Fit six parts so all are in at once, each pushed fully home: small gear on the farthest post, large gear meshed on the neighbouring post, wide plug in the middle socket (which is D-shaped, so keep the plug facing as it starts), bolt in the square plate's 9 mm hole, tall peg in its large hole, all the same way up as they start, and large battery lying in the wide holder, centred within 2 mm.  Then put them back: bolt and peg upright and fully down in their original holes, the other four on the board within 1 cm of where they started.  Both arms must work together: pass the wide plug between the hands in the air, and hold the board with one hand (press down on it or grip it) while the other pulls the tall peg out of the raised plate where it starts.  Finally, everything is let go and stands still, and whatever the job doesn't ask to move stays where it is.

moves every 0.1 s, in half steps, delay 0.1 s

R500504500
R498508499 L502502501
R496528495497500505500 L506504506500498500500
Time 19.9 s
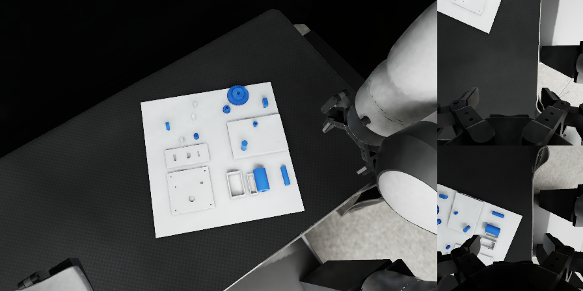C570 R554637300499600498553499415085e616552201 L447636236501600500554500416085e510552135

R494548491495498508500 L510506511
R491586485489498517500 L517514522500492500500
R486618477483496523500 L525520535500488500500
R483652470477494528490 L541532552500482500500
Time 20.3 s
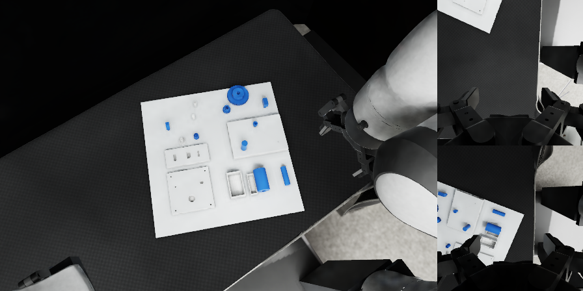C570 R553642300495600497553500415085e616551202 L447636237500600501556500417085e510552136

R481674467475492532490 L551544565499478497500
R479688466474492533473 L563556580498474496493
R481694467474492531482 L571564590498470496493
R484684469476494527465 L580572602498466496489
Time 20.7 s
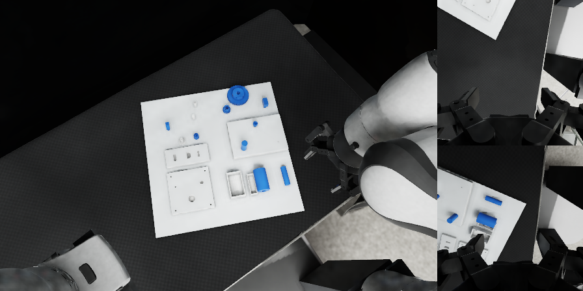C570 R550665295478597487556502417067e615548212 L453640245499600501564502423081e508550140

R488674474476494523480 L587576614499462494495
R493646481480494516465 L594580628499458494491
R499624490486494510480 L599582635497454493495
R502586501491496504460 L604586646497452493490
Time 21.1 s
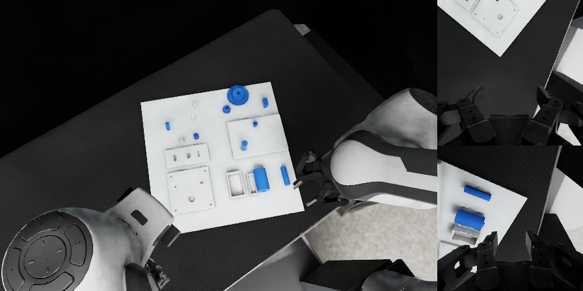C570 R547687289463590476558502418032e606545233 L465650259498600502578503437071e505547152

R499558509494496501475 L610590652498450492495
R499532513497498501478 L612594656498448492491
R498516511499498502493 L610596656497448493495
R499510506 L604596655496450495491
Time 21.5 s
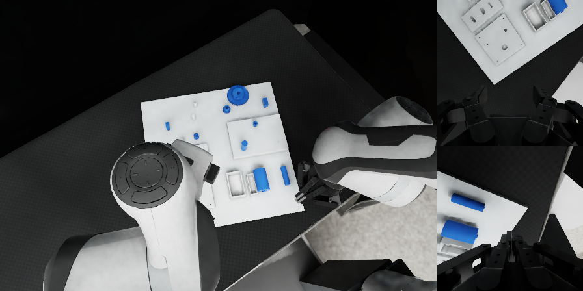C570 R547695289462589473559500419002e595545243 L481661279498600502591503460061e497545172

R498506503 L602596654497450493495
R499508502 L598592649497452493490
R500508500 L597590643497454493495
R500508500 L588584631498458496490
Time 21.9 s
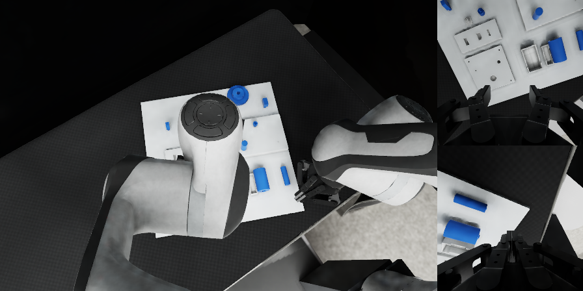C570 R547695290462588473559501419002e595545244 L496672299499600501599501484052e488550195

R500508500 L580578624497462498495
R500506500 L567568608498468499491
R500504500 L555560596497470501495
L543550579496476502494
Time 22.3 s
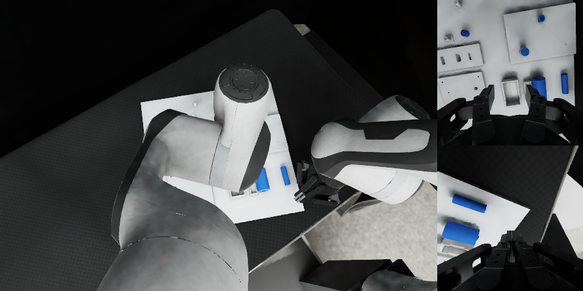C570 R547696290462588472560501420002e594545245 L509682315501600502600499503042e485560213

L534542566496480502500
L525532551496484502500
L518526539498488503500
L507520526497492505500
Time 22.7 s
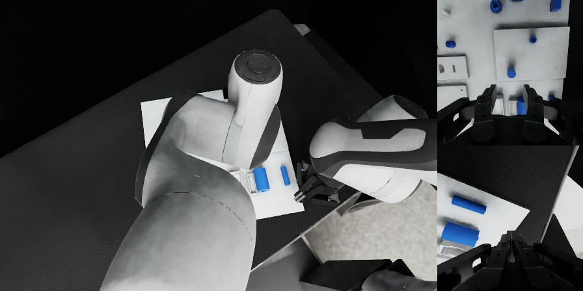C570 R547697290462588472560500420002e593546245 L515687324502600501599498513038e486567222

L503516518497494505500
L500514512497496505500
L497512508
L497512505
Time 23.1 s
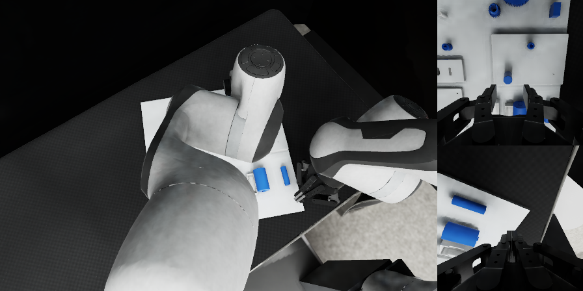C570 R547697290462588472560500420002e593546245 L516688326502600500599498516038e487570224

L498512503
L498510503
L500510504
L501508506
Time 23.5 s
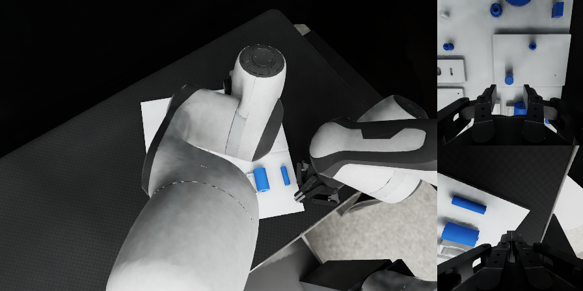C570 R547697290462588472560500420002e593546245 L516689326501600500599499517038e487570225

L501504503
hold
hold
hold
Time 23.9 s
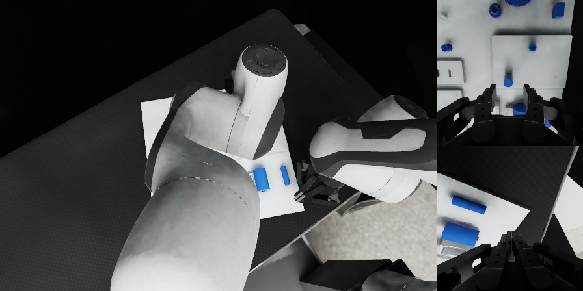C570 R547697290462588472560500420002e593546245 L516690327500600499599500517038e487571226

hold
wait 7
R501510498 L496502500
R500516500 L494506501
R499530502 L494520501
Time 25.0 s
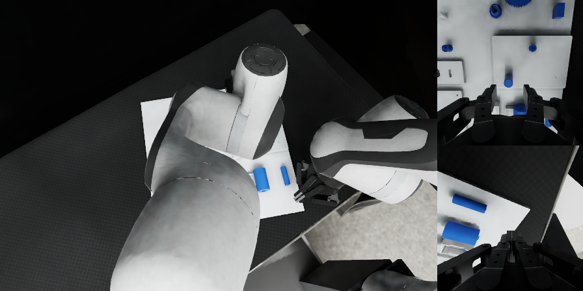C570 R547696290461588472559501419002e593546245 L516690327500600499599500517038e487571226

R501542503 L494534501
R502554504500496493499 L497550501
R505562503499496490499 L502564501
R504560509499496490499 L505566503
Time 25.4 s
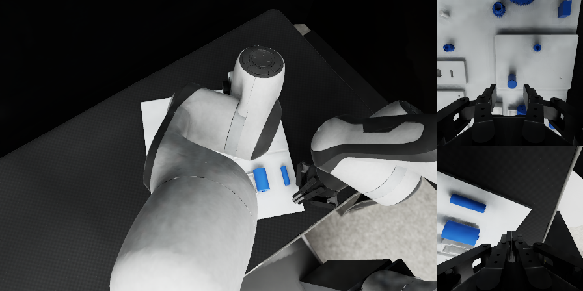C570 R546698289458587473558503418002e591546246 L514692326499600499599501517038e487572227

R501556513499496490499 L507564507
R502548515499494490499 L507552507
R499542516501494491499 L506540509
R499536513501496491499 L505526510
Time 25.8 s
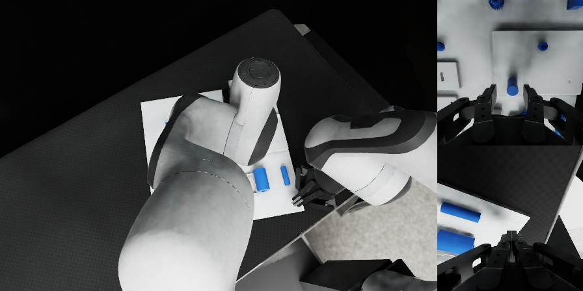C570 R547703289459587473558502419002e585548250 L514700326500600498599501517038e487575229

R497532512500496493499 L505518510
R498530511500496493499 L504514512
R498530511500496493499 L505512510
R498530511500496493499 L505512510
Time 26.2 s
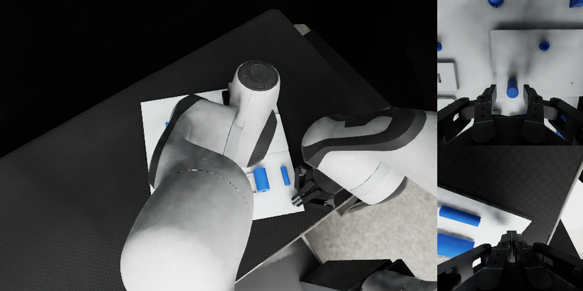C570 R547705289459587473558502419002e583548251 L514701326500600498599501517038e487576230

R498530511500496493499 L505512510
R498532511500496493499 L505512510
R498532511500496493499 L505510508
R498532511500496493499 L501506506
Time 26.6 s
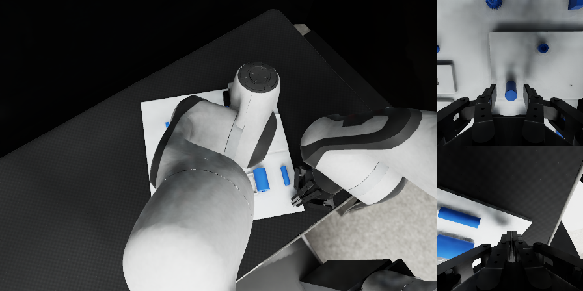C570 R547705289460587473558502419002e582549252 L515702326500600499599500517038e487577230

R498532511500496493499 L500502504
R498532511500496493499 L500498504
R498532511500496493499 L499496502
R499530509499496494499
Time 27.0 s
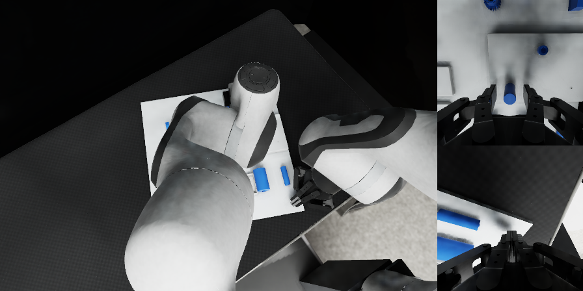C570 R547706289460587473558502419002e581549253 L515703327500600500599500517038e488577231

R501528510500496496499
R499526509500496496499
R498524511499496494499
R498524511499496494499
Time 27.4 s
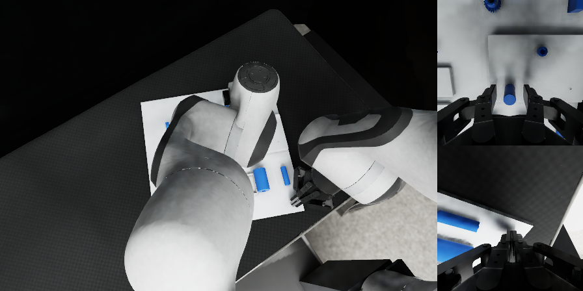C570 R547707289460587473558502419002e580550254 L515703327500600500599500517038e488577231

R499522509499496494499
R502520504499498494499
R500500500500500500499 L500500500
hold
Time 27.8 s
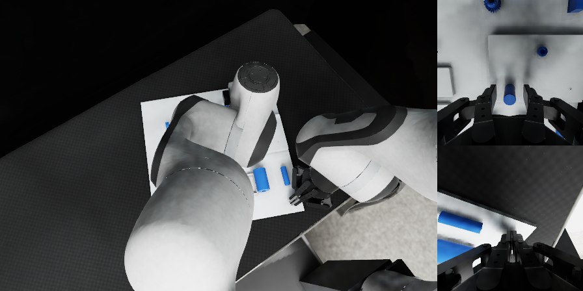C570 R546708290460588473559502419001e579550254 L515703327500600500599500517038e488577231

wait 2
R500502500499500497499
R500504500499498494499
R500506500499498494499
R500508500499498494499
R500508500499498494499
R500510500499498494499
R500512500499498494499
R500514500499498494499
R500516500499498494499
R500518500499498494499
R500518500499498494499
R500518500
R500518500499498494499
R500518500499498494499
R500518500499498494499
R500518500499498494499
R500518500499498494499
R500518500499498494499
R500518500
R500518500
R500518500499498494499
R500518500
R500518500499498494499
R500518500 L500500500500500500462
R500518500499498494499 L500502500500500500462
R500518500 L500502500500500500464
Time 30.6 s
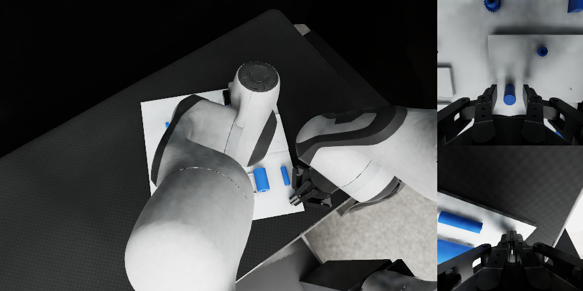C570 R546708290460588473559502419001e579550254 L515703327500600499599500517029e488578231

R500518500499498494499 L500502500500500500479
R500518500499498494499 L500502500500500500485
R500518500499498494499 L500502500500500500485
R500518500 L500502500500500500485
R500518500
R500518500
R500518500499498494499
R500518500499498494499
R500518500499498494499
R500518500
R500518500499498494499
R500518500
R500518500499498494499 L500498500
R500518500499498494499 L500496500
R500518500 L500484500
R500518500499498494499 L500472500
R500518500 L500456500
R500518500499498494499 L500440500
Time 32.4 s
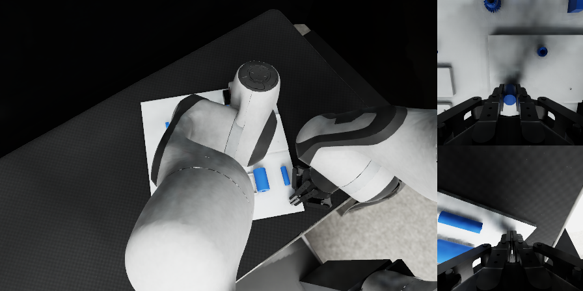C570 R546708290460588473559502419001e579550254 L515703327500600499599500517015e488577231

R500518500499498494499 L498430499
R500518500499498494499 L499422497
R500516500499498494499 L490430486
R500516500499498494499 L479442473
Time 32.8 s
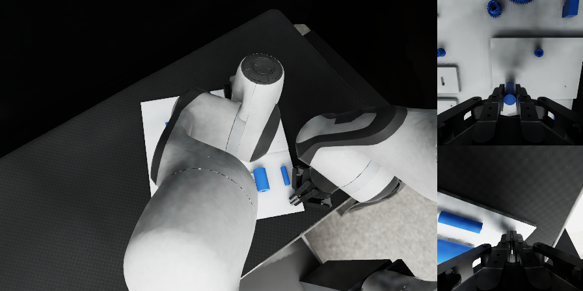C570 R546708290460588473559502419001e579550254 L515697328498600500599502517015e488575229

R500510500499498494499 L460462444
R500506500499498494499 L440476420
R500496500499498494499 L416484393499498494490
R500486500499498494499 L402486377501498494490
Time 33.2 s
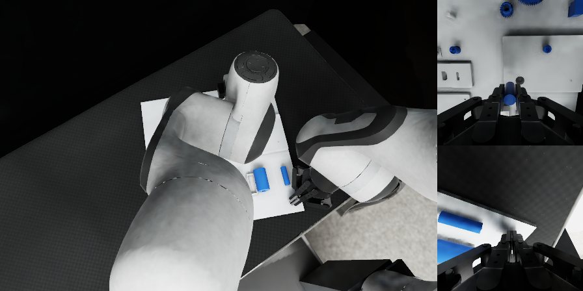C570 R546708290460588473559502419001e579550254 L509694325498600499599503516015e487571225

R500480500499498494499 L393484366501498494490
R500474500 L389482357
R504456498500498496514 L396482364
R506440499 L407486373
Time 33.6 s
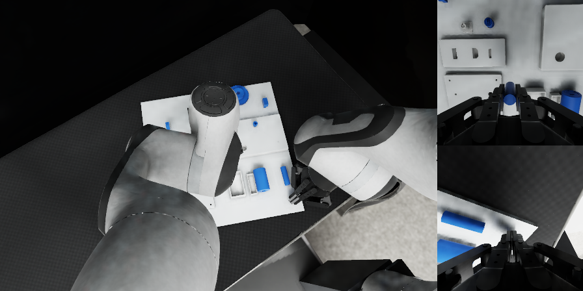C570 R546707291462588472560500420001e579550254 L493695310499600499599501516015e482563217

R516428508504492498510 L429498394
R528424515508488498500 L448508413
R552420530514478497504 L473514438
R567418540517470496505 L487516457
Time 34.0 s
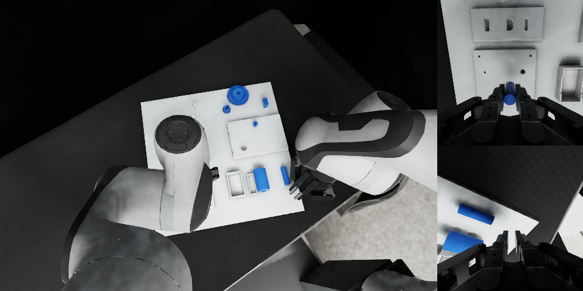C570 R547701294467590471566500425011e586548250 L481697298499600499599501516015e480558210

R584408558523458493511 L496510472
R595400571527450491500 L500504481
R603388588532442490511 L500500486
R606382598534438488506 L500498488
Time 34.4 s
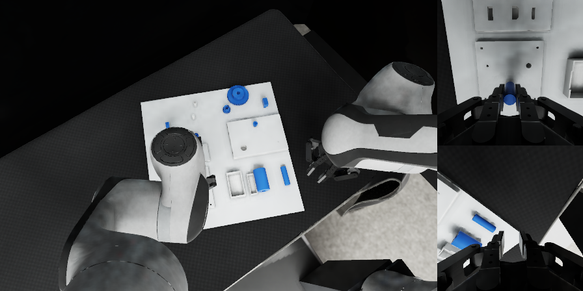C570 R559690305479595475582503443022e597545243 L480699295499600499599501516015e479558209

R609382601534436488508 L500498488
R610388600534434488500 L500498488
R602400590532438487500 L499496487
R594410580529442488500 L497494489
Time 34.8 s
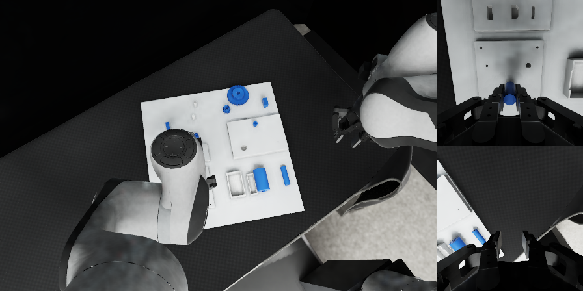C570 R574674321491599486596505473030e606545236 L481700294500600499599501516015e479558209

R576428560524454489500 L498492492
R564442545520462491500 L499490494
R545460526514474492500 L499490497
R535470512509484494500 L503492499
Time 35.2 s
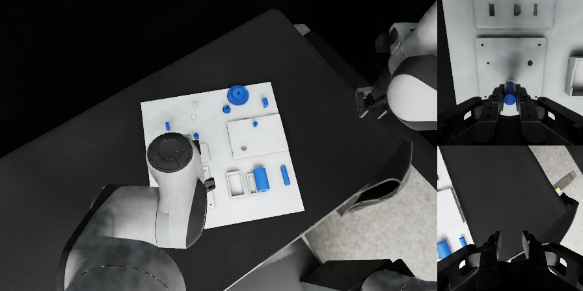C570 R584665332497600496600502497030e609545232 L480700293500600500599500517015e479558209

R523480500506490494500 L503496499
R519484496505494496500 L503500499
R516488493505496496500 L503502499
R516488493 L503504499
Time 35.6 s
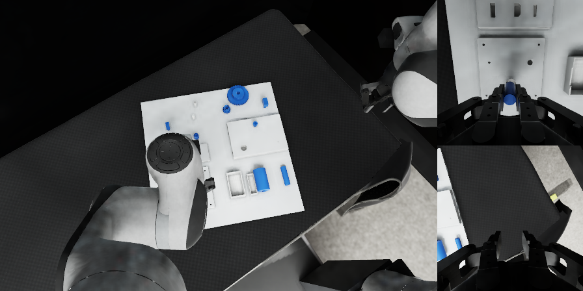C570 R586663334499600498600501501030e609545232 L480699293500600500599500517015e479557208

R516488493
R514488492
R513488491
R508492491
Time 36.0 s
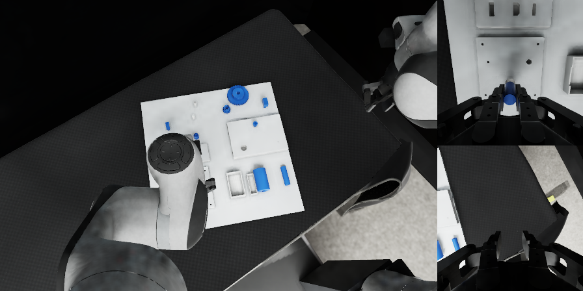C570 R587662334501600499600499503030e610545231 L480699293500600500599500517015e480557208

R504496490
R499502490
R497504493
R497504498
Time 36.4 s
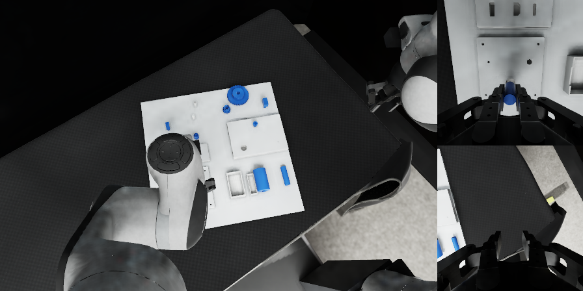C570 R588661333500600500600500503030e612545229 L480699293500600500599500517015e479557208

R499504502
R499502506
R499502506
R499502506
R499502506
R499502506
R500502504 L500500504
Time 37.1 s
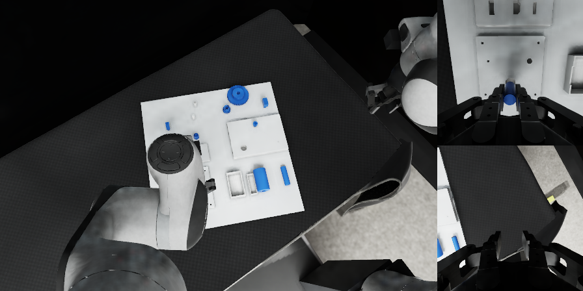C570 R588661332500600500600500502030e612545229 L480699293500600500599500517015e479557208

R498502503 L500498504
L500498504
hold
hold
hold
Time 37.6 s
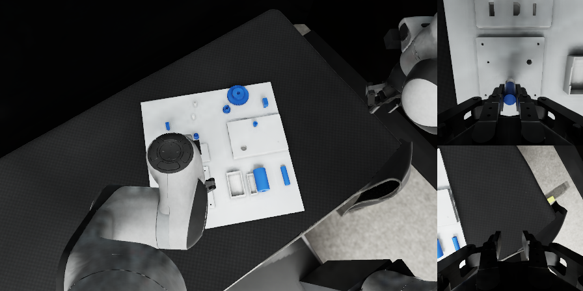C570 R588661333500600500600500502030e612545229 L480699293500600500599500517015e479557208

hold
hold
hold
hold
hold
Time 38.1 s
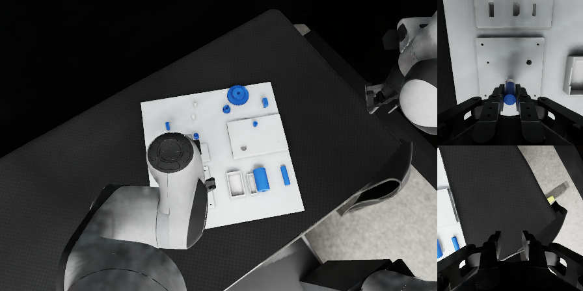C570 R587662333500600500600500502030e612545229 L480699293500600500599500517015e479557208

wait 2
L500502500
L501506503
L501506503
L501508503
L501508503
L501506503
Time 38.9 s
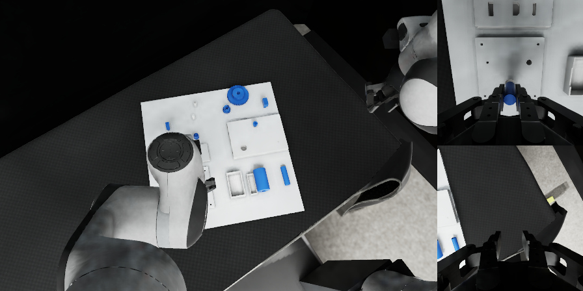C570 R587662333500600500600500502030e612545229 L480700293501600500599499517015e479558208

L499506502
L498506503
L498506503
L498506503
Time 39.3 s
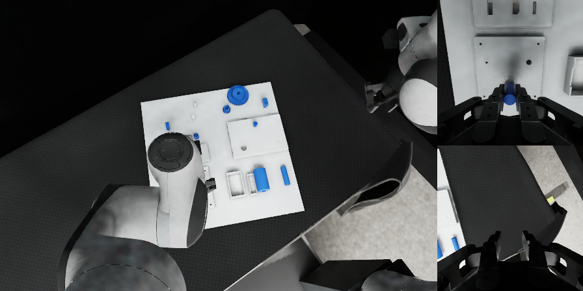C570 R587662333501600500600499502030e612545229 L481700293501600499599499517015e479558209

L497506505
L497504508
L495504504
L494504501
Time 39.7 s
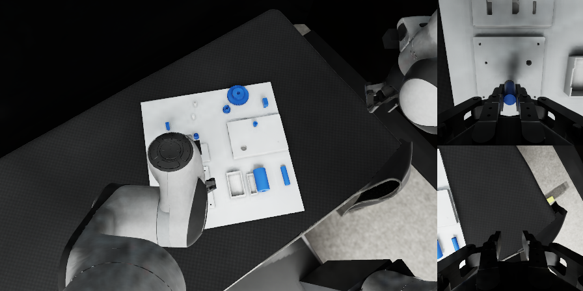C570 R587662333501600500600499502030e612545229 L481701293501600499599499517015e479558209

L496504500
L498502499
L500502500
L501502503
L498502503
L497502505
L498504503
L497506501
L497506501
L497506501
L497506501
L497506501
L497506501
L497506501
L497506501
L498506499
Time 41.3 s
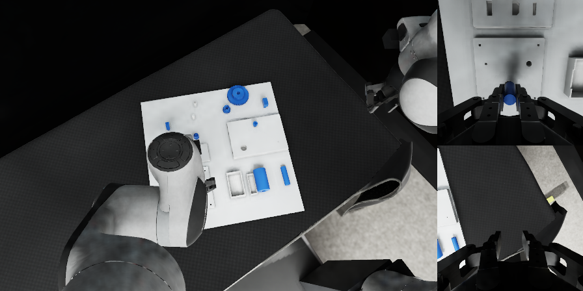C570 R587662333501600500600499502030e612545229 L481701294501600499599499517015e479558210

L498506499
L498506499
L498506499
L498506499
L498506499
L498502499
L498498499
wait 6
L498500499
L498502499
hold
L498504499
L498504499
L498504499
L498504499
L498504499
L498504499
L498504499
L498504499
L498504499
L498504499
L498504499
L498504499
L498504499
L498504499
L500502500
L500498500
L500494500
L500490500
L500486500
L500484500
L500482500
L501482498
L501482498
L501482498
L501482498
L501482498
L501482498
L501484498
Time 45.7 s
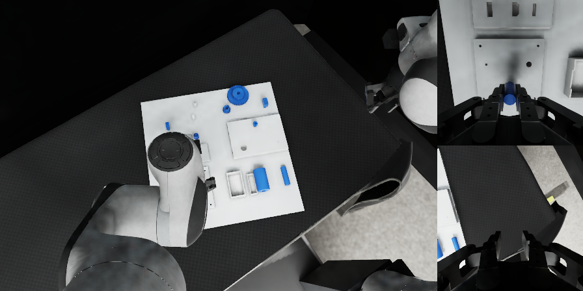C570 R587662333500600500600500502030e612545229 L481700294501600500599499517015e479558209

L500488496
L501494491
L502500489
L501502491
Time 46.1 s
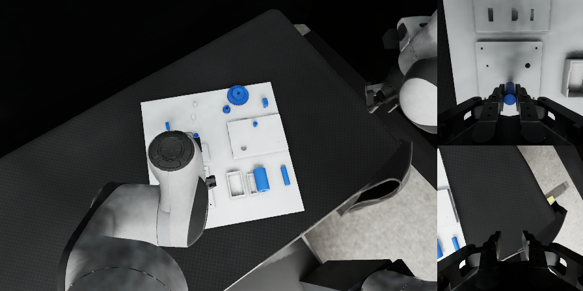C570 R587662333500600500600500502030e612545229 L481698294500600501599500516015e480557208

L500502496
hold
hold
hold
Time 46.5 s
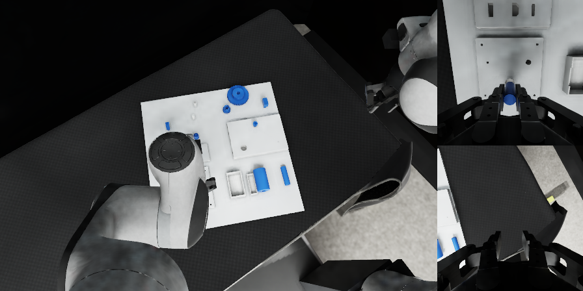C570 R587662333500600500600500502030e612545229 L481699293500600500599500517015e480557208

hold
L501504503
L498508503
L498510503
L498510503
L498512503
L498512503
L498514503
L498516503
L498518503
L498518503
L499518506
L500518507
L499518506
L497518505
L498518503
L501518503
L502518504
L505518508
L501516510
L500516512
L499518509
L497520508
L499520509
L499520509
L499518509
L499518509
L499516509
L499516509
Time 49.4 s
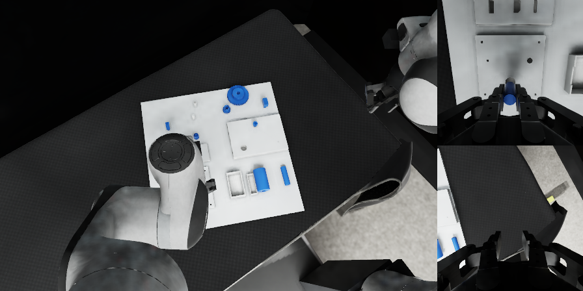C570 R587662333500600500600500502030e612545229 L480700292500600499599500517015e480557208

L499512509
L499506509
L500506507
L499506506
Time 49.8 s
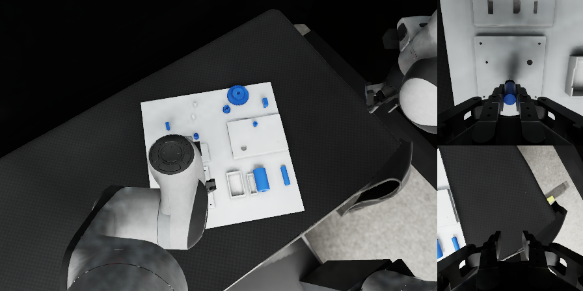C570 R587662333500600500600500502030e612545229 L481701293501600500598500517015e479558209

L500504504
L498504503
L499504502
hold
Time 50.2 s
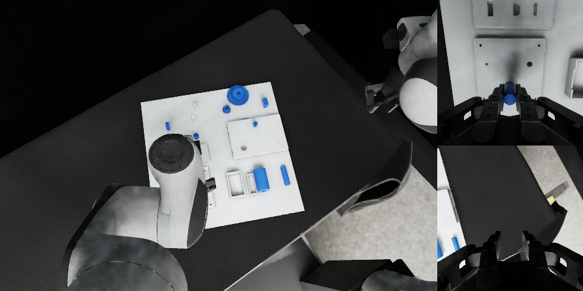C570 R587662333500600500600500502030e612545229 L480701294501600500599499517015e479558210

hold
L500492500
L500490500
L500490500
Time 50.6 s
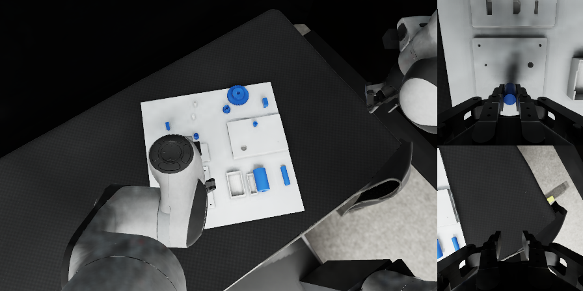C570 R587662333500600500600500502030e612545229 L480703294501600500599499517015e479559211

L500496500
L500502500
L500504500
L500502500
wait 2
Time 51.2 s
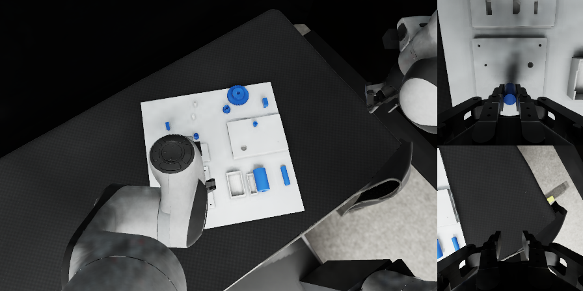C570 R587662333500600500600500502030e612545229 L480703294500600500599500516015e479559211

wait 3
L500500500502498501523
L500500500500500500523
L500498500500500500523
L499498497500500500514
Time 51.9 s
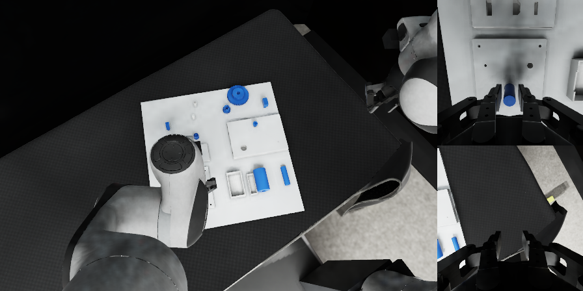C570 R587662333500600500600500502030e612545229 L481703294500600500599500517031e479559211

L498492496
L498486496
L498466496
L499444494
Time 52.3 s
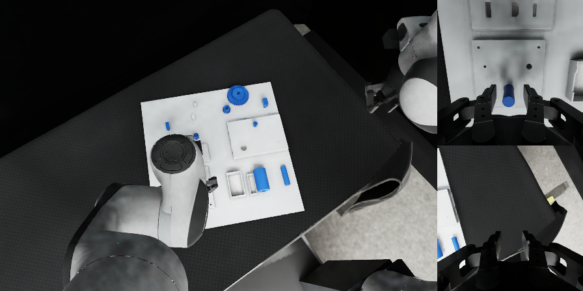C570 R587662333500600500600500502030e612545229 L481702294500600501599500517038e479559211

L498426492
L501414487
L511428486
L520446484
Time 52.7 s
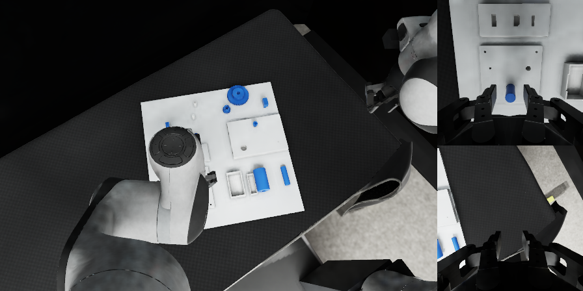C570 R587662333500600500600500502030e612545229 L480695296498600502598501517038e481557207

L543474487496502495507
L565496491494500494507
L597510500494500494509
L621518507494498494500
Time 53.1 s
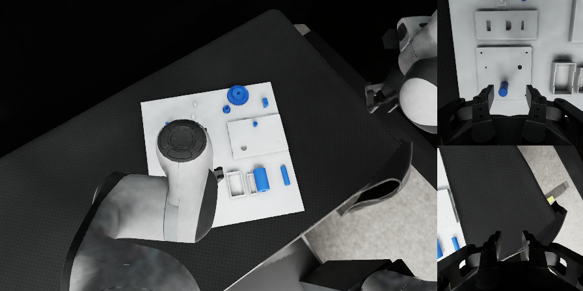C570 R587662333500600500600500502030e612545229 L485690297498600503599502516045e483555205

L641524516493498496506
L649530525493500496500
L642532530495500497500
L632532531494500499500
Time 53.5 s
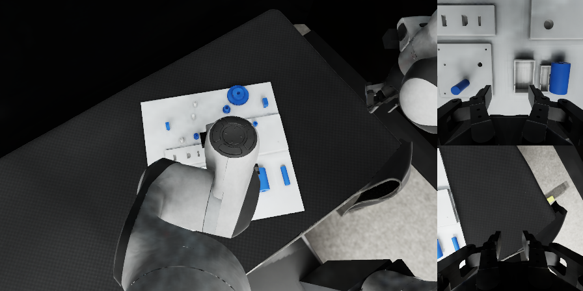C570 R587662333500600500600500502030e612545229 L506693299500600503599500517051e488557209

L603528527494500499500
L582522523493500500500
L549516516494500501500
L526510512
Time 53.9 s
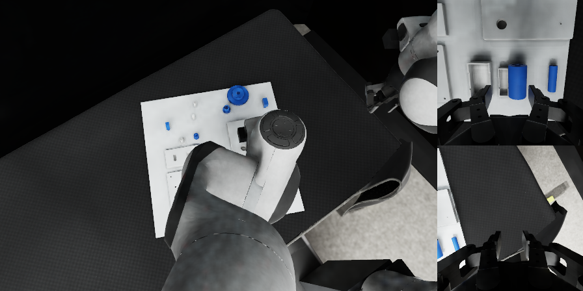C570 R587662333500600500600500502030e612545229 L524696303501600502599499516051e493561215

L507504504
L497502501
L492500497
L492500497
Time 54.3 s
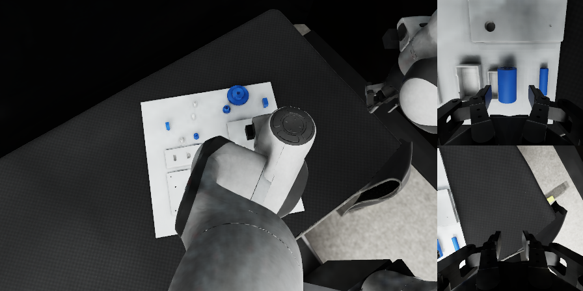C570 R587662333500600500600500502030e612545229 L527697305501600502599499517051e494563217

L493500496
L493500496
L495500497
hold
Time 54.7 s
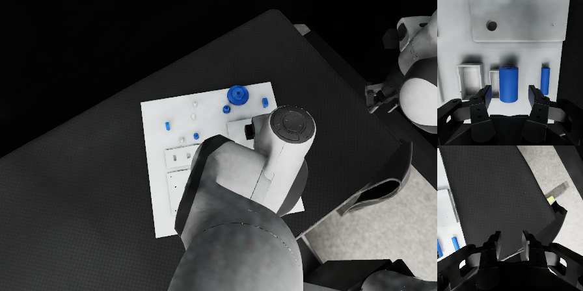C570 R587662333500600500600500502030e612545229 L526697304500600501599500517051e494563217

hold
hold
hold
hold
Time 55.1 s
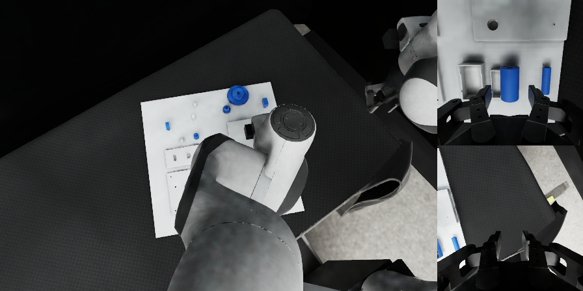C570 R587662333500600500600500502030e612545229 L526697304499600500599501517051e494563217

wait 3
L498504499
L499510497
L501522498
L501534498
L502538501
L502538504
L503528507
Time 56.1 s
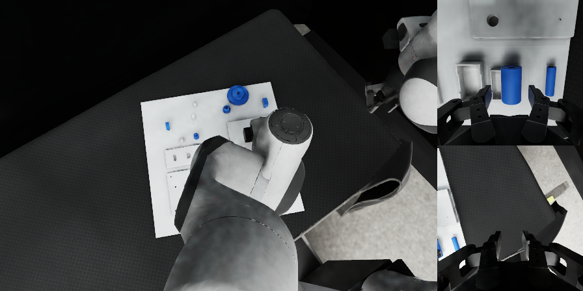C570 R587662333500600500600500502030e612545229 L525701303499600499599501516051e493564219

L503518507
L503508507
L503502507
L504500505
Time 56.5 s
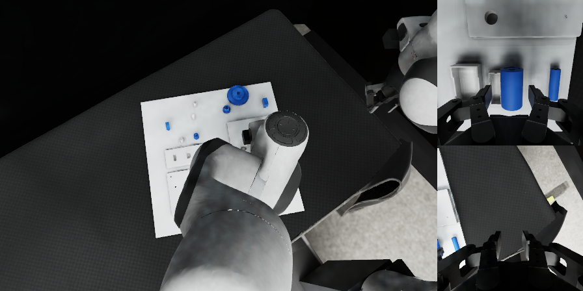C570 R587662333500600500600500502030e612545229 L525704303500600498599501516051e493566221

L504500505
L503500502
hold
hold
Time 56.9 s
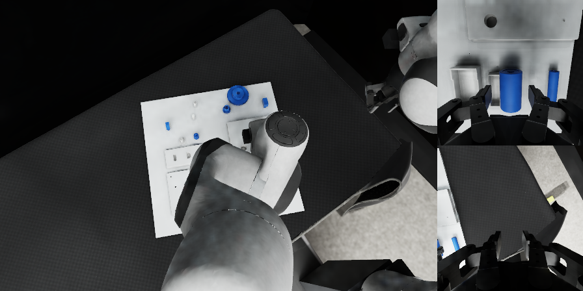C570 R587662333500600500600500502030e612545229 L525704304500600500599500517051e493566221

hold
hold
hold
hold
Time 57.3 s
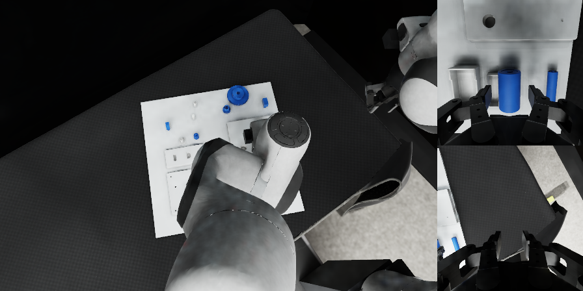C570 R587662333500600500600500502030e612545229 L526704304500600500599500517051e494566221

L499502497500500500460
L501502498500500500460
L501502498500500500460
L500502500500500500466
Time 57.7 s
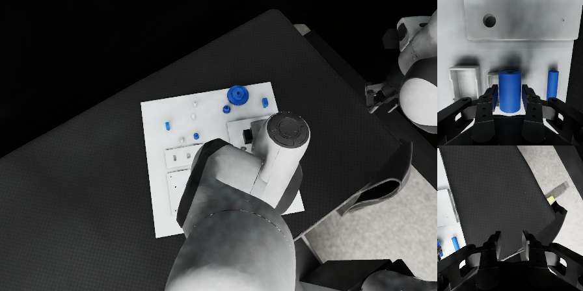C570 R587662333500600500600500502030e612545229 L526704304500600500599500517032e494566221

L500502500500500500469
L500502500500500500469
L500496500500500500469
L500492500
L500476500
L500458500
L500446500
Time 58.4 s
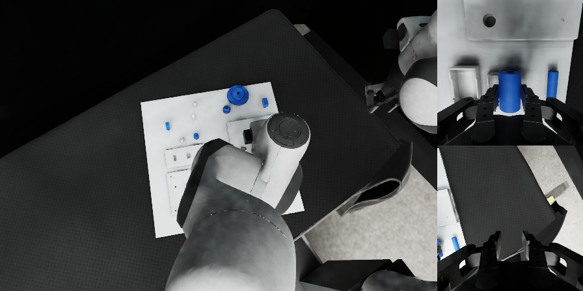C570 R587662333500600500600500502030e612545229 L526704304500600500599500517031e494566221

L499436497
L491444492
L485454486
L463466479495500497490
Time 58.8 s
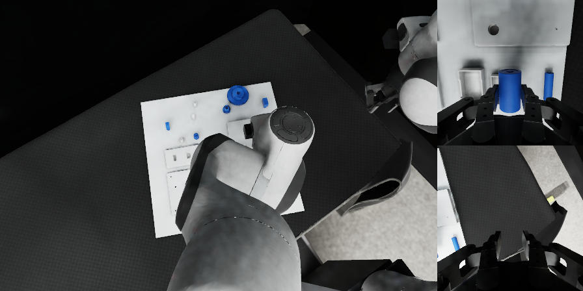C570 R587662333500600500600500502030e612545229 L525699306498600502599501517031e494564218

L442476475493500496490
L424482474493502496490
L415482473495502497490
L431490475496502495490
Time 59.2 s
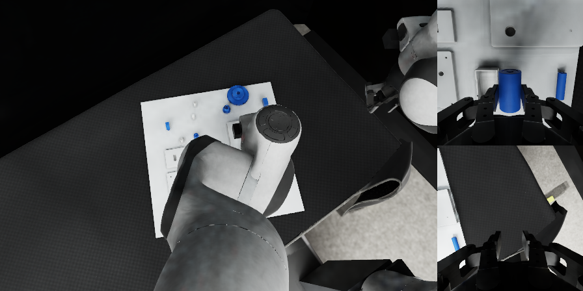C570 R587662333500600500600500502030e612545229 L517697305498600502599502517031e492562216

L450496478496500495490
L476498482499502494490
L492498486499502494490
L502494489499502494490
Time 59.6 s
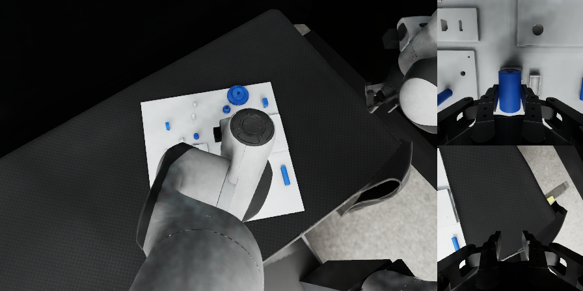C570 R587662333500600500600500502030e612545229 L508698303497600500598503517031e489561215

L505492492499502494490
L504490493499502494490
L503490495499502494490
L503490495
L503490495
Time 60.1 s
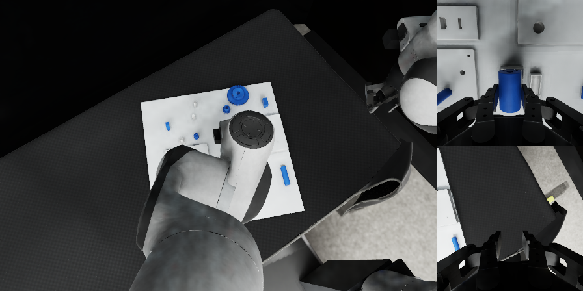C570 R587662333500600500600500502030e612545229 L509699303498600500599502517031e489561215

L503490495
L500490496
L500490496
L499494494
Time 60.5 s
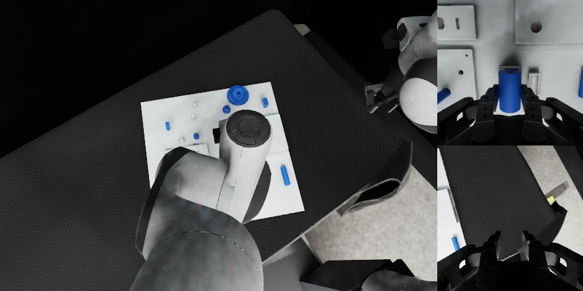C570 R587662333500600500600500502030e612545229 L509698303499600500599500516031e489561215

L500496496
hold
hold
hold
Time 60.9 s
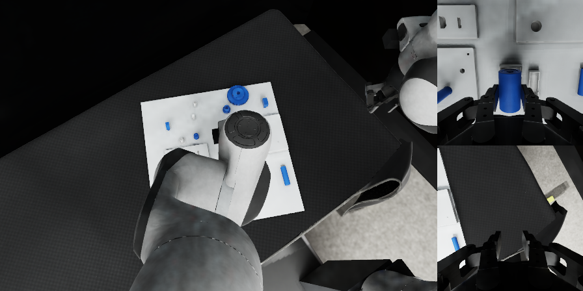C570 R587662333500600500600500502030e612545229 L509697302500600500599500516031e489560214

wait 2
L500504500
L500506500
L500510500
L499512502
L499514502
L501514503
L500514504
L500514504
L500516507
L500516507
L500518507
L500518507
L500518507
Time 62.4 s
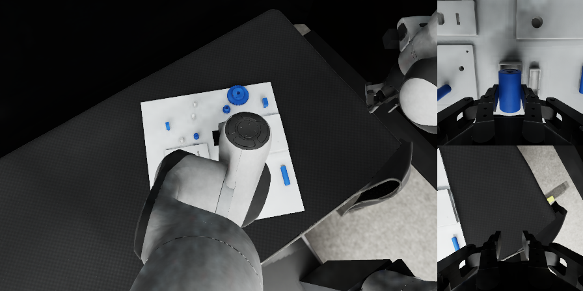C570 R587662333500600500600500502030e612545229 L509698301500600499599500516031e489560214

L499516509
L499514509
L501514510
L501514510
L500512512
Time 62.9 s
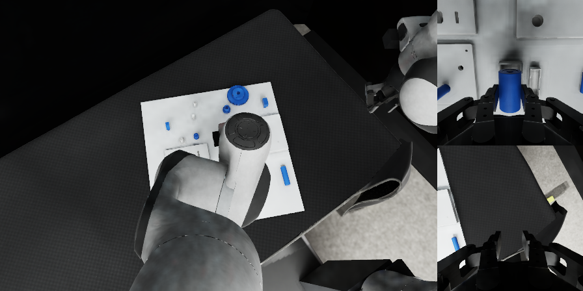C570 R587662333500600500600500502030e612545229 L509699301500600499599500516031e489561214

L498510511
L499506509
L499506509
L500504507
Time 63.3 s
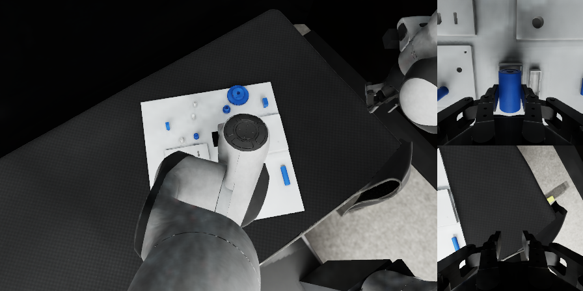C570 R587662333500600500600500502030e612545229 L509700301501600500599500517031e488561215

L501500506
L501496503
L500494500
L499494497
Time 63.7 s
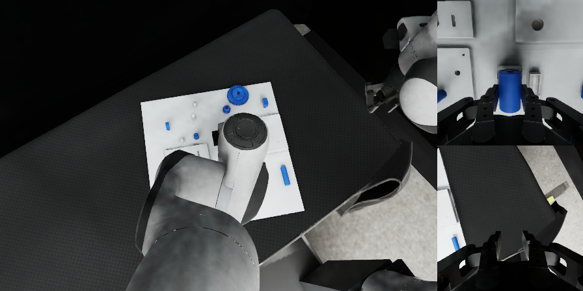C570 R587662333500600500600500502030e612545229 L509701302501600500599499516031e488562216

L497494498
L497494498
L497494498
L497494498
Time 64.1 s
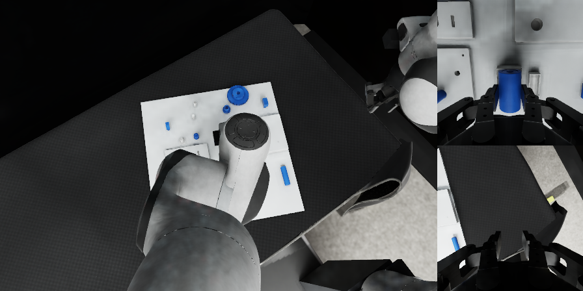C570 R587662333500600500600500502030e612545229 L509701302500600500599500516031e489562216

L497494498
L497502498
L497508498
L498508496
L498512496
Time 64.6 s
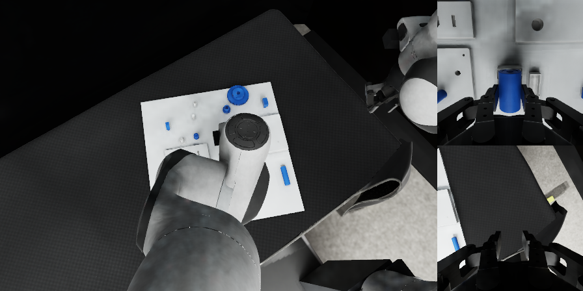C570 R587662333500600500600500502030e612545229 L509701302500600500599500516031e489562216

L499518497
L499520497
L501522498
L504524498
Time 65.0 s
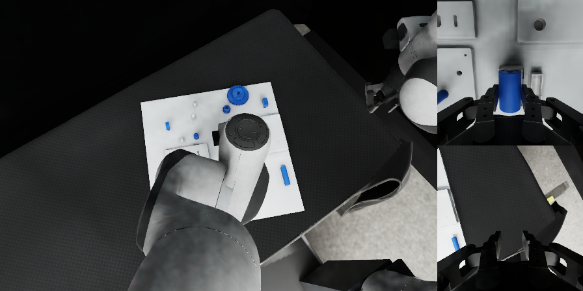C570 R587662333500600500600500502030e612545229 L508701302499600500599501516031e489562216

L506524499
L506524499
L504524498
L503522499
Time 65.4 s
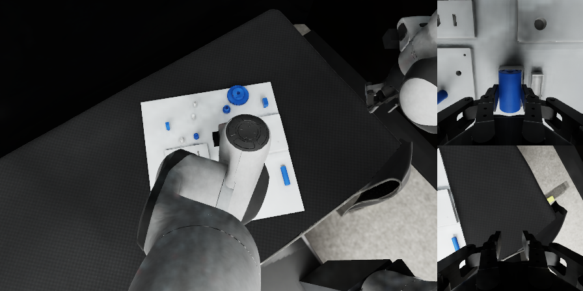C570 R587662333500600500600500502030e612545229 L508702302499600500599501516031e489562217

L503522499
L503520499
L503520499
L501518498
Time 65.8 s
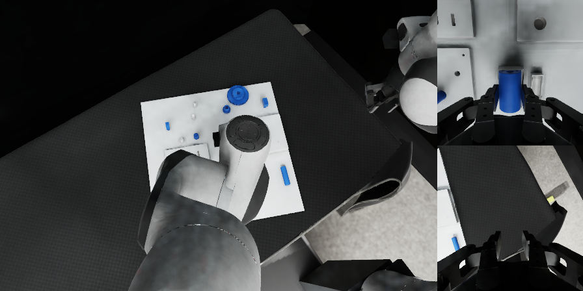C570 R587662333500600500600500502030e612545229 L509703302499600500599501516031e489563217

L500512500
L500506500
hold
hold
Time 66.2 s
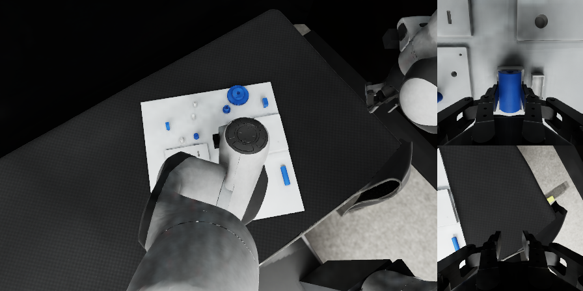C570 R587662333500600500600500502030e612545229 L509704302500600500599500516031e489564218

L500502500500500500521
L500500500500500500521
L500500500500500500521
L500498500500500500515
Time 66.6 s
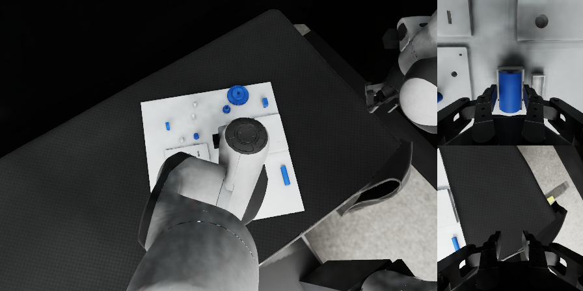C570 R587662333500600500600500502030e612545229 L509705302500600500599500517044e489564218

L502494501
L504490500
L503482502
L503476502
L504456500
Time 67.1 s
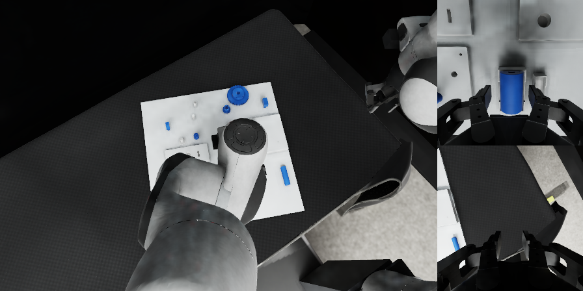C570 R587662333500600500600500502030e612545229 L508705302500600500599500517052e489564218

L504436498
L505426496
L506420494
L511434505
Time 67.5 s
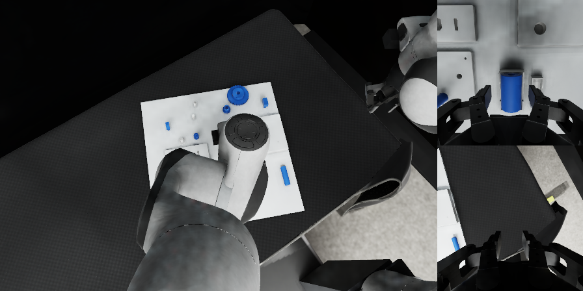C570 R587662333500600500600500502030e612545229 L508701303499600501599501517052e489562217

L518454516
L529472544496500495500
L539484569494498494500
L552494601494498494500
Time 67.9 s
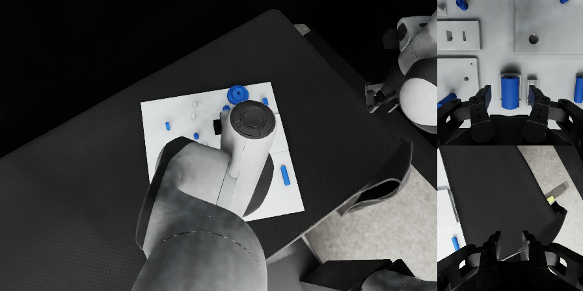C570 R587662333500600500600500502030e612545229 L509694308497600502599502516052e490561215

L561500625494498494500
L564506639494498494495
L563510644494498494495
L555510631496496495490
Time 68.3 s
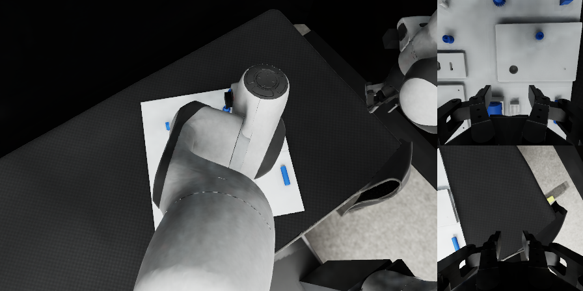C570 R587662333500600500600500502030e612545229 L516693324498600502599502515049e492569224

L549508618495496497495
L537518587495496497490
L528524565495496497495
L519534538497498498491
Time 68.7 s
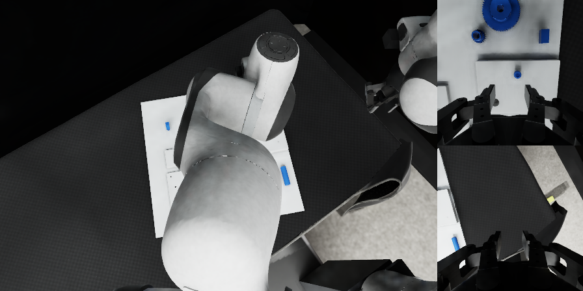C570 R587662333500600500600500502030e612545229 L521696340498600501599502516039e495582234

L511540521
L506534509
L506524506
L507508507
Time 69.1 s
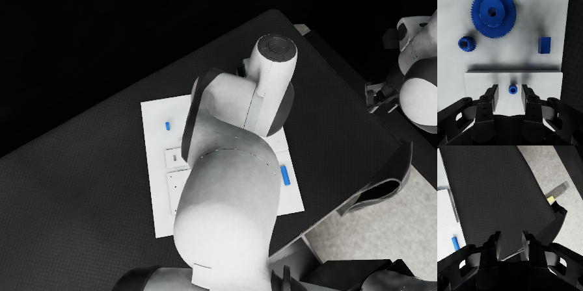C570 R587662333500600500600500502030e612545229 L522704342498600500599502516033e496589238

L507498507
L507492507
L507492507
L507492507
L507492507
L506492506
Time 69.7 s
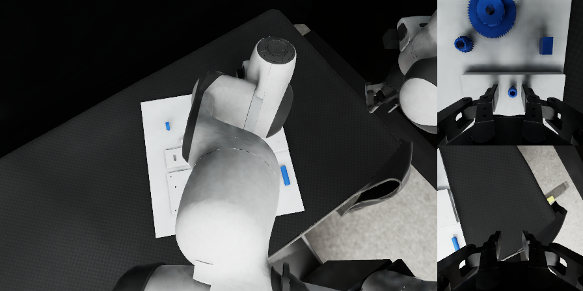C570 R587662333500600500600500502030e612545229 L522706343498600500599502516033e496591239

L505492503
L504494500
L503496499
L502498497
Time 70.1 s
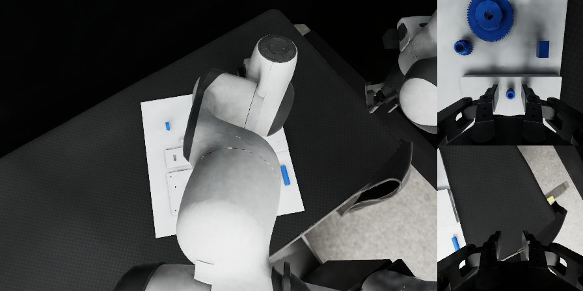C570 R587662333500600500600500502030e612545229 L523705344498600501599501516033e497591239

L500498496
L500500496
L500500496
L500500496
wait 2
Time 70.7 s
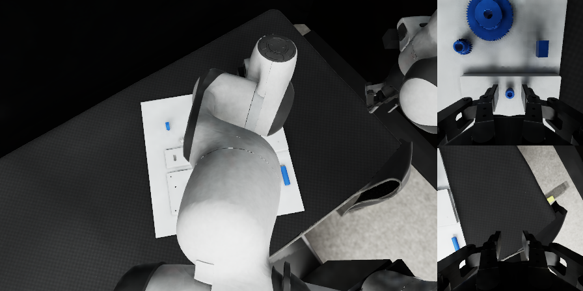C570 R587662333500600500600500502030e612545229 L523705343499600500599501517033e497591239

hold
hold
L500500500500500500467
L500502500500500500467
L500502500500500500469
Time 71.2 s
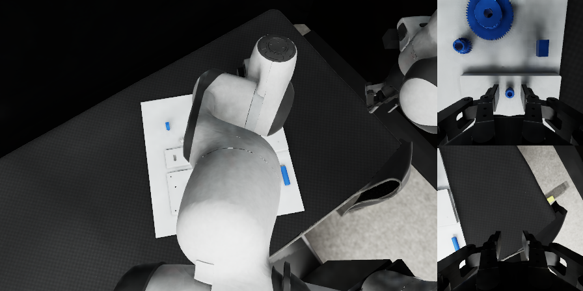C570 R587662333500600500600500502030e612545229 L523705343499600500599501517023e497591239

L500502500500500500485
L500502500500500500488
L500502500500500500488
L500498500500500500488
L500496500
L500484500
L500472500
L500456500
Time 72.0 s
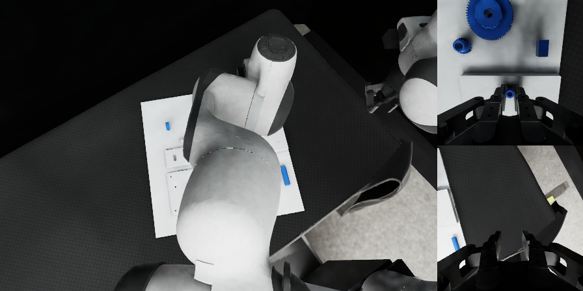C570 R587662333500600500600500502030e612545229 L523705343499600500599501517012e497591239

L500440500
L499434497
L498432496
L487446480
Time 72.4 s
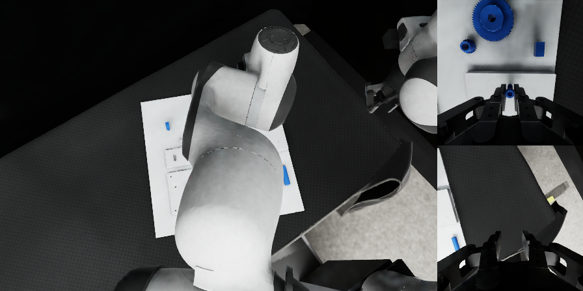C570 R587662333500600500600500502030e612545229 L523699344499600500598501518012e497588238

L475464465
L452482437
L429492413
L405496388
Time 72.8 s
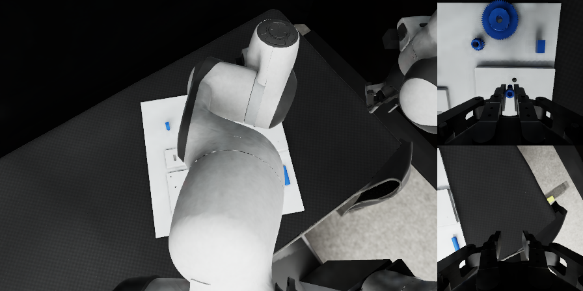C570 R587662333500600500600500502030e612545229 L520694342499600500598501518012e495583235

L389494369
L382492353
L380490345
L393490350
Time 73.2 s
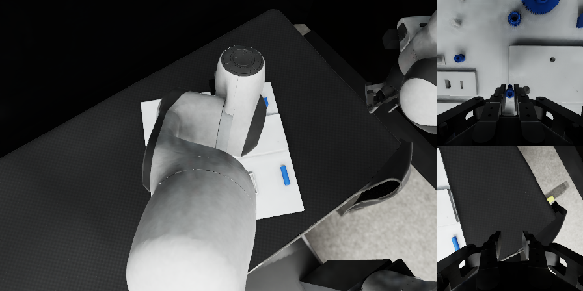C570 R587662333500600500600500502030e612545229 L505696328499600499598501518012e489573227

L404492359
L427504383
L445514407
L469522436
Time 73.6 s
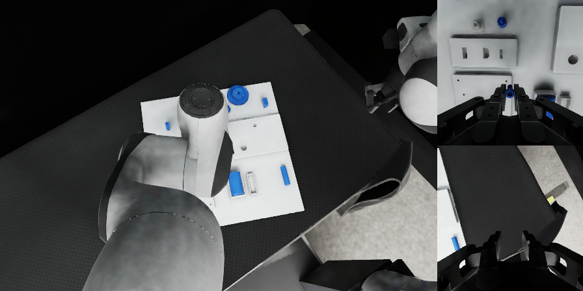C570 R587662333500600500600500502030e612545229 L490697310499600498598501518012e485564218

L486526458
L497518475
L502512485
L504506490
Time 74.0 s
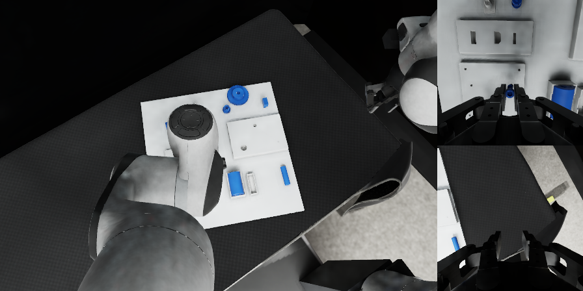C570 R587662333500600500600500502030e612545229 L486700305499600498598501519012e484562216

L501504494
L501504494
L501504494
L501504494
L501504494
L503502492
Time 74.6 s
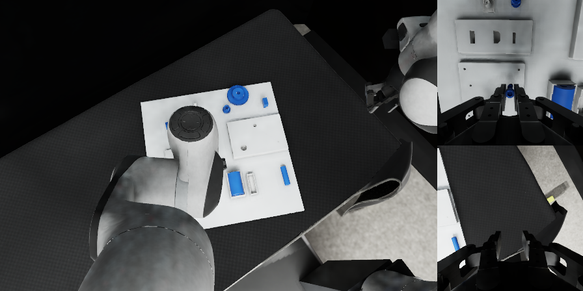C570 R587662333500600500600500502030e612545229 L487700305499600499598501518012e484562216

L500500493
L499498494
L499496497
L498494499
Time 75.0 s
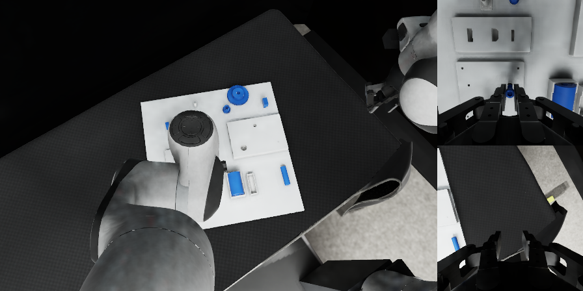C570 R587662333500600500600500502030e612545229 L487702304499600500599501517012e484562216

L500494500
L500494500
L501494498
L501496498
hold
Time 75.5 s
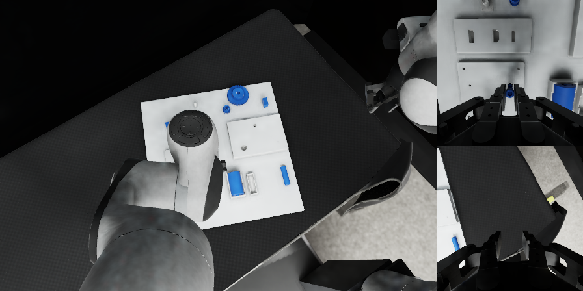C570 R587662333500600500600500502030e612545229 L487701304499600500599501517012e484562216

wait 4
L498504499
L500506500
L500510500
L499512502
L499512502
L500514504
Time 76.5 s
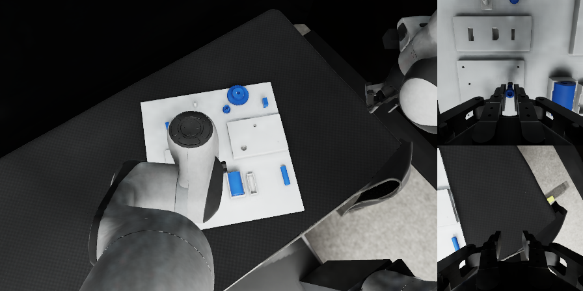C570 R587662333500600500600500502030e612545229 L487701303499600500599501517012e484562215

L500514504
L499514506
L497514508
L498514511
L497514508
L496514507
L497514505
L500514504
L501514506
L502514508
L500514512
L499514513
L500516512
L499516509
L499516509
L499516509
L499516509
L498516511
L500516512
L498512511
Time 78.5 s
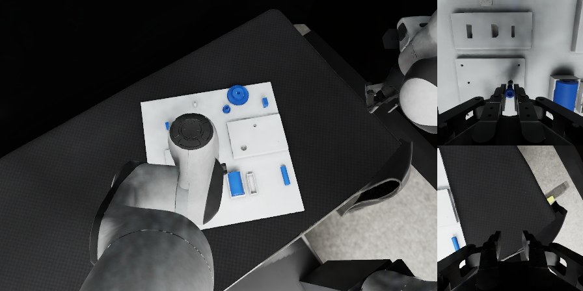C570 R587662333500600500600500502030e612545229 L487702302499600500599501516012e484562216

L498506511
L499506509
L497506508
L499506506
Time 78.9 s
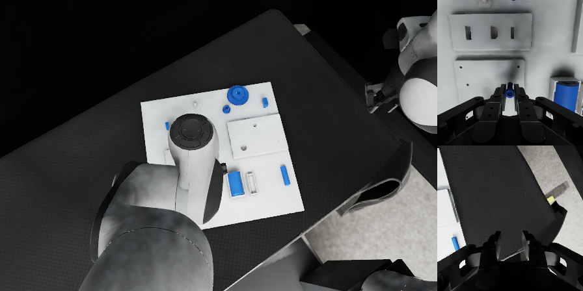C570 R587662333500600500600500502030e612545229 L487703303499600500599501516012e483563216

L500506504
L501506503
L500504500
hold
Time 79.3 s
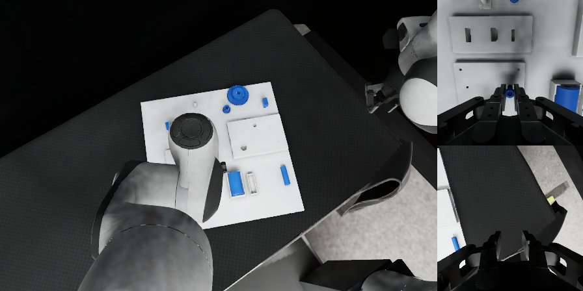C570 R587662333500600500600500502030e612545229 L487704304499600500599501517012e483563217

L500492500
L500488500
L500488500
L500494500
L498500499
L498504499
L498502499
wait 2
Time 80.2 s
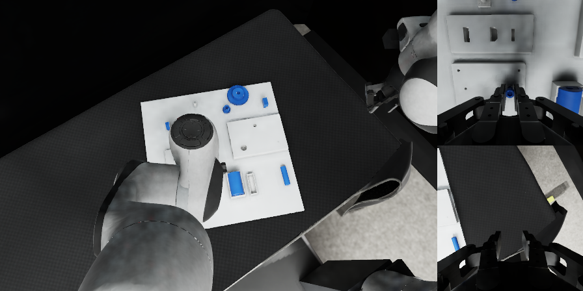C570 R587662333500600500600500502030e612545229 L487705304499600500599501517012e483564218

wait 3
L498500499501500498520
L500500500501500498520
L500498500501500498520
L501498498500500500511
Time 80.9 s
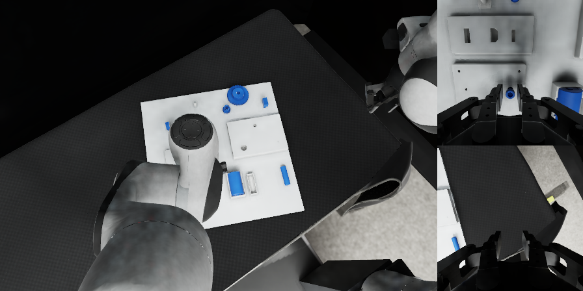C570 R587662333500600500600500502030e612545229 L486705304499600500599501517027e483564218

L503492495
L506486494
L506466494
L506446494
R499502502 L505434492
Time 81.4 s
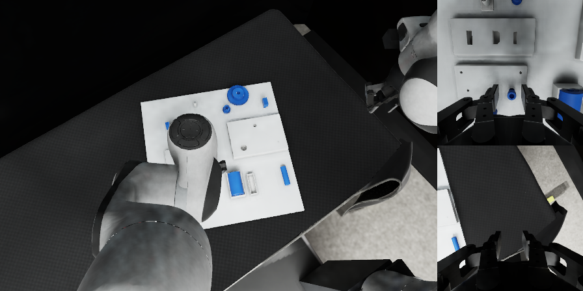C570 R587662333500600500600500502030e612545229 L486704305499600501598501517032e483564217

R496504502 L504430486
R482512510 L501440472
R469522516500498500500 L497452460495502497500
R441540529500496500500 L484456436494504494500
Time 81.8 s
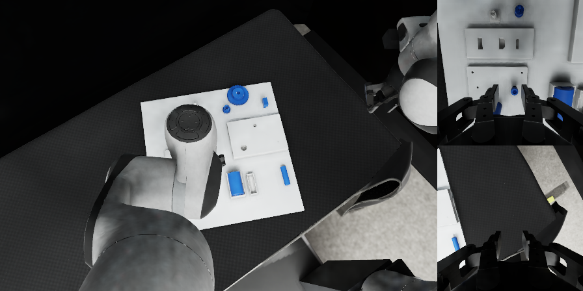C570 R587662333500600500600500503030e611545230 L484696306497600502598503517032e484560213

R417558542497494501500 L469456414494506494500
R390582558497492498500 L449444390495508492500
R376598573496490495500 L437430371495508492500
R361612590495488492500 L427416350497510493500
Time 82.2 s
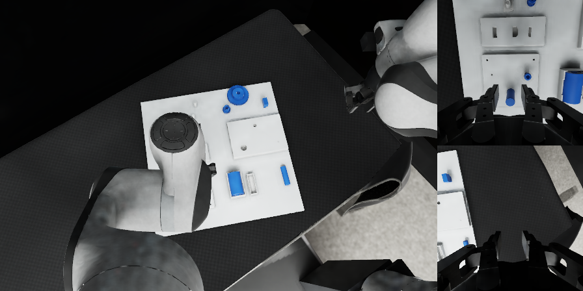C570 R575667336497600502600503506030e606545236 L478691298497600501599502515032e484555206

R353620599496488491500 L421408337496510495500
R351622602496488491500 L417404327498512496500
R352622603498488492500 L416404325498512496500
R364614596497488493500 L422408331499510494500
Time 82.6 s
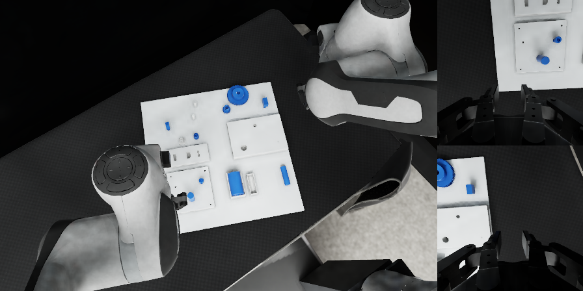C570 R555680345498600501599502512030e587549254 L463680279497600500599502510032e486548187

R376604588498490496500 L427414338499510494500
R399586574498492496500 L441426357500510493500
R416570563498494499500 L454436374500510493500
R440552547 L470452401500508493500
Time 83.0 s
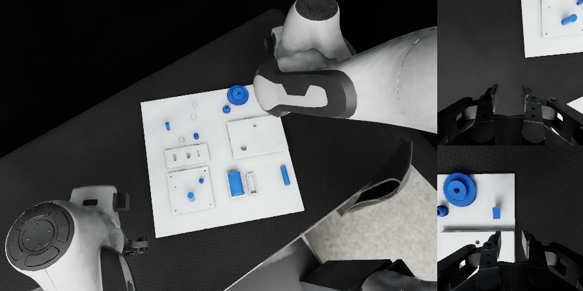C570 R538692355500600501598500518030e570558266 L448668259497600500600503506032e491544166

R457538534 L483464421501506494500
R473528523 L495478445500506496500
R482522514 L504488460499506494500
R484520511 L509494470498506496500
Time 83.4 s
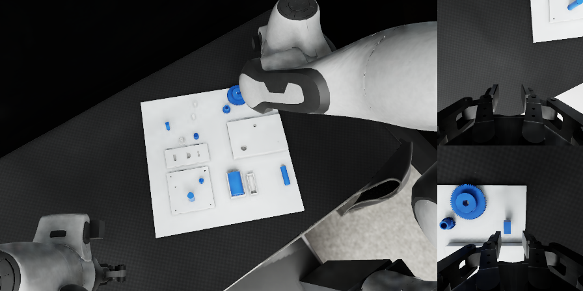C570 R534696359501600502598499519030e566562270 L443662249498600501600502505032e495545156

R483520508 L512498477498504496500
R483520508 L513500480498504496500
R484520507 L513500480498504496500
R486520508 L513498480498504496500
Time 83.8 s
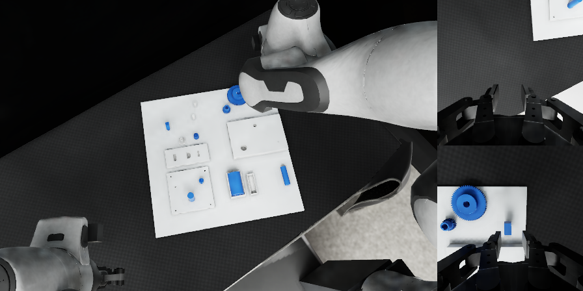C570 R533696359500600501598500519030e566563271 L443662248498600501600501504032e496545155

R491516506 L513498480498504496500
R495510504 L511498483
R499504502 L509496489
L508496495
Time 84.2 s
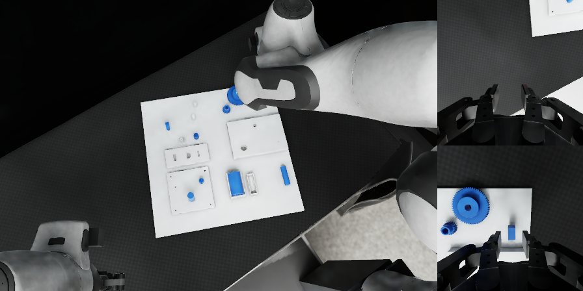C570 R532699360500600500598500519030e564565273 L443662246499600499600501503032e497545154

R501494498 L509498501
R502492497 L505500503
R502494497 L502502504
R500494496 L501502503
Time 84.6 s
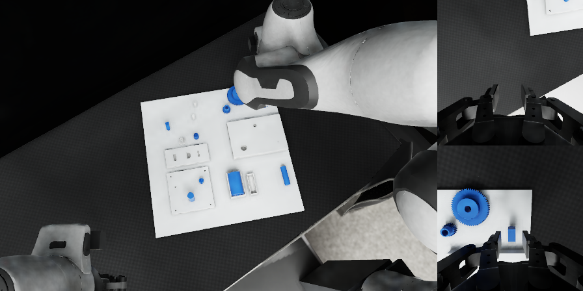C570 R531699361500600500598500519030e564565273 L444661245500600500600500503032e498545153

R500494496
R500494496
R500494496
R500494496
R500496496
R503498495
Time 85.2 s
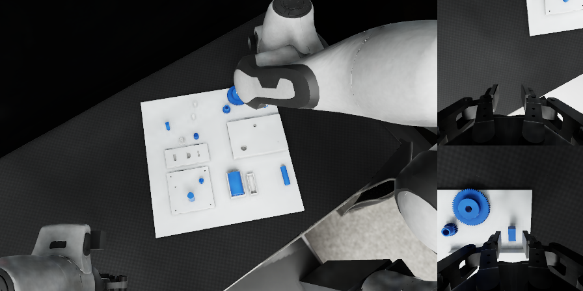C570 R531698361500600500598500519030e564565273 L445661246500600500600500503032e498545153

R503500495
R503502495
R503502495
R502502497
hold
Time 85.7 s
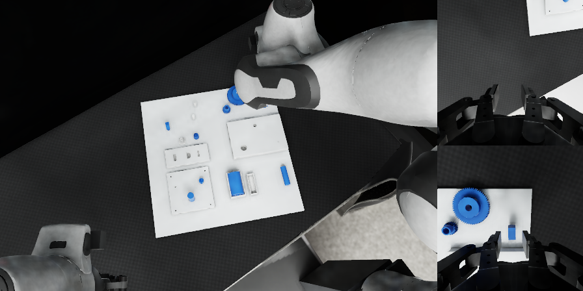C570 R532698360500600500598500519030e564565273 L445661246500600500600500503032e498545153

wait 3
R500504500
R500510500 L498500503
R500524500 L498500503
R500536500 L498498503
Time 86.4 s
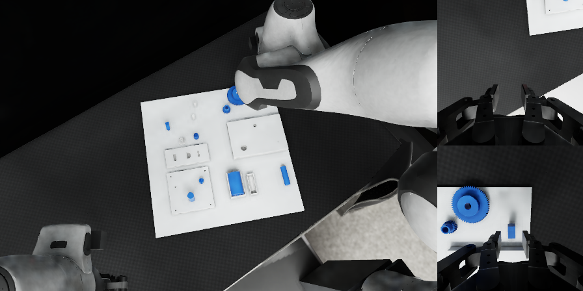C570 R532699359500600500598500519030e564564273 L445662245500600500600500503032e498545153

R501542503 L498498503
R500546507
R500540512
R499534513
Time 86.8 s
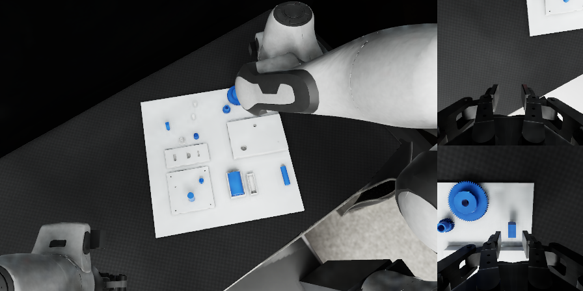C570 R532702358500600500598500519030e564565273 L444661246500600500600500503032e498545153

R499526513
R496520514
R496518514
R496516514
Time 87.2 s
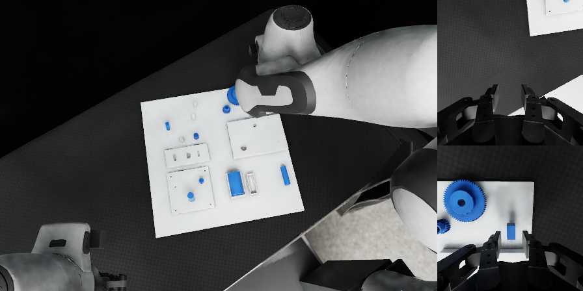C570 R532703358500600500598500519030e563566274 L444661246500600500600500503032e498545153

R496516514
R498516515
R496514514
R495508511
R495504508
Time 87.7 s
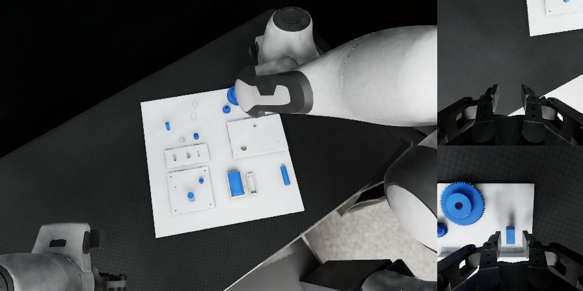C570 R532705359500600500598500519030e563567275 L444661246500600500600500503032e498545153

R498498503
R500496500
R501494498
R502496497
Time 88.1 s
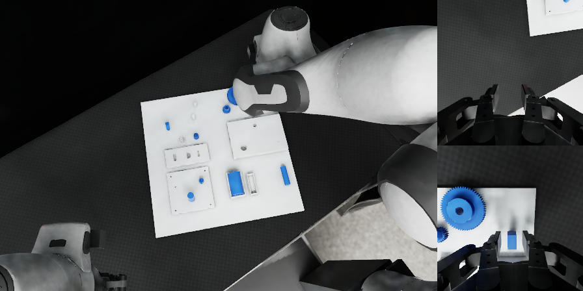C570 R532706360500600500598500519030e562568276 L444661246500600500600500503032e498545153

R500496496
R501496494
R501496494
R501496494
R501496494
R501496494
R500498496498500499470
R501500498500498500470
R501500498500498500470
R500500500500498500486
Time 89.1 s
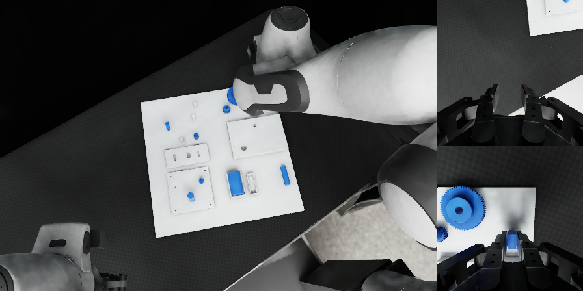C570 R532706360500600500598500519013e562568276 L444661246500600500600500503032e498545153

R500500500500500500488
R500500500500500500488
R501494498500500500488
R501490498
R501474498
R502460497
R500450496
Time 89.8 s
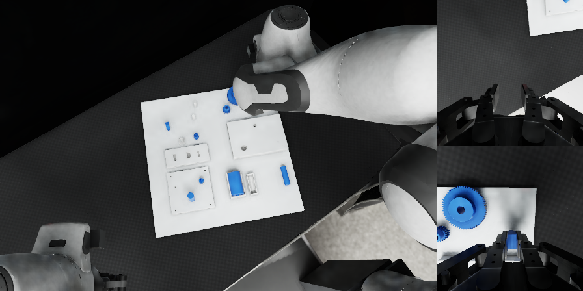C570 R531705360500600500598500519012e563568275 L444661246500600500600500503032e498545153

R500444496
R494456487
R488470478
R466486460501500494490
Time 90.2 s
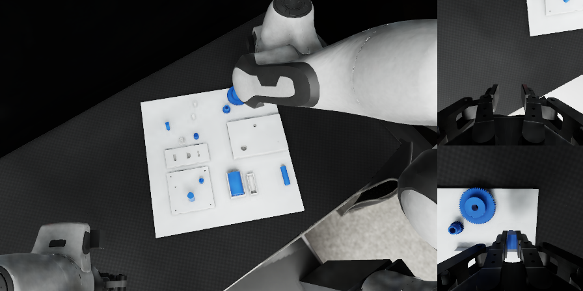C570 R529698360497600499598503519012e564565273 L444661246500600500600500503032e498545153

R445496444503502492490
R416498426503502492490
R398496415503502492490
R383494405504502493490
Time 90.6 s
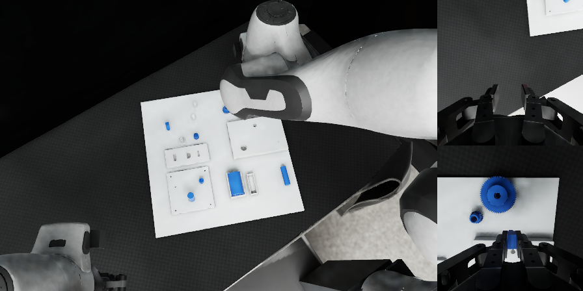C570 R519697352497600498598503519012e563563269 L444661246500600500600500503032e498545153

R376492401504504493490
R377492402504504493490
R380492406504504493490
R392492420504502493490
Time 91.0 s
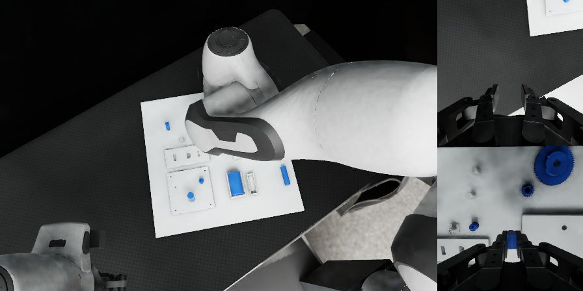C570 R498696336498600498598503518012e558563263 L444661246500600500600500503032e498545153

R401492433506502494490
R421502453506502494490
R438514468506504494490
R461532487504504493490
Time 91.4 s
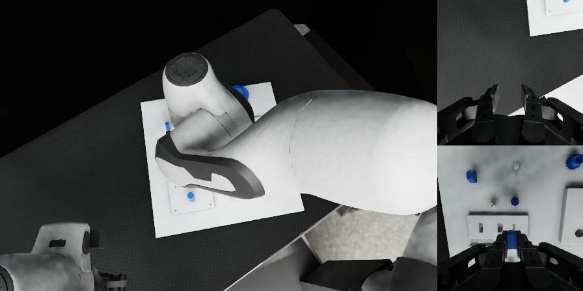C570 R483694323497600498598503518012e554563259 L444661246500600500600500503032e498545153

R476546501504502493490
R485550512506502494490
R489550517506502494490
R491540518508502495490
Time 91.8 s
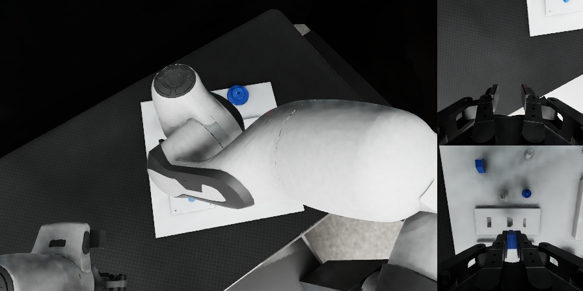C570 R480698320498600497598502518012e551565258 L444661246500600500600500503032e498545153

R489530517507502497490
R489522517507502497490
R489516517507502497490
R489514517507502497490
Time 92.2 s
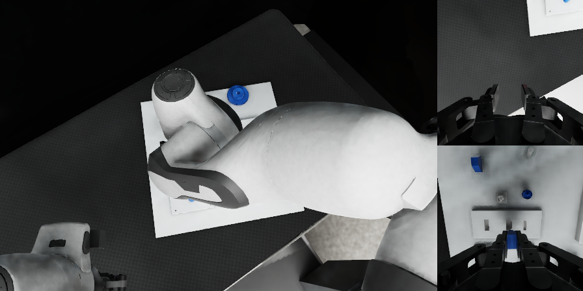C570 R480700320499600497598501518012e550566259 L444661246500600500600500503032e498545153

R489514517507502497490
R490514515507502497490
R491514514507502497490
R494512510
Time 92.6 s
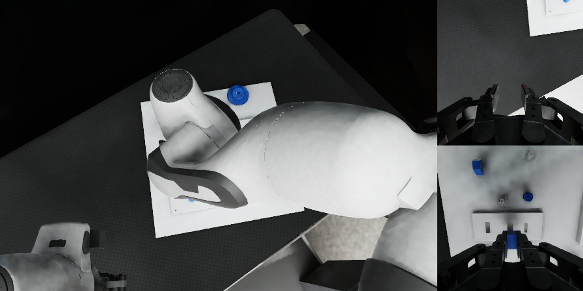C570 R479701321500600499598501518012e549567260 L444661246500600500600500503032e498545153

R497508505
hold
hold
R501494498
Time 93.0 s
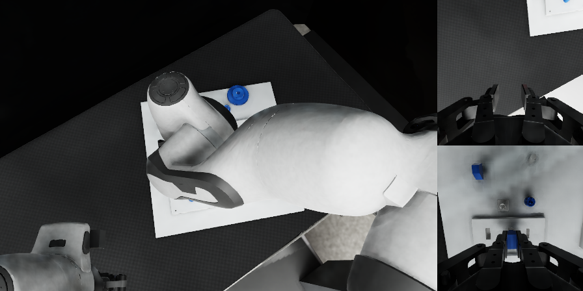C570 R478703322500600500599500517012e548569260 L444661246500600500600500503032e498545153

R501494498
R504494498
R504494498
R504494498
R504494498
R504494498
R506494499
R504498500
R506502501
R507504500
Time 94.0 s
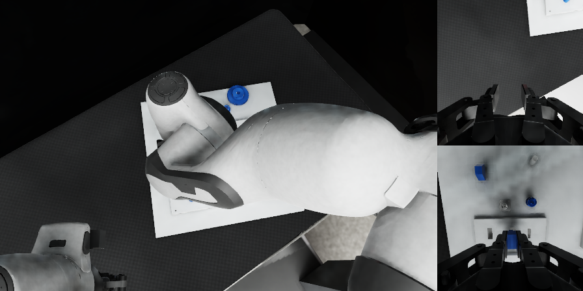C570 R478702322500600501599500517012e548569260 L444661246500600500600500503032e498545153

R506506499
R506508499
R506510499
R506510499
R506512499
R506512499
R506514499
R506514499
R506516499
R504516500
R504514500
R503514499
R503514499
R502514501
R501512503
R499508502
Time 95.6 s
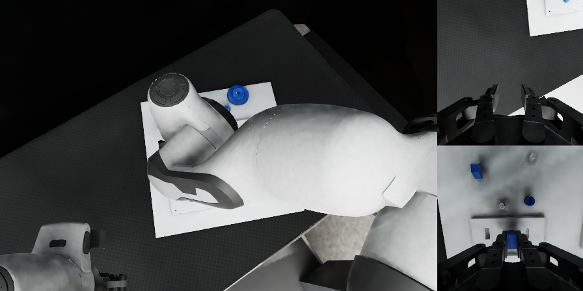C570 R479704322501600500599499517012e548569260 L444662246500600500600500503032e498545153

R499504502
hold
hold
hold
hold
hold
hold
hold
hold
hold
R499500502
R499496502
hold
hold
hold
hold
hold
hold
R498498499
hold
R498500499
R498502499
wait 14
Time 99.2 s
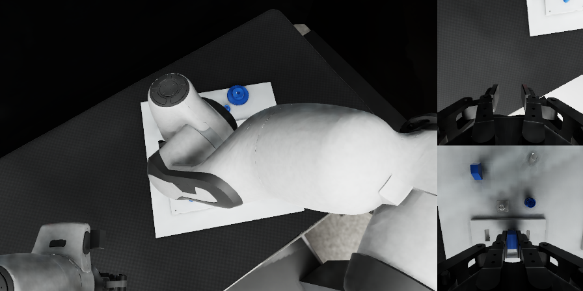C570 R478704322501600500598499517012e547569261 L444662246500600500600500503032e498545153

hold
R501492498
R501490498
R501490498
R501496498
R501502498
R501504498
R501506498
R501508498
R501506498
R501506498
R501506498
R501506498
R501506498
R501506498
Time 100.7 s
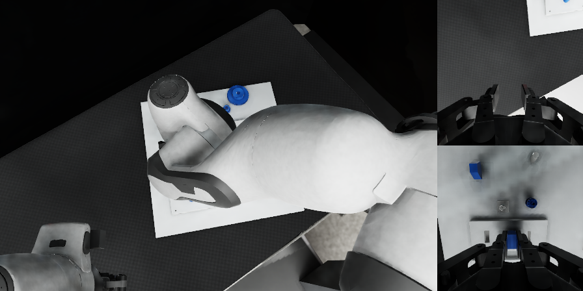C570 R478706322501600500598499517012e547570261 L444662246500600500600500503032e498545153

R503504499
hold
hold
hold
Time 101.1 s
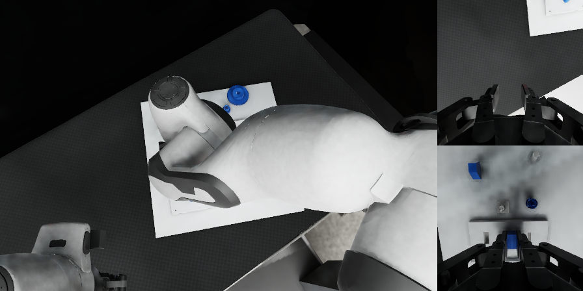C570 R478706322501600500598499517012e546571261 L444662246500600500600500503032e498545153

hold
R501498498499500502520
R501496498499500502520
R501496498500500500520
R501492498500500500512
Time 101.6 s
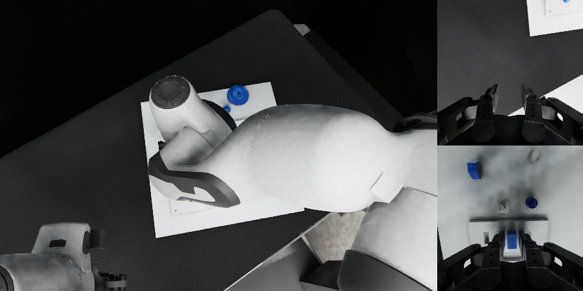C570 R478706322500600500599500517026e546570261 L444661246500600500600500503032e498545153

R501486498
R501478498
R501458498
R501438498
R506430499
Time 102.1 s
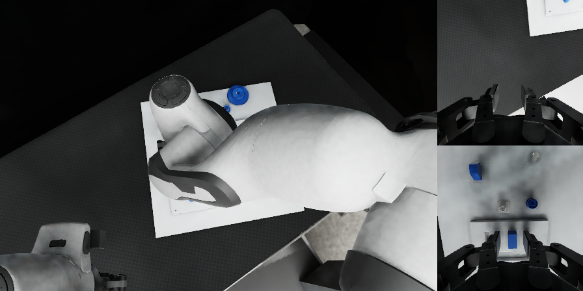C570 R478705323499600500599501517032e547570261 L444661246500600500600500503032e498545153

R510430499
R525450513
R540470527
R560490554
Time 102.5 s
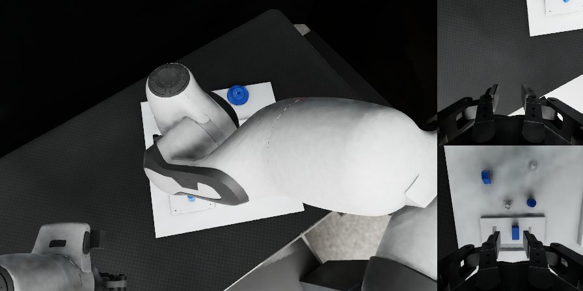C570 R477697323498600500599502516032e550566260 L444661246500600500600500503032e498545153

R575500576501498494500
R590506597
R596508610
R594512613
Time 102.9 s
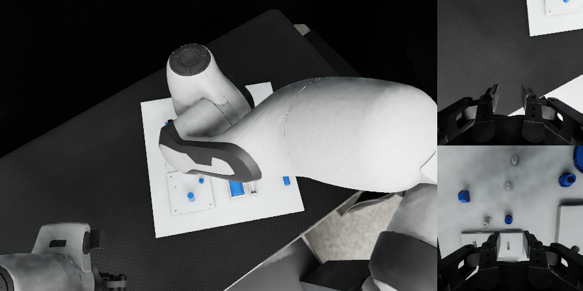C570 R487697334498600500599502516032e554566264 L444661246500600500600500503032e498545153

R588514612499498497500
R568516599
R549514587
R524512563
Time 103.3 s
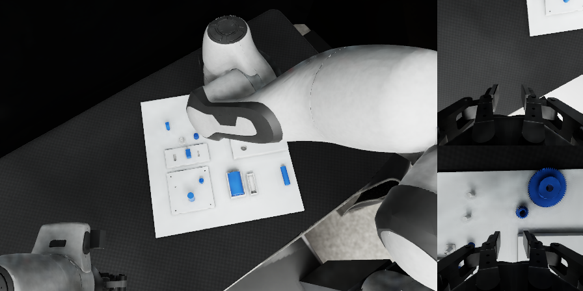C570 R503698349498600500599502517032e558567270 L444661246500600500600500503032e498545153

R508510540
R493506522
R488504511
R487502509
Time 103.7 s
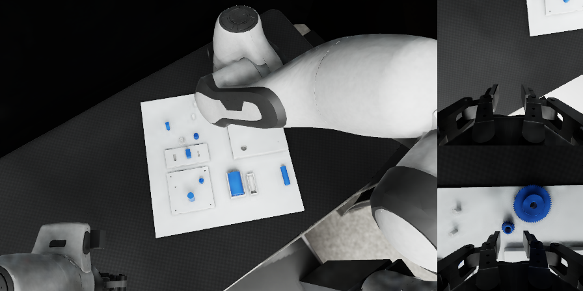C570 R506699355498600501599502517032e558569273 L444661246500600500600500503032e498545153

R489502507
R489502507
R490502508
R492504505
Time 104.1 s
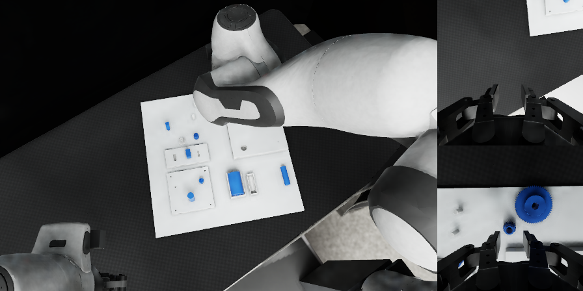C570 R505699355499600500599501517032e558569274 L444661246500600500600500503032e498545153

R496504502
hold
hold
R504496500
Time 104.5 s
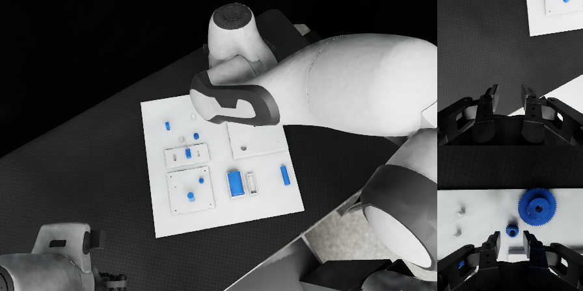C570 R504700356499600499598501517032e557570274 L444661246500600500600500503032e498545153

R504496500
R504496500
R504496500
R503496499
R501496498
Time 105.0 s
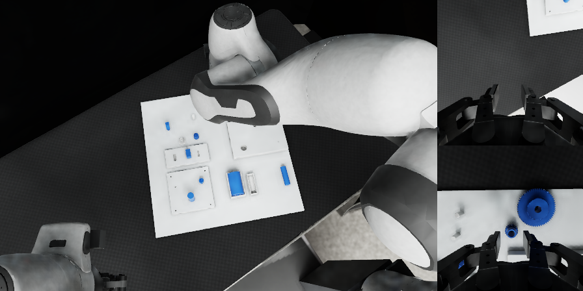C570 R505700356499600500598501517032e557571274 L444661246500600500600500503032e498545153

R499496497
R499496497
R501496498
R501496498
R501496498
R502500497
R502504497
R502516497
R502526497
R502534497
R502540497
R501538498
R499534502
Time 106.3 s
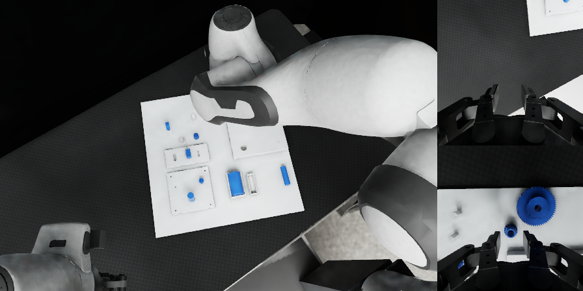C570 R505702355500600499599500517032e557571275 L444661246500600500600500503032e498545153

R496526502
R495520504
R495516504
R495516504
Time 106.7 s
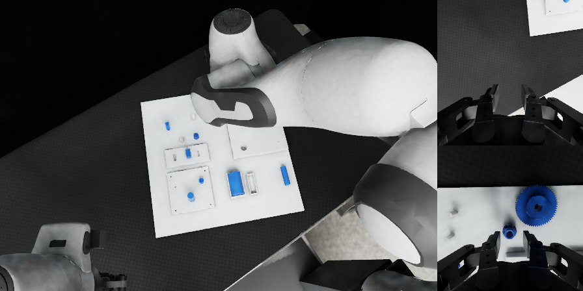C570 R505703355500600499599500517032e556572275 L444661246500600500600500503032e498545153

R496516502
R497512501
R498508499
hold
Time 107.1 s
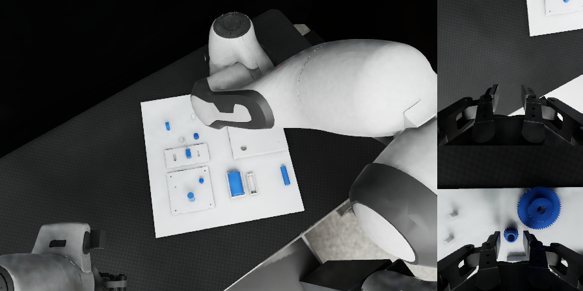C570 R505705356500600500598500517032e555573276 L444661246500600500600500503032e498545153

hold
R501494503
R502494501
R500494500
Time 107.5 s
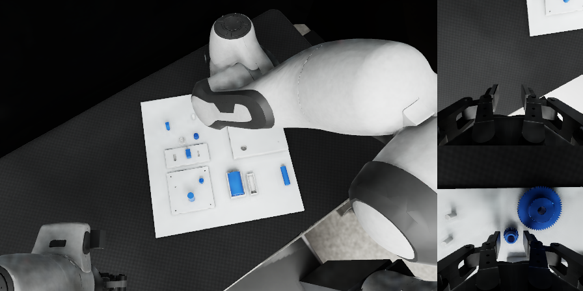C570 R505706356499600500599501517032e556573276 L444661246500600500600500503032e498545153

R498494499
R498494499
R498494499
R500494500
R500496500
hold
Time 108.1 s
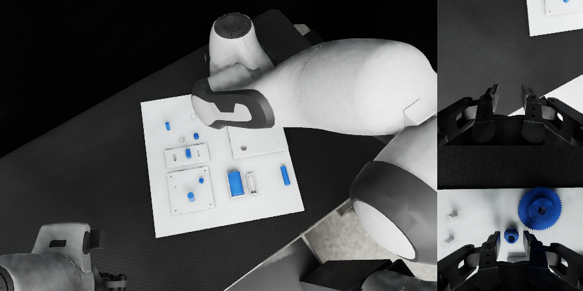C570 R505706356499600500598501517032e556573276 L444661246500600500600500503032e498545153

hold
hold
hold
R501502498499502497468
R501504498499502497468
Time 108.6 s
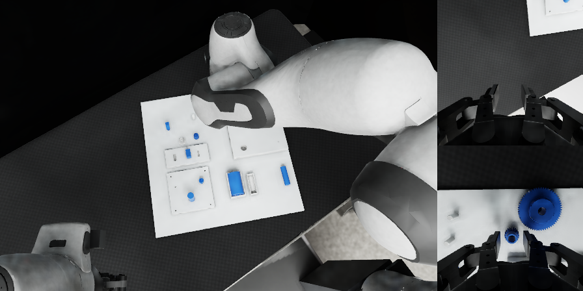C570 R504705356499600500598501517032e556573276 L444661246500600500600500503032e498545153

R501502498499502497468
R501502498501502498484
R500502500501502498486
R500502500501502498486
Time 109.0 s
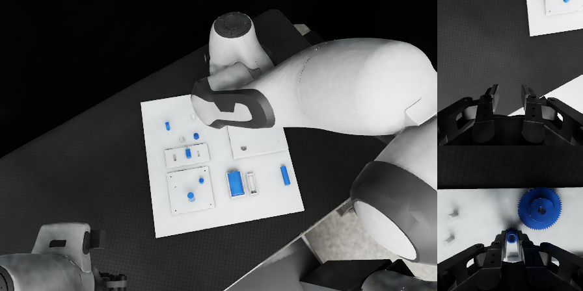C570 R505705356499600500599501517015e556573276 L444661246500600500600500503032e498545153

R501496498501502498486
R501488498
R501472498
R504454498
R500446500
R497442501
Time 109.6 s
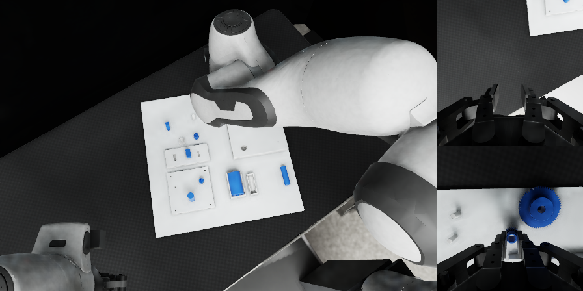C570 R504703356499600499599501517015e556572275 L444661246500600500600500503032e498545153

R481456504
R463470510
R436484516
R415492522
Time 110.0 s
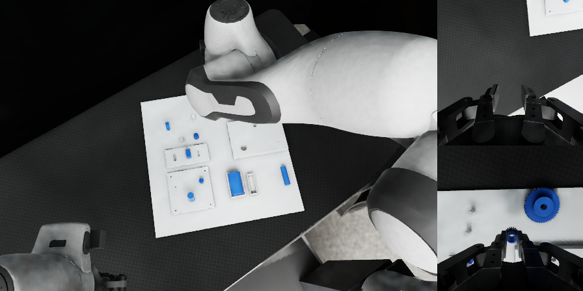C570 R500695355497600499599503516015e557570273 L444661246500600500600500503032e498545153

R406506529503498495490
R406518533503498495490
R428532532503498495490
R448542531503500495490
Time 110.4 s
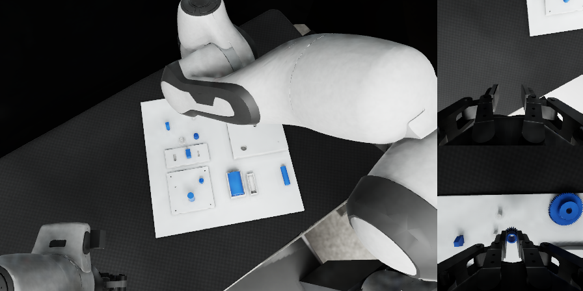C570 R487693356497600498599503517015e553573274 L444661246500600500600500503032e498545153

R471540527503500495490
R488532523503500495490
R496522518503500495490
R498512515
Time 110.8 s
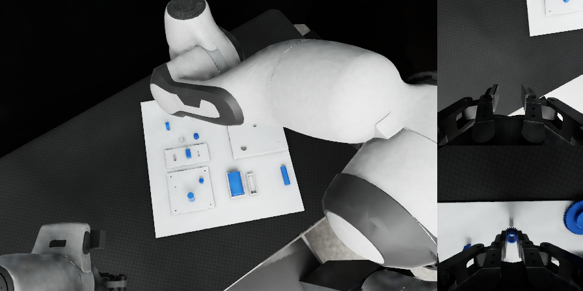C570 R483697358498600498599503517015e550579276 L444661246500600500600500503032e498545153

R498506515
R499506513
R499506513
R500508512
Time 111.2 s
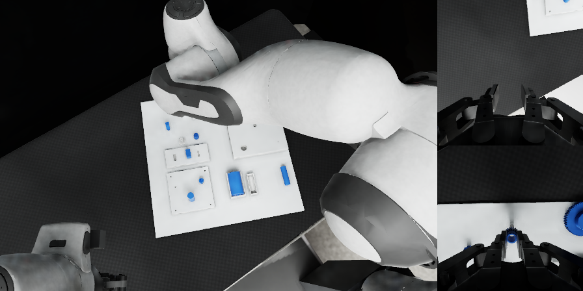C570 R483697358498600499599502517015e549579277 L444661246500600500600500503032e498545153

R499508509
R499508506
R501504503
hold
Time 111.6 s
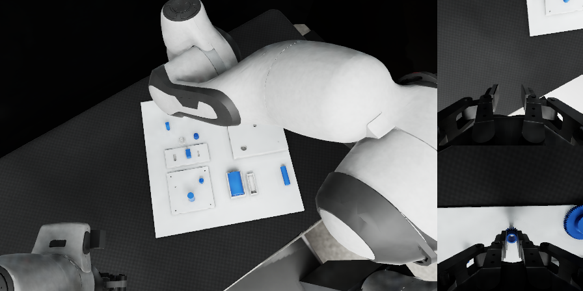C570 R482699360500600500599500517015e549581277 L444661246500600500600500503032e498545153

hold
R501496498
R499496497
R500496496
R500496496
R500496496
R502496497
R501496498
R503496499
R503498499
R501502498
R501504498
R502508497
R501510498
R501510498
R501512498
R501512498
R503514499
R503514499
R503516499
R503518499
R503518499
R503518499
R503516499
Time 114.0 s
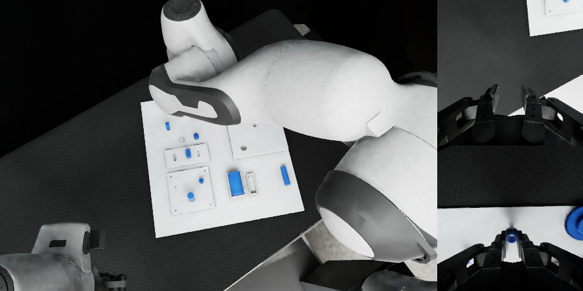C570 R482699360499600499599501517015e549581278 L444661246500600500600500503032e498545153

R503516499
R500514500
R499510502
R498506503
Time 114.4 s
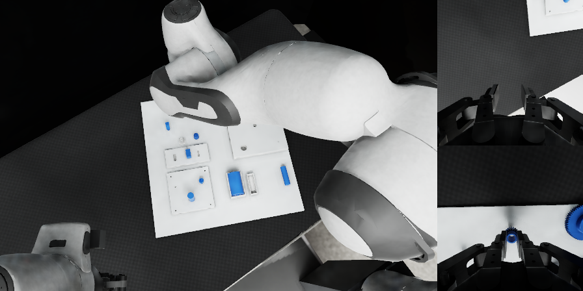C570 R483701359500600499599500517015e548582278 L444661246500600500600500503032e498545153

R498502503
hold
hold
hold
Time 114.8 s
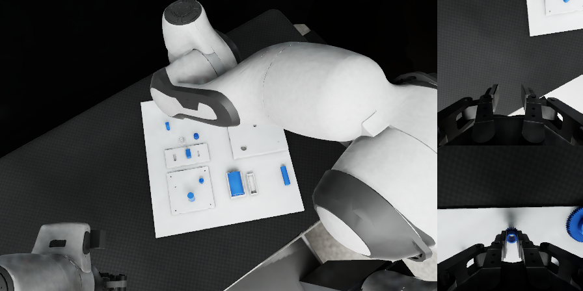C570 R483701360499600500599501517015e548582278 L444661246500600500600500503032e498545153

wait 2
R500504500
R500508500
R498514499
R498518499
R500520500
R500518500
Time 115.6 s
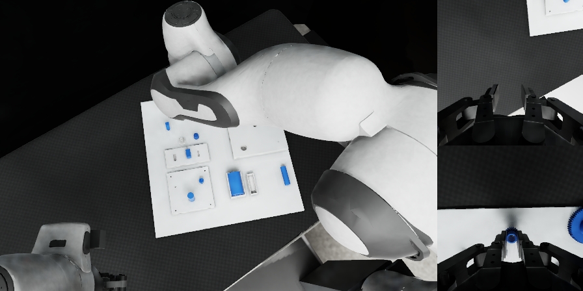C570 R482703360499600500599501517015e548583278 L444661246500600500600500503032e498545153

R500514500
R500510500
R500508500
R500506500
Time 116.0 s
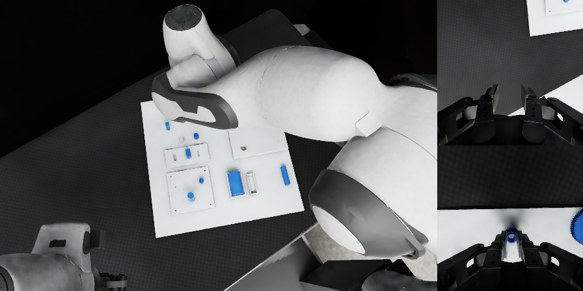C570 R482704360499600500599501517015e548584279 L444661246500600500600500503032e498545153

R500508500
R500508500
R500506500
R500504500
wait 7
R500500500
R499494502
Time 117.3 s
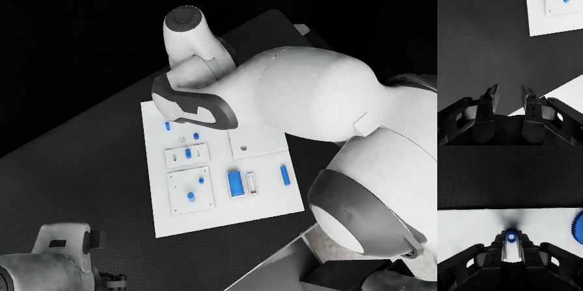C570 R482705360499600500599501517014e547584279 L444661246500600500600500503032e498545153

R499494502
R499494502
R499496502
R499498502
hold
R499500502
hold
R500502500
hold
R499504502
R499504502
R499504502
R499504502
R499504502
R499504502
R500504500
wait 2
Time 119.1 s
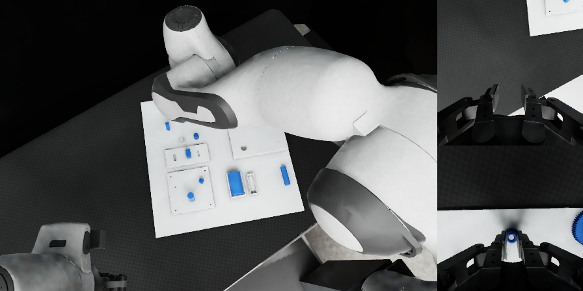C570 R482705360500600500599500517014e547584279 L444661246500600500600500503032e498545153

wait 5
R500500500500500500520
R501498498500500500520
R501496498500500500520
R501492498500500500512
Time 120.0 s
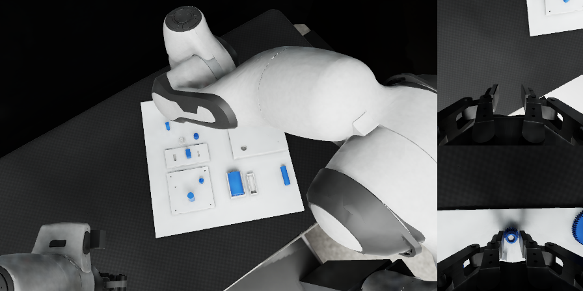C570 R483706359500600499599500517028e547584279 L444661246500600500600500503032e498545153

R497478501
R495464504
R493444503
R496430502
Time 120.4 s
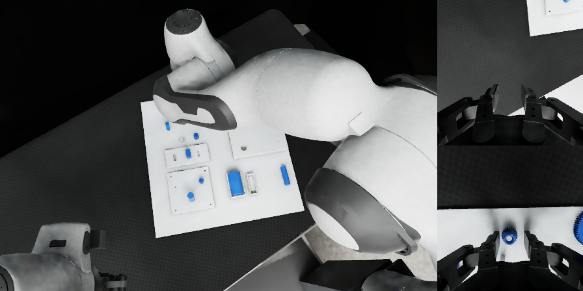C570 R483708359500600499599500517034e547585280 L444661246500600500600500503032e498545153

R504428500
R513430499
R534442502500500500509
R554454504500500500509
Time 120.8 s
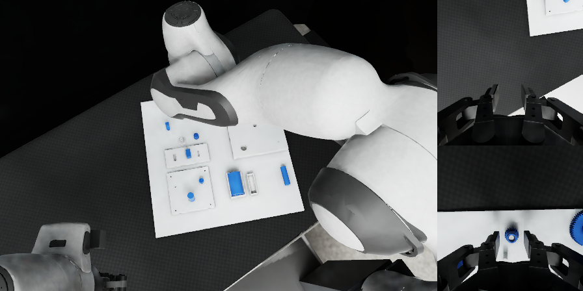C570 R482703361499600499599501516035e548584279 L444661246500600500600500503032e498545153

R586466509500498500514
R610472510501498498505
R625472512503498499508
R627470512
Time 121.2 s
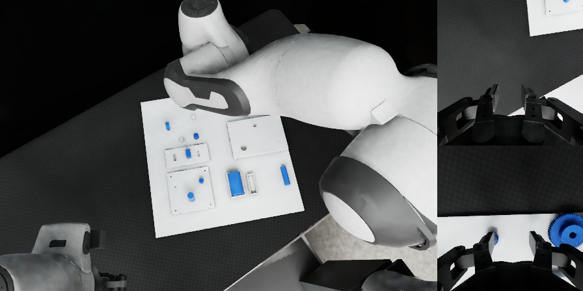C570 R492703364500600498599500515048e552582281 L444661246500600500600500503032e498545153

R616470507
R602468503
R573468494
R550468489
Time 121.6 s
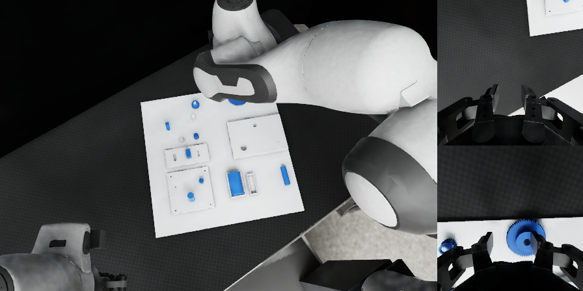C570 R508704369500600498599500515051e557578283 L444661246500600500600500503032e498545153

R528468485
R515468483
R510466485
R509466486
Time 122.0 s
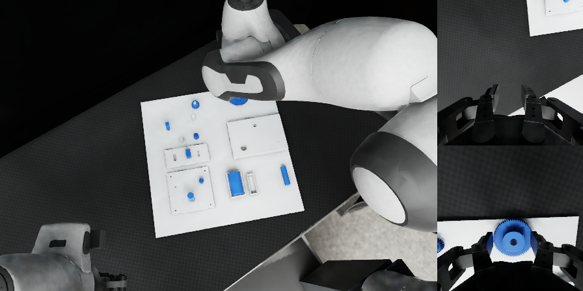C570 R512705369500600498599500515051e559577283 L444661246500600500600500503032e498545153

R509466486
R510474488
R508484491
R508496495
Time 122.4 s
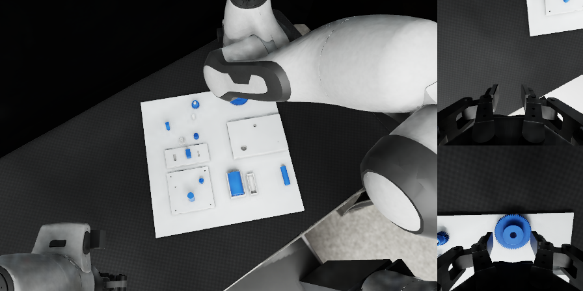C570 R512700367499600500599501516051e560574281 L444661246500600500600500503032e498545153

R504504500
R500508504
R499508506
R496506507
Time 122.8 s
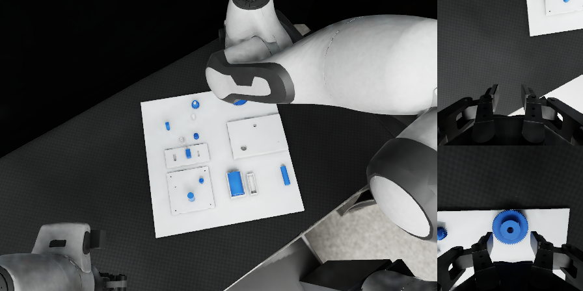C570 R514700366500600500599500517051e561572279 L444661246500600500600500503032e498545153

R496506507
R496506507
R496506507
R496506507
R496504507
R496502507
R496500507
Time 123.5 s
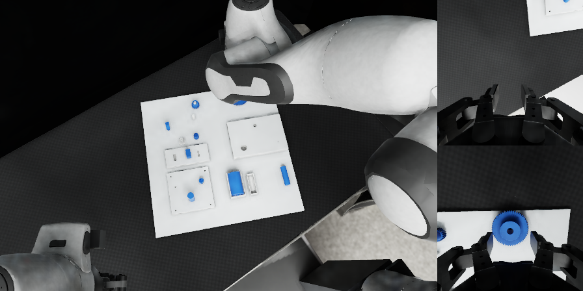C570 R514700366500600500599500517051e561573280 L444661246500600500600500503032e498545153

R498498503
hold
hold
hold
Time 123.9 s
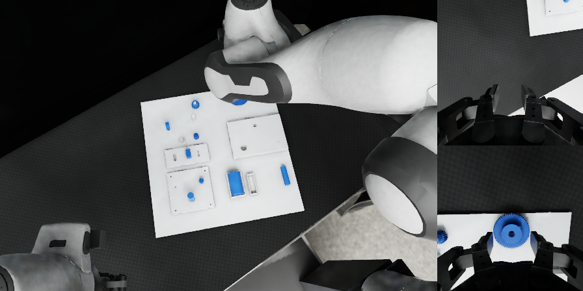C570 R513701367500600500599500517051e560573280 L444661246500600500600500503032e498545153

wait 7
R500502500
R500506500
R500516500
R500526500
R500532500
R499534502
R495528504
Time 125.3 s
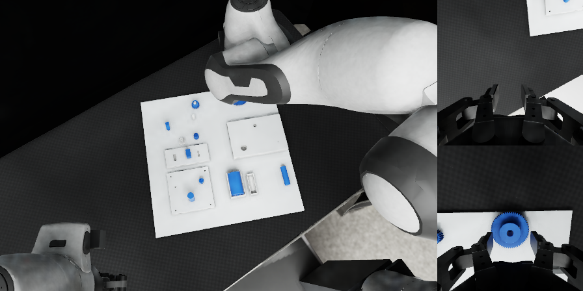C570 R514703366501600499599499517051e560574281 L444661246500600500600500503032e498545153

R494522506
R493514507
R491508506
R491506506
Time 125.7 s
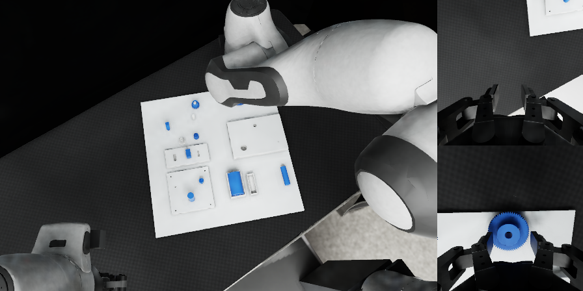C570 R514705366501600499599499517051e559575281 L444661246500600500600500503032e498545153

R491506506
R492506505
R493506503
R494504501
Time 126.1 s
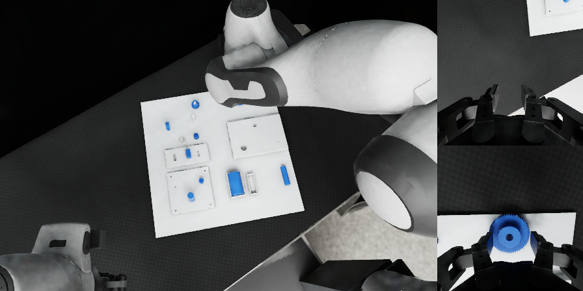C570 R514705367501600500599499517051e559575282 L444661246500600500600500503032e498545153

R497502501
hold
hold
hold
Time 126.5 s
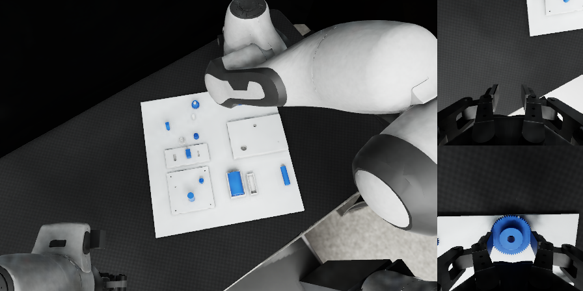C570 R513706367500600500599500517051e559576282 L444661246500600500600500503032e498545153

hold
hold
hold
R499500497499500502460
R499500497499500502460
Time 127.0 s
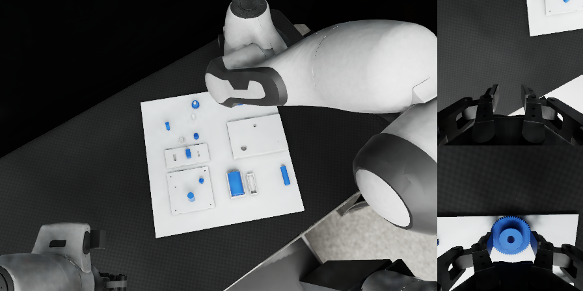C570 R513706367500600500599500517051e559576282 L444661246500600500600500503032e498545153

R501500498499500502460
R501500498499500502465
R499502497499500502469
R499502497500500500469
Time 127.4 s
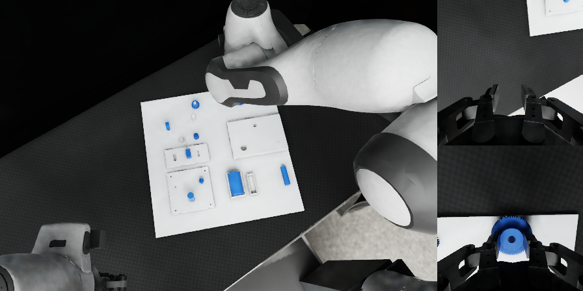C570 R513706367500600500599500516031e559576282 L444661246500600500600500503032e498545153

R499502497500498500469
hold
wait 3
R501494498
R503490499
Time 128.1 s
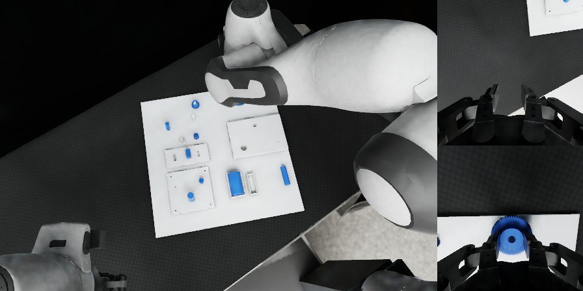C570 R513706367500600500599500517031e559576282 L444661246500600500600500503032e498545153

R503474499
R503458499
R499444497
R499434494
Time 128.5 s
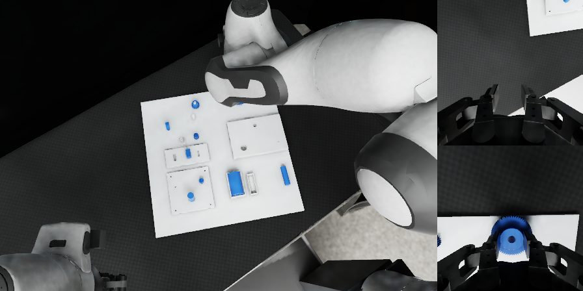C570 R513705368499600500599501517031e560575282 L444661246500600500600500503032e498545153

R488440485
R475452475
R452464460
R430474449
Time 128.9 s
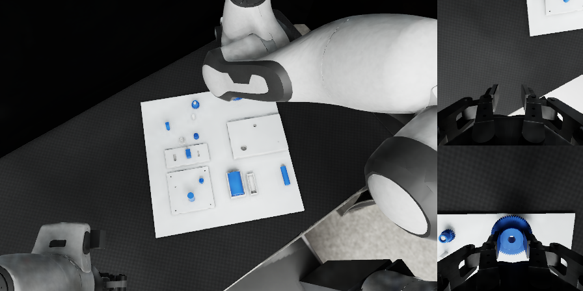C570 R510698367498600501598502518031e560573280 L444661246500600500600500503032e498545153

R411478439
R399476434499504494490
R399476439499504494490
R404476447500504496490
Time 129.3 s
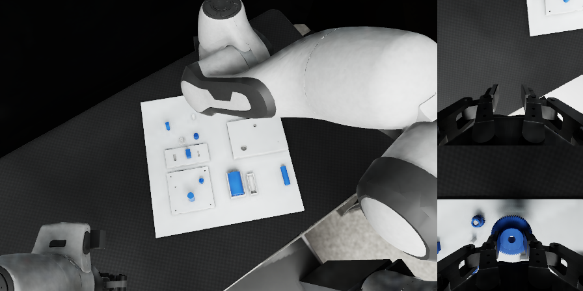C570 R496697358497600499598503518031e557572276 L444661246500600500600500503032e498545153

R423490461501504494490
R440504474503504492490
R466518490503504492490
R482526503503502492490
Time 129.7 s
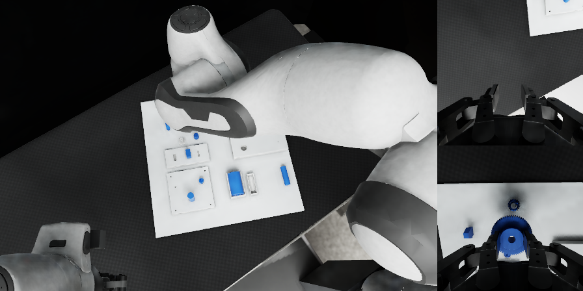C570 R483695349496600498598504518031e553573273 L444661246500600500600500503032e498545153

R495522511503502492490
R499516516504502493490
R501506517504502493490
R499498516506504494490
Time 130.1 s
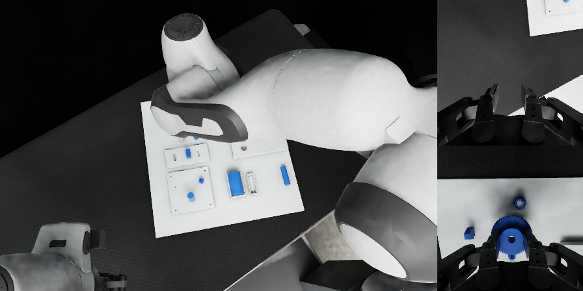C570 R481699348497600497598503518031e551575274 L444661246500600500600500503032e498545153

R500494514506504494490
R502494515506502494490
R502494515506502494490
R501496513503502495490
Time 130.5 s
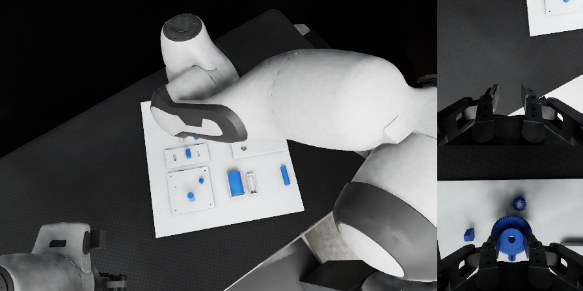C570 R481699349498600498598502517031e551576274 L444661246500600500600500503032e498545153

R502498508
R502502504
hold
hold
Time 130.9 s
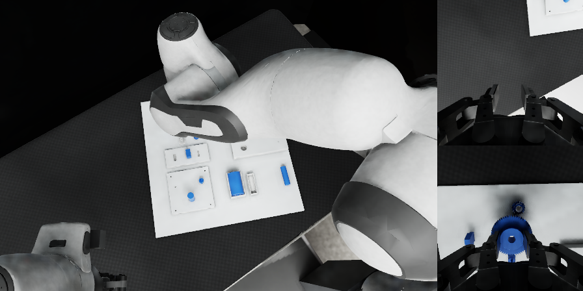C570 R481699350499600500599501517031e550576274 L444661246500600500600500503032e498545153

hold
hold
hold
hold
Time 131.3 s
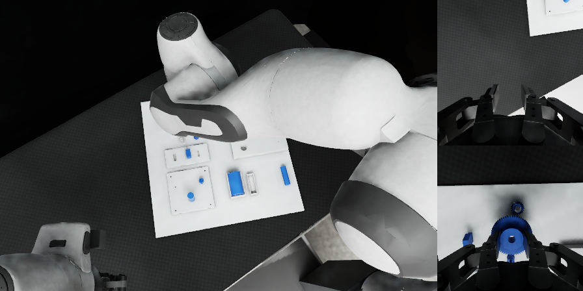C570 R481699350500600499599500516031e550576274 L444661246500600500600500503032e498545153

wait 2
R499500497
R499502497
R499506497
R499508497
R499510497
R498510499
R498510499
R497508501
R497508501
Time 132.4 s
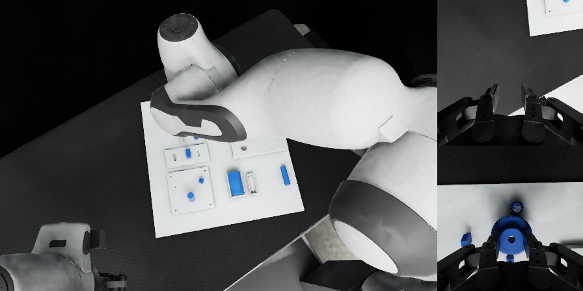C570 R482700350500600499599500516031e550577275 L444661246500600500600500503032e498545153

R496508500
R494508501
R494508501
R494506501
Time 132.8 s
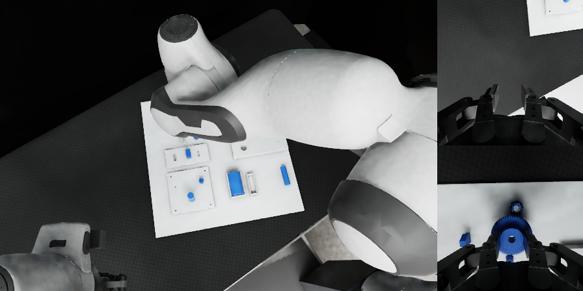C570 R482701350501600499599500516031e550577275 L444661246500600500600500503032e498545153

R494506501
R493504503
R493504503
R493504503
R496504502
hold
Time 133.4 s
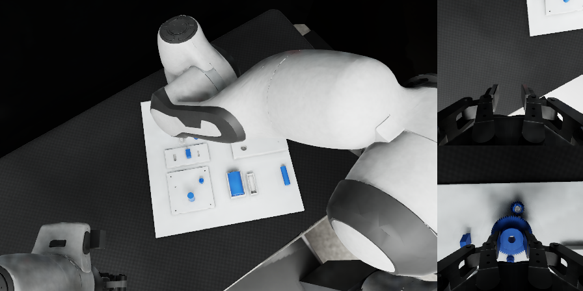C570 R481701350500600499599500517031e550577275 L444661246500600500600500503032e498545153

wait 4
R500502500
R501506498
R501508498
R501510498
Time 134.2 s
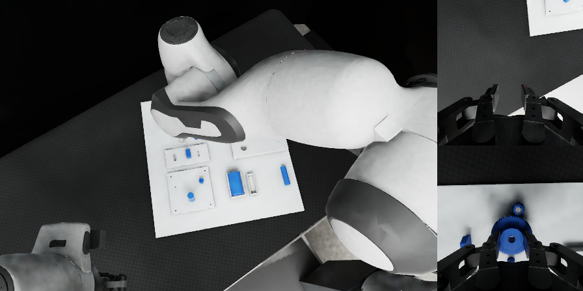C570 R481702350500600499599500517031e550578275 L444661246500600500600500503032e498545153

R501510498
R500510500
R500510500
R500512500
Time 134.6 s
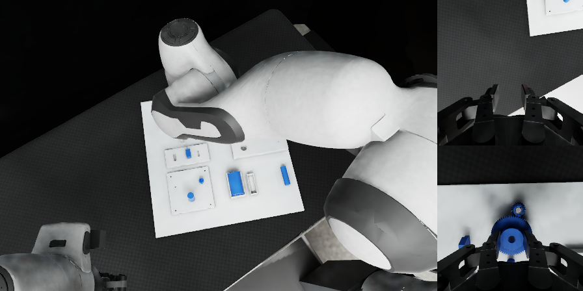C570 R481703350500600500599500517031e549578276 L444661246500600500600500503032e498545153

R500512500
R498512499
R498510499
R500510500
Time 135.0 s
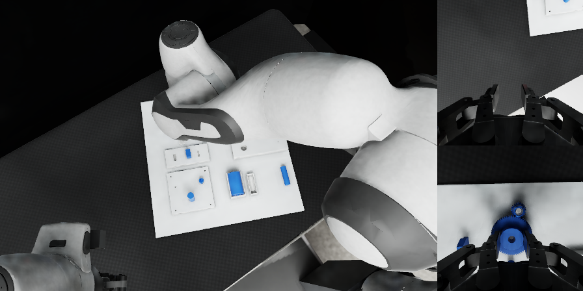C570 R481705350500600500599500517031e549579276 L444661246500600500600500503032e498545153

R500508500
R500508500
R500504500
hold
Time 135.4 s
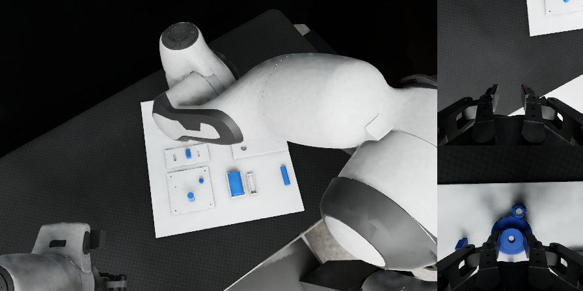C570 R481706350500600500599500517031e549579276 L444661246500600500600500503032e498545153

hold
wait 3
R501500498500500500520
R501498498500500500520
R501496498500500500520
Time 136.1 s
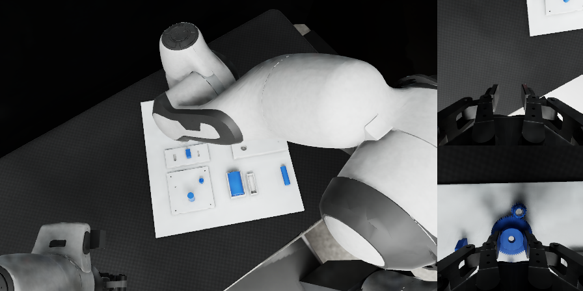C570 R481706350500600500599500517034e549580276 L444661246500600500600500503032e498545153

R501496498500500500515
R501494498
R501494498
R501488498
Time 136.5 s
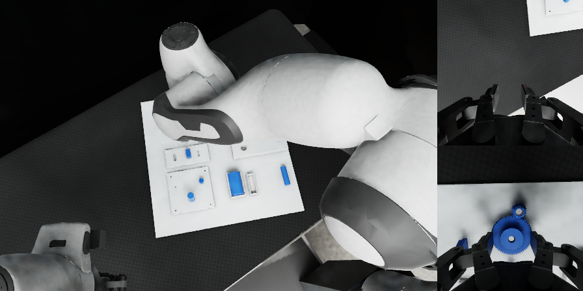C570 R481706350500600500599500517051e549580276 L444661246500600500600500503032e498545153

R501482498
R502470497
R503460495
R507460497
R509462496
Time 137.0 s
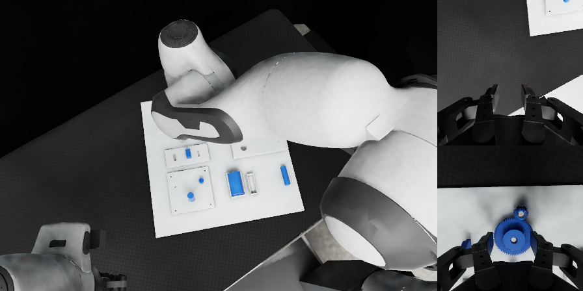C570 R480704351499600500599501517051e549579276 L444661246500600500600500503032e498545153

R514470511
R516476527
R518484539
R517490548
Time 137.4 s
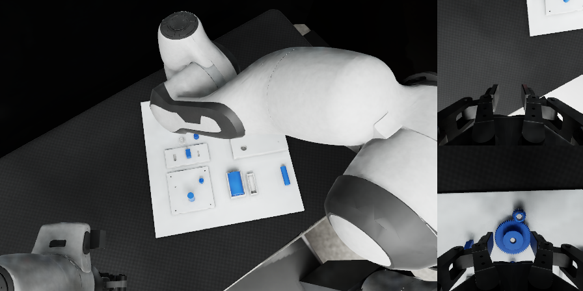C570 R481700353499600500599501516051e550579276 L444661246500600500600500503032e498545153

R512510541
R505526529
R500536514499496497493
R498538503499496497493
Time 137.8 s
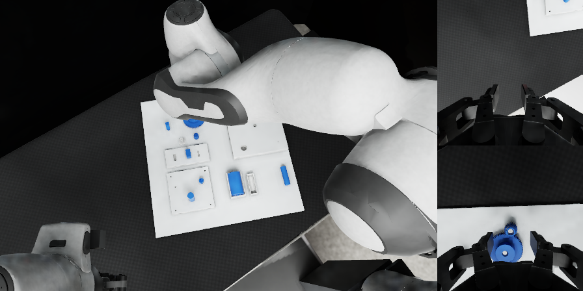C570 R483701359499600500599501515051e550581279 L444661246500600500600500503032e498545153

R496528500498496499483
R496516500500496500490
R496506502500498500491
hold
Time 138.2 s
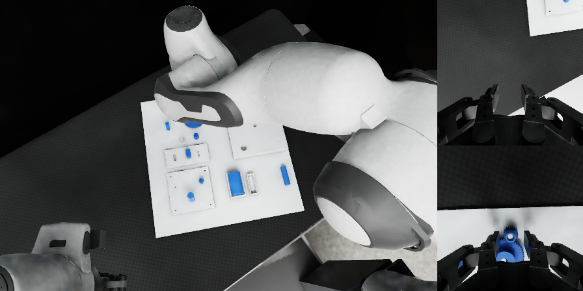C570 R483706359500600499599500516034e549584281 L444661246500600500600500503032e498545153

R499496502
hold
hold
hold
R501498498500498500466
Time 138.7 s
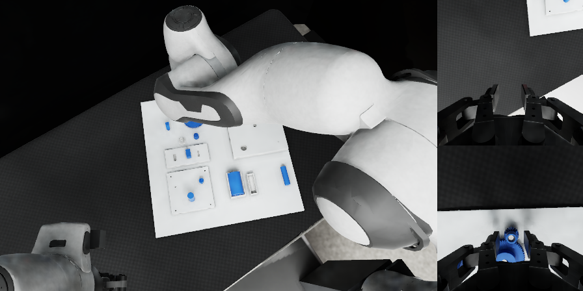C570 R482706360500600500599501516034e549584281 L444661246500600500600500503032e498545153

R501500498500498500466
R501500498500498500466
R501500498500500500482
R502500497500500500486
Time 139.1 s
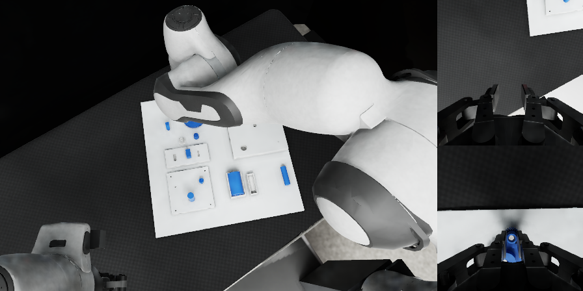C570 R482705360499600500599501517014e549584281 L444661246500600500600500503032e498545153

R502500497500500500486
R502500497500500500486
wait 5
R501496498
R501494498
R501484498
R501472498
R501458498
R502444497
R505438496
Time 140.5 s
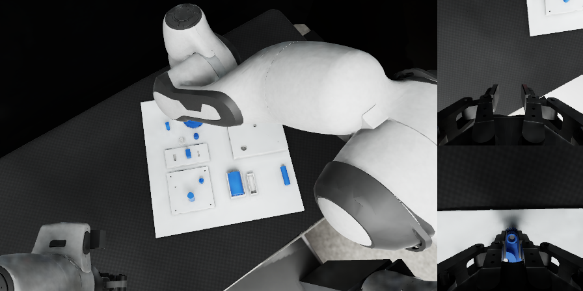C570 R482704360499600500599501517014e549583280 L444661246500600500600500503032e498545153

R505436496
R512448496
R522462491
R546482487
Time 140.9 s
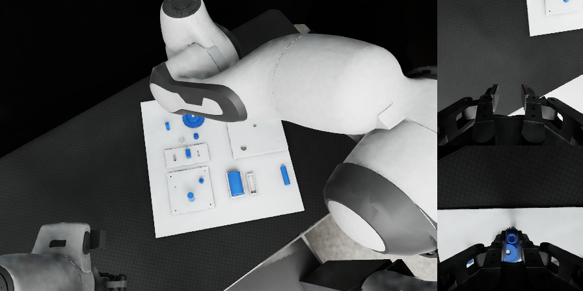C570 R481696360498600500599502517014e551580279 L444661246500600500600500503032e498545153

R568494482
R591502479
R605506479
R604514478
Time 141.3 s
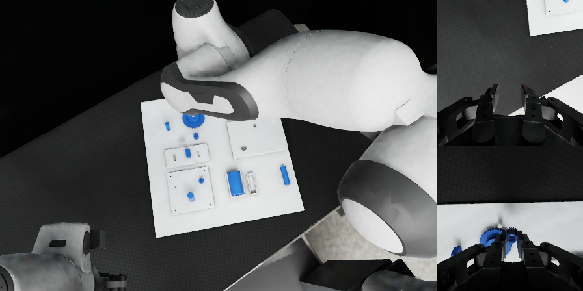C570 R489697359499600499599501517014e554576278 L444661246500600500600500503032e498545153

R598520476
R572520479
R548520483
R526510488
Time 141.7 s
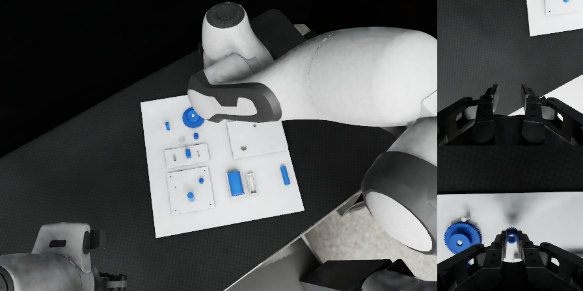C570 R502702357499600499599501517014e558572278 L444661246500600500600500503032e498545153

R511504493
R506496499
R503492499
R502490501
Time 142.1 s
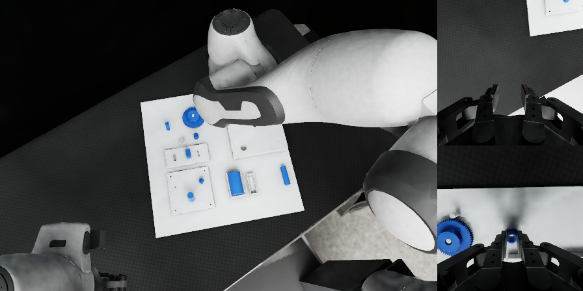C570 R504704355500600499599501517014e559572278 L444661246500600500600500503032e498545153

R502490501
R502490501
R502490501
R503492499
R503494499
R506496499
R506498499
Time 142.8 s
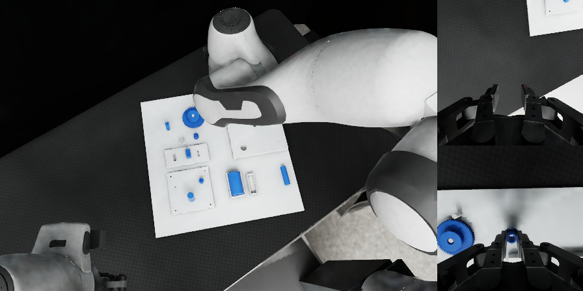C570 R504703356499600500599501517014e559571277 L444661246500600500600500503032e498545153

hold
hold
hold
hold
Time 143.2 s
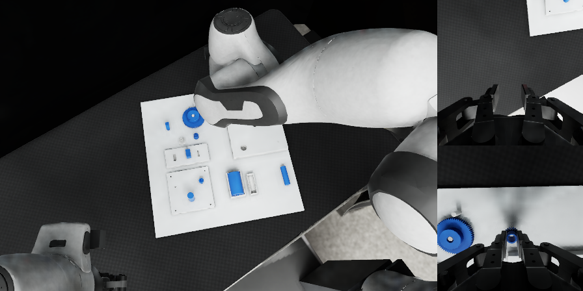C570 R505702355499600499599501517014e559571277 L444661246500600500600500503032e498545153

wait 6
R497504501
R497508501
R497510501
R497514501
R497516501
R497518501
R496518502
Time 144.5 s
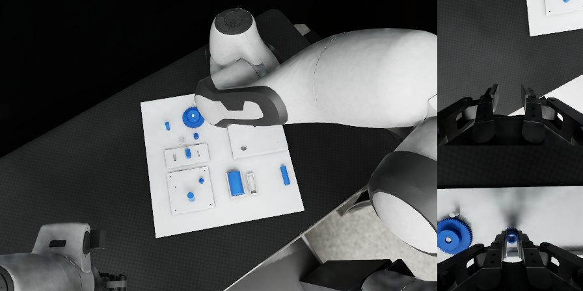C570 R505703355499600500599501517014e559571277 L444661246500600500600500503032e498545153

R496518502
R495518504
R495520504
R493518503
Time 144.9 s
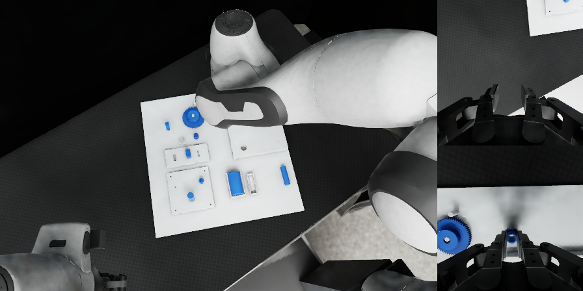C570 R505703355499600500599501517014e559571277 L444661246500600500600500503032e498545153

R493516503
R493516503
R493514503
R493514503
R493514503
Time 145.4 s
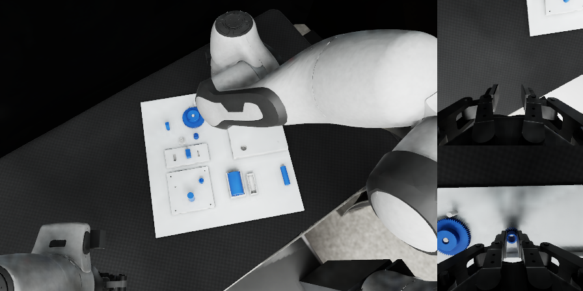C570 R505704355499600500599501517014e559571277 L444661246500600500600500503032e498545153

R493510503
R492504505
R492500505
R492500505
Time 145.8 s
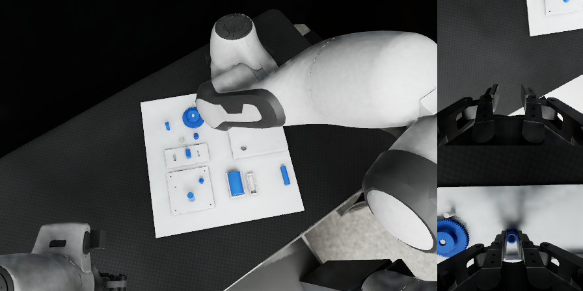C570 R505706355499600500599501517014e559572278 L444661246500600500600500503032e498545153

R496500502
hold
hold
hold
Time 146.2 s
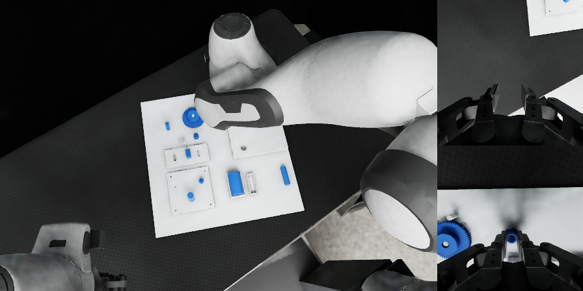C570 R504706356499600500599501517014e558573278 L444661246500600500600500503032e498545153

hold
R501498498498500499520
R501498498498500499520
R501496498498500499520
R500494500500500500512
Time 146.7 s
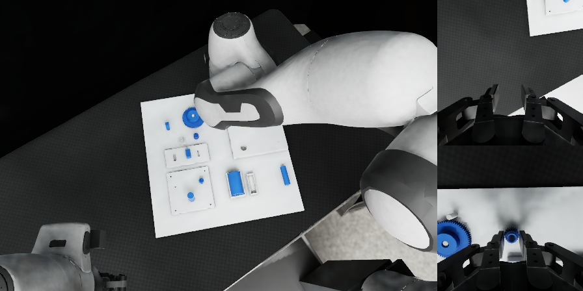C570 R504706355500600500599501517028e558573278 L444661246500600500600500503032e498545153

R500490500
R500484500
R500470500
R503454499
R499452497
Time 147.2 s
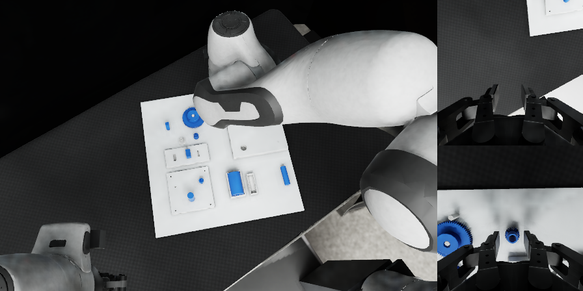C570 R504705356499600499599501517034e558573278 L444661246500600500600500503032e498545153

R499452494
R482462487500502500509
R467472481500502500509
R440480474501502498514
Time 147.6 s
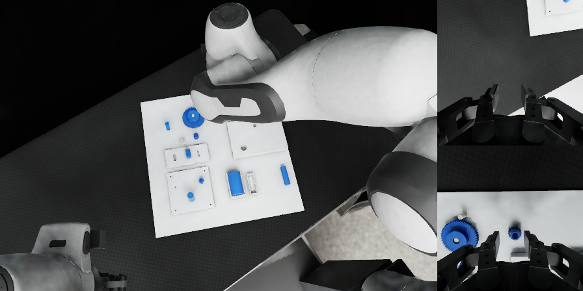C570 R502700356499600499598501517039e559571277 L444661246500600500600500503032e498545153

R421484472501502498506
R411488472501502498508
R406494476
R422506484
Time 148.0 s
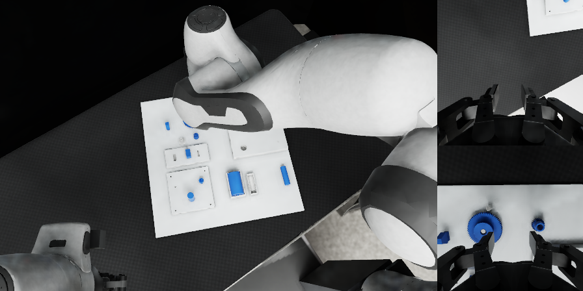C570 R491698351499600499598501518050e556572275 L444661246500600500600500503032e498545153

R439516492
R465530499
R482540505
R494540506
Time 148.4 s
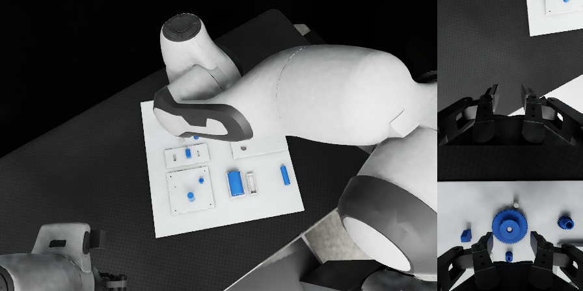C570 R482700349499600499598501518051e552576275 L444661246500600500600500503032e498545153

R496534507
R495522508
R495510508
R495502508
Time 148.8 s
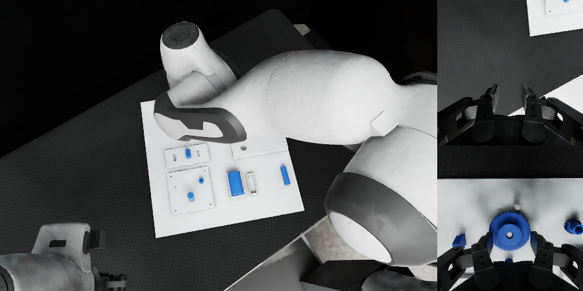C570 R482706349500600498598500518051e550579277 L444661246500600500600500503032e498545153

R495496508
R496496507
R496496507
R496496507
R497498505
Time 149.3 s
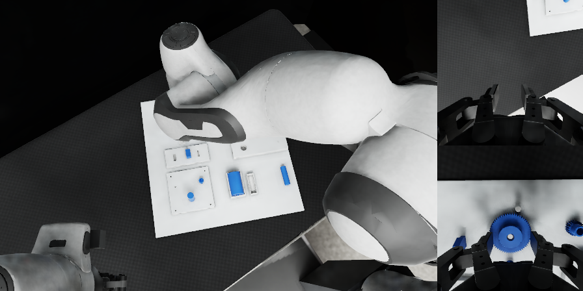C570 R482706349500600498598500518051e550580277 L444661246500600500600500503032e498545153

hold
hold
hold
hold
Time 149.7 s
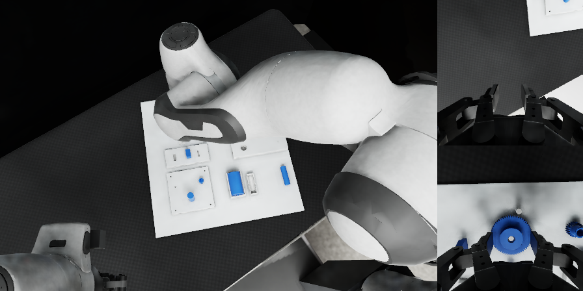C570 R481706350500600500599500517051e550580277 L444661246500600500600500503032e498545153

hold
R501500498500500500460
R501502498500500500460
R501502498500500500460
R501502498500500500465
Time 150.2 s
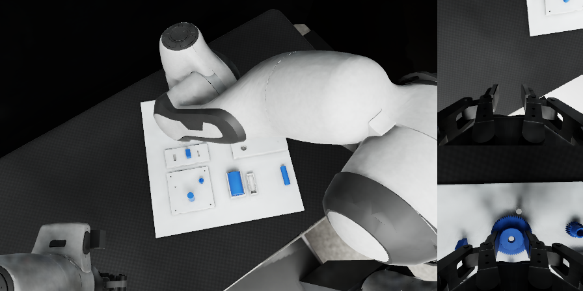C570 R481706350500600500599500517033e550580277 L444661246500600500600500503032e498545153

R501502498500500500469
R501502498500500500469
R501498498500500500469
R501494498
R501482498
R501472498
R501456498
R501438498
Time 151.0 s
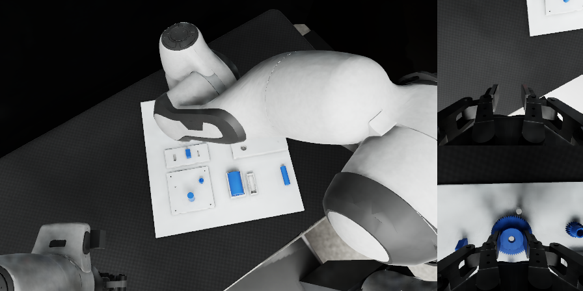C570 R481705350500600500599500517031e550579277 L444661246500600500600500503032e498545153

R502430497
R505424496
R512434500
R522446502
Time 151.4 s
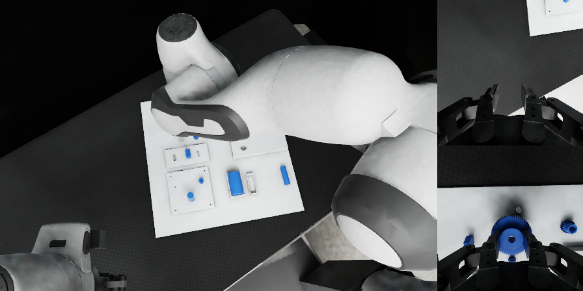C570 R480699351499600501599501517031e551577276 L444661246500600500600500503032e498545153

R549466512
R572482521
R599494534
R617496543
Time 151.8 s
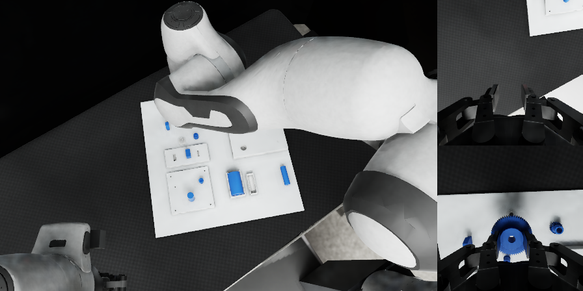C570 R485695354499600501599501515031e554574276 L444661246500600500600500503032e498545153

R625496550
R626494551
R611496541
R596498532
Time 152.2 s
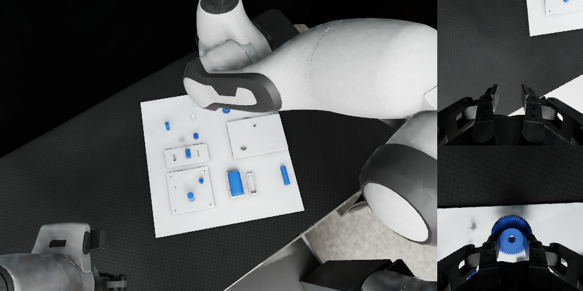C570 R502698363500600500599500515031e559574280 L444661246500600500600500503032e498545153

R566508515
R543516506
R523520498
R510522495
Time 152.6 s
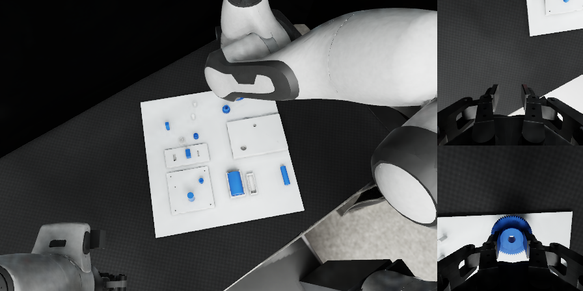C570 R512700368500600500599500515031e563574282 L444661246500600500600500503032e498545153

R505518496
R504512498
R502506497
hold
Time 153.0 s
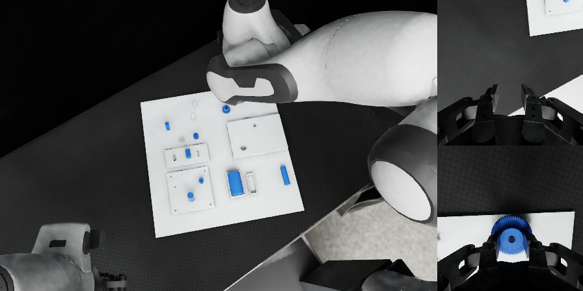C570 R513703367500600500599500515031e563574283 L444661246500600500600500503032e498545153

R501496498
R501496498
R501496498
R501496498
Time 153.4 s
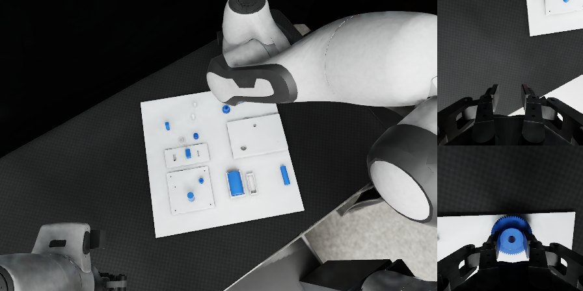C570 R513703367500600500599500516031e563575283 L444661246500600500600500503032e498545153

R501496498
R501496498
R501496498
R501496498
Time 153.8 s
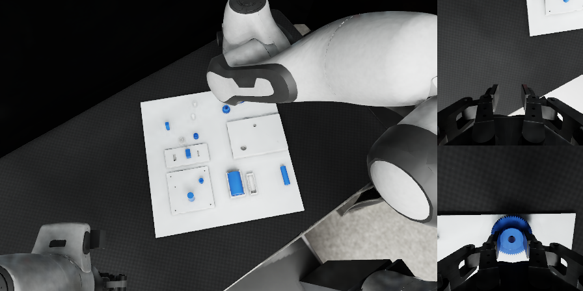C570 R513703367500600500599500517031e563575283 L444661246500600500600500503032e498545153

R502496497
R500496496
R500496496
R500496496
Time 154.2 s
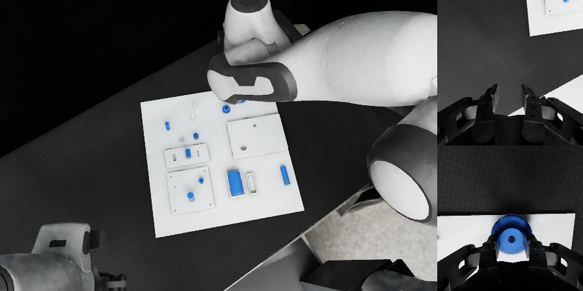C570 R513703368500600500599500517031e562575283 L444661246500600500600500503032e498545153

R502498497
R502498497
hold
hold
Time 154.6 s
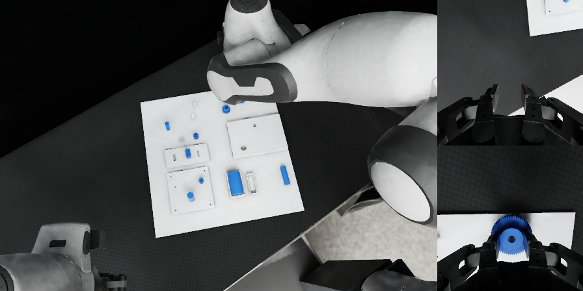C570 R513703367500600500599500517031e562574283 L444661246500600500600500503032e498545153

hold
R499504502
R499508502
R499510502
R499514502
R498514503
R498516503
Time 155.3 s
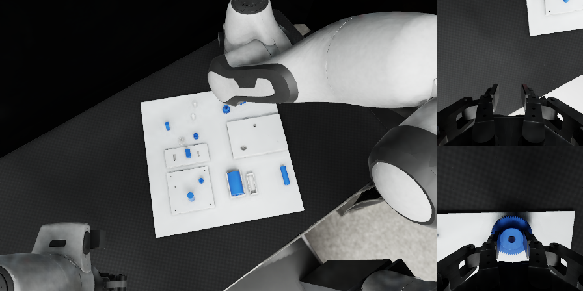C570 R513703367500600500599500517031e563574283 L444661246500600500600500503032e498545153

R497516505
R497516505
R496516507
R496518507
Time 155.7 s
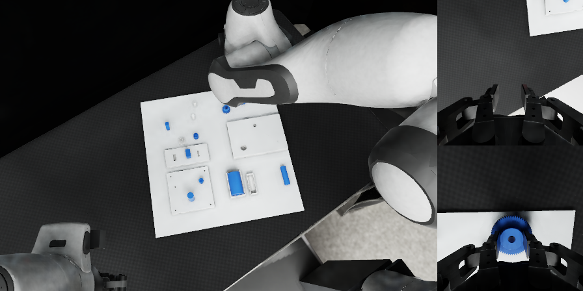C570 R513704366500600500599500517031e563574283 L444661246500600500600500503032e498545153

R496516507
R496516507
R496516507
R495516508
R495514508
R495510508
R493506507
R493500507
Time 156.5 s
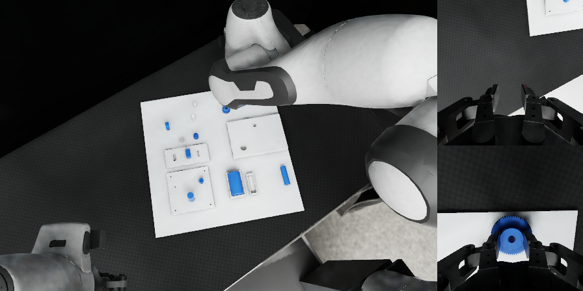C570 R514706366500600500599500517031e562575283 L444661246500600500600500503032e498545153

R494500506
R495500504
hold
hold
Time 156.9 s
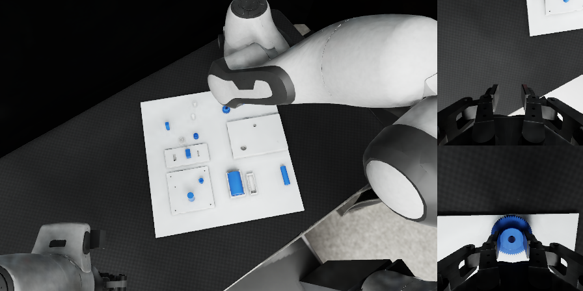C570 R513706367500600500599500517031e562576284 L444661246500600500600500503032e498545153

hold
hold
hold
hold
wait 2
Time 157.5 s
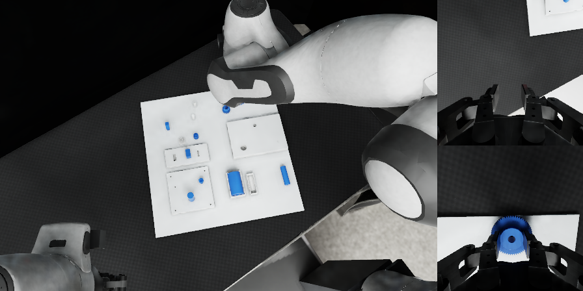C570 R513706367500600500599500517031e562576284 L444661246500600500600500503032e498545153

R501498498500500500520
R501498498500500500520
R501496498500500500520
R501496498500500500515
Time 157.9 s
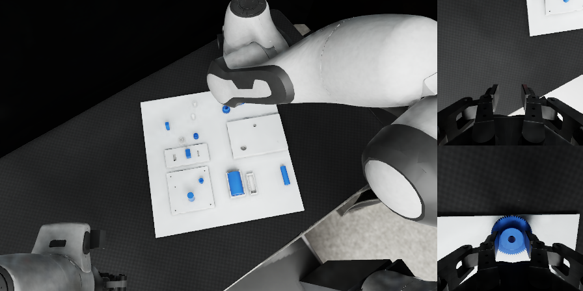C570 R513706367500600500599500517043e562576284 L444661246500600500600500503032e498545153

R502494501
R502494501
R502486501
R502480501
R502462501 L502502501
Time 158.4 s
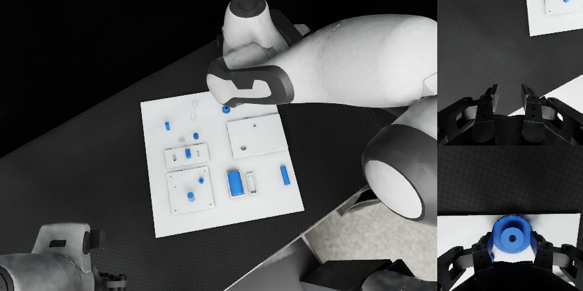C570 R512706367500600499599500517051e562576284 L444661246500600500600500503032e498545153

R503444502 L502502504
R508436498 L510508514
R513434494 L517514525
R527442486 L532526546500496500500
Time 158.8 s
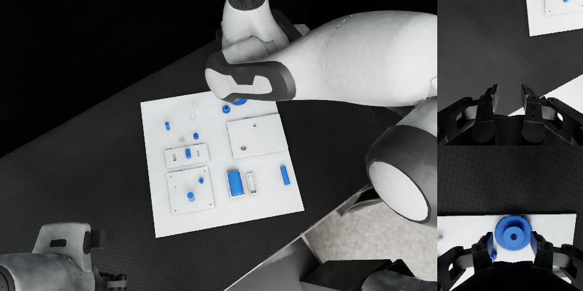C570 R512701368500600499599501517051e563574283 L445661246500600500600500503032e498545154

R542454479 L546538566
R566456466501504498500 L563554596501494498500
R588454454 L574566615499492497500
R614442439501504498500 L586576634499492497500
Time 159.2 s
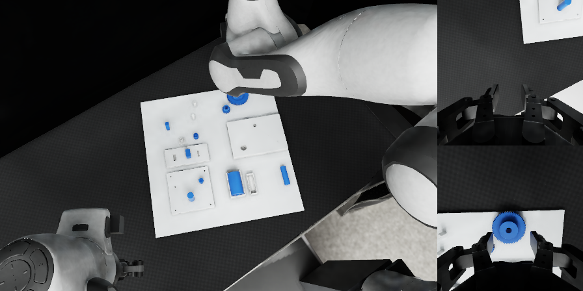C570 R515696367499600499599501515051e566570280 L451664253498600500600502505032e496545159

R632430432503504499500 L592584647499490497500
R653420421504504500495 L596590655500490496500
R667412411504506500495 L597594658500490496500
R677408403504506500492 L590592653499490497500
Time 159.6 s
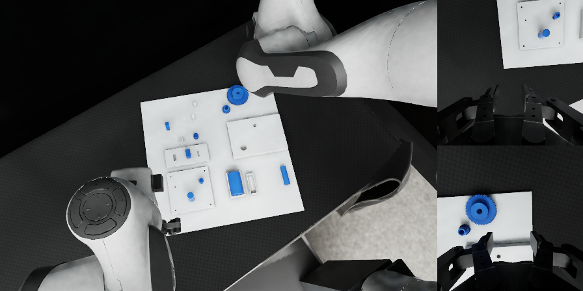C570 R531689361500600497599500512049e574561273 L466673271499600501600501509032e491545176

R681408396504506500500 L584590648498490499500
R677410394506506499494 L571582635498492499500
R675414395506504499500 L564576623500494500500
R664420397504504498494 L547574603
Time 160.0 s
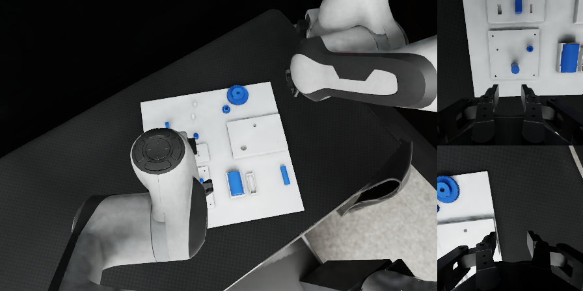C570 R556677351499600498600501506042e587550258 L480684290500600499599500514032e486551196

R651426403 L537574584502496501500
R630438414504502498494 L520568562
R612448424 L509562546
R588462435505500496493 L498548529
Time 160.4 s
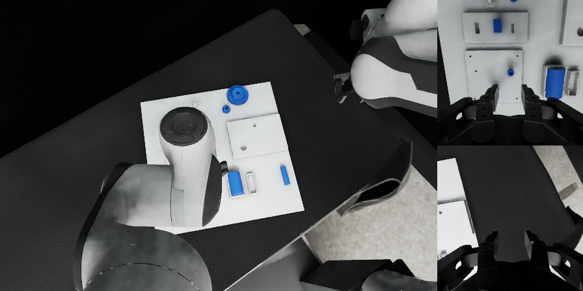C570 R576666341499600498600502502036e598545241 L487693301502600499599498517032e484557209

R570472445 L492536521
R547484456 L490524515
R534492465504496498500 L491516514503500507500
R523498472502496497500 L491512514503500507500
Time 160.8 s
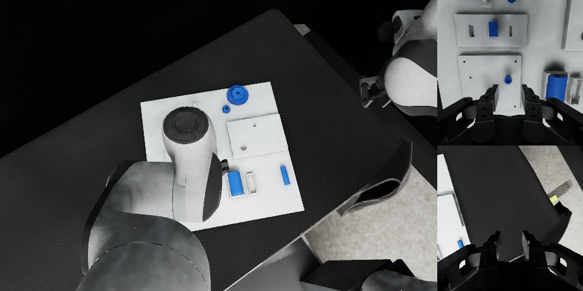C570 R585661336498600499600502500030e602544232 L487696302502600499599498517032e483560212

R519502477502496497500 L494512513
R518502478502494497500 L493512512
R517502480502494497500 L492512509
R517502480502494497500 L494512510
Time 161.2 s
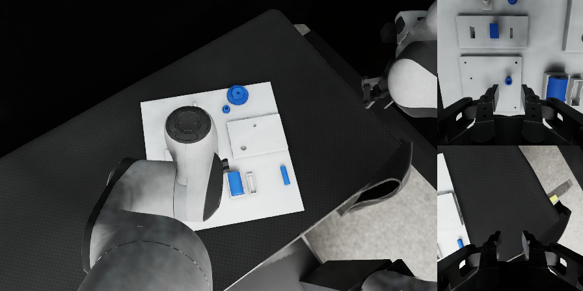C570 R585661335498600499600502500030e603544231 L487696303501600499598500517032e483560213

R517502480502496497500 L497512508
R514500481 L499508506
R507498485 L501504503
R501496491
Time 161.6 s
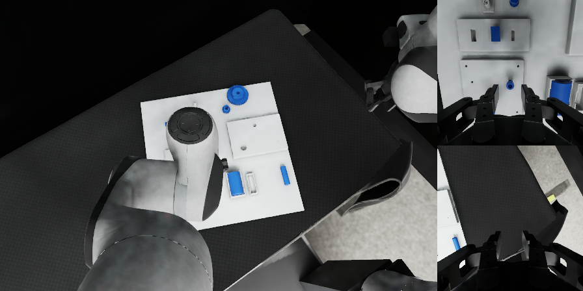C570 R588662333500600498600500502030e604544230 L487698304499600500599501517032e483561214

R498498499
R496500502 L498496499
R497502505 L499496497
R499504506 L499496497
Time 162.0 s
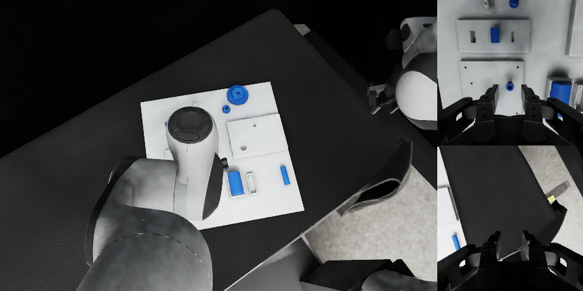C570 R588661332499600500600501502030e605544227 L487698304499600500599501517032e483561214

R499504506 L499496497
R500504504 L499496497
R500504504 L499496497
R500504504 L499496497
R500504504 L499496497
R500504504 L499496497
R500504504 L499502497
R500504504 L499506497
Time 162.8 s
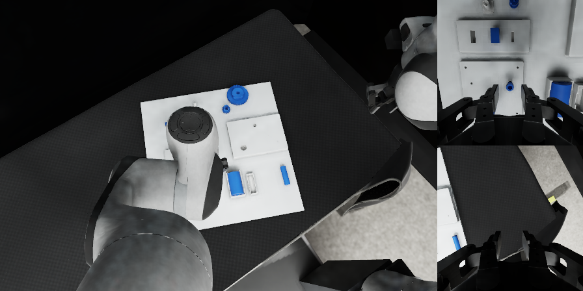C570 R588661332499600500600501503030e605544227 L487698304499600500599501517032e483561214

R500502504 L499518497
L499530497
R500498504 L499538497
R500496504 L502544497
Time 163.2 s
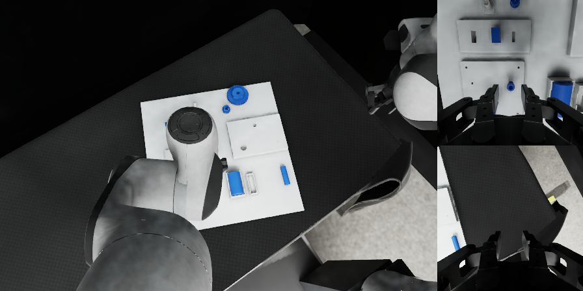C570 R588662332500600500600500503030e604544228 L486699304499600500599501517032e483561215

R501496503 L504540498
L503532499
L503524499
L502516501
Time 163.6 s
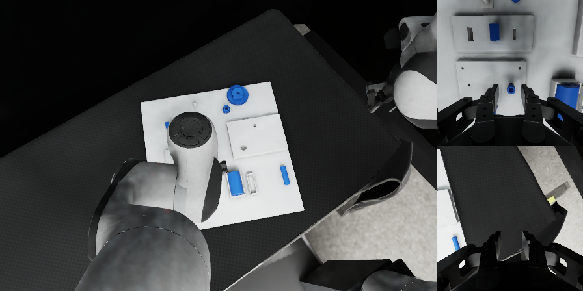C570 R588661333500600500600500502030e604544228 L486703303499600500599501517032e483563216

L503512502
L503512502
L503512502
L502512501
L502510501
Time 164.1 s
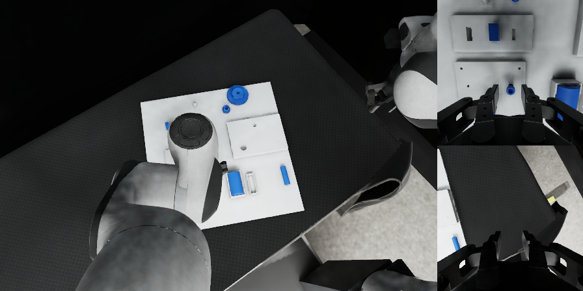C570 R588661333500600500600500502030e604544228 L486703304499600500599501517032e483563217

L499508502
hold
hold
L501496503
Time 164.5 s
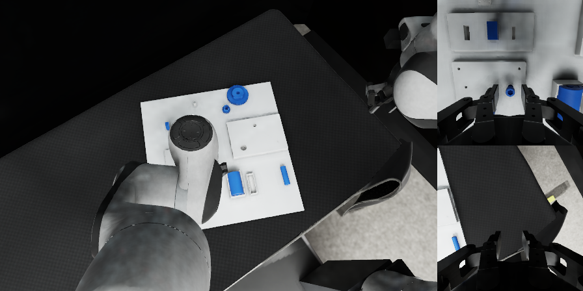C570 R588661333500600500600500502030e604544228 L487705303499600500599501517032e483564218

L501496503
L501496503
hold
hold
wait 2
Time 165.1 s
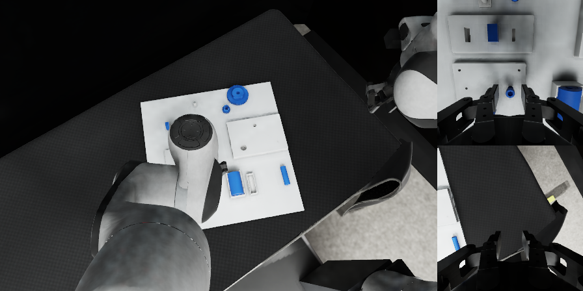C570 R588661333500600500600500502030e604544228 L486705304499600500599501517032e483564218

hold
L499500497498500499468
L498500499498500499468
L498500499498500499470
L498500499498500499485
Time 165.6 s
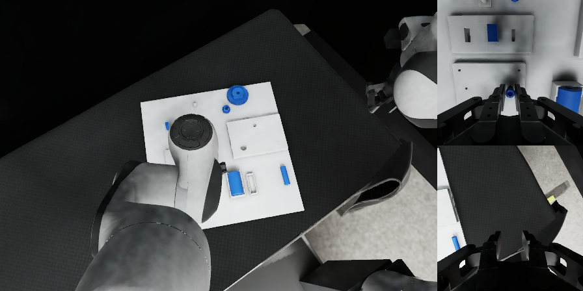C570 R588661333500600500600500502030e604544228 L486705304499600500599501517013e483564218

L499502497498500499488
L499502497498500499488
L500498500500500500488
L500496500
L500484500
L500472500
L501458498
L499444497
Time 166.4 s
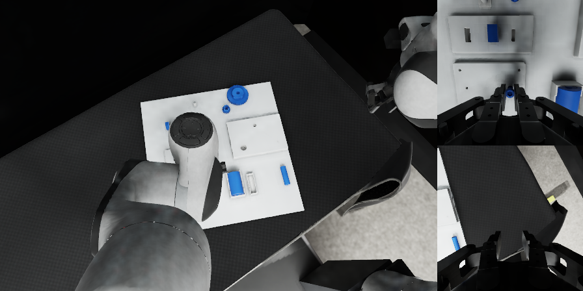C570 R588661333500600500600500502030e604544228 L487704304499600499599501517012e483563217

L502438501
L505436503
L522450514
L536466525
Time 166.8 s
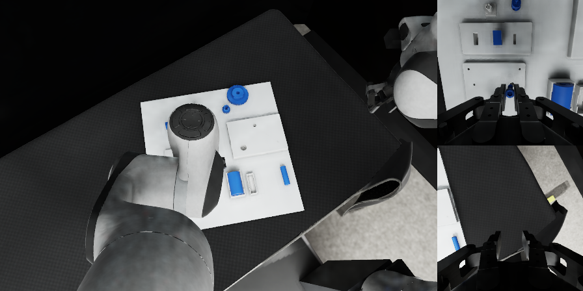C570 R588661333500600500600500502030e604544228 L486697305497600500599503517012e484561214

L562480548501500494490
L581490570500498493490
L603498595499498494490
L619506615499496494490
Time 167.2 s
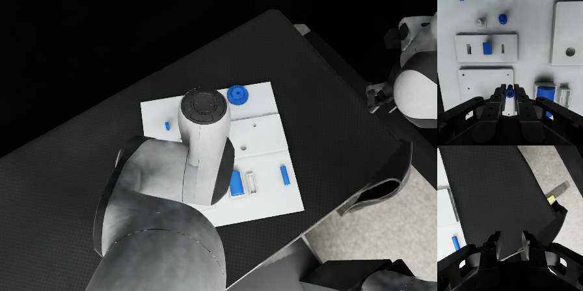C570 R588661333500600500600500502030e604544228 L492692311497600500599503516012e486562215

L625512628499496494490
L623514634
L612518627
L597520620
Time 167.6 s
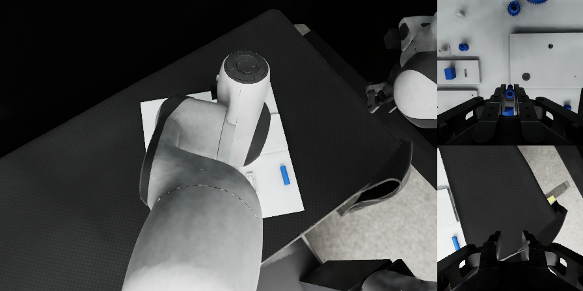C570 R588661333500600500600500502030e604544228 L510691327499600500599502516012e491570225

L575528599
L558536581
L535540557
L520538539
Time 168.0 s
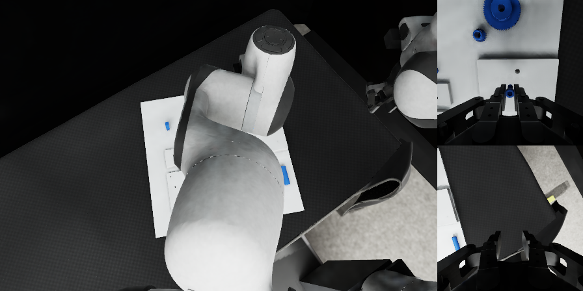C570 R588661333500600500600500502030e604544228 L521695339500600499599500516012e496582234

L511528524
L505516515
L505504510
L506498509
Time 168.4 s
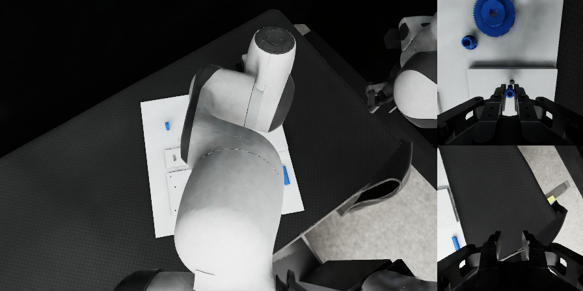C570 R588661333500600500600500502030e604544228 L522699342500600499599500517012e497587237

L506496509
L506498506
L506500506
L505502503
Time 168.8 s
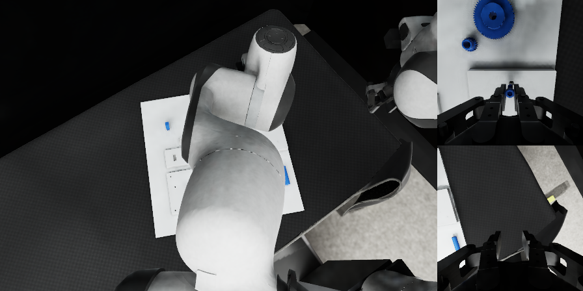C570 R588661333500600500600500502030e604544228 L523699343500600499599500517012e497588237

hold
hold
hold
hold
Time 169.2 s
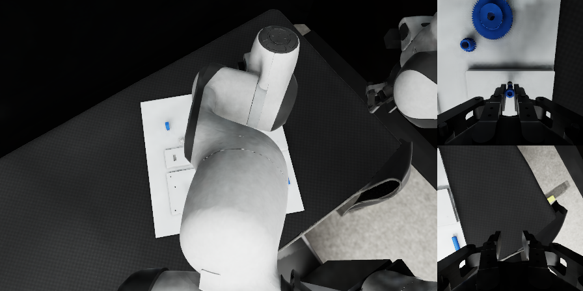C570 R588661333500600500600500502030e604544228 L523699343499600499599501517012e498588237

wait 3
L500502500
L500504500
L500506500
L500506500
L499506502
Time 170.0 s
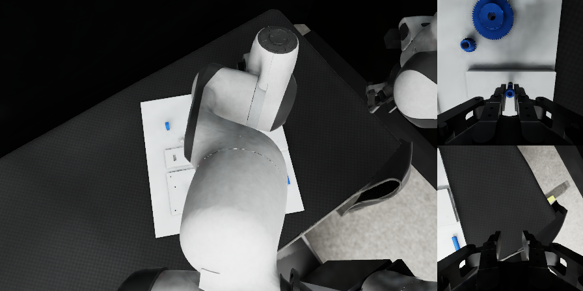C570 R588661333500600500600500502030e604544228 L523700343499600499599501517012e498588237

L501506503
L501506503
L501506503
L501506503
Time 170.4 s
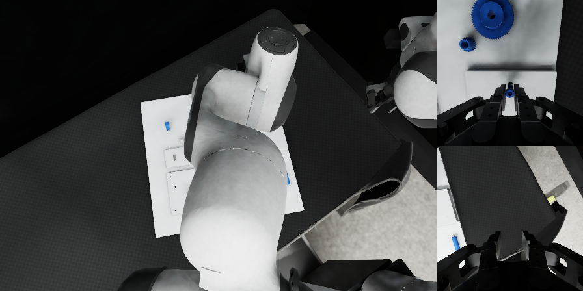C570 R588661333500600500600500502030e604544228 L523700343499600499598501517012e498589238

L501504503
L500504504
L499502506
L498502503
L497502501
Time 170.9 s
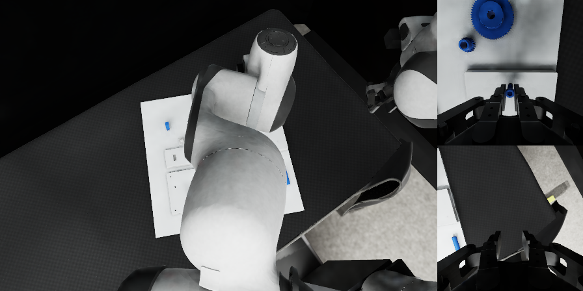C570 R588661333500600500600500502030e604544228 L523701343499600499598501517012e498589238

L500502500
L502502497
L504502500
L506502501
L503502502
L502502504
L501504503
L502506501
L503506499
L503506499
L503506499
L503506499
L503506499
L503506499
L501506498
L501506498
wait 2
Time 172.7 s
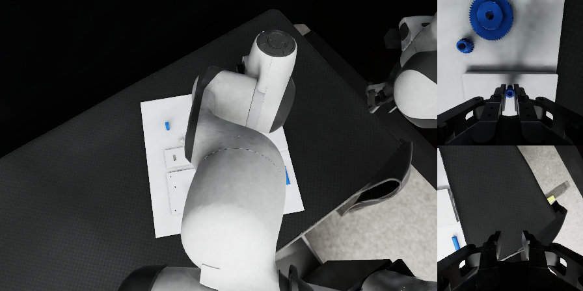C570 R588661333500600500600500502030e604544228 L523703344500600500598500517012e498590238

L498492499
L498490499
L498490499
L498496499
L499502497
L499506497
L499508497
L499510497
L499510497
L499512497
L499512497
L499512497
L499512497
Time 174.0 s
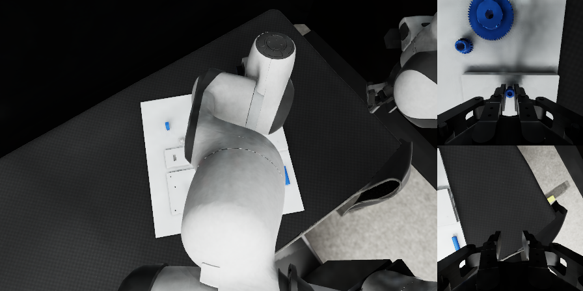C570 R588661333500600500600500502030e604544228 L523704344500600500598500518012e498590238

L501510498
L501510498
L500506500
hold
hold
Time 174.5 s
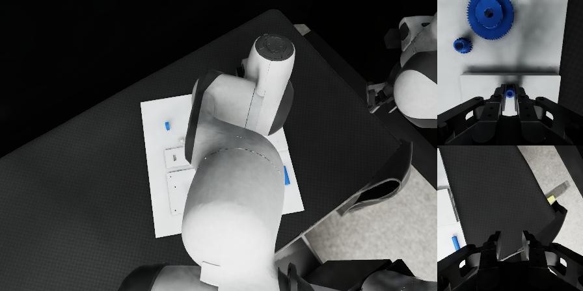C570 R588661333500600500600500502030e604544228 L523705343500600500598500518012e498591238

hold
L500500500500502500520
L500500500500502500520
L500498500500500500520
L500496500500500500511
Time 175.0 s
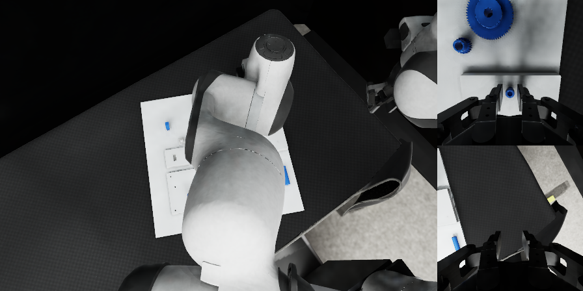C570 R588661333500600500600500502030e604544228 L523705343500600500599500517027e498591238

L500486500
L499480502
L499458502
L499438502
L497430498
L492428490
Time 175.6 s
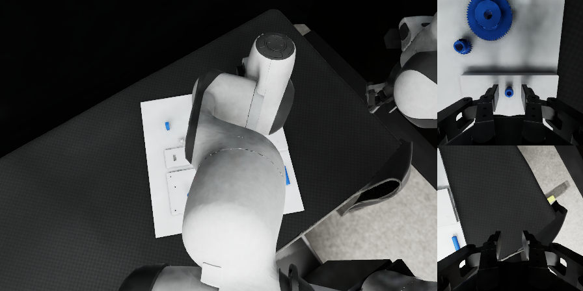C570 R588661333500600500600500502030e604544228 L523703344500600500599500517032e498590238

L479444473
L467460455
L444472424
L424474403
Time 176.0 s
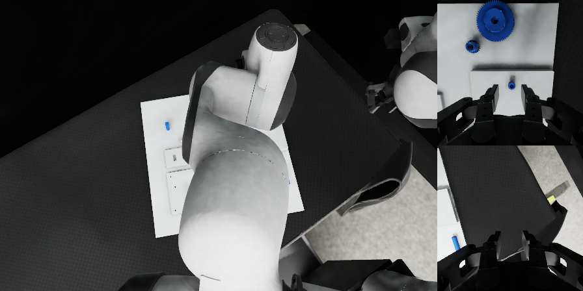C570 R588661333500600500600500502030e604544228 L522696343500600500599500517032e497585235

L402470377
L387464356
L377460338500500500506
L375458327500500500506
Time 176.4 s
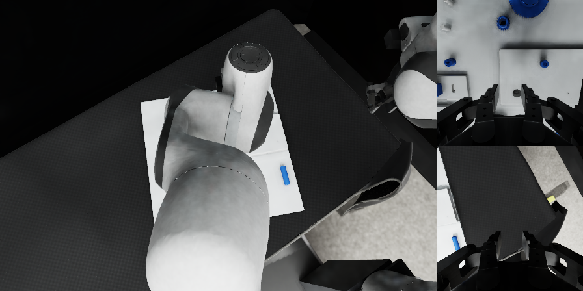C570 R588661333500600500600500502030e604544228 L508696330500600500599500517033e492574228

L381458328500500500505
L390460334
L409464355
L425468375
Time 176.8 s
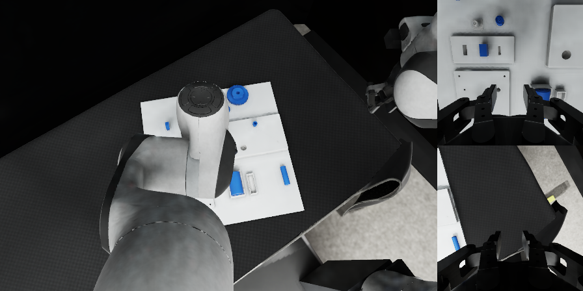C570 R588661333500600500600500502030e604544228 L490692308500600499598500517038e487561214

L450484407
L467500432
L484524457
L495544473
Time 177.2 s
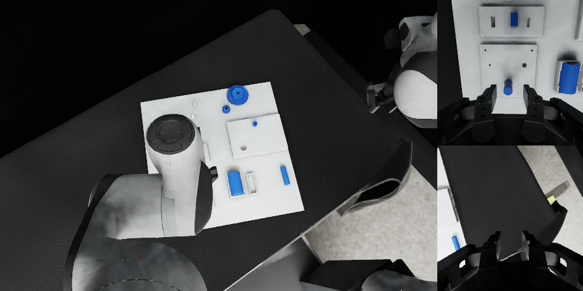C570 R588661333500600500600500502030e604544228 L480691296500600499598500518038e485555206

L501554484
L503560492
L501552498
L500542500
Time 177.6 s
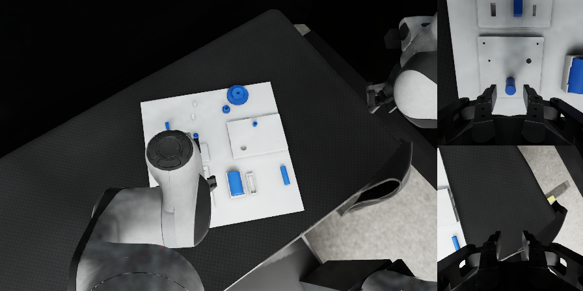C570 R588661333500600500600500502030e604544228 L480698293500600499598500518038e484556208

L499526502
L500514504
L500504504
L500500507
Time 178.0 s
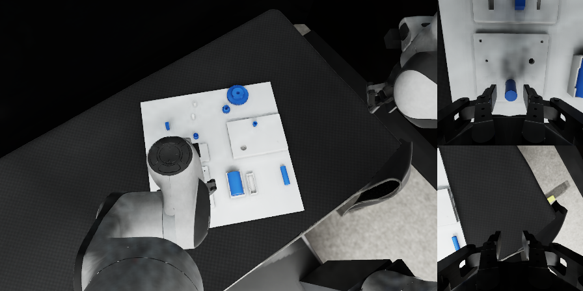C570 R588661333500600500600500502030e604544228 L480703292501600499598499519038e484558211

L500500507
L500500507
L501500506
L500500504
L500500504
hold
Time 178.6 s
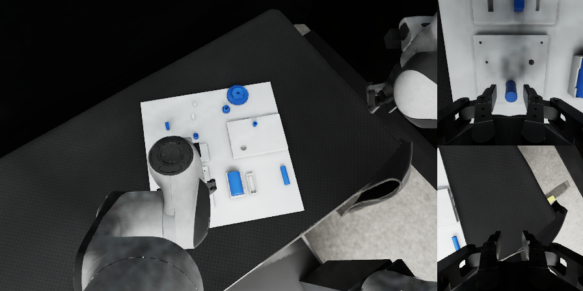C570 R588661333500600500600500502030e604544228 L480702293500600499599500517038e484558211

hold
hold
hold
hold
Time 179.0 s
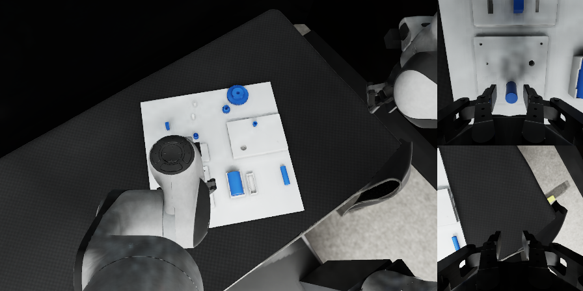C570 R588661333500600500600500502030e604544228 L480702293500600500599500516038e484559211

hold
hold
hold
hold
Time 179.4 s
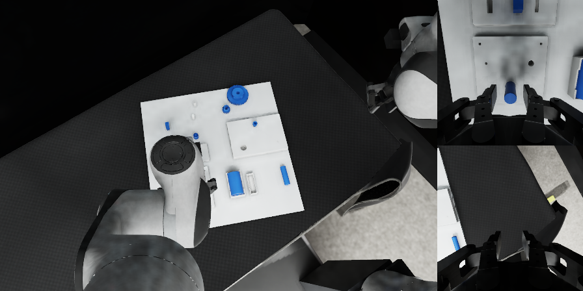C570 R588661333500600500600500502030e604544228 L480703293500600500599500517038e484559211

hold
L500502500500500500462
L501502498500500500462
L501502498500500500464
L501502498500500500480
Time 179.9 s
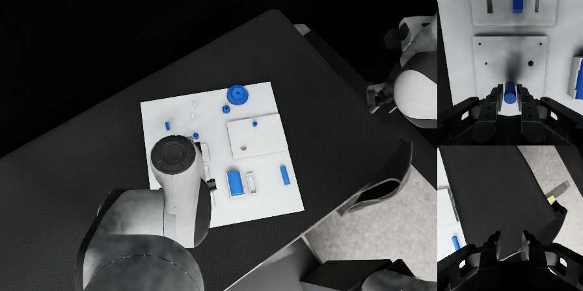C570 R588661333500600500600500502030e604544228 L480703293500600500599500517018e484559211

L498502499500500500485
L498502499500500500485
L500498500500500500485
L500496500
L500484500
L500474500
L501456498
L501438498
L503424502
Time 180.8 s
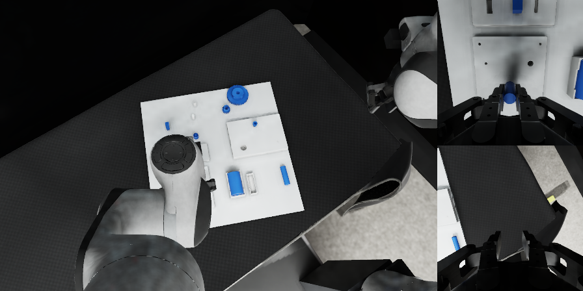C570 R588661333500600500600500502030e604544228 L480702293500600499599501517015e484558210

L505416503
L520426513
L533438519
L558458539
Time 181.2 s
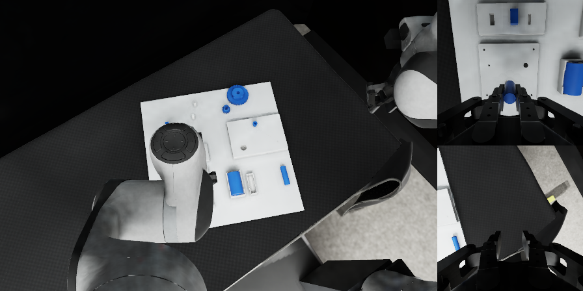C570 R588661333500600500600500502030e604544228 L481693296498600501599502516015e485556206

L579474559
L599486579
L612496596
L616506606
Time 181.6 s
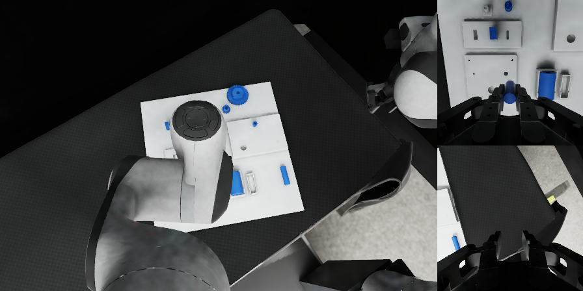C570 R588661333500600500600500502030e604544228 L492688304499600501599501517015e488557208

L611512610
L595524600
L580532591
L556540568
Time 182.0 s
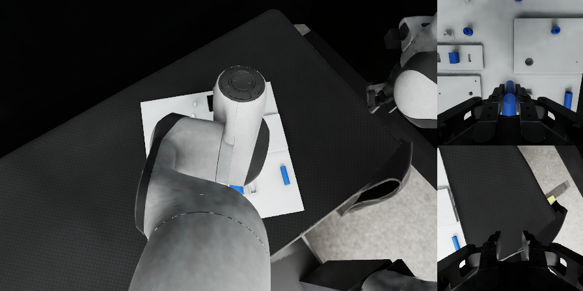C570 R588661333500600500600500502030e604544228 L508689319500600501599500517015e491564218

L539544551
L520538529
L508528517
L502514508
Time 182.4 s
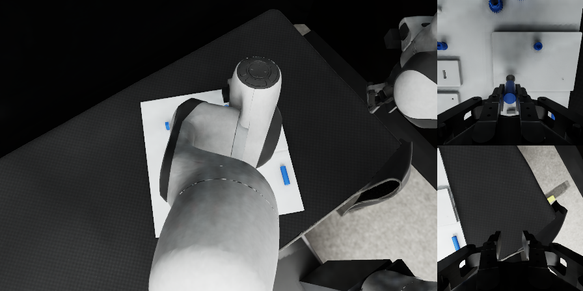C570 R588661333500600500600500502030e604544228 L515697326501600500598499517015e494572226

L499502506
L500494504
L499490502
L499490502
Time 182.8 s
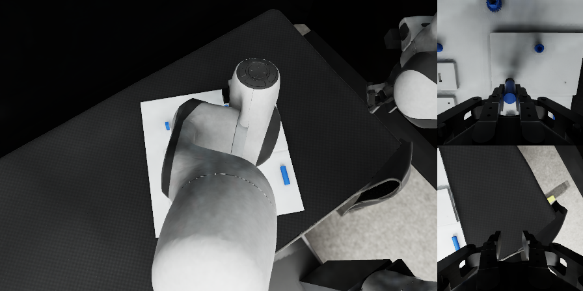C570 R588661333500600500600500502030e604544228 L515699327501600500598499518015e494574228

L499492502
L500492500
L501492498
L500494496
L500496496
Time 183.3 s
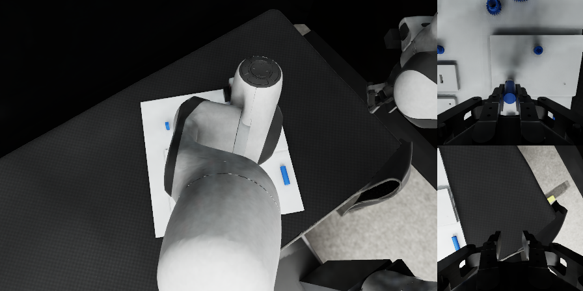C570 R588661333500600500600500502030e604544228 L515698327500600500599500517015e495574228

L498496496
L498496496
L498496496
L499496497
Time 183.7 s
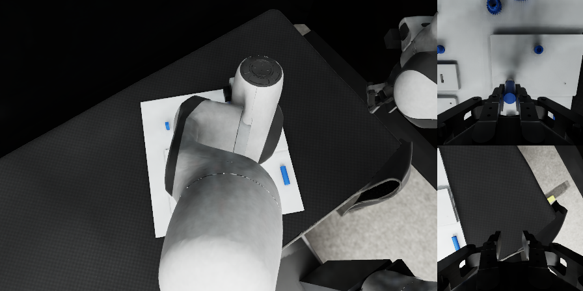C570 R588661333500600500600500502030e604544228 L515698327499600499599501517015e495574228

hold
hold
hold
hold
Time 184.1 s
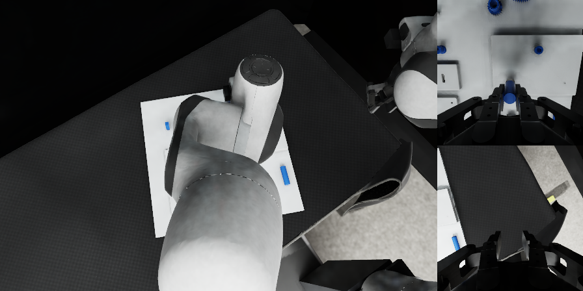C570 R588661333500600500600500502030e604544228 L515698327499600499599501517015e495573228

L502502497
hold
L501504498
L501506498
L500508500
L500510500
L501510503
L501510503
L500510504
L501512506
L500512507
L501512510
L499510509
L499510506
L500512504
L502512504
L503510507
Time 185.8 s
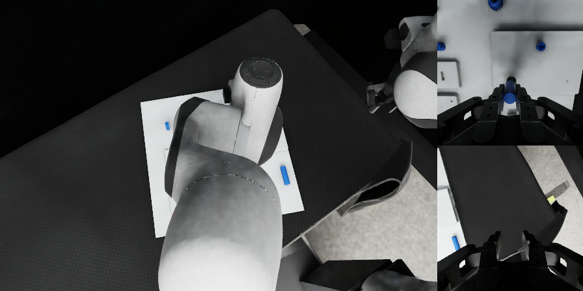C570 R588661333500600500600500502030e604544228 L515699326499600498599501517015e495573228

L505510510
L504508512
L501510513
L501510513
L503512511
L503512511
L503512511
L503512511
L503512511
L503512511
L502510508
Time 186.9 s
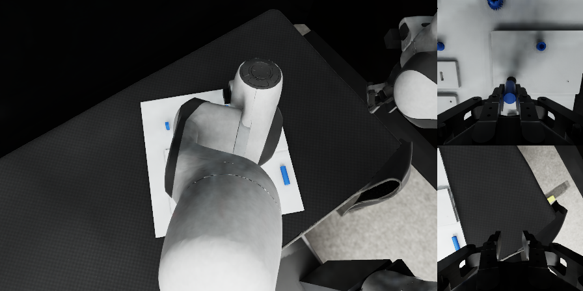C570 R588661333500600500600500502030e604544228 L515699326499600499599501517015e495574228

L500506507
L500506507
L501506506
L501506506
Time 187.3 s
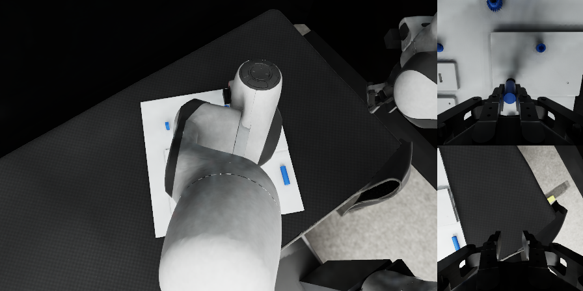C570 R588661333500600500600500502030e604544228 L515700326499600499599501517015e495574228

L501506503
L501504503
L502504501
L502504501
L500504500
hold
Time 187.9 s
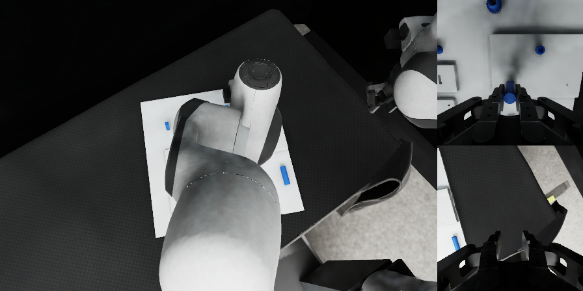C570 R588661333500600500600500502030e604544228 L515700327500600500599500517015e495575229

hold
L501488498
L501484498
L499484497
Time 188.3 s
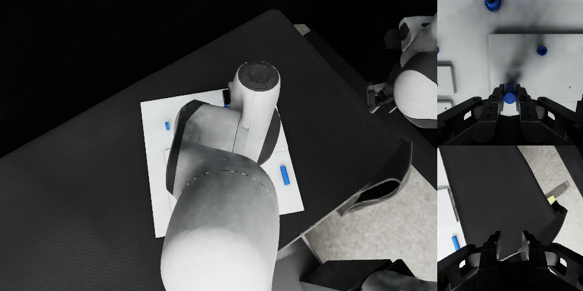C570 R588661333500600500600500502030e604544228 L515702327500600499599500517015e495576230

L499486497
L499492497
L499500497
L499508497
L499512497
L499512497
L499514497
L499516497
L499516497
L499516497
L499514497
L499514497
L499514497
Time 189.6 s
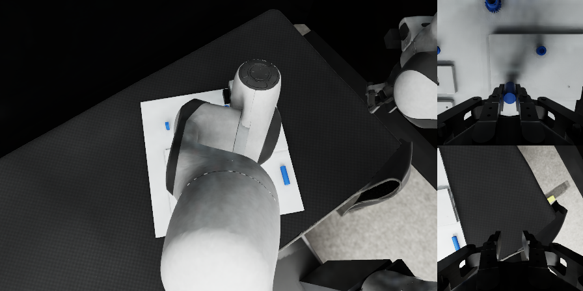C570 R588661333500600500600500502030e604544228 L515701327500600499599500517015e495575229

L501512498
L501510498
L501504498
hold
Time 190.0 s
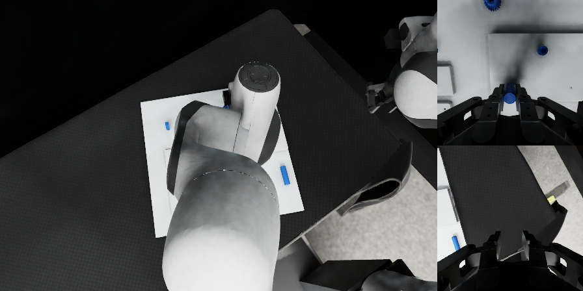C570 R588661333500600500600500502030e604544228 L515703327500600499599500517015e495576230

hold
L501500498500500500523
L501500498500500500523
L501498498500500500523
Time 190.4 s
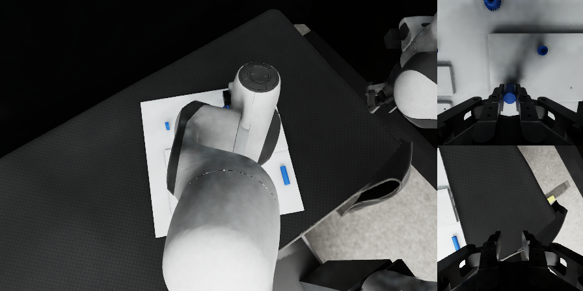C570 R588661333500600500600500502030e604544228 L515703327500600499599500517020e495576230

L500496500500500500514
L499488502
L499480502
L499460502
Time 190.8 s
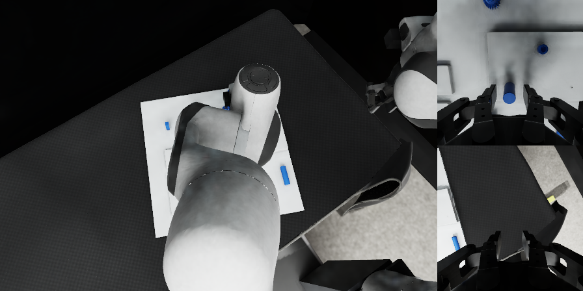C570 R588661333500600500600500502030e604544228 L515703327500600499599500517038e495576230

L499440502
L499424502
L499416497
L498432485498500499505
L497450475497500498505
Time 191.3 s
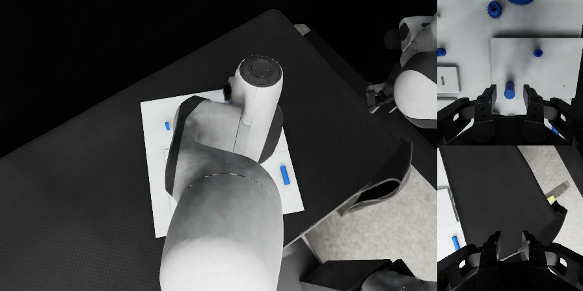C570 R588661333500600500600500502030e604544228 L515696328499600501598500517038e495573227

L491470447496500500509
L484484424496500500505
L477488401496500500508
L471486385
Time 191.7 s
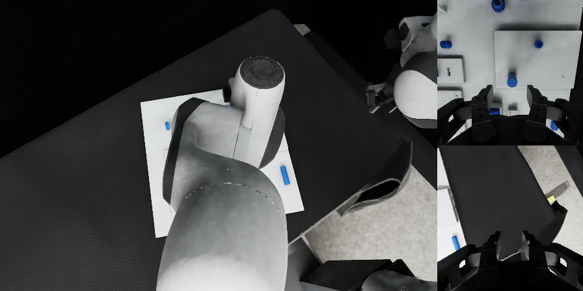C570 R588661333500600500600500502030e604544228 L514694323499600500599501517047e495569224

L468486381
L469486384
L474500406
L479514428
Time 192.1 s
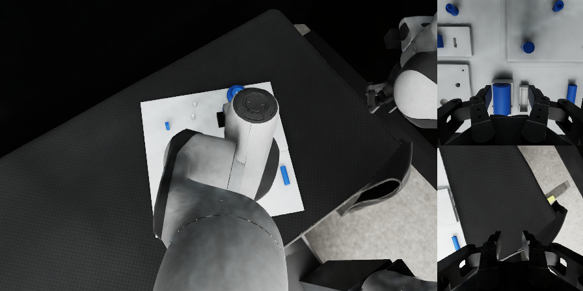C570 R588661333500600500600500502030e604544228 L511696309499600500598501518051e494563217

L487528457
L492536476
L495532490
L498530499
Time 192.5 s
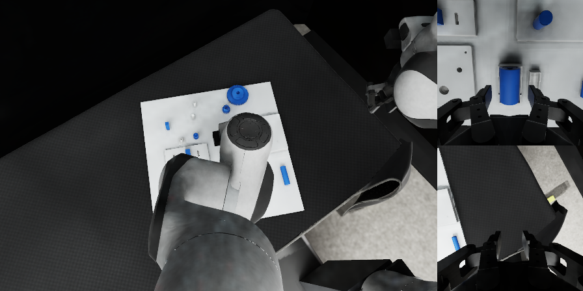C570 R588661333500600500600500502030e604544228 L509700301499600500598501518051e494561215

L500520504
L500514504
L499504506
L497500508
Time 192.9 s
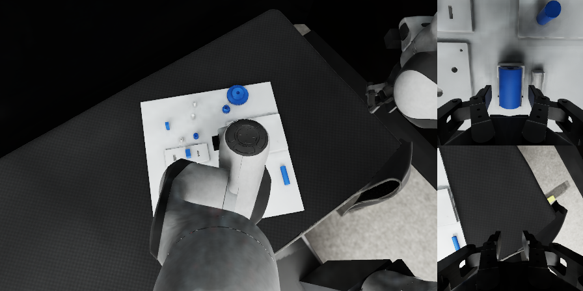C570 R588661333500600500600500502030e604544228 L509704301500600500598500518051e494563217

L497496508
L499496509
L500496507
L500496507
L500496507
L500496507
L500498504
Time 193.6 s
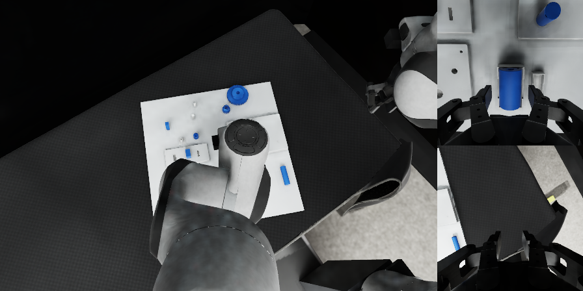C570 R588661333500600500600500502030e604544228 L509704301500600500598500518051e494563217

hold
hold
hold
hold
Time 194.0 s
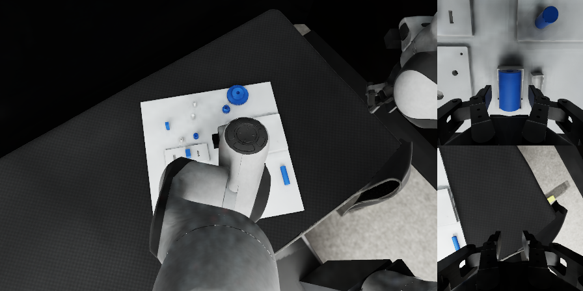C570 R588661333500600500600500502030e604544228 L509704302500600500598500518051e494563217

hold
hold
hold
hold
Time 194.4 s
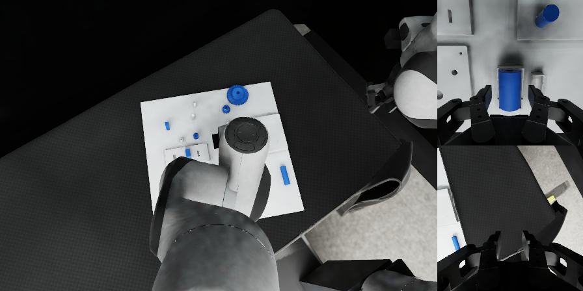C570 R588661333500600500600500502030e604544228 L509704302500600500598500517051e493563217

hold
L500500500500500500460
L501502498500502500460
L501502498500502500460
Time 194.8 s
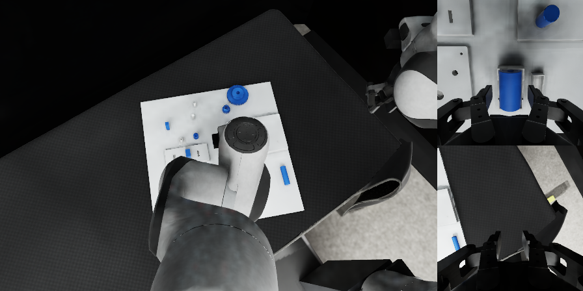C570 R588661333500600500600500502030e604544228 L509704302500600500599500517042e493563217

L501502498500502500466
L499502497500500500470
L499502497500500500470
L499498497500500500470
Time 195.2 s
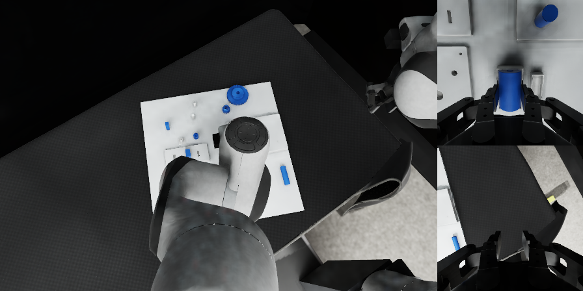C570 R588661333500600500600500502030e604544228 L509704302500600500599501517030e493563217

L500496500
L500484500
L501474498
L501458498
L499444497
L499436497
L500434496
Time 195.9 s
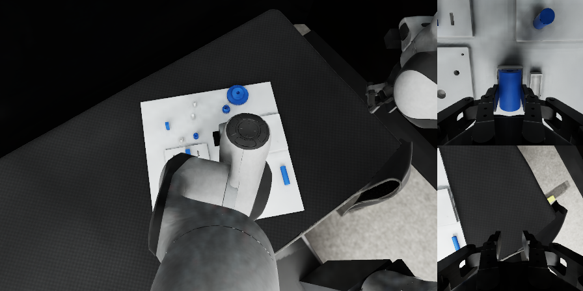C570 R588661333500600500600500502030e604544228 L509701302499600499599501516030e493562216

L507444497
L514458497
L535474496
L556488497
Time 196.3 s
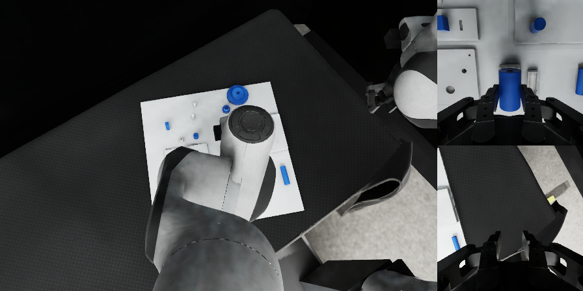C570 R588661333500600500600500502030e604544228 L509695303498600500599502516030e493560213

L577498501
L590506507
L586520509
L574532511
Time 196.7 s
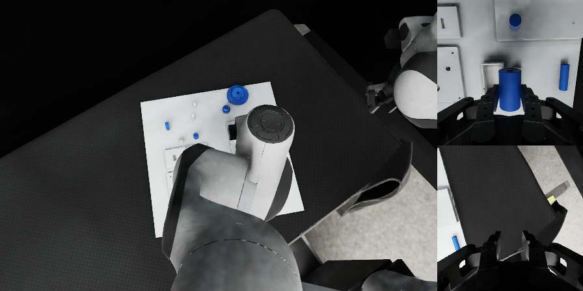C570 R588661333500600500600500502030e604544228 L518695303499600500599501514030e495560213

L547538511
L527536510
L510526511
L504516512
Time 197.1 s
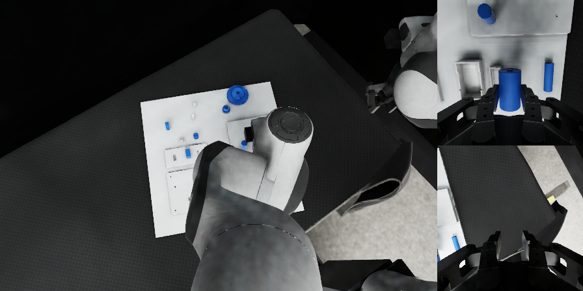C570 R588661333500600500600500502030e604544228 L526700303500600498599500515030e498563217

L503506511504496500490
L501498510506496501490
L501496510506496501490
L500496507504496500490
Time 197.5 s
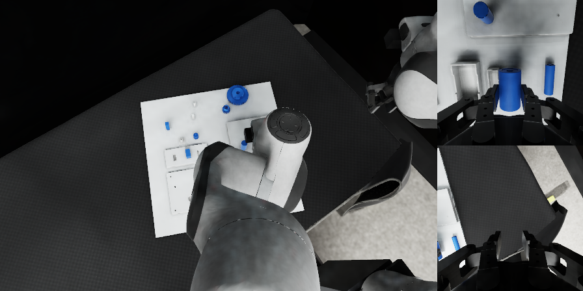C570 R588661333500600500600500502030e604544228 L526702303500600498599500515030e498564219

L500496507
L501498506
L503498502
L503498499
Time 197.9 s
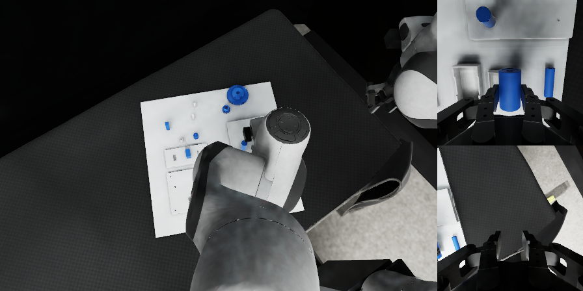C570 R588661333500600500600500502030e604544228 L526702304500600499599500516030e498564218

L504498498
hold
hold
hold
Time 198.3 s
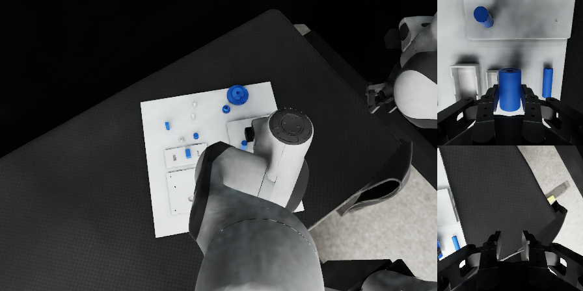C570 R588661333500600500600500502030e604544228 L526702304500600500599500516030e499564218

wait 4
L499502497
L499504497
L499508497
L499510497
L499514497
L499516497
L499516497
L500518500
L500518500
L500518500
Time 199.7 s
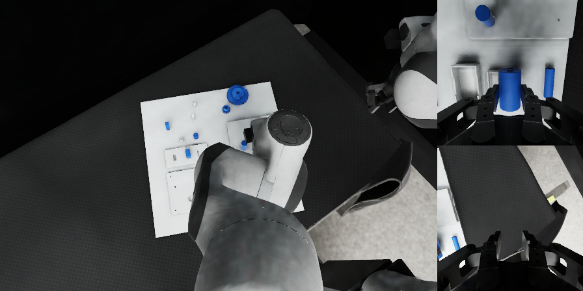C570 R588661333500600500600500502030e604544228 L526702304500600500599500517030e499564219

L500516500
L502514501
L502512501
L502512501
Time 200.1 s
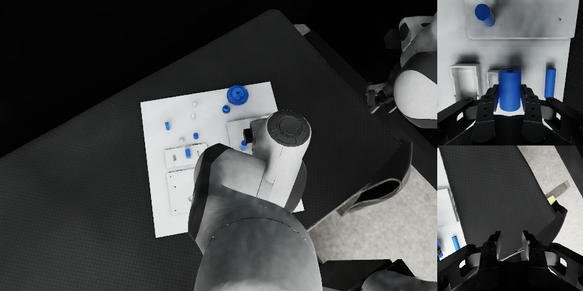C570 R588661333500600500600500502030e604544228 L526703304500600500599500517030e499565219

L502512501
L502508501
L502504501
hold
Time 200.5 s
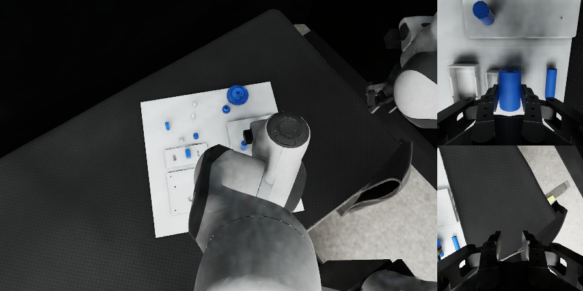C570 R588661333500600500600500502030e604544228 L526704304500600500599500517030e499565219

hold
L500500500501500503522
L498500499501500503522
L498498499500498500522
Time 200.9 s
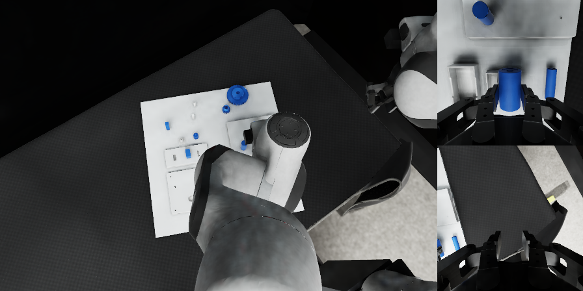C570 R588661333500600500600500502030e604544228 L526704304500600500599500516034e499565219

L498498499500498500515
L498494499
L498492499
L498486499
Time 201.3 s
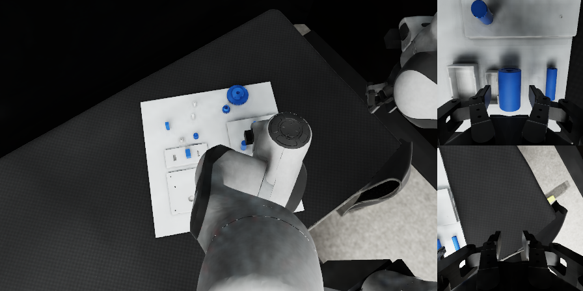C570 R588661333500600500600500502030e604544228 L526704304500600500599500516052e500565219

L500480500
L500460500
L498440499
L497426498
L495420492
L484434495494498499500
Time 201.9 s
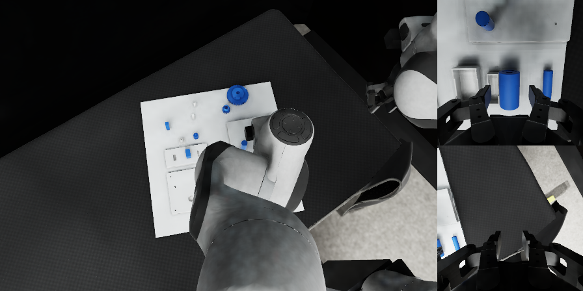C570 R588661333500600500600500502030e604544228 L526700305499600501599500516052e499564218

L473452497491498499500
L448470512484498495500
L424482523481498493500
L393490542475500491500
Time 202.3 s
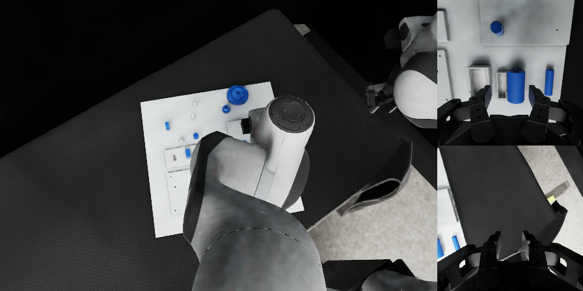C570 R588661333500600500600500502030e604544228 L522694306498600498599503517052e498562216

L377496557471500489500
L368502568467500489495
L368504575465498485495
L378506577466498486491
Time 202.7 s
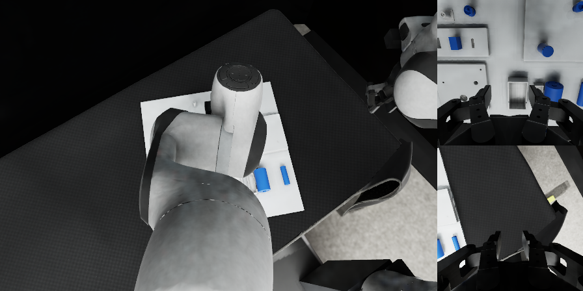C570 R588661333500600500600500502030e604544228 L501693313498599485599505517050e492567221

L388506576467498484500
L412506568475500484492
L432506559477500483500
L461516544483500485492
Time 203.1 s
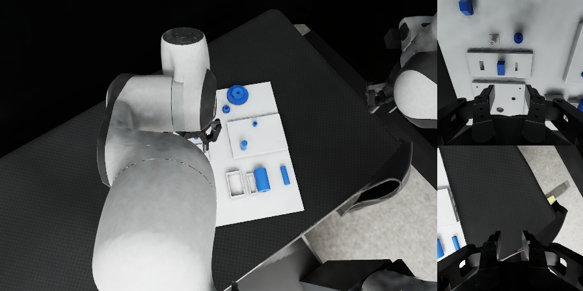C570 R588661333500600500600500502030e604544228 L481695321499596470598506517041e485580232

L480526532488500485500
L499534521494500487493
L507538511496500488500
L511530505496500488500
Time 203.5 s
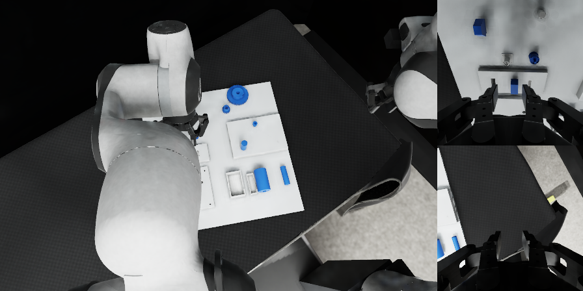C570 R588661333500600500600500502030e604544228 L476701326501594465598505517033e483591238

L511520505499500487500
L510506506500500488500
L509496508502500489500
L509492508502498489500
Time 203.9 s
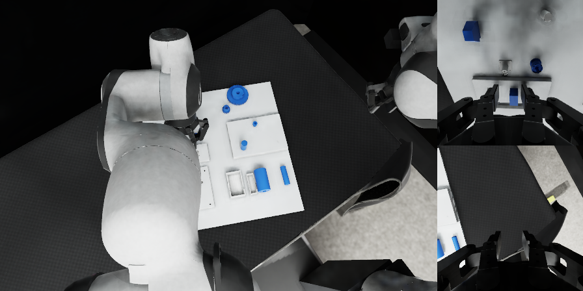C570 R588661333500600500600500502030e604544228 L476706326501593464599505516032e482594240

L510492506502498489500
L510492506502498489500
L510492506502498489500
L510492506502498489500
L507492504501500491500
L502492504500500493500
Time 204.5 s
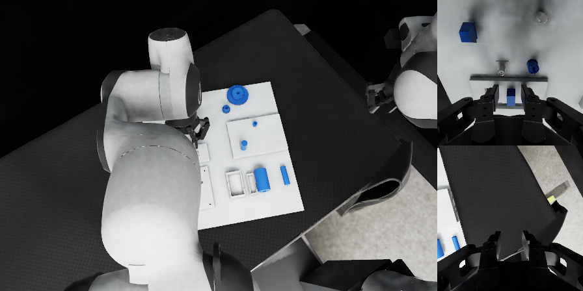C570 R588661333500600500600500502030e604544228 L477706326503593465599503517032e482595240

L499494502
L498496499
L500498496
L503498495
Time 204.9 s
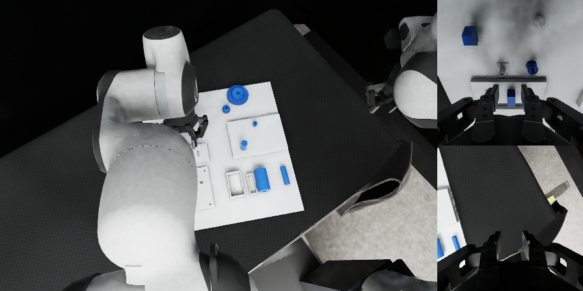C570 R588661333500600500600500502030e604544228 L476705327506594465599500517032e482595240

L505498496
L506498499
L504498500
hold
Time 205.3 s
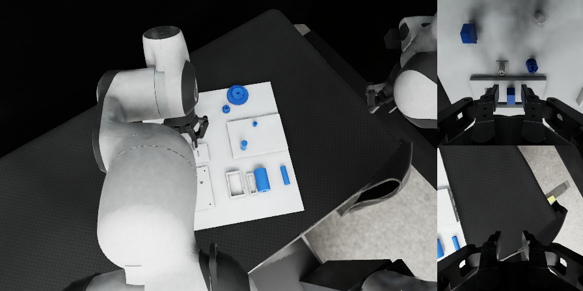C570 R588661333500600500600500502030e604544228 L477705326506593464599500517032e482595240

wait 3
L498504499
L499504497
L499504497
hold
L498502499502498501469
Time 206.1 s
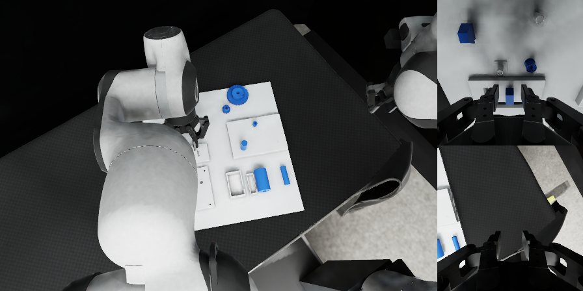C570 R588661333500600500600500502030e604544228 L477705326506593464599500517032e482595240

L498500499502498501469
L500500500502498501470
L500500500502498501486
L500500500502498501488
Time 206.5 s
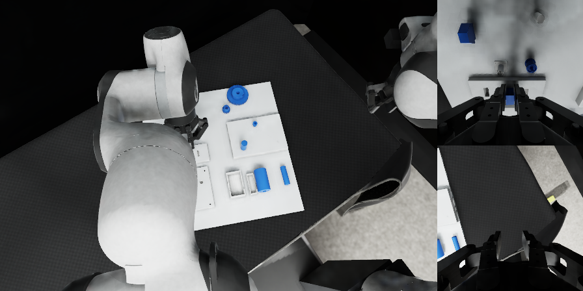C570 R588661333500600500600500502030e604544228 L477705326506593464599500517012e482595240

L500500500502498501488
L500500500502498501488
hold
hold
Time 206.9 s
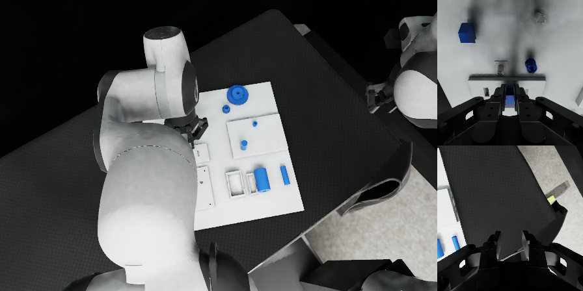C570 R588661333500600500600500502030e604544228 L477705326506593464598500517012e482595240

hold
hold
hold
hold
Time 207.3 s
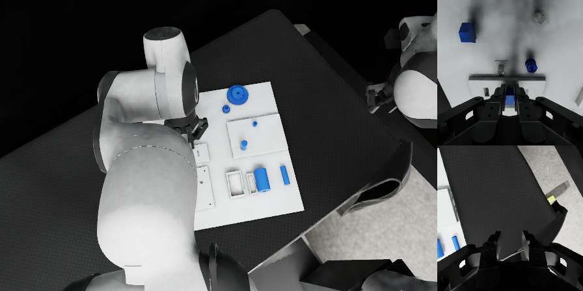C570 R588661333500600500600500502030e604544228 L477705326506593465598500518012e482594240

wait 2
L500498500
L500496500
L500486500
L500476500
L500460500
L500446500
L501436498
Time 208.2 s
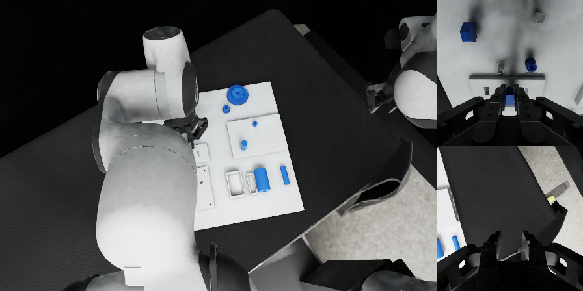C570 R588661333500600500600500502030e604544228 L477704326506594465598500518012e482593239

L501432498
L504442493496496500490
L507456488494492499490
R497500501 L514472490494480499490
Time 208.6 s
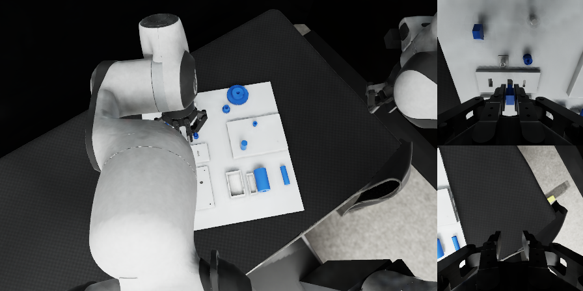C570 R588661333500600500600500502030e604544228 L477696328506594467598501519012e482590238

R494502501500502500500 L517482492494472499490
R480504502497508501500 L524486496492458497490
R466508505496514502500 L526486500494446499490
R440516509492528505500 L532482506495432497490
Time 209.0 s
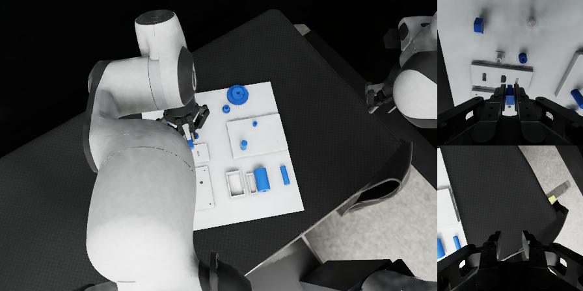C570 R587661333499600500600501501030e604544228 L480694329511594468594500534012e482589237

R418522514487540506500 L533480511497424498490
R388532524481552507500 L538478515496414500490
R367540532477560507500 L541478514496406500490
R345548540471570508500 L546476513496402500490
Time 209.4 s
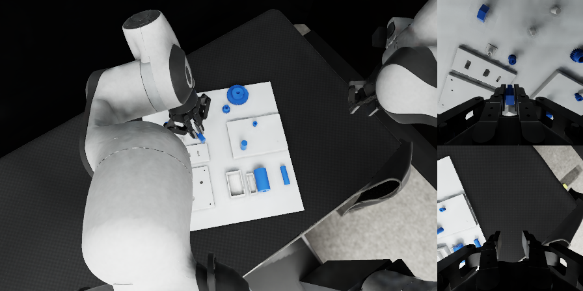C570 R575663332492600496598507482030e602544232 L485693332525594476572499569012e481588237

R331554543468578510500 L547476511497400501490
R323558545468582510500 L550476508496402502490
R322558546468582510500 L549476505494404501490
R326556547468580510500 L548476502494412501490
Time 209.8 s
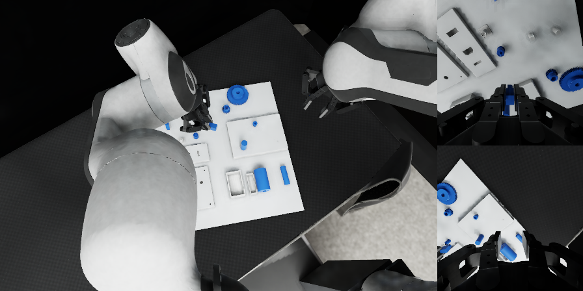C570 R550668335480597488583510445030e593546245 L492691338534594493526498596012e483582234

R334554547470578510500 L544478502496418500490
R352548544476568508500 L538482500497430501490
R368544540479562508500 L532484499497440501490
R396538534482548505500 L524486496497456501490
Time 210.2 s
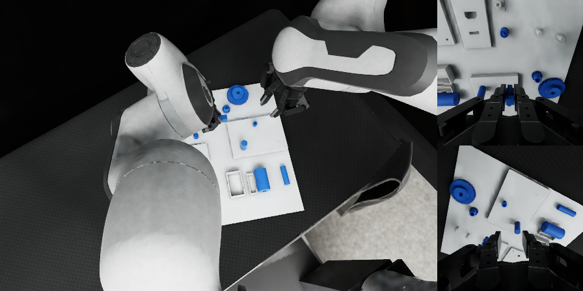C570 R526674340468594485556506417030e584550257 L498689340535594507483499599012e488576230

R415530529485540505500 L519488496497466501490
R442524525490526501500 L515488495497480501490
R461518520493518500500 L512490496497488501490
R473514516496512500500 L510492495
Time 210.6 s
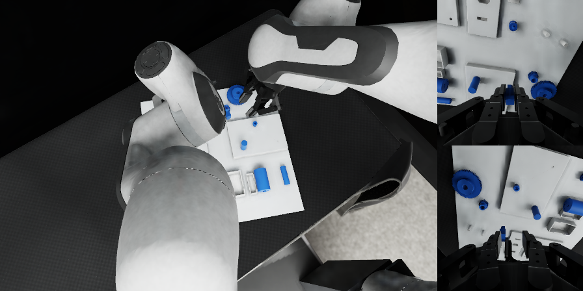C570 R515677342462591485540502408030e579553262 L500688341532594513465499594012e490574228

R481512512497508498500 L510492495
R484510511497506498500 L510492495
R485512509 L510492495
R485512509 L510492495
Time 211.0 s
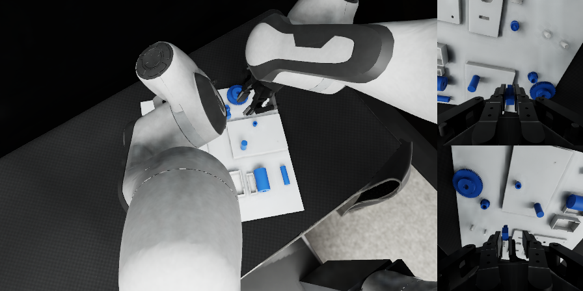C570 R514677343461591485538501407030e579553263 L500688341532594514463499593012e491574228

R486512508 L508494495
R487512509 L504496493
R491510506 L500500496
R497506505
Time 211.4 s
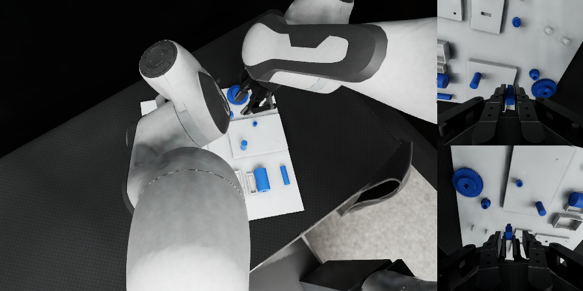C570 R513678343462591485536500407030e578554264 L501687340532594513463499593012e492573228

R502502504
R505498503
R506496501
R506496499
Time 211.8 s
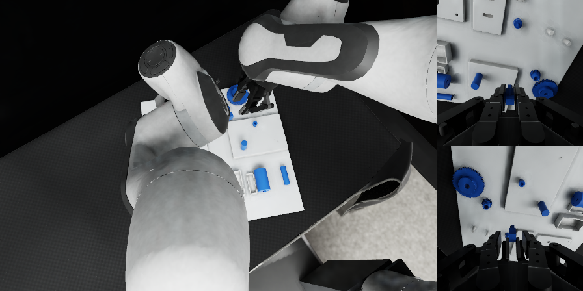C570 R512679344462591485536500407030e577555265 L501687340532594513463500593012e492573227

R505496496
R501496494
R501496494
R501496494
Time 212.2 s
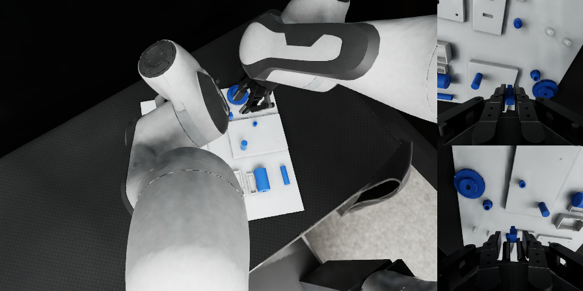C570 R512679344462591485536500407030e577555265 L501687340532594513463500593012e492573227

R503496495
R505496496
R505496496
R503500495
R503504492501500503500
R497518489
R491530487
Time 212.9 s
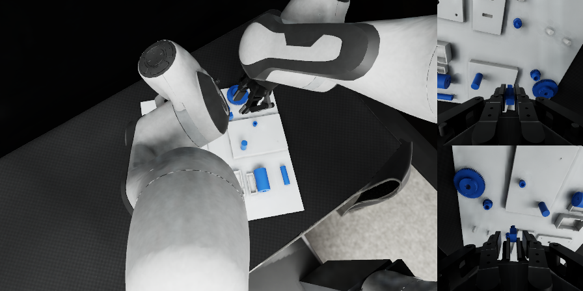C570 R512679344462591485536500407030e577555265 L501687340532594513464500593012e492573227

R486540489
R480548490
R480548494
R481546497
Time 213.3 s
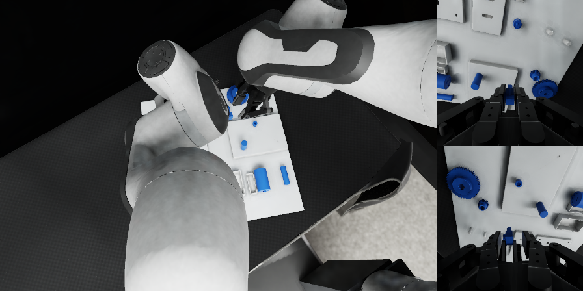C570 R511682342462591485535499407030e576555265 L501687340532594513464500593012e492573227

R485538502
R486530503
R487522506
R489516507
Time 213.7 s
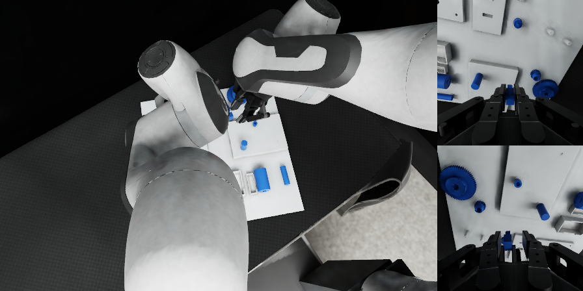C570 R510686341462591484536499407030e575557267 L501687340532594513464500593012e492573228

R489514507
R489514507
R489514507
R491514506
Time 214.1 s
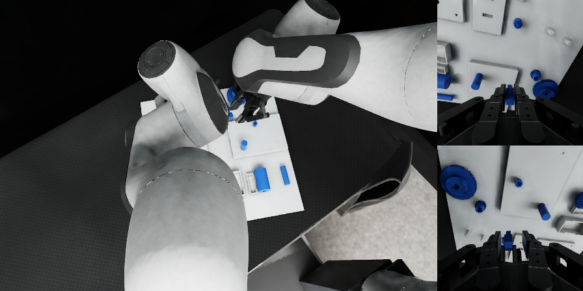C570 R510686341462591485536499407030e574557267 L501687340532594513464500593012e492573228

R494512506
R497508505
R499502506
R499496506
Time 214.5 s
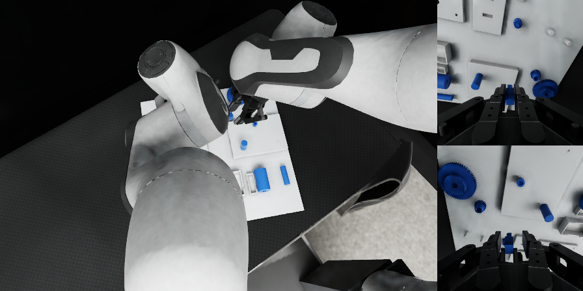C570 R509688341461591485536500407030e574558268 L501687340532594513464500593012e492573228

R500494504
R499496502
hold
R500500496
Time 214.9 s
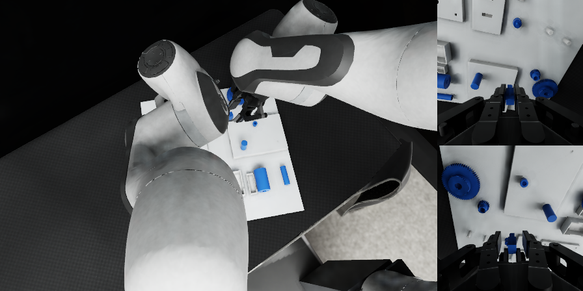C570 R509688343461591486536501407030e574558269 L501687340532594513464500593012e492573228

R500500496
R500500496
R502500497
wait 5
R500502500
hold
hold
R500502500498502499470
R500502500498502499470
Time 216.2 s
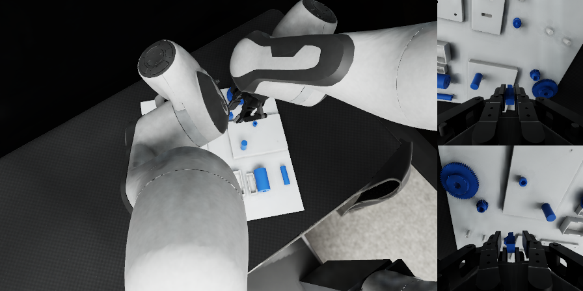C570 R509688342461591485536500407030e574558269 L501687340532594513464500593012e492573228

R500502500500502500470
R500500500500502500486
R500500500500502500489
R500500500500502500489
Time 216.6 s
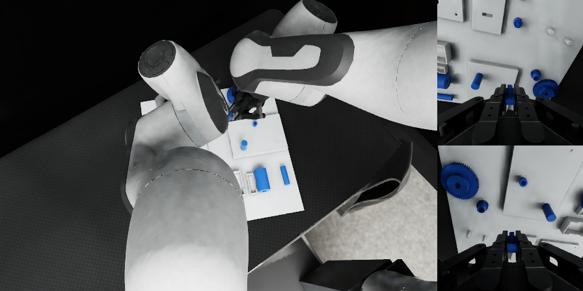C570 R509688342460591485536500407012e574558269 L501687340532594512464500593012e492573228

R500500500500502500489
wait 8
L500498500500500500517
L500498500500500500517
L498498499500500500517
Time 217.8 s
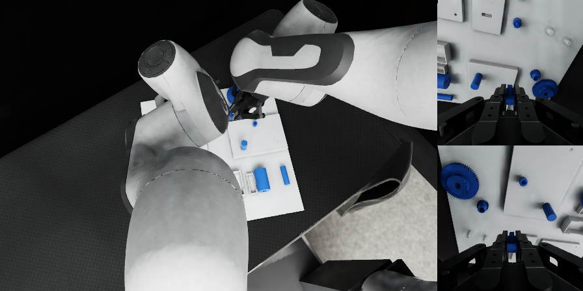C570 R509688342460591485535500406012e574558269 L501687340532594513464500593016e492573228

L499498497498500499507
L499494494
L498490492
L493470489
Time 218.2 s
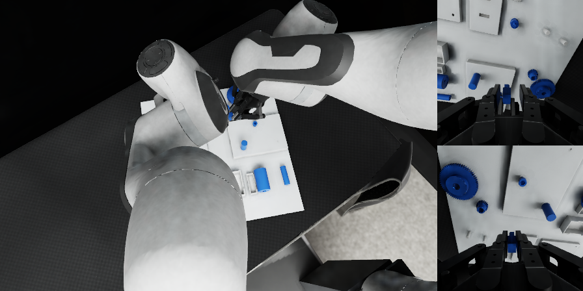C570 R509688342460591485534500406012e574558269 L501686341532594514463499593028e492573228

L486450484
R500494500 L479432480
R500488500 L474422474
R501474498 L465430466494500506500
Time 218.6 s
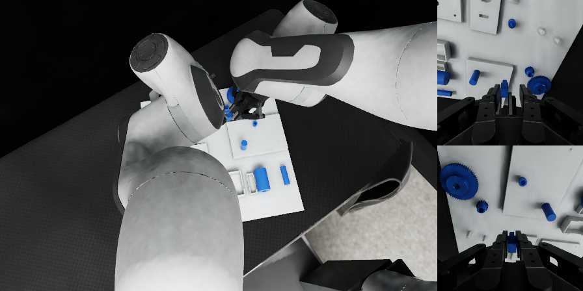C570 R509688342460591485535500406012e574558269 L499681341533593515463498593028e491571226

R503458499 L457444456491502514500
R504452500501496498490 L441458439487502525500
R506450501499494497490 L428466426483500532500
R515464502499482497490 L417466415479498537500
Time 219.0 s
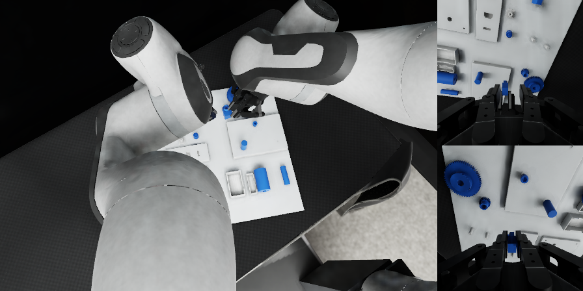C570 R508685343460590486535501406012e574557268 L492672339528595513464498593028e490567222

R521480508498472496490 L411462409479498541500
R532498520499454497490 L418464413480498539500
R540512534499440497490 L426466418482498536500
R549528550499424497490 L447476434486498526500
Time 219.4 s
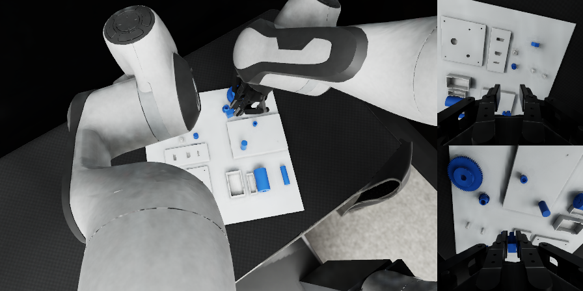C570 R510682342462591481547501412012e575557268 L478667330510599506464498593028e491563217

R555540563499412497490 L466484445488498519500
R557550571499400497490 L482492458493498512500
R558554577499394497490 L491496466492498509500
R556552576498392499490 L495498471493498507500
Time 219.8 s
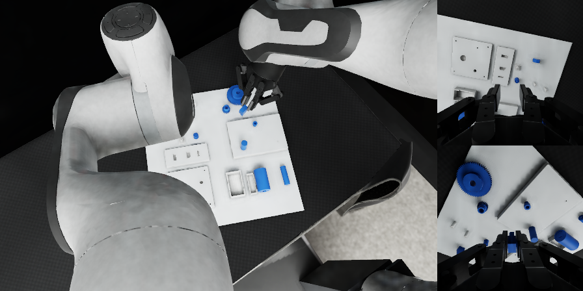C570 R518686348474591468579501439012e574563276 L473665326503600503464499593028e491560214

R555550575498394499490 L495498473493498507500
R549546569498404499490 L495498473496498507500
R545544564498412499490 L495498473496498507500
R537544554498428499490 L498496477497498505500
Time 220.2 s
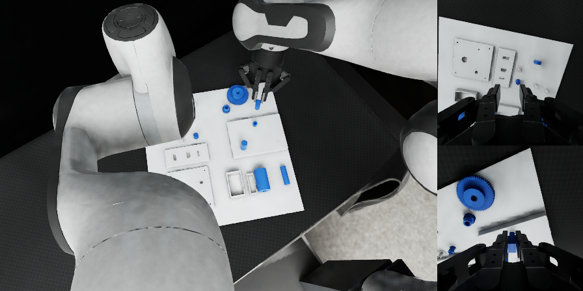C570 R526693356493591460599501485012e571573287 L473665325501600501464499593028e491560214

R532546546498440499490 L499496483
R525540535498458499490 L499496490
R521534527498470499490 L499498494
R518522521498482499490
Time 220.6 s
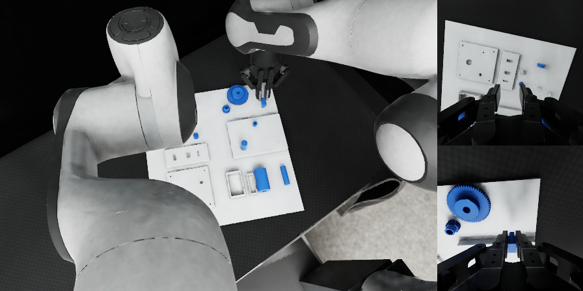C570 R529701361504592460599501513012e569580292 L473664323500600500464500593028e492559212

R514510518498488499490
R513502517498492499490 L500502504
R511498516499492497490 L500502504
R512496515499492497490 L500502504
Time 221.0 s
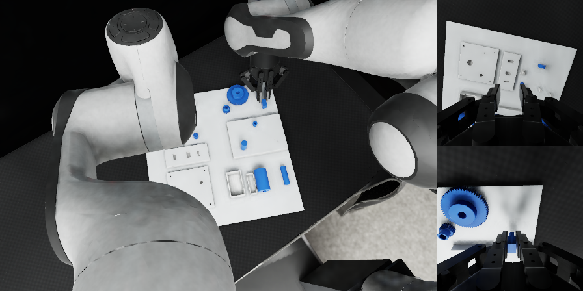C570 R530703361505591460599502516012e568583293 L473664322500600500463500593028e492559212

R512496515499494497490 L500502504
R513498513498494499490 L500502504
R510498511 L500502504
R506500509 L500502504
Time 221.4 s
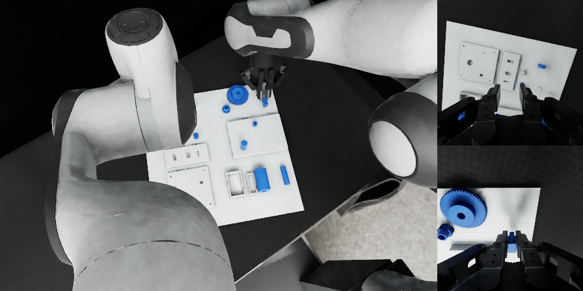C570 R531703362506591460598501518012e569583293 L473664322500600500463500593028e492559212

R504500505 L500502504
L500502504
L500502504
R498500496 L500502504
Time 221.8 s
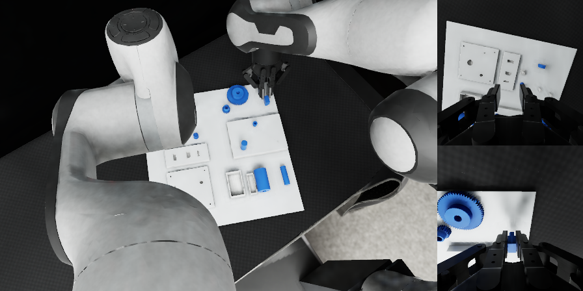C570 R532703364507591459598501519012e570584295 L473664322500600500463500593028e492559212

L500502504
L500502504
L500502504
L500502504
R501502498 L500500504
R499504497503500499490 L500500504
R499508497
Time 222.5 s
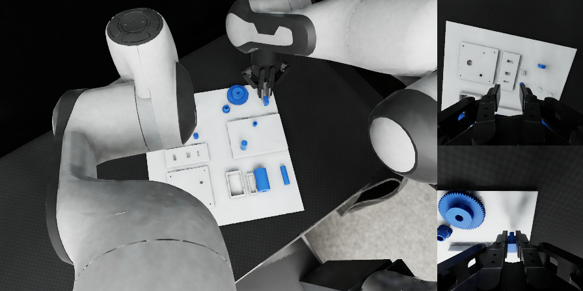C570 R531703363507591459598501519012e569584295 L473664322500600500464500593028e492559212

R499510497
R501514498
R501516498
R500516500
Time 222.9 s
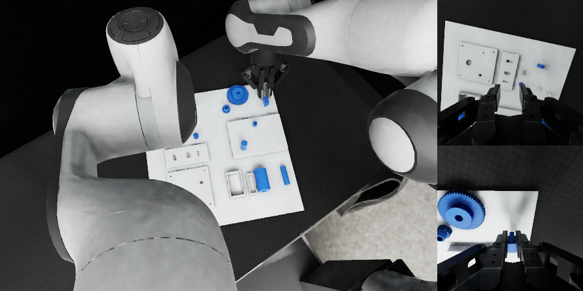C570 R531704363507591459598501519012e569585295 L473664323499600500464499593028e492559212

R500514500
R500512500
R500510500
R500508500
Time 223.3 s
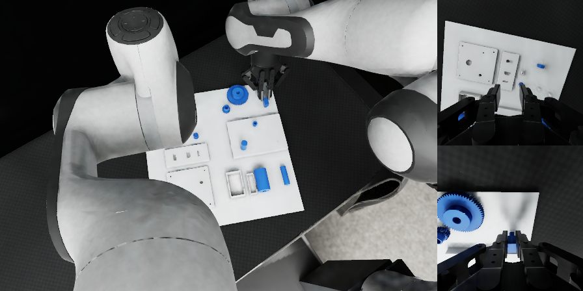C570 R531705363507591459598501519012e569585295 L473664323499600500464499593028e492559212

R500508500
R500506500
R500506500
R500506500
hold
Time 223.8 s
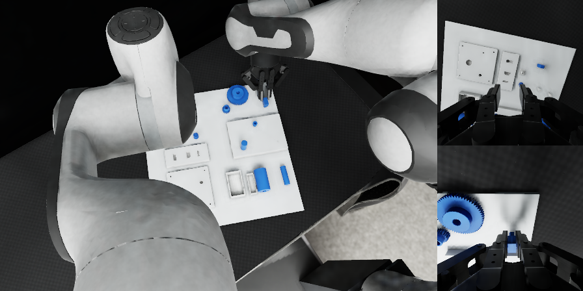C570 R531705363507591460598501519012e569585295 L473664323499600500464499593028e492559212

hold
hold
R501500498501502498521
R501498498501502498521
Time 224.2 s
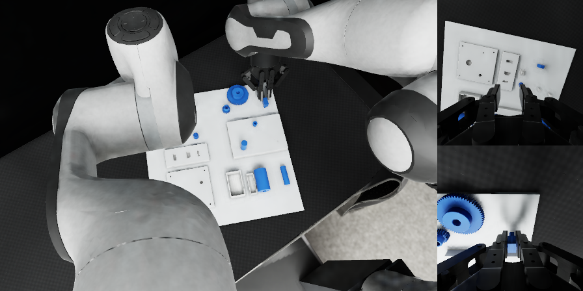C570 R531706363507591460598501519012e569585295 L472664323499600500463499593028e492559212

R501496498501502498521
R502492497501502498511
R503484499
R504474500
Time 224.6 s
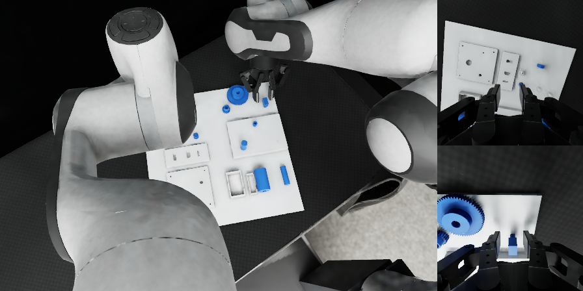C570 R531707363507592461598501520032e569585295 L473664323499600500464499593028e492559212

R504450500
R504428500
R504406498
R506390494
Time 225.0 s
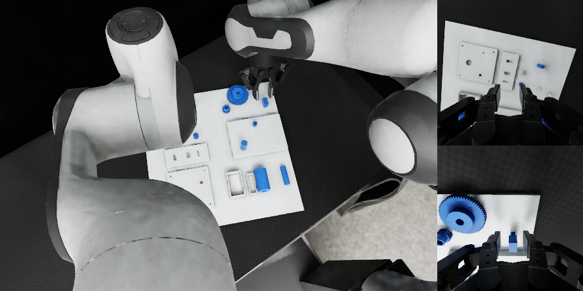C570 R530703364506592462598501520032e569583294 L473664323499600500464499593028e492559212

R511392486498502499500
R516402479501502498500
R527416460507502500500
R538426443510502499500
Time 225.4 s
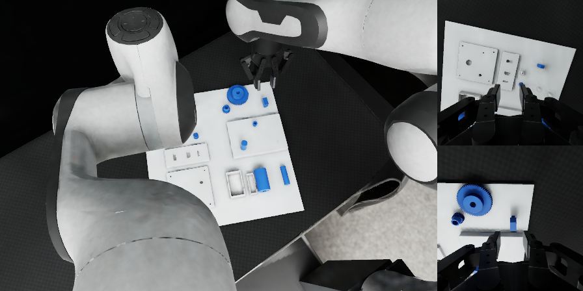C570 R530691364506593464598502520032e571576289 L473664323499600500464499593028e492559212

R544430433514504500500
R549432427518504502500
R540440436516504501500
R534450446512502500500
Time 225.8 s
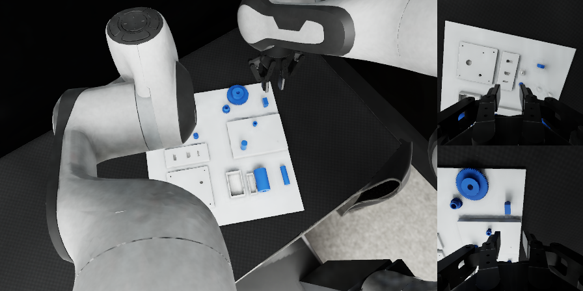C570 R535683358504595471598502520032e575566281 L473664323499600500464499593028e492559212

R523464463506502499500
R516478479
R508486491
R506490499
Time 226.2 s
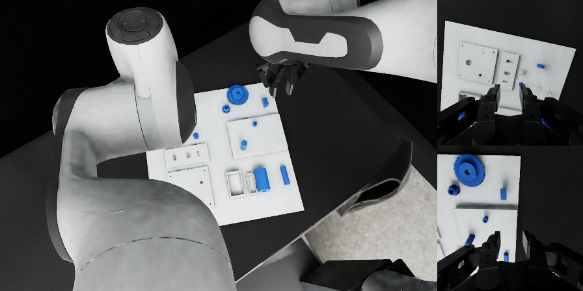C570 R538679352504597474598501520032e578559273 L473664323499600500464499593028e492559212

R504490500
R504490500
R503490499
R501490498
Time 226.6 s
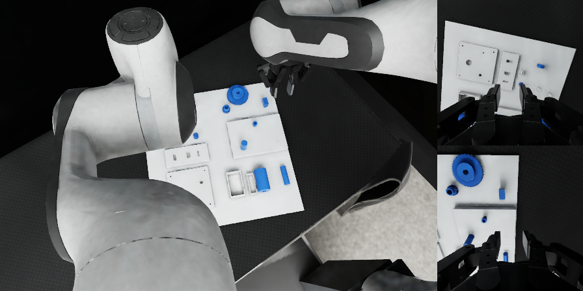C570 R538679352504597474598501519032e579559273 L473664323499600500464499593028e492559212

R499492497
R500494496
hold
hold
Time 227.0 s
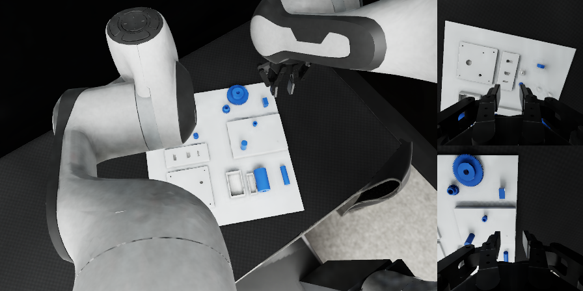C570 R538677352504597474598501519032e579558272 L473664323499600500464499593028e492559212

hold
hold
hold
hold
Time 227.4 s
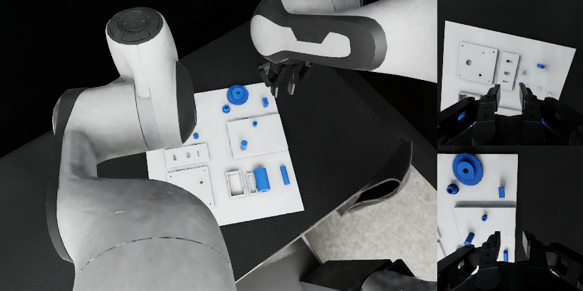C570 R538677352505596474598500519032e579558272 L473664323499600500464499593028e492559212

hold
hold
hold
hold
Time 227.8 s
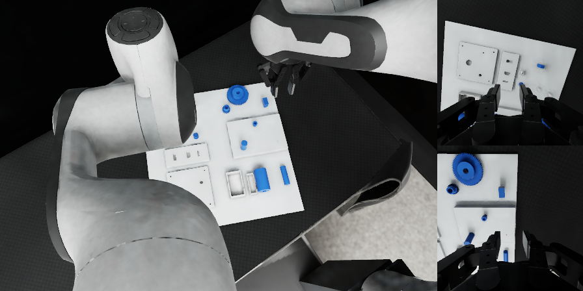C570 R538677352505596474598500519032e579558272 L473664323499600500464499593028e492559212

hold
hold
hold
hold
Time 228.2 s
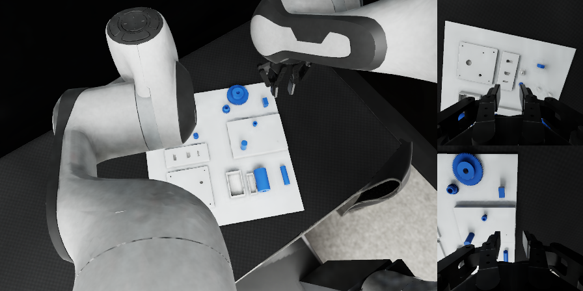C570 R538677352505596474598500519032e579558272 L473664323499600500464499593028e492559212

done
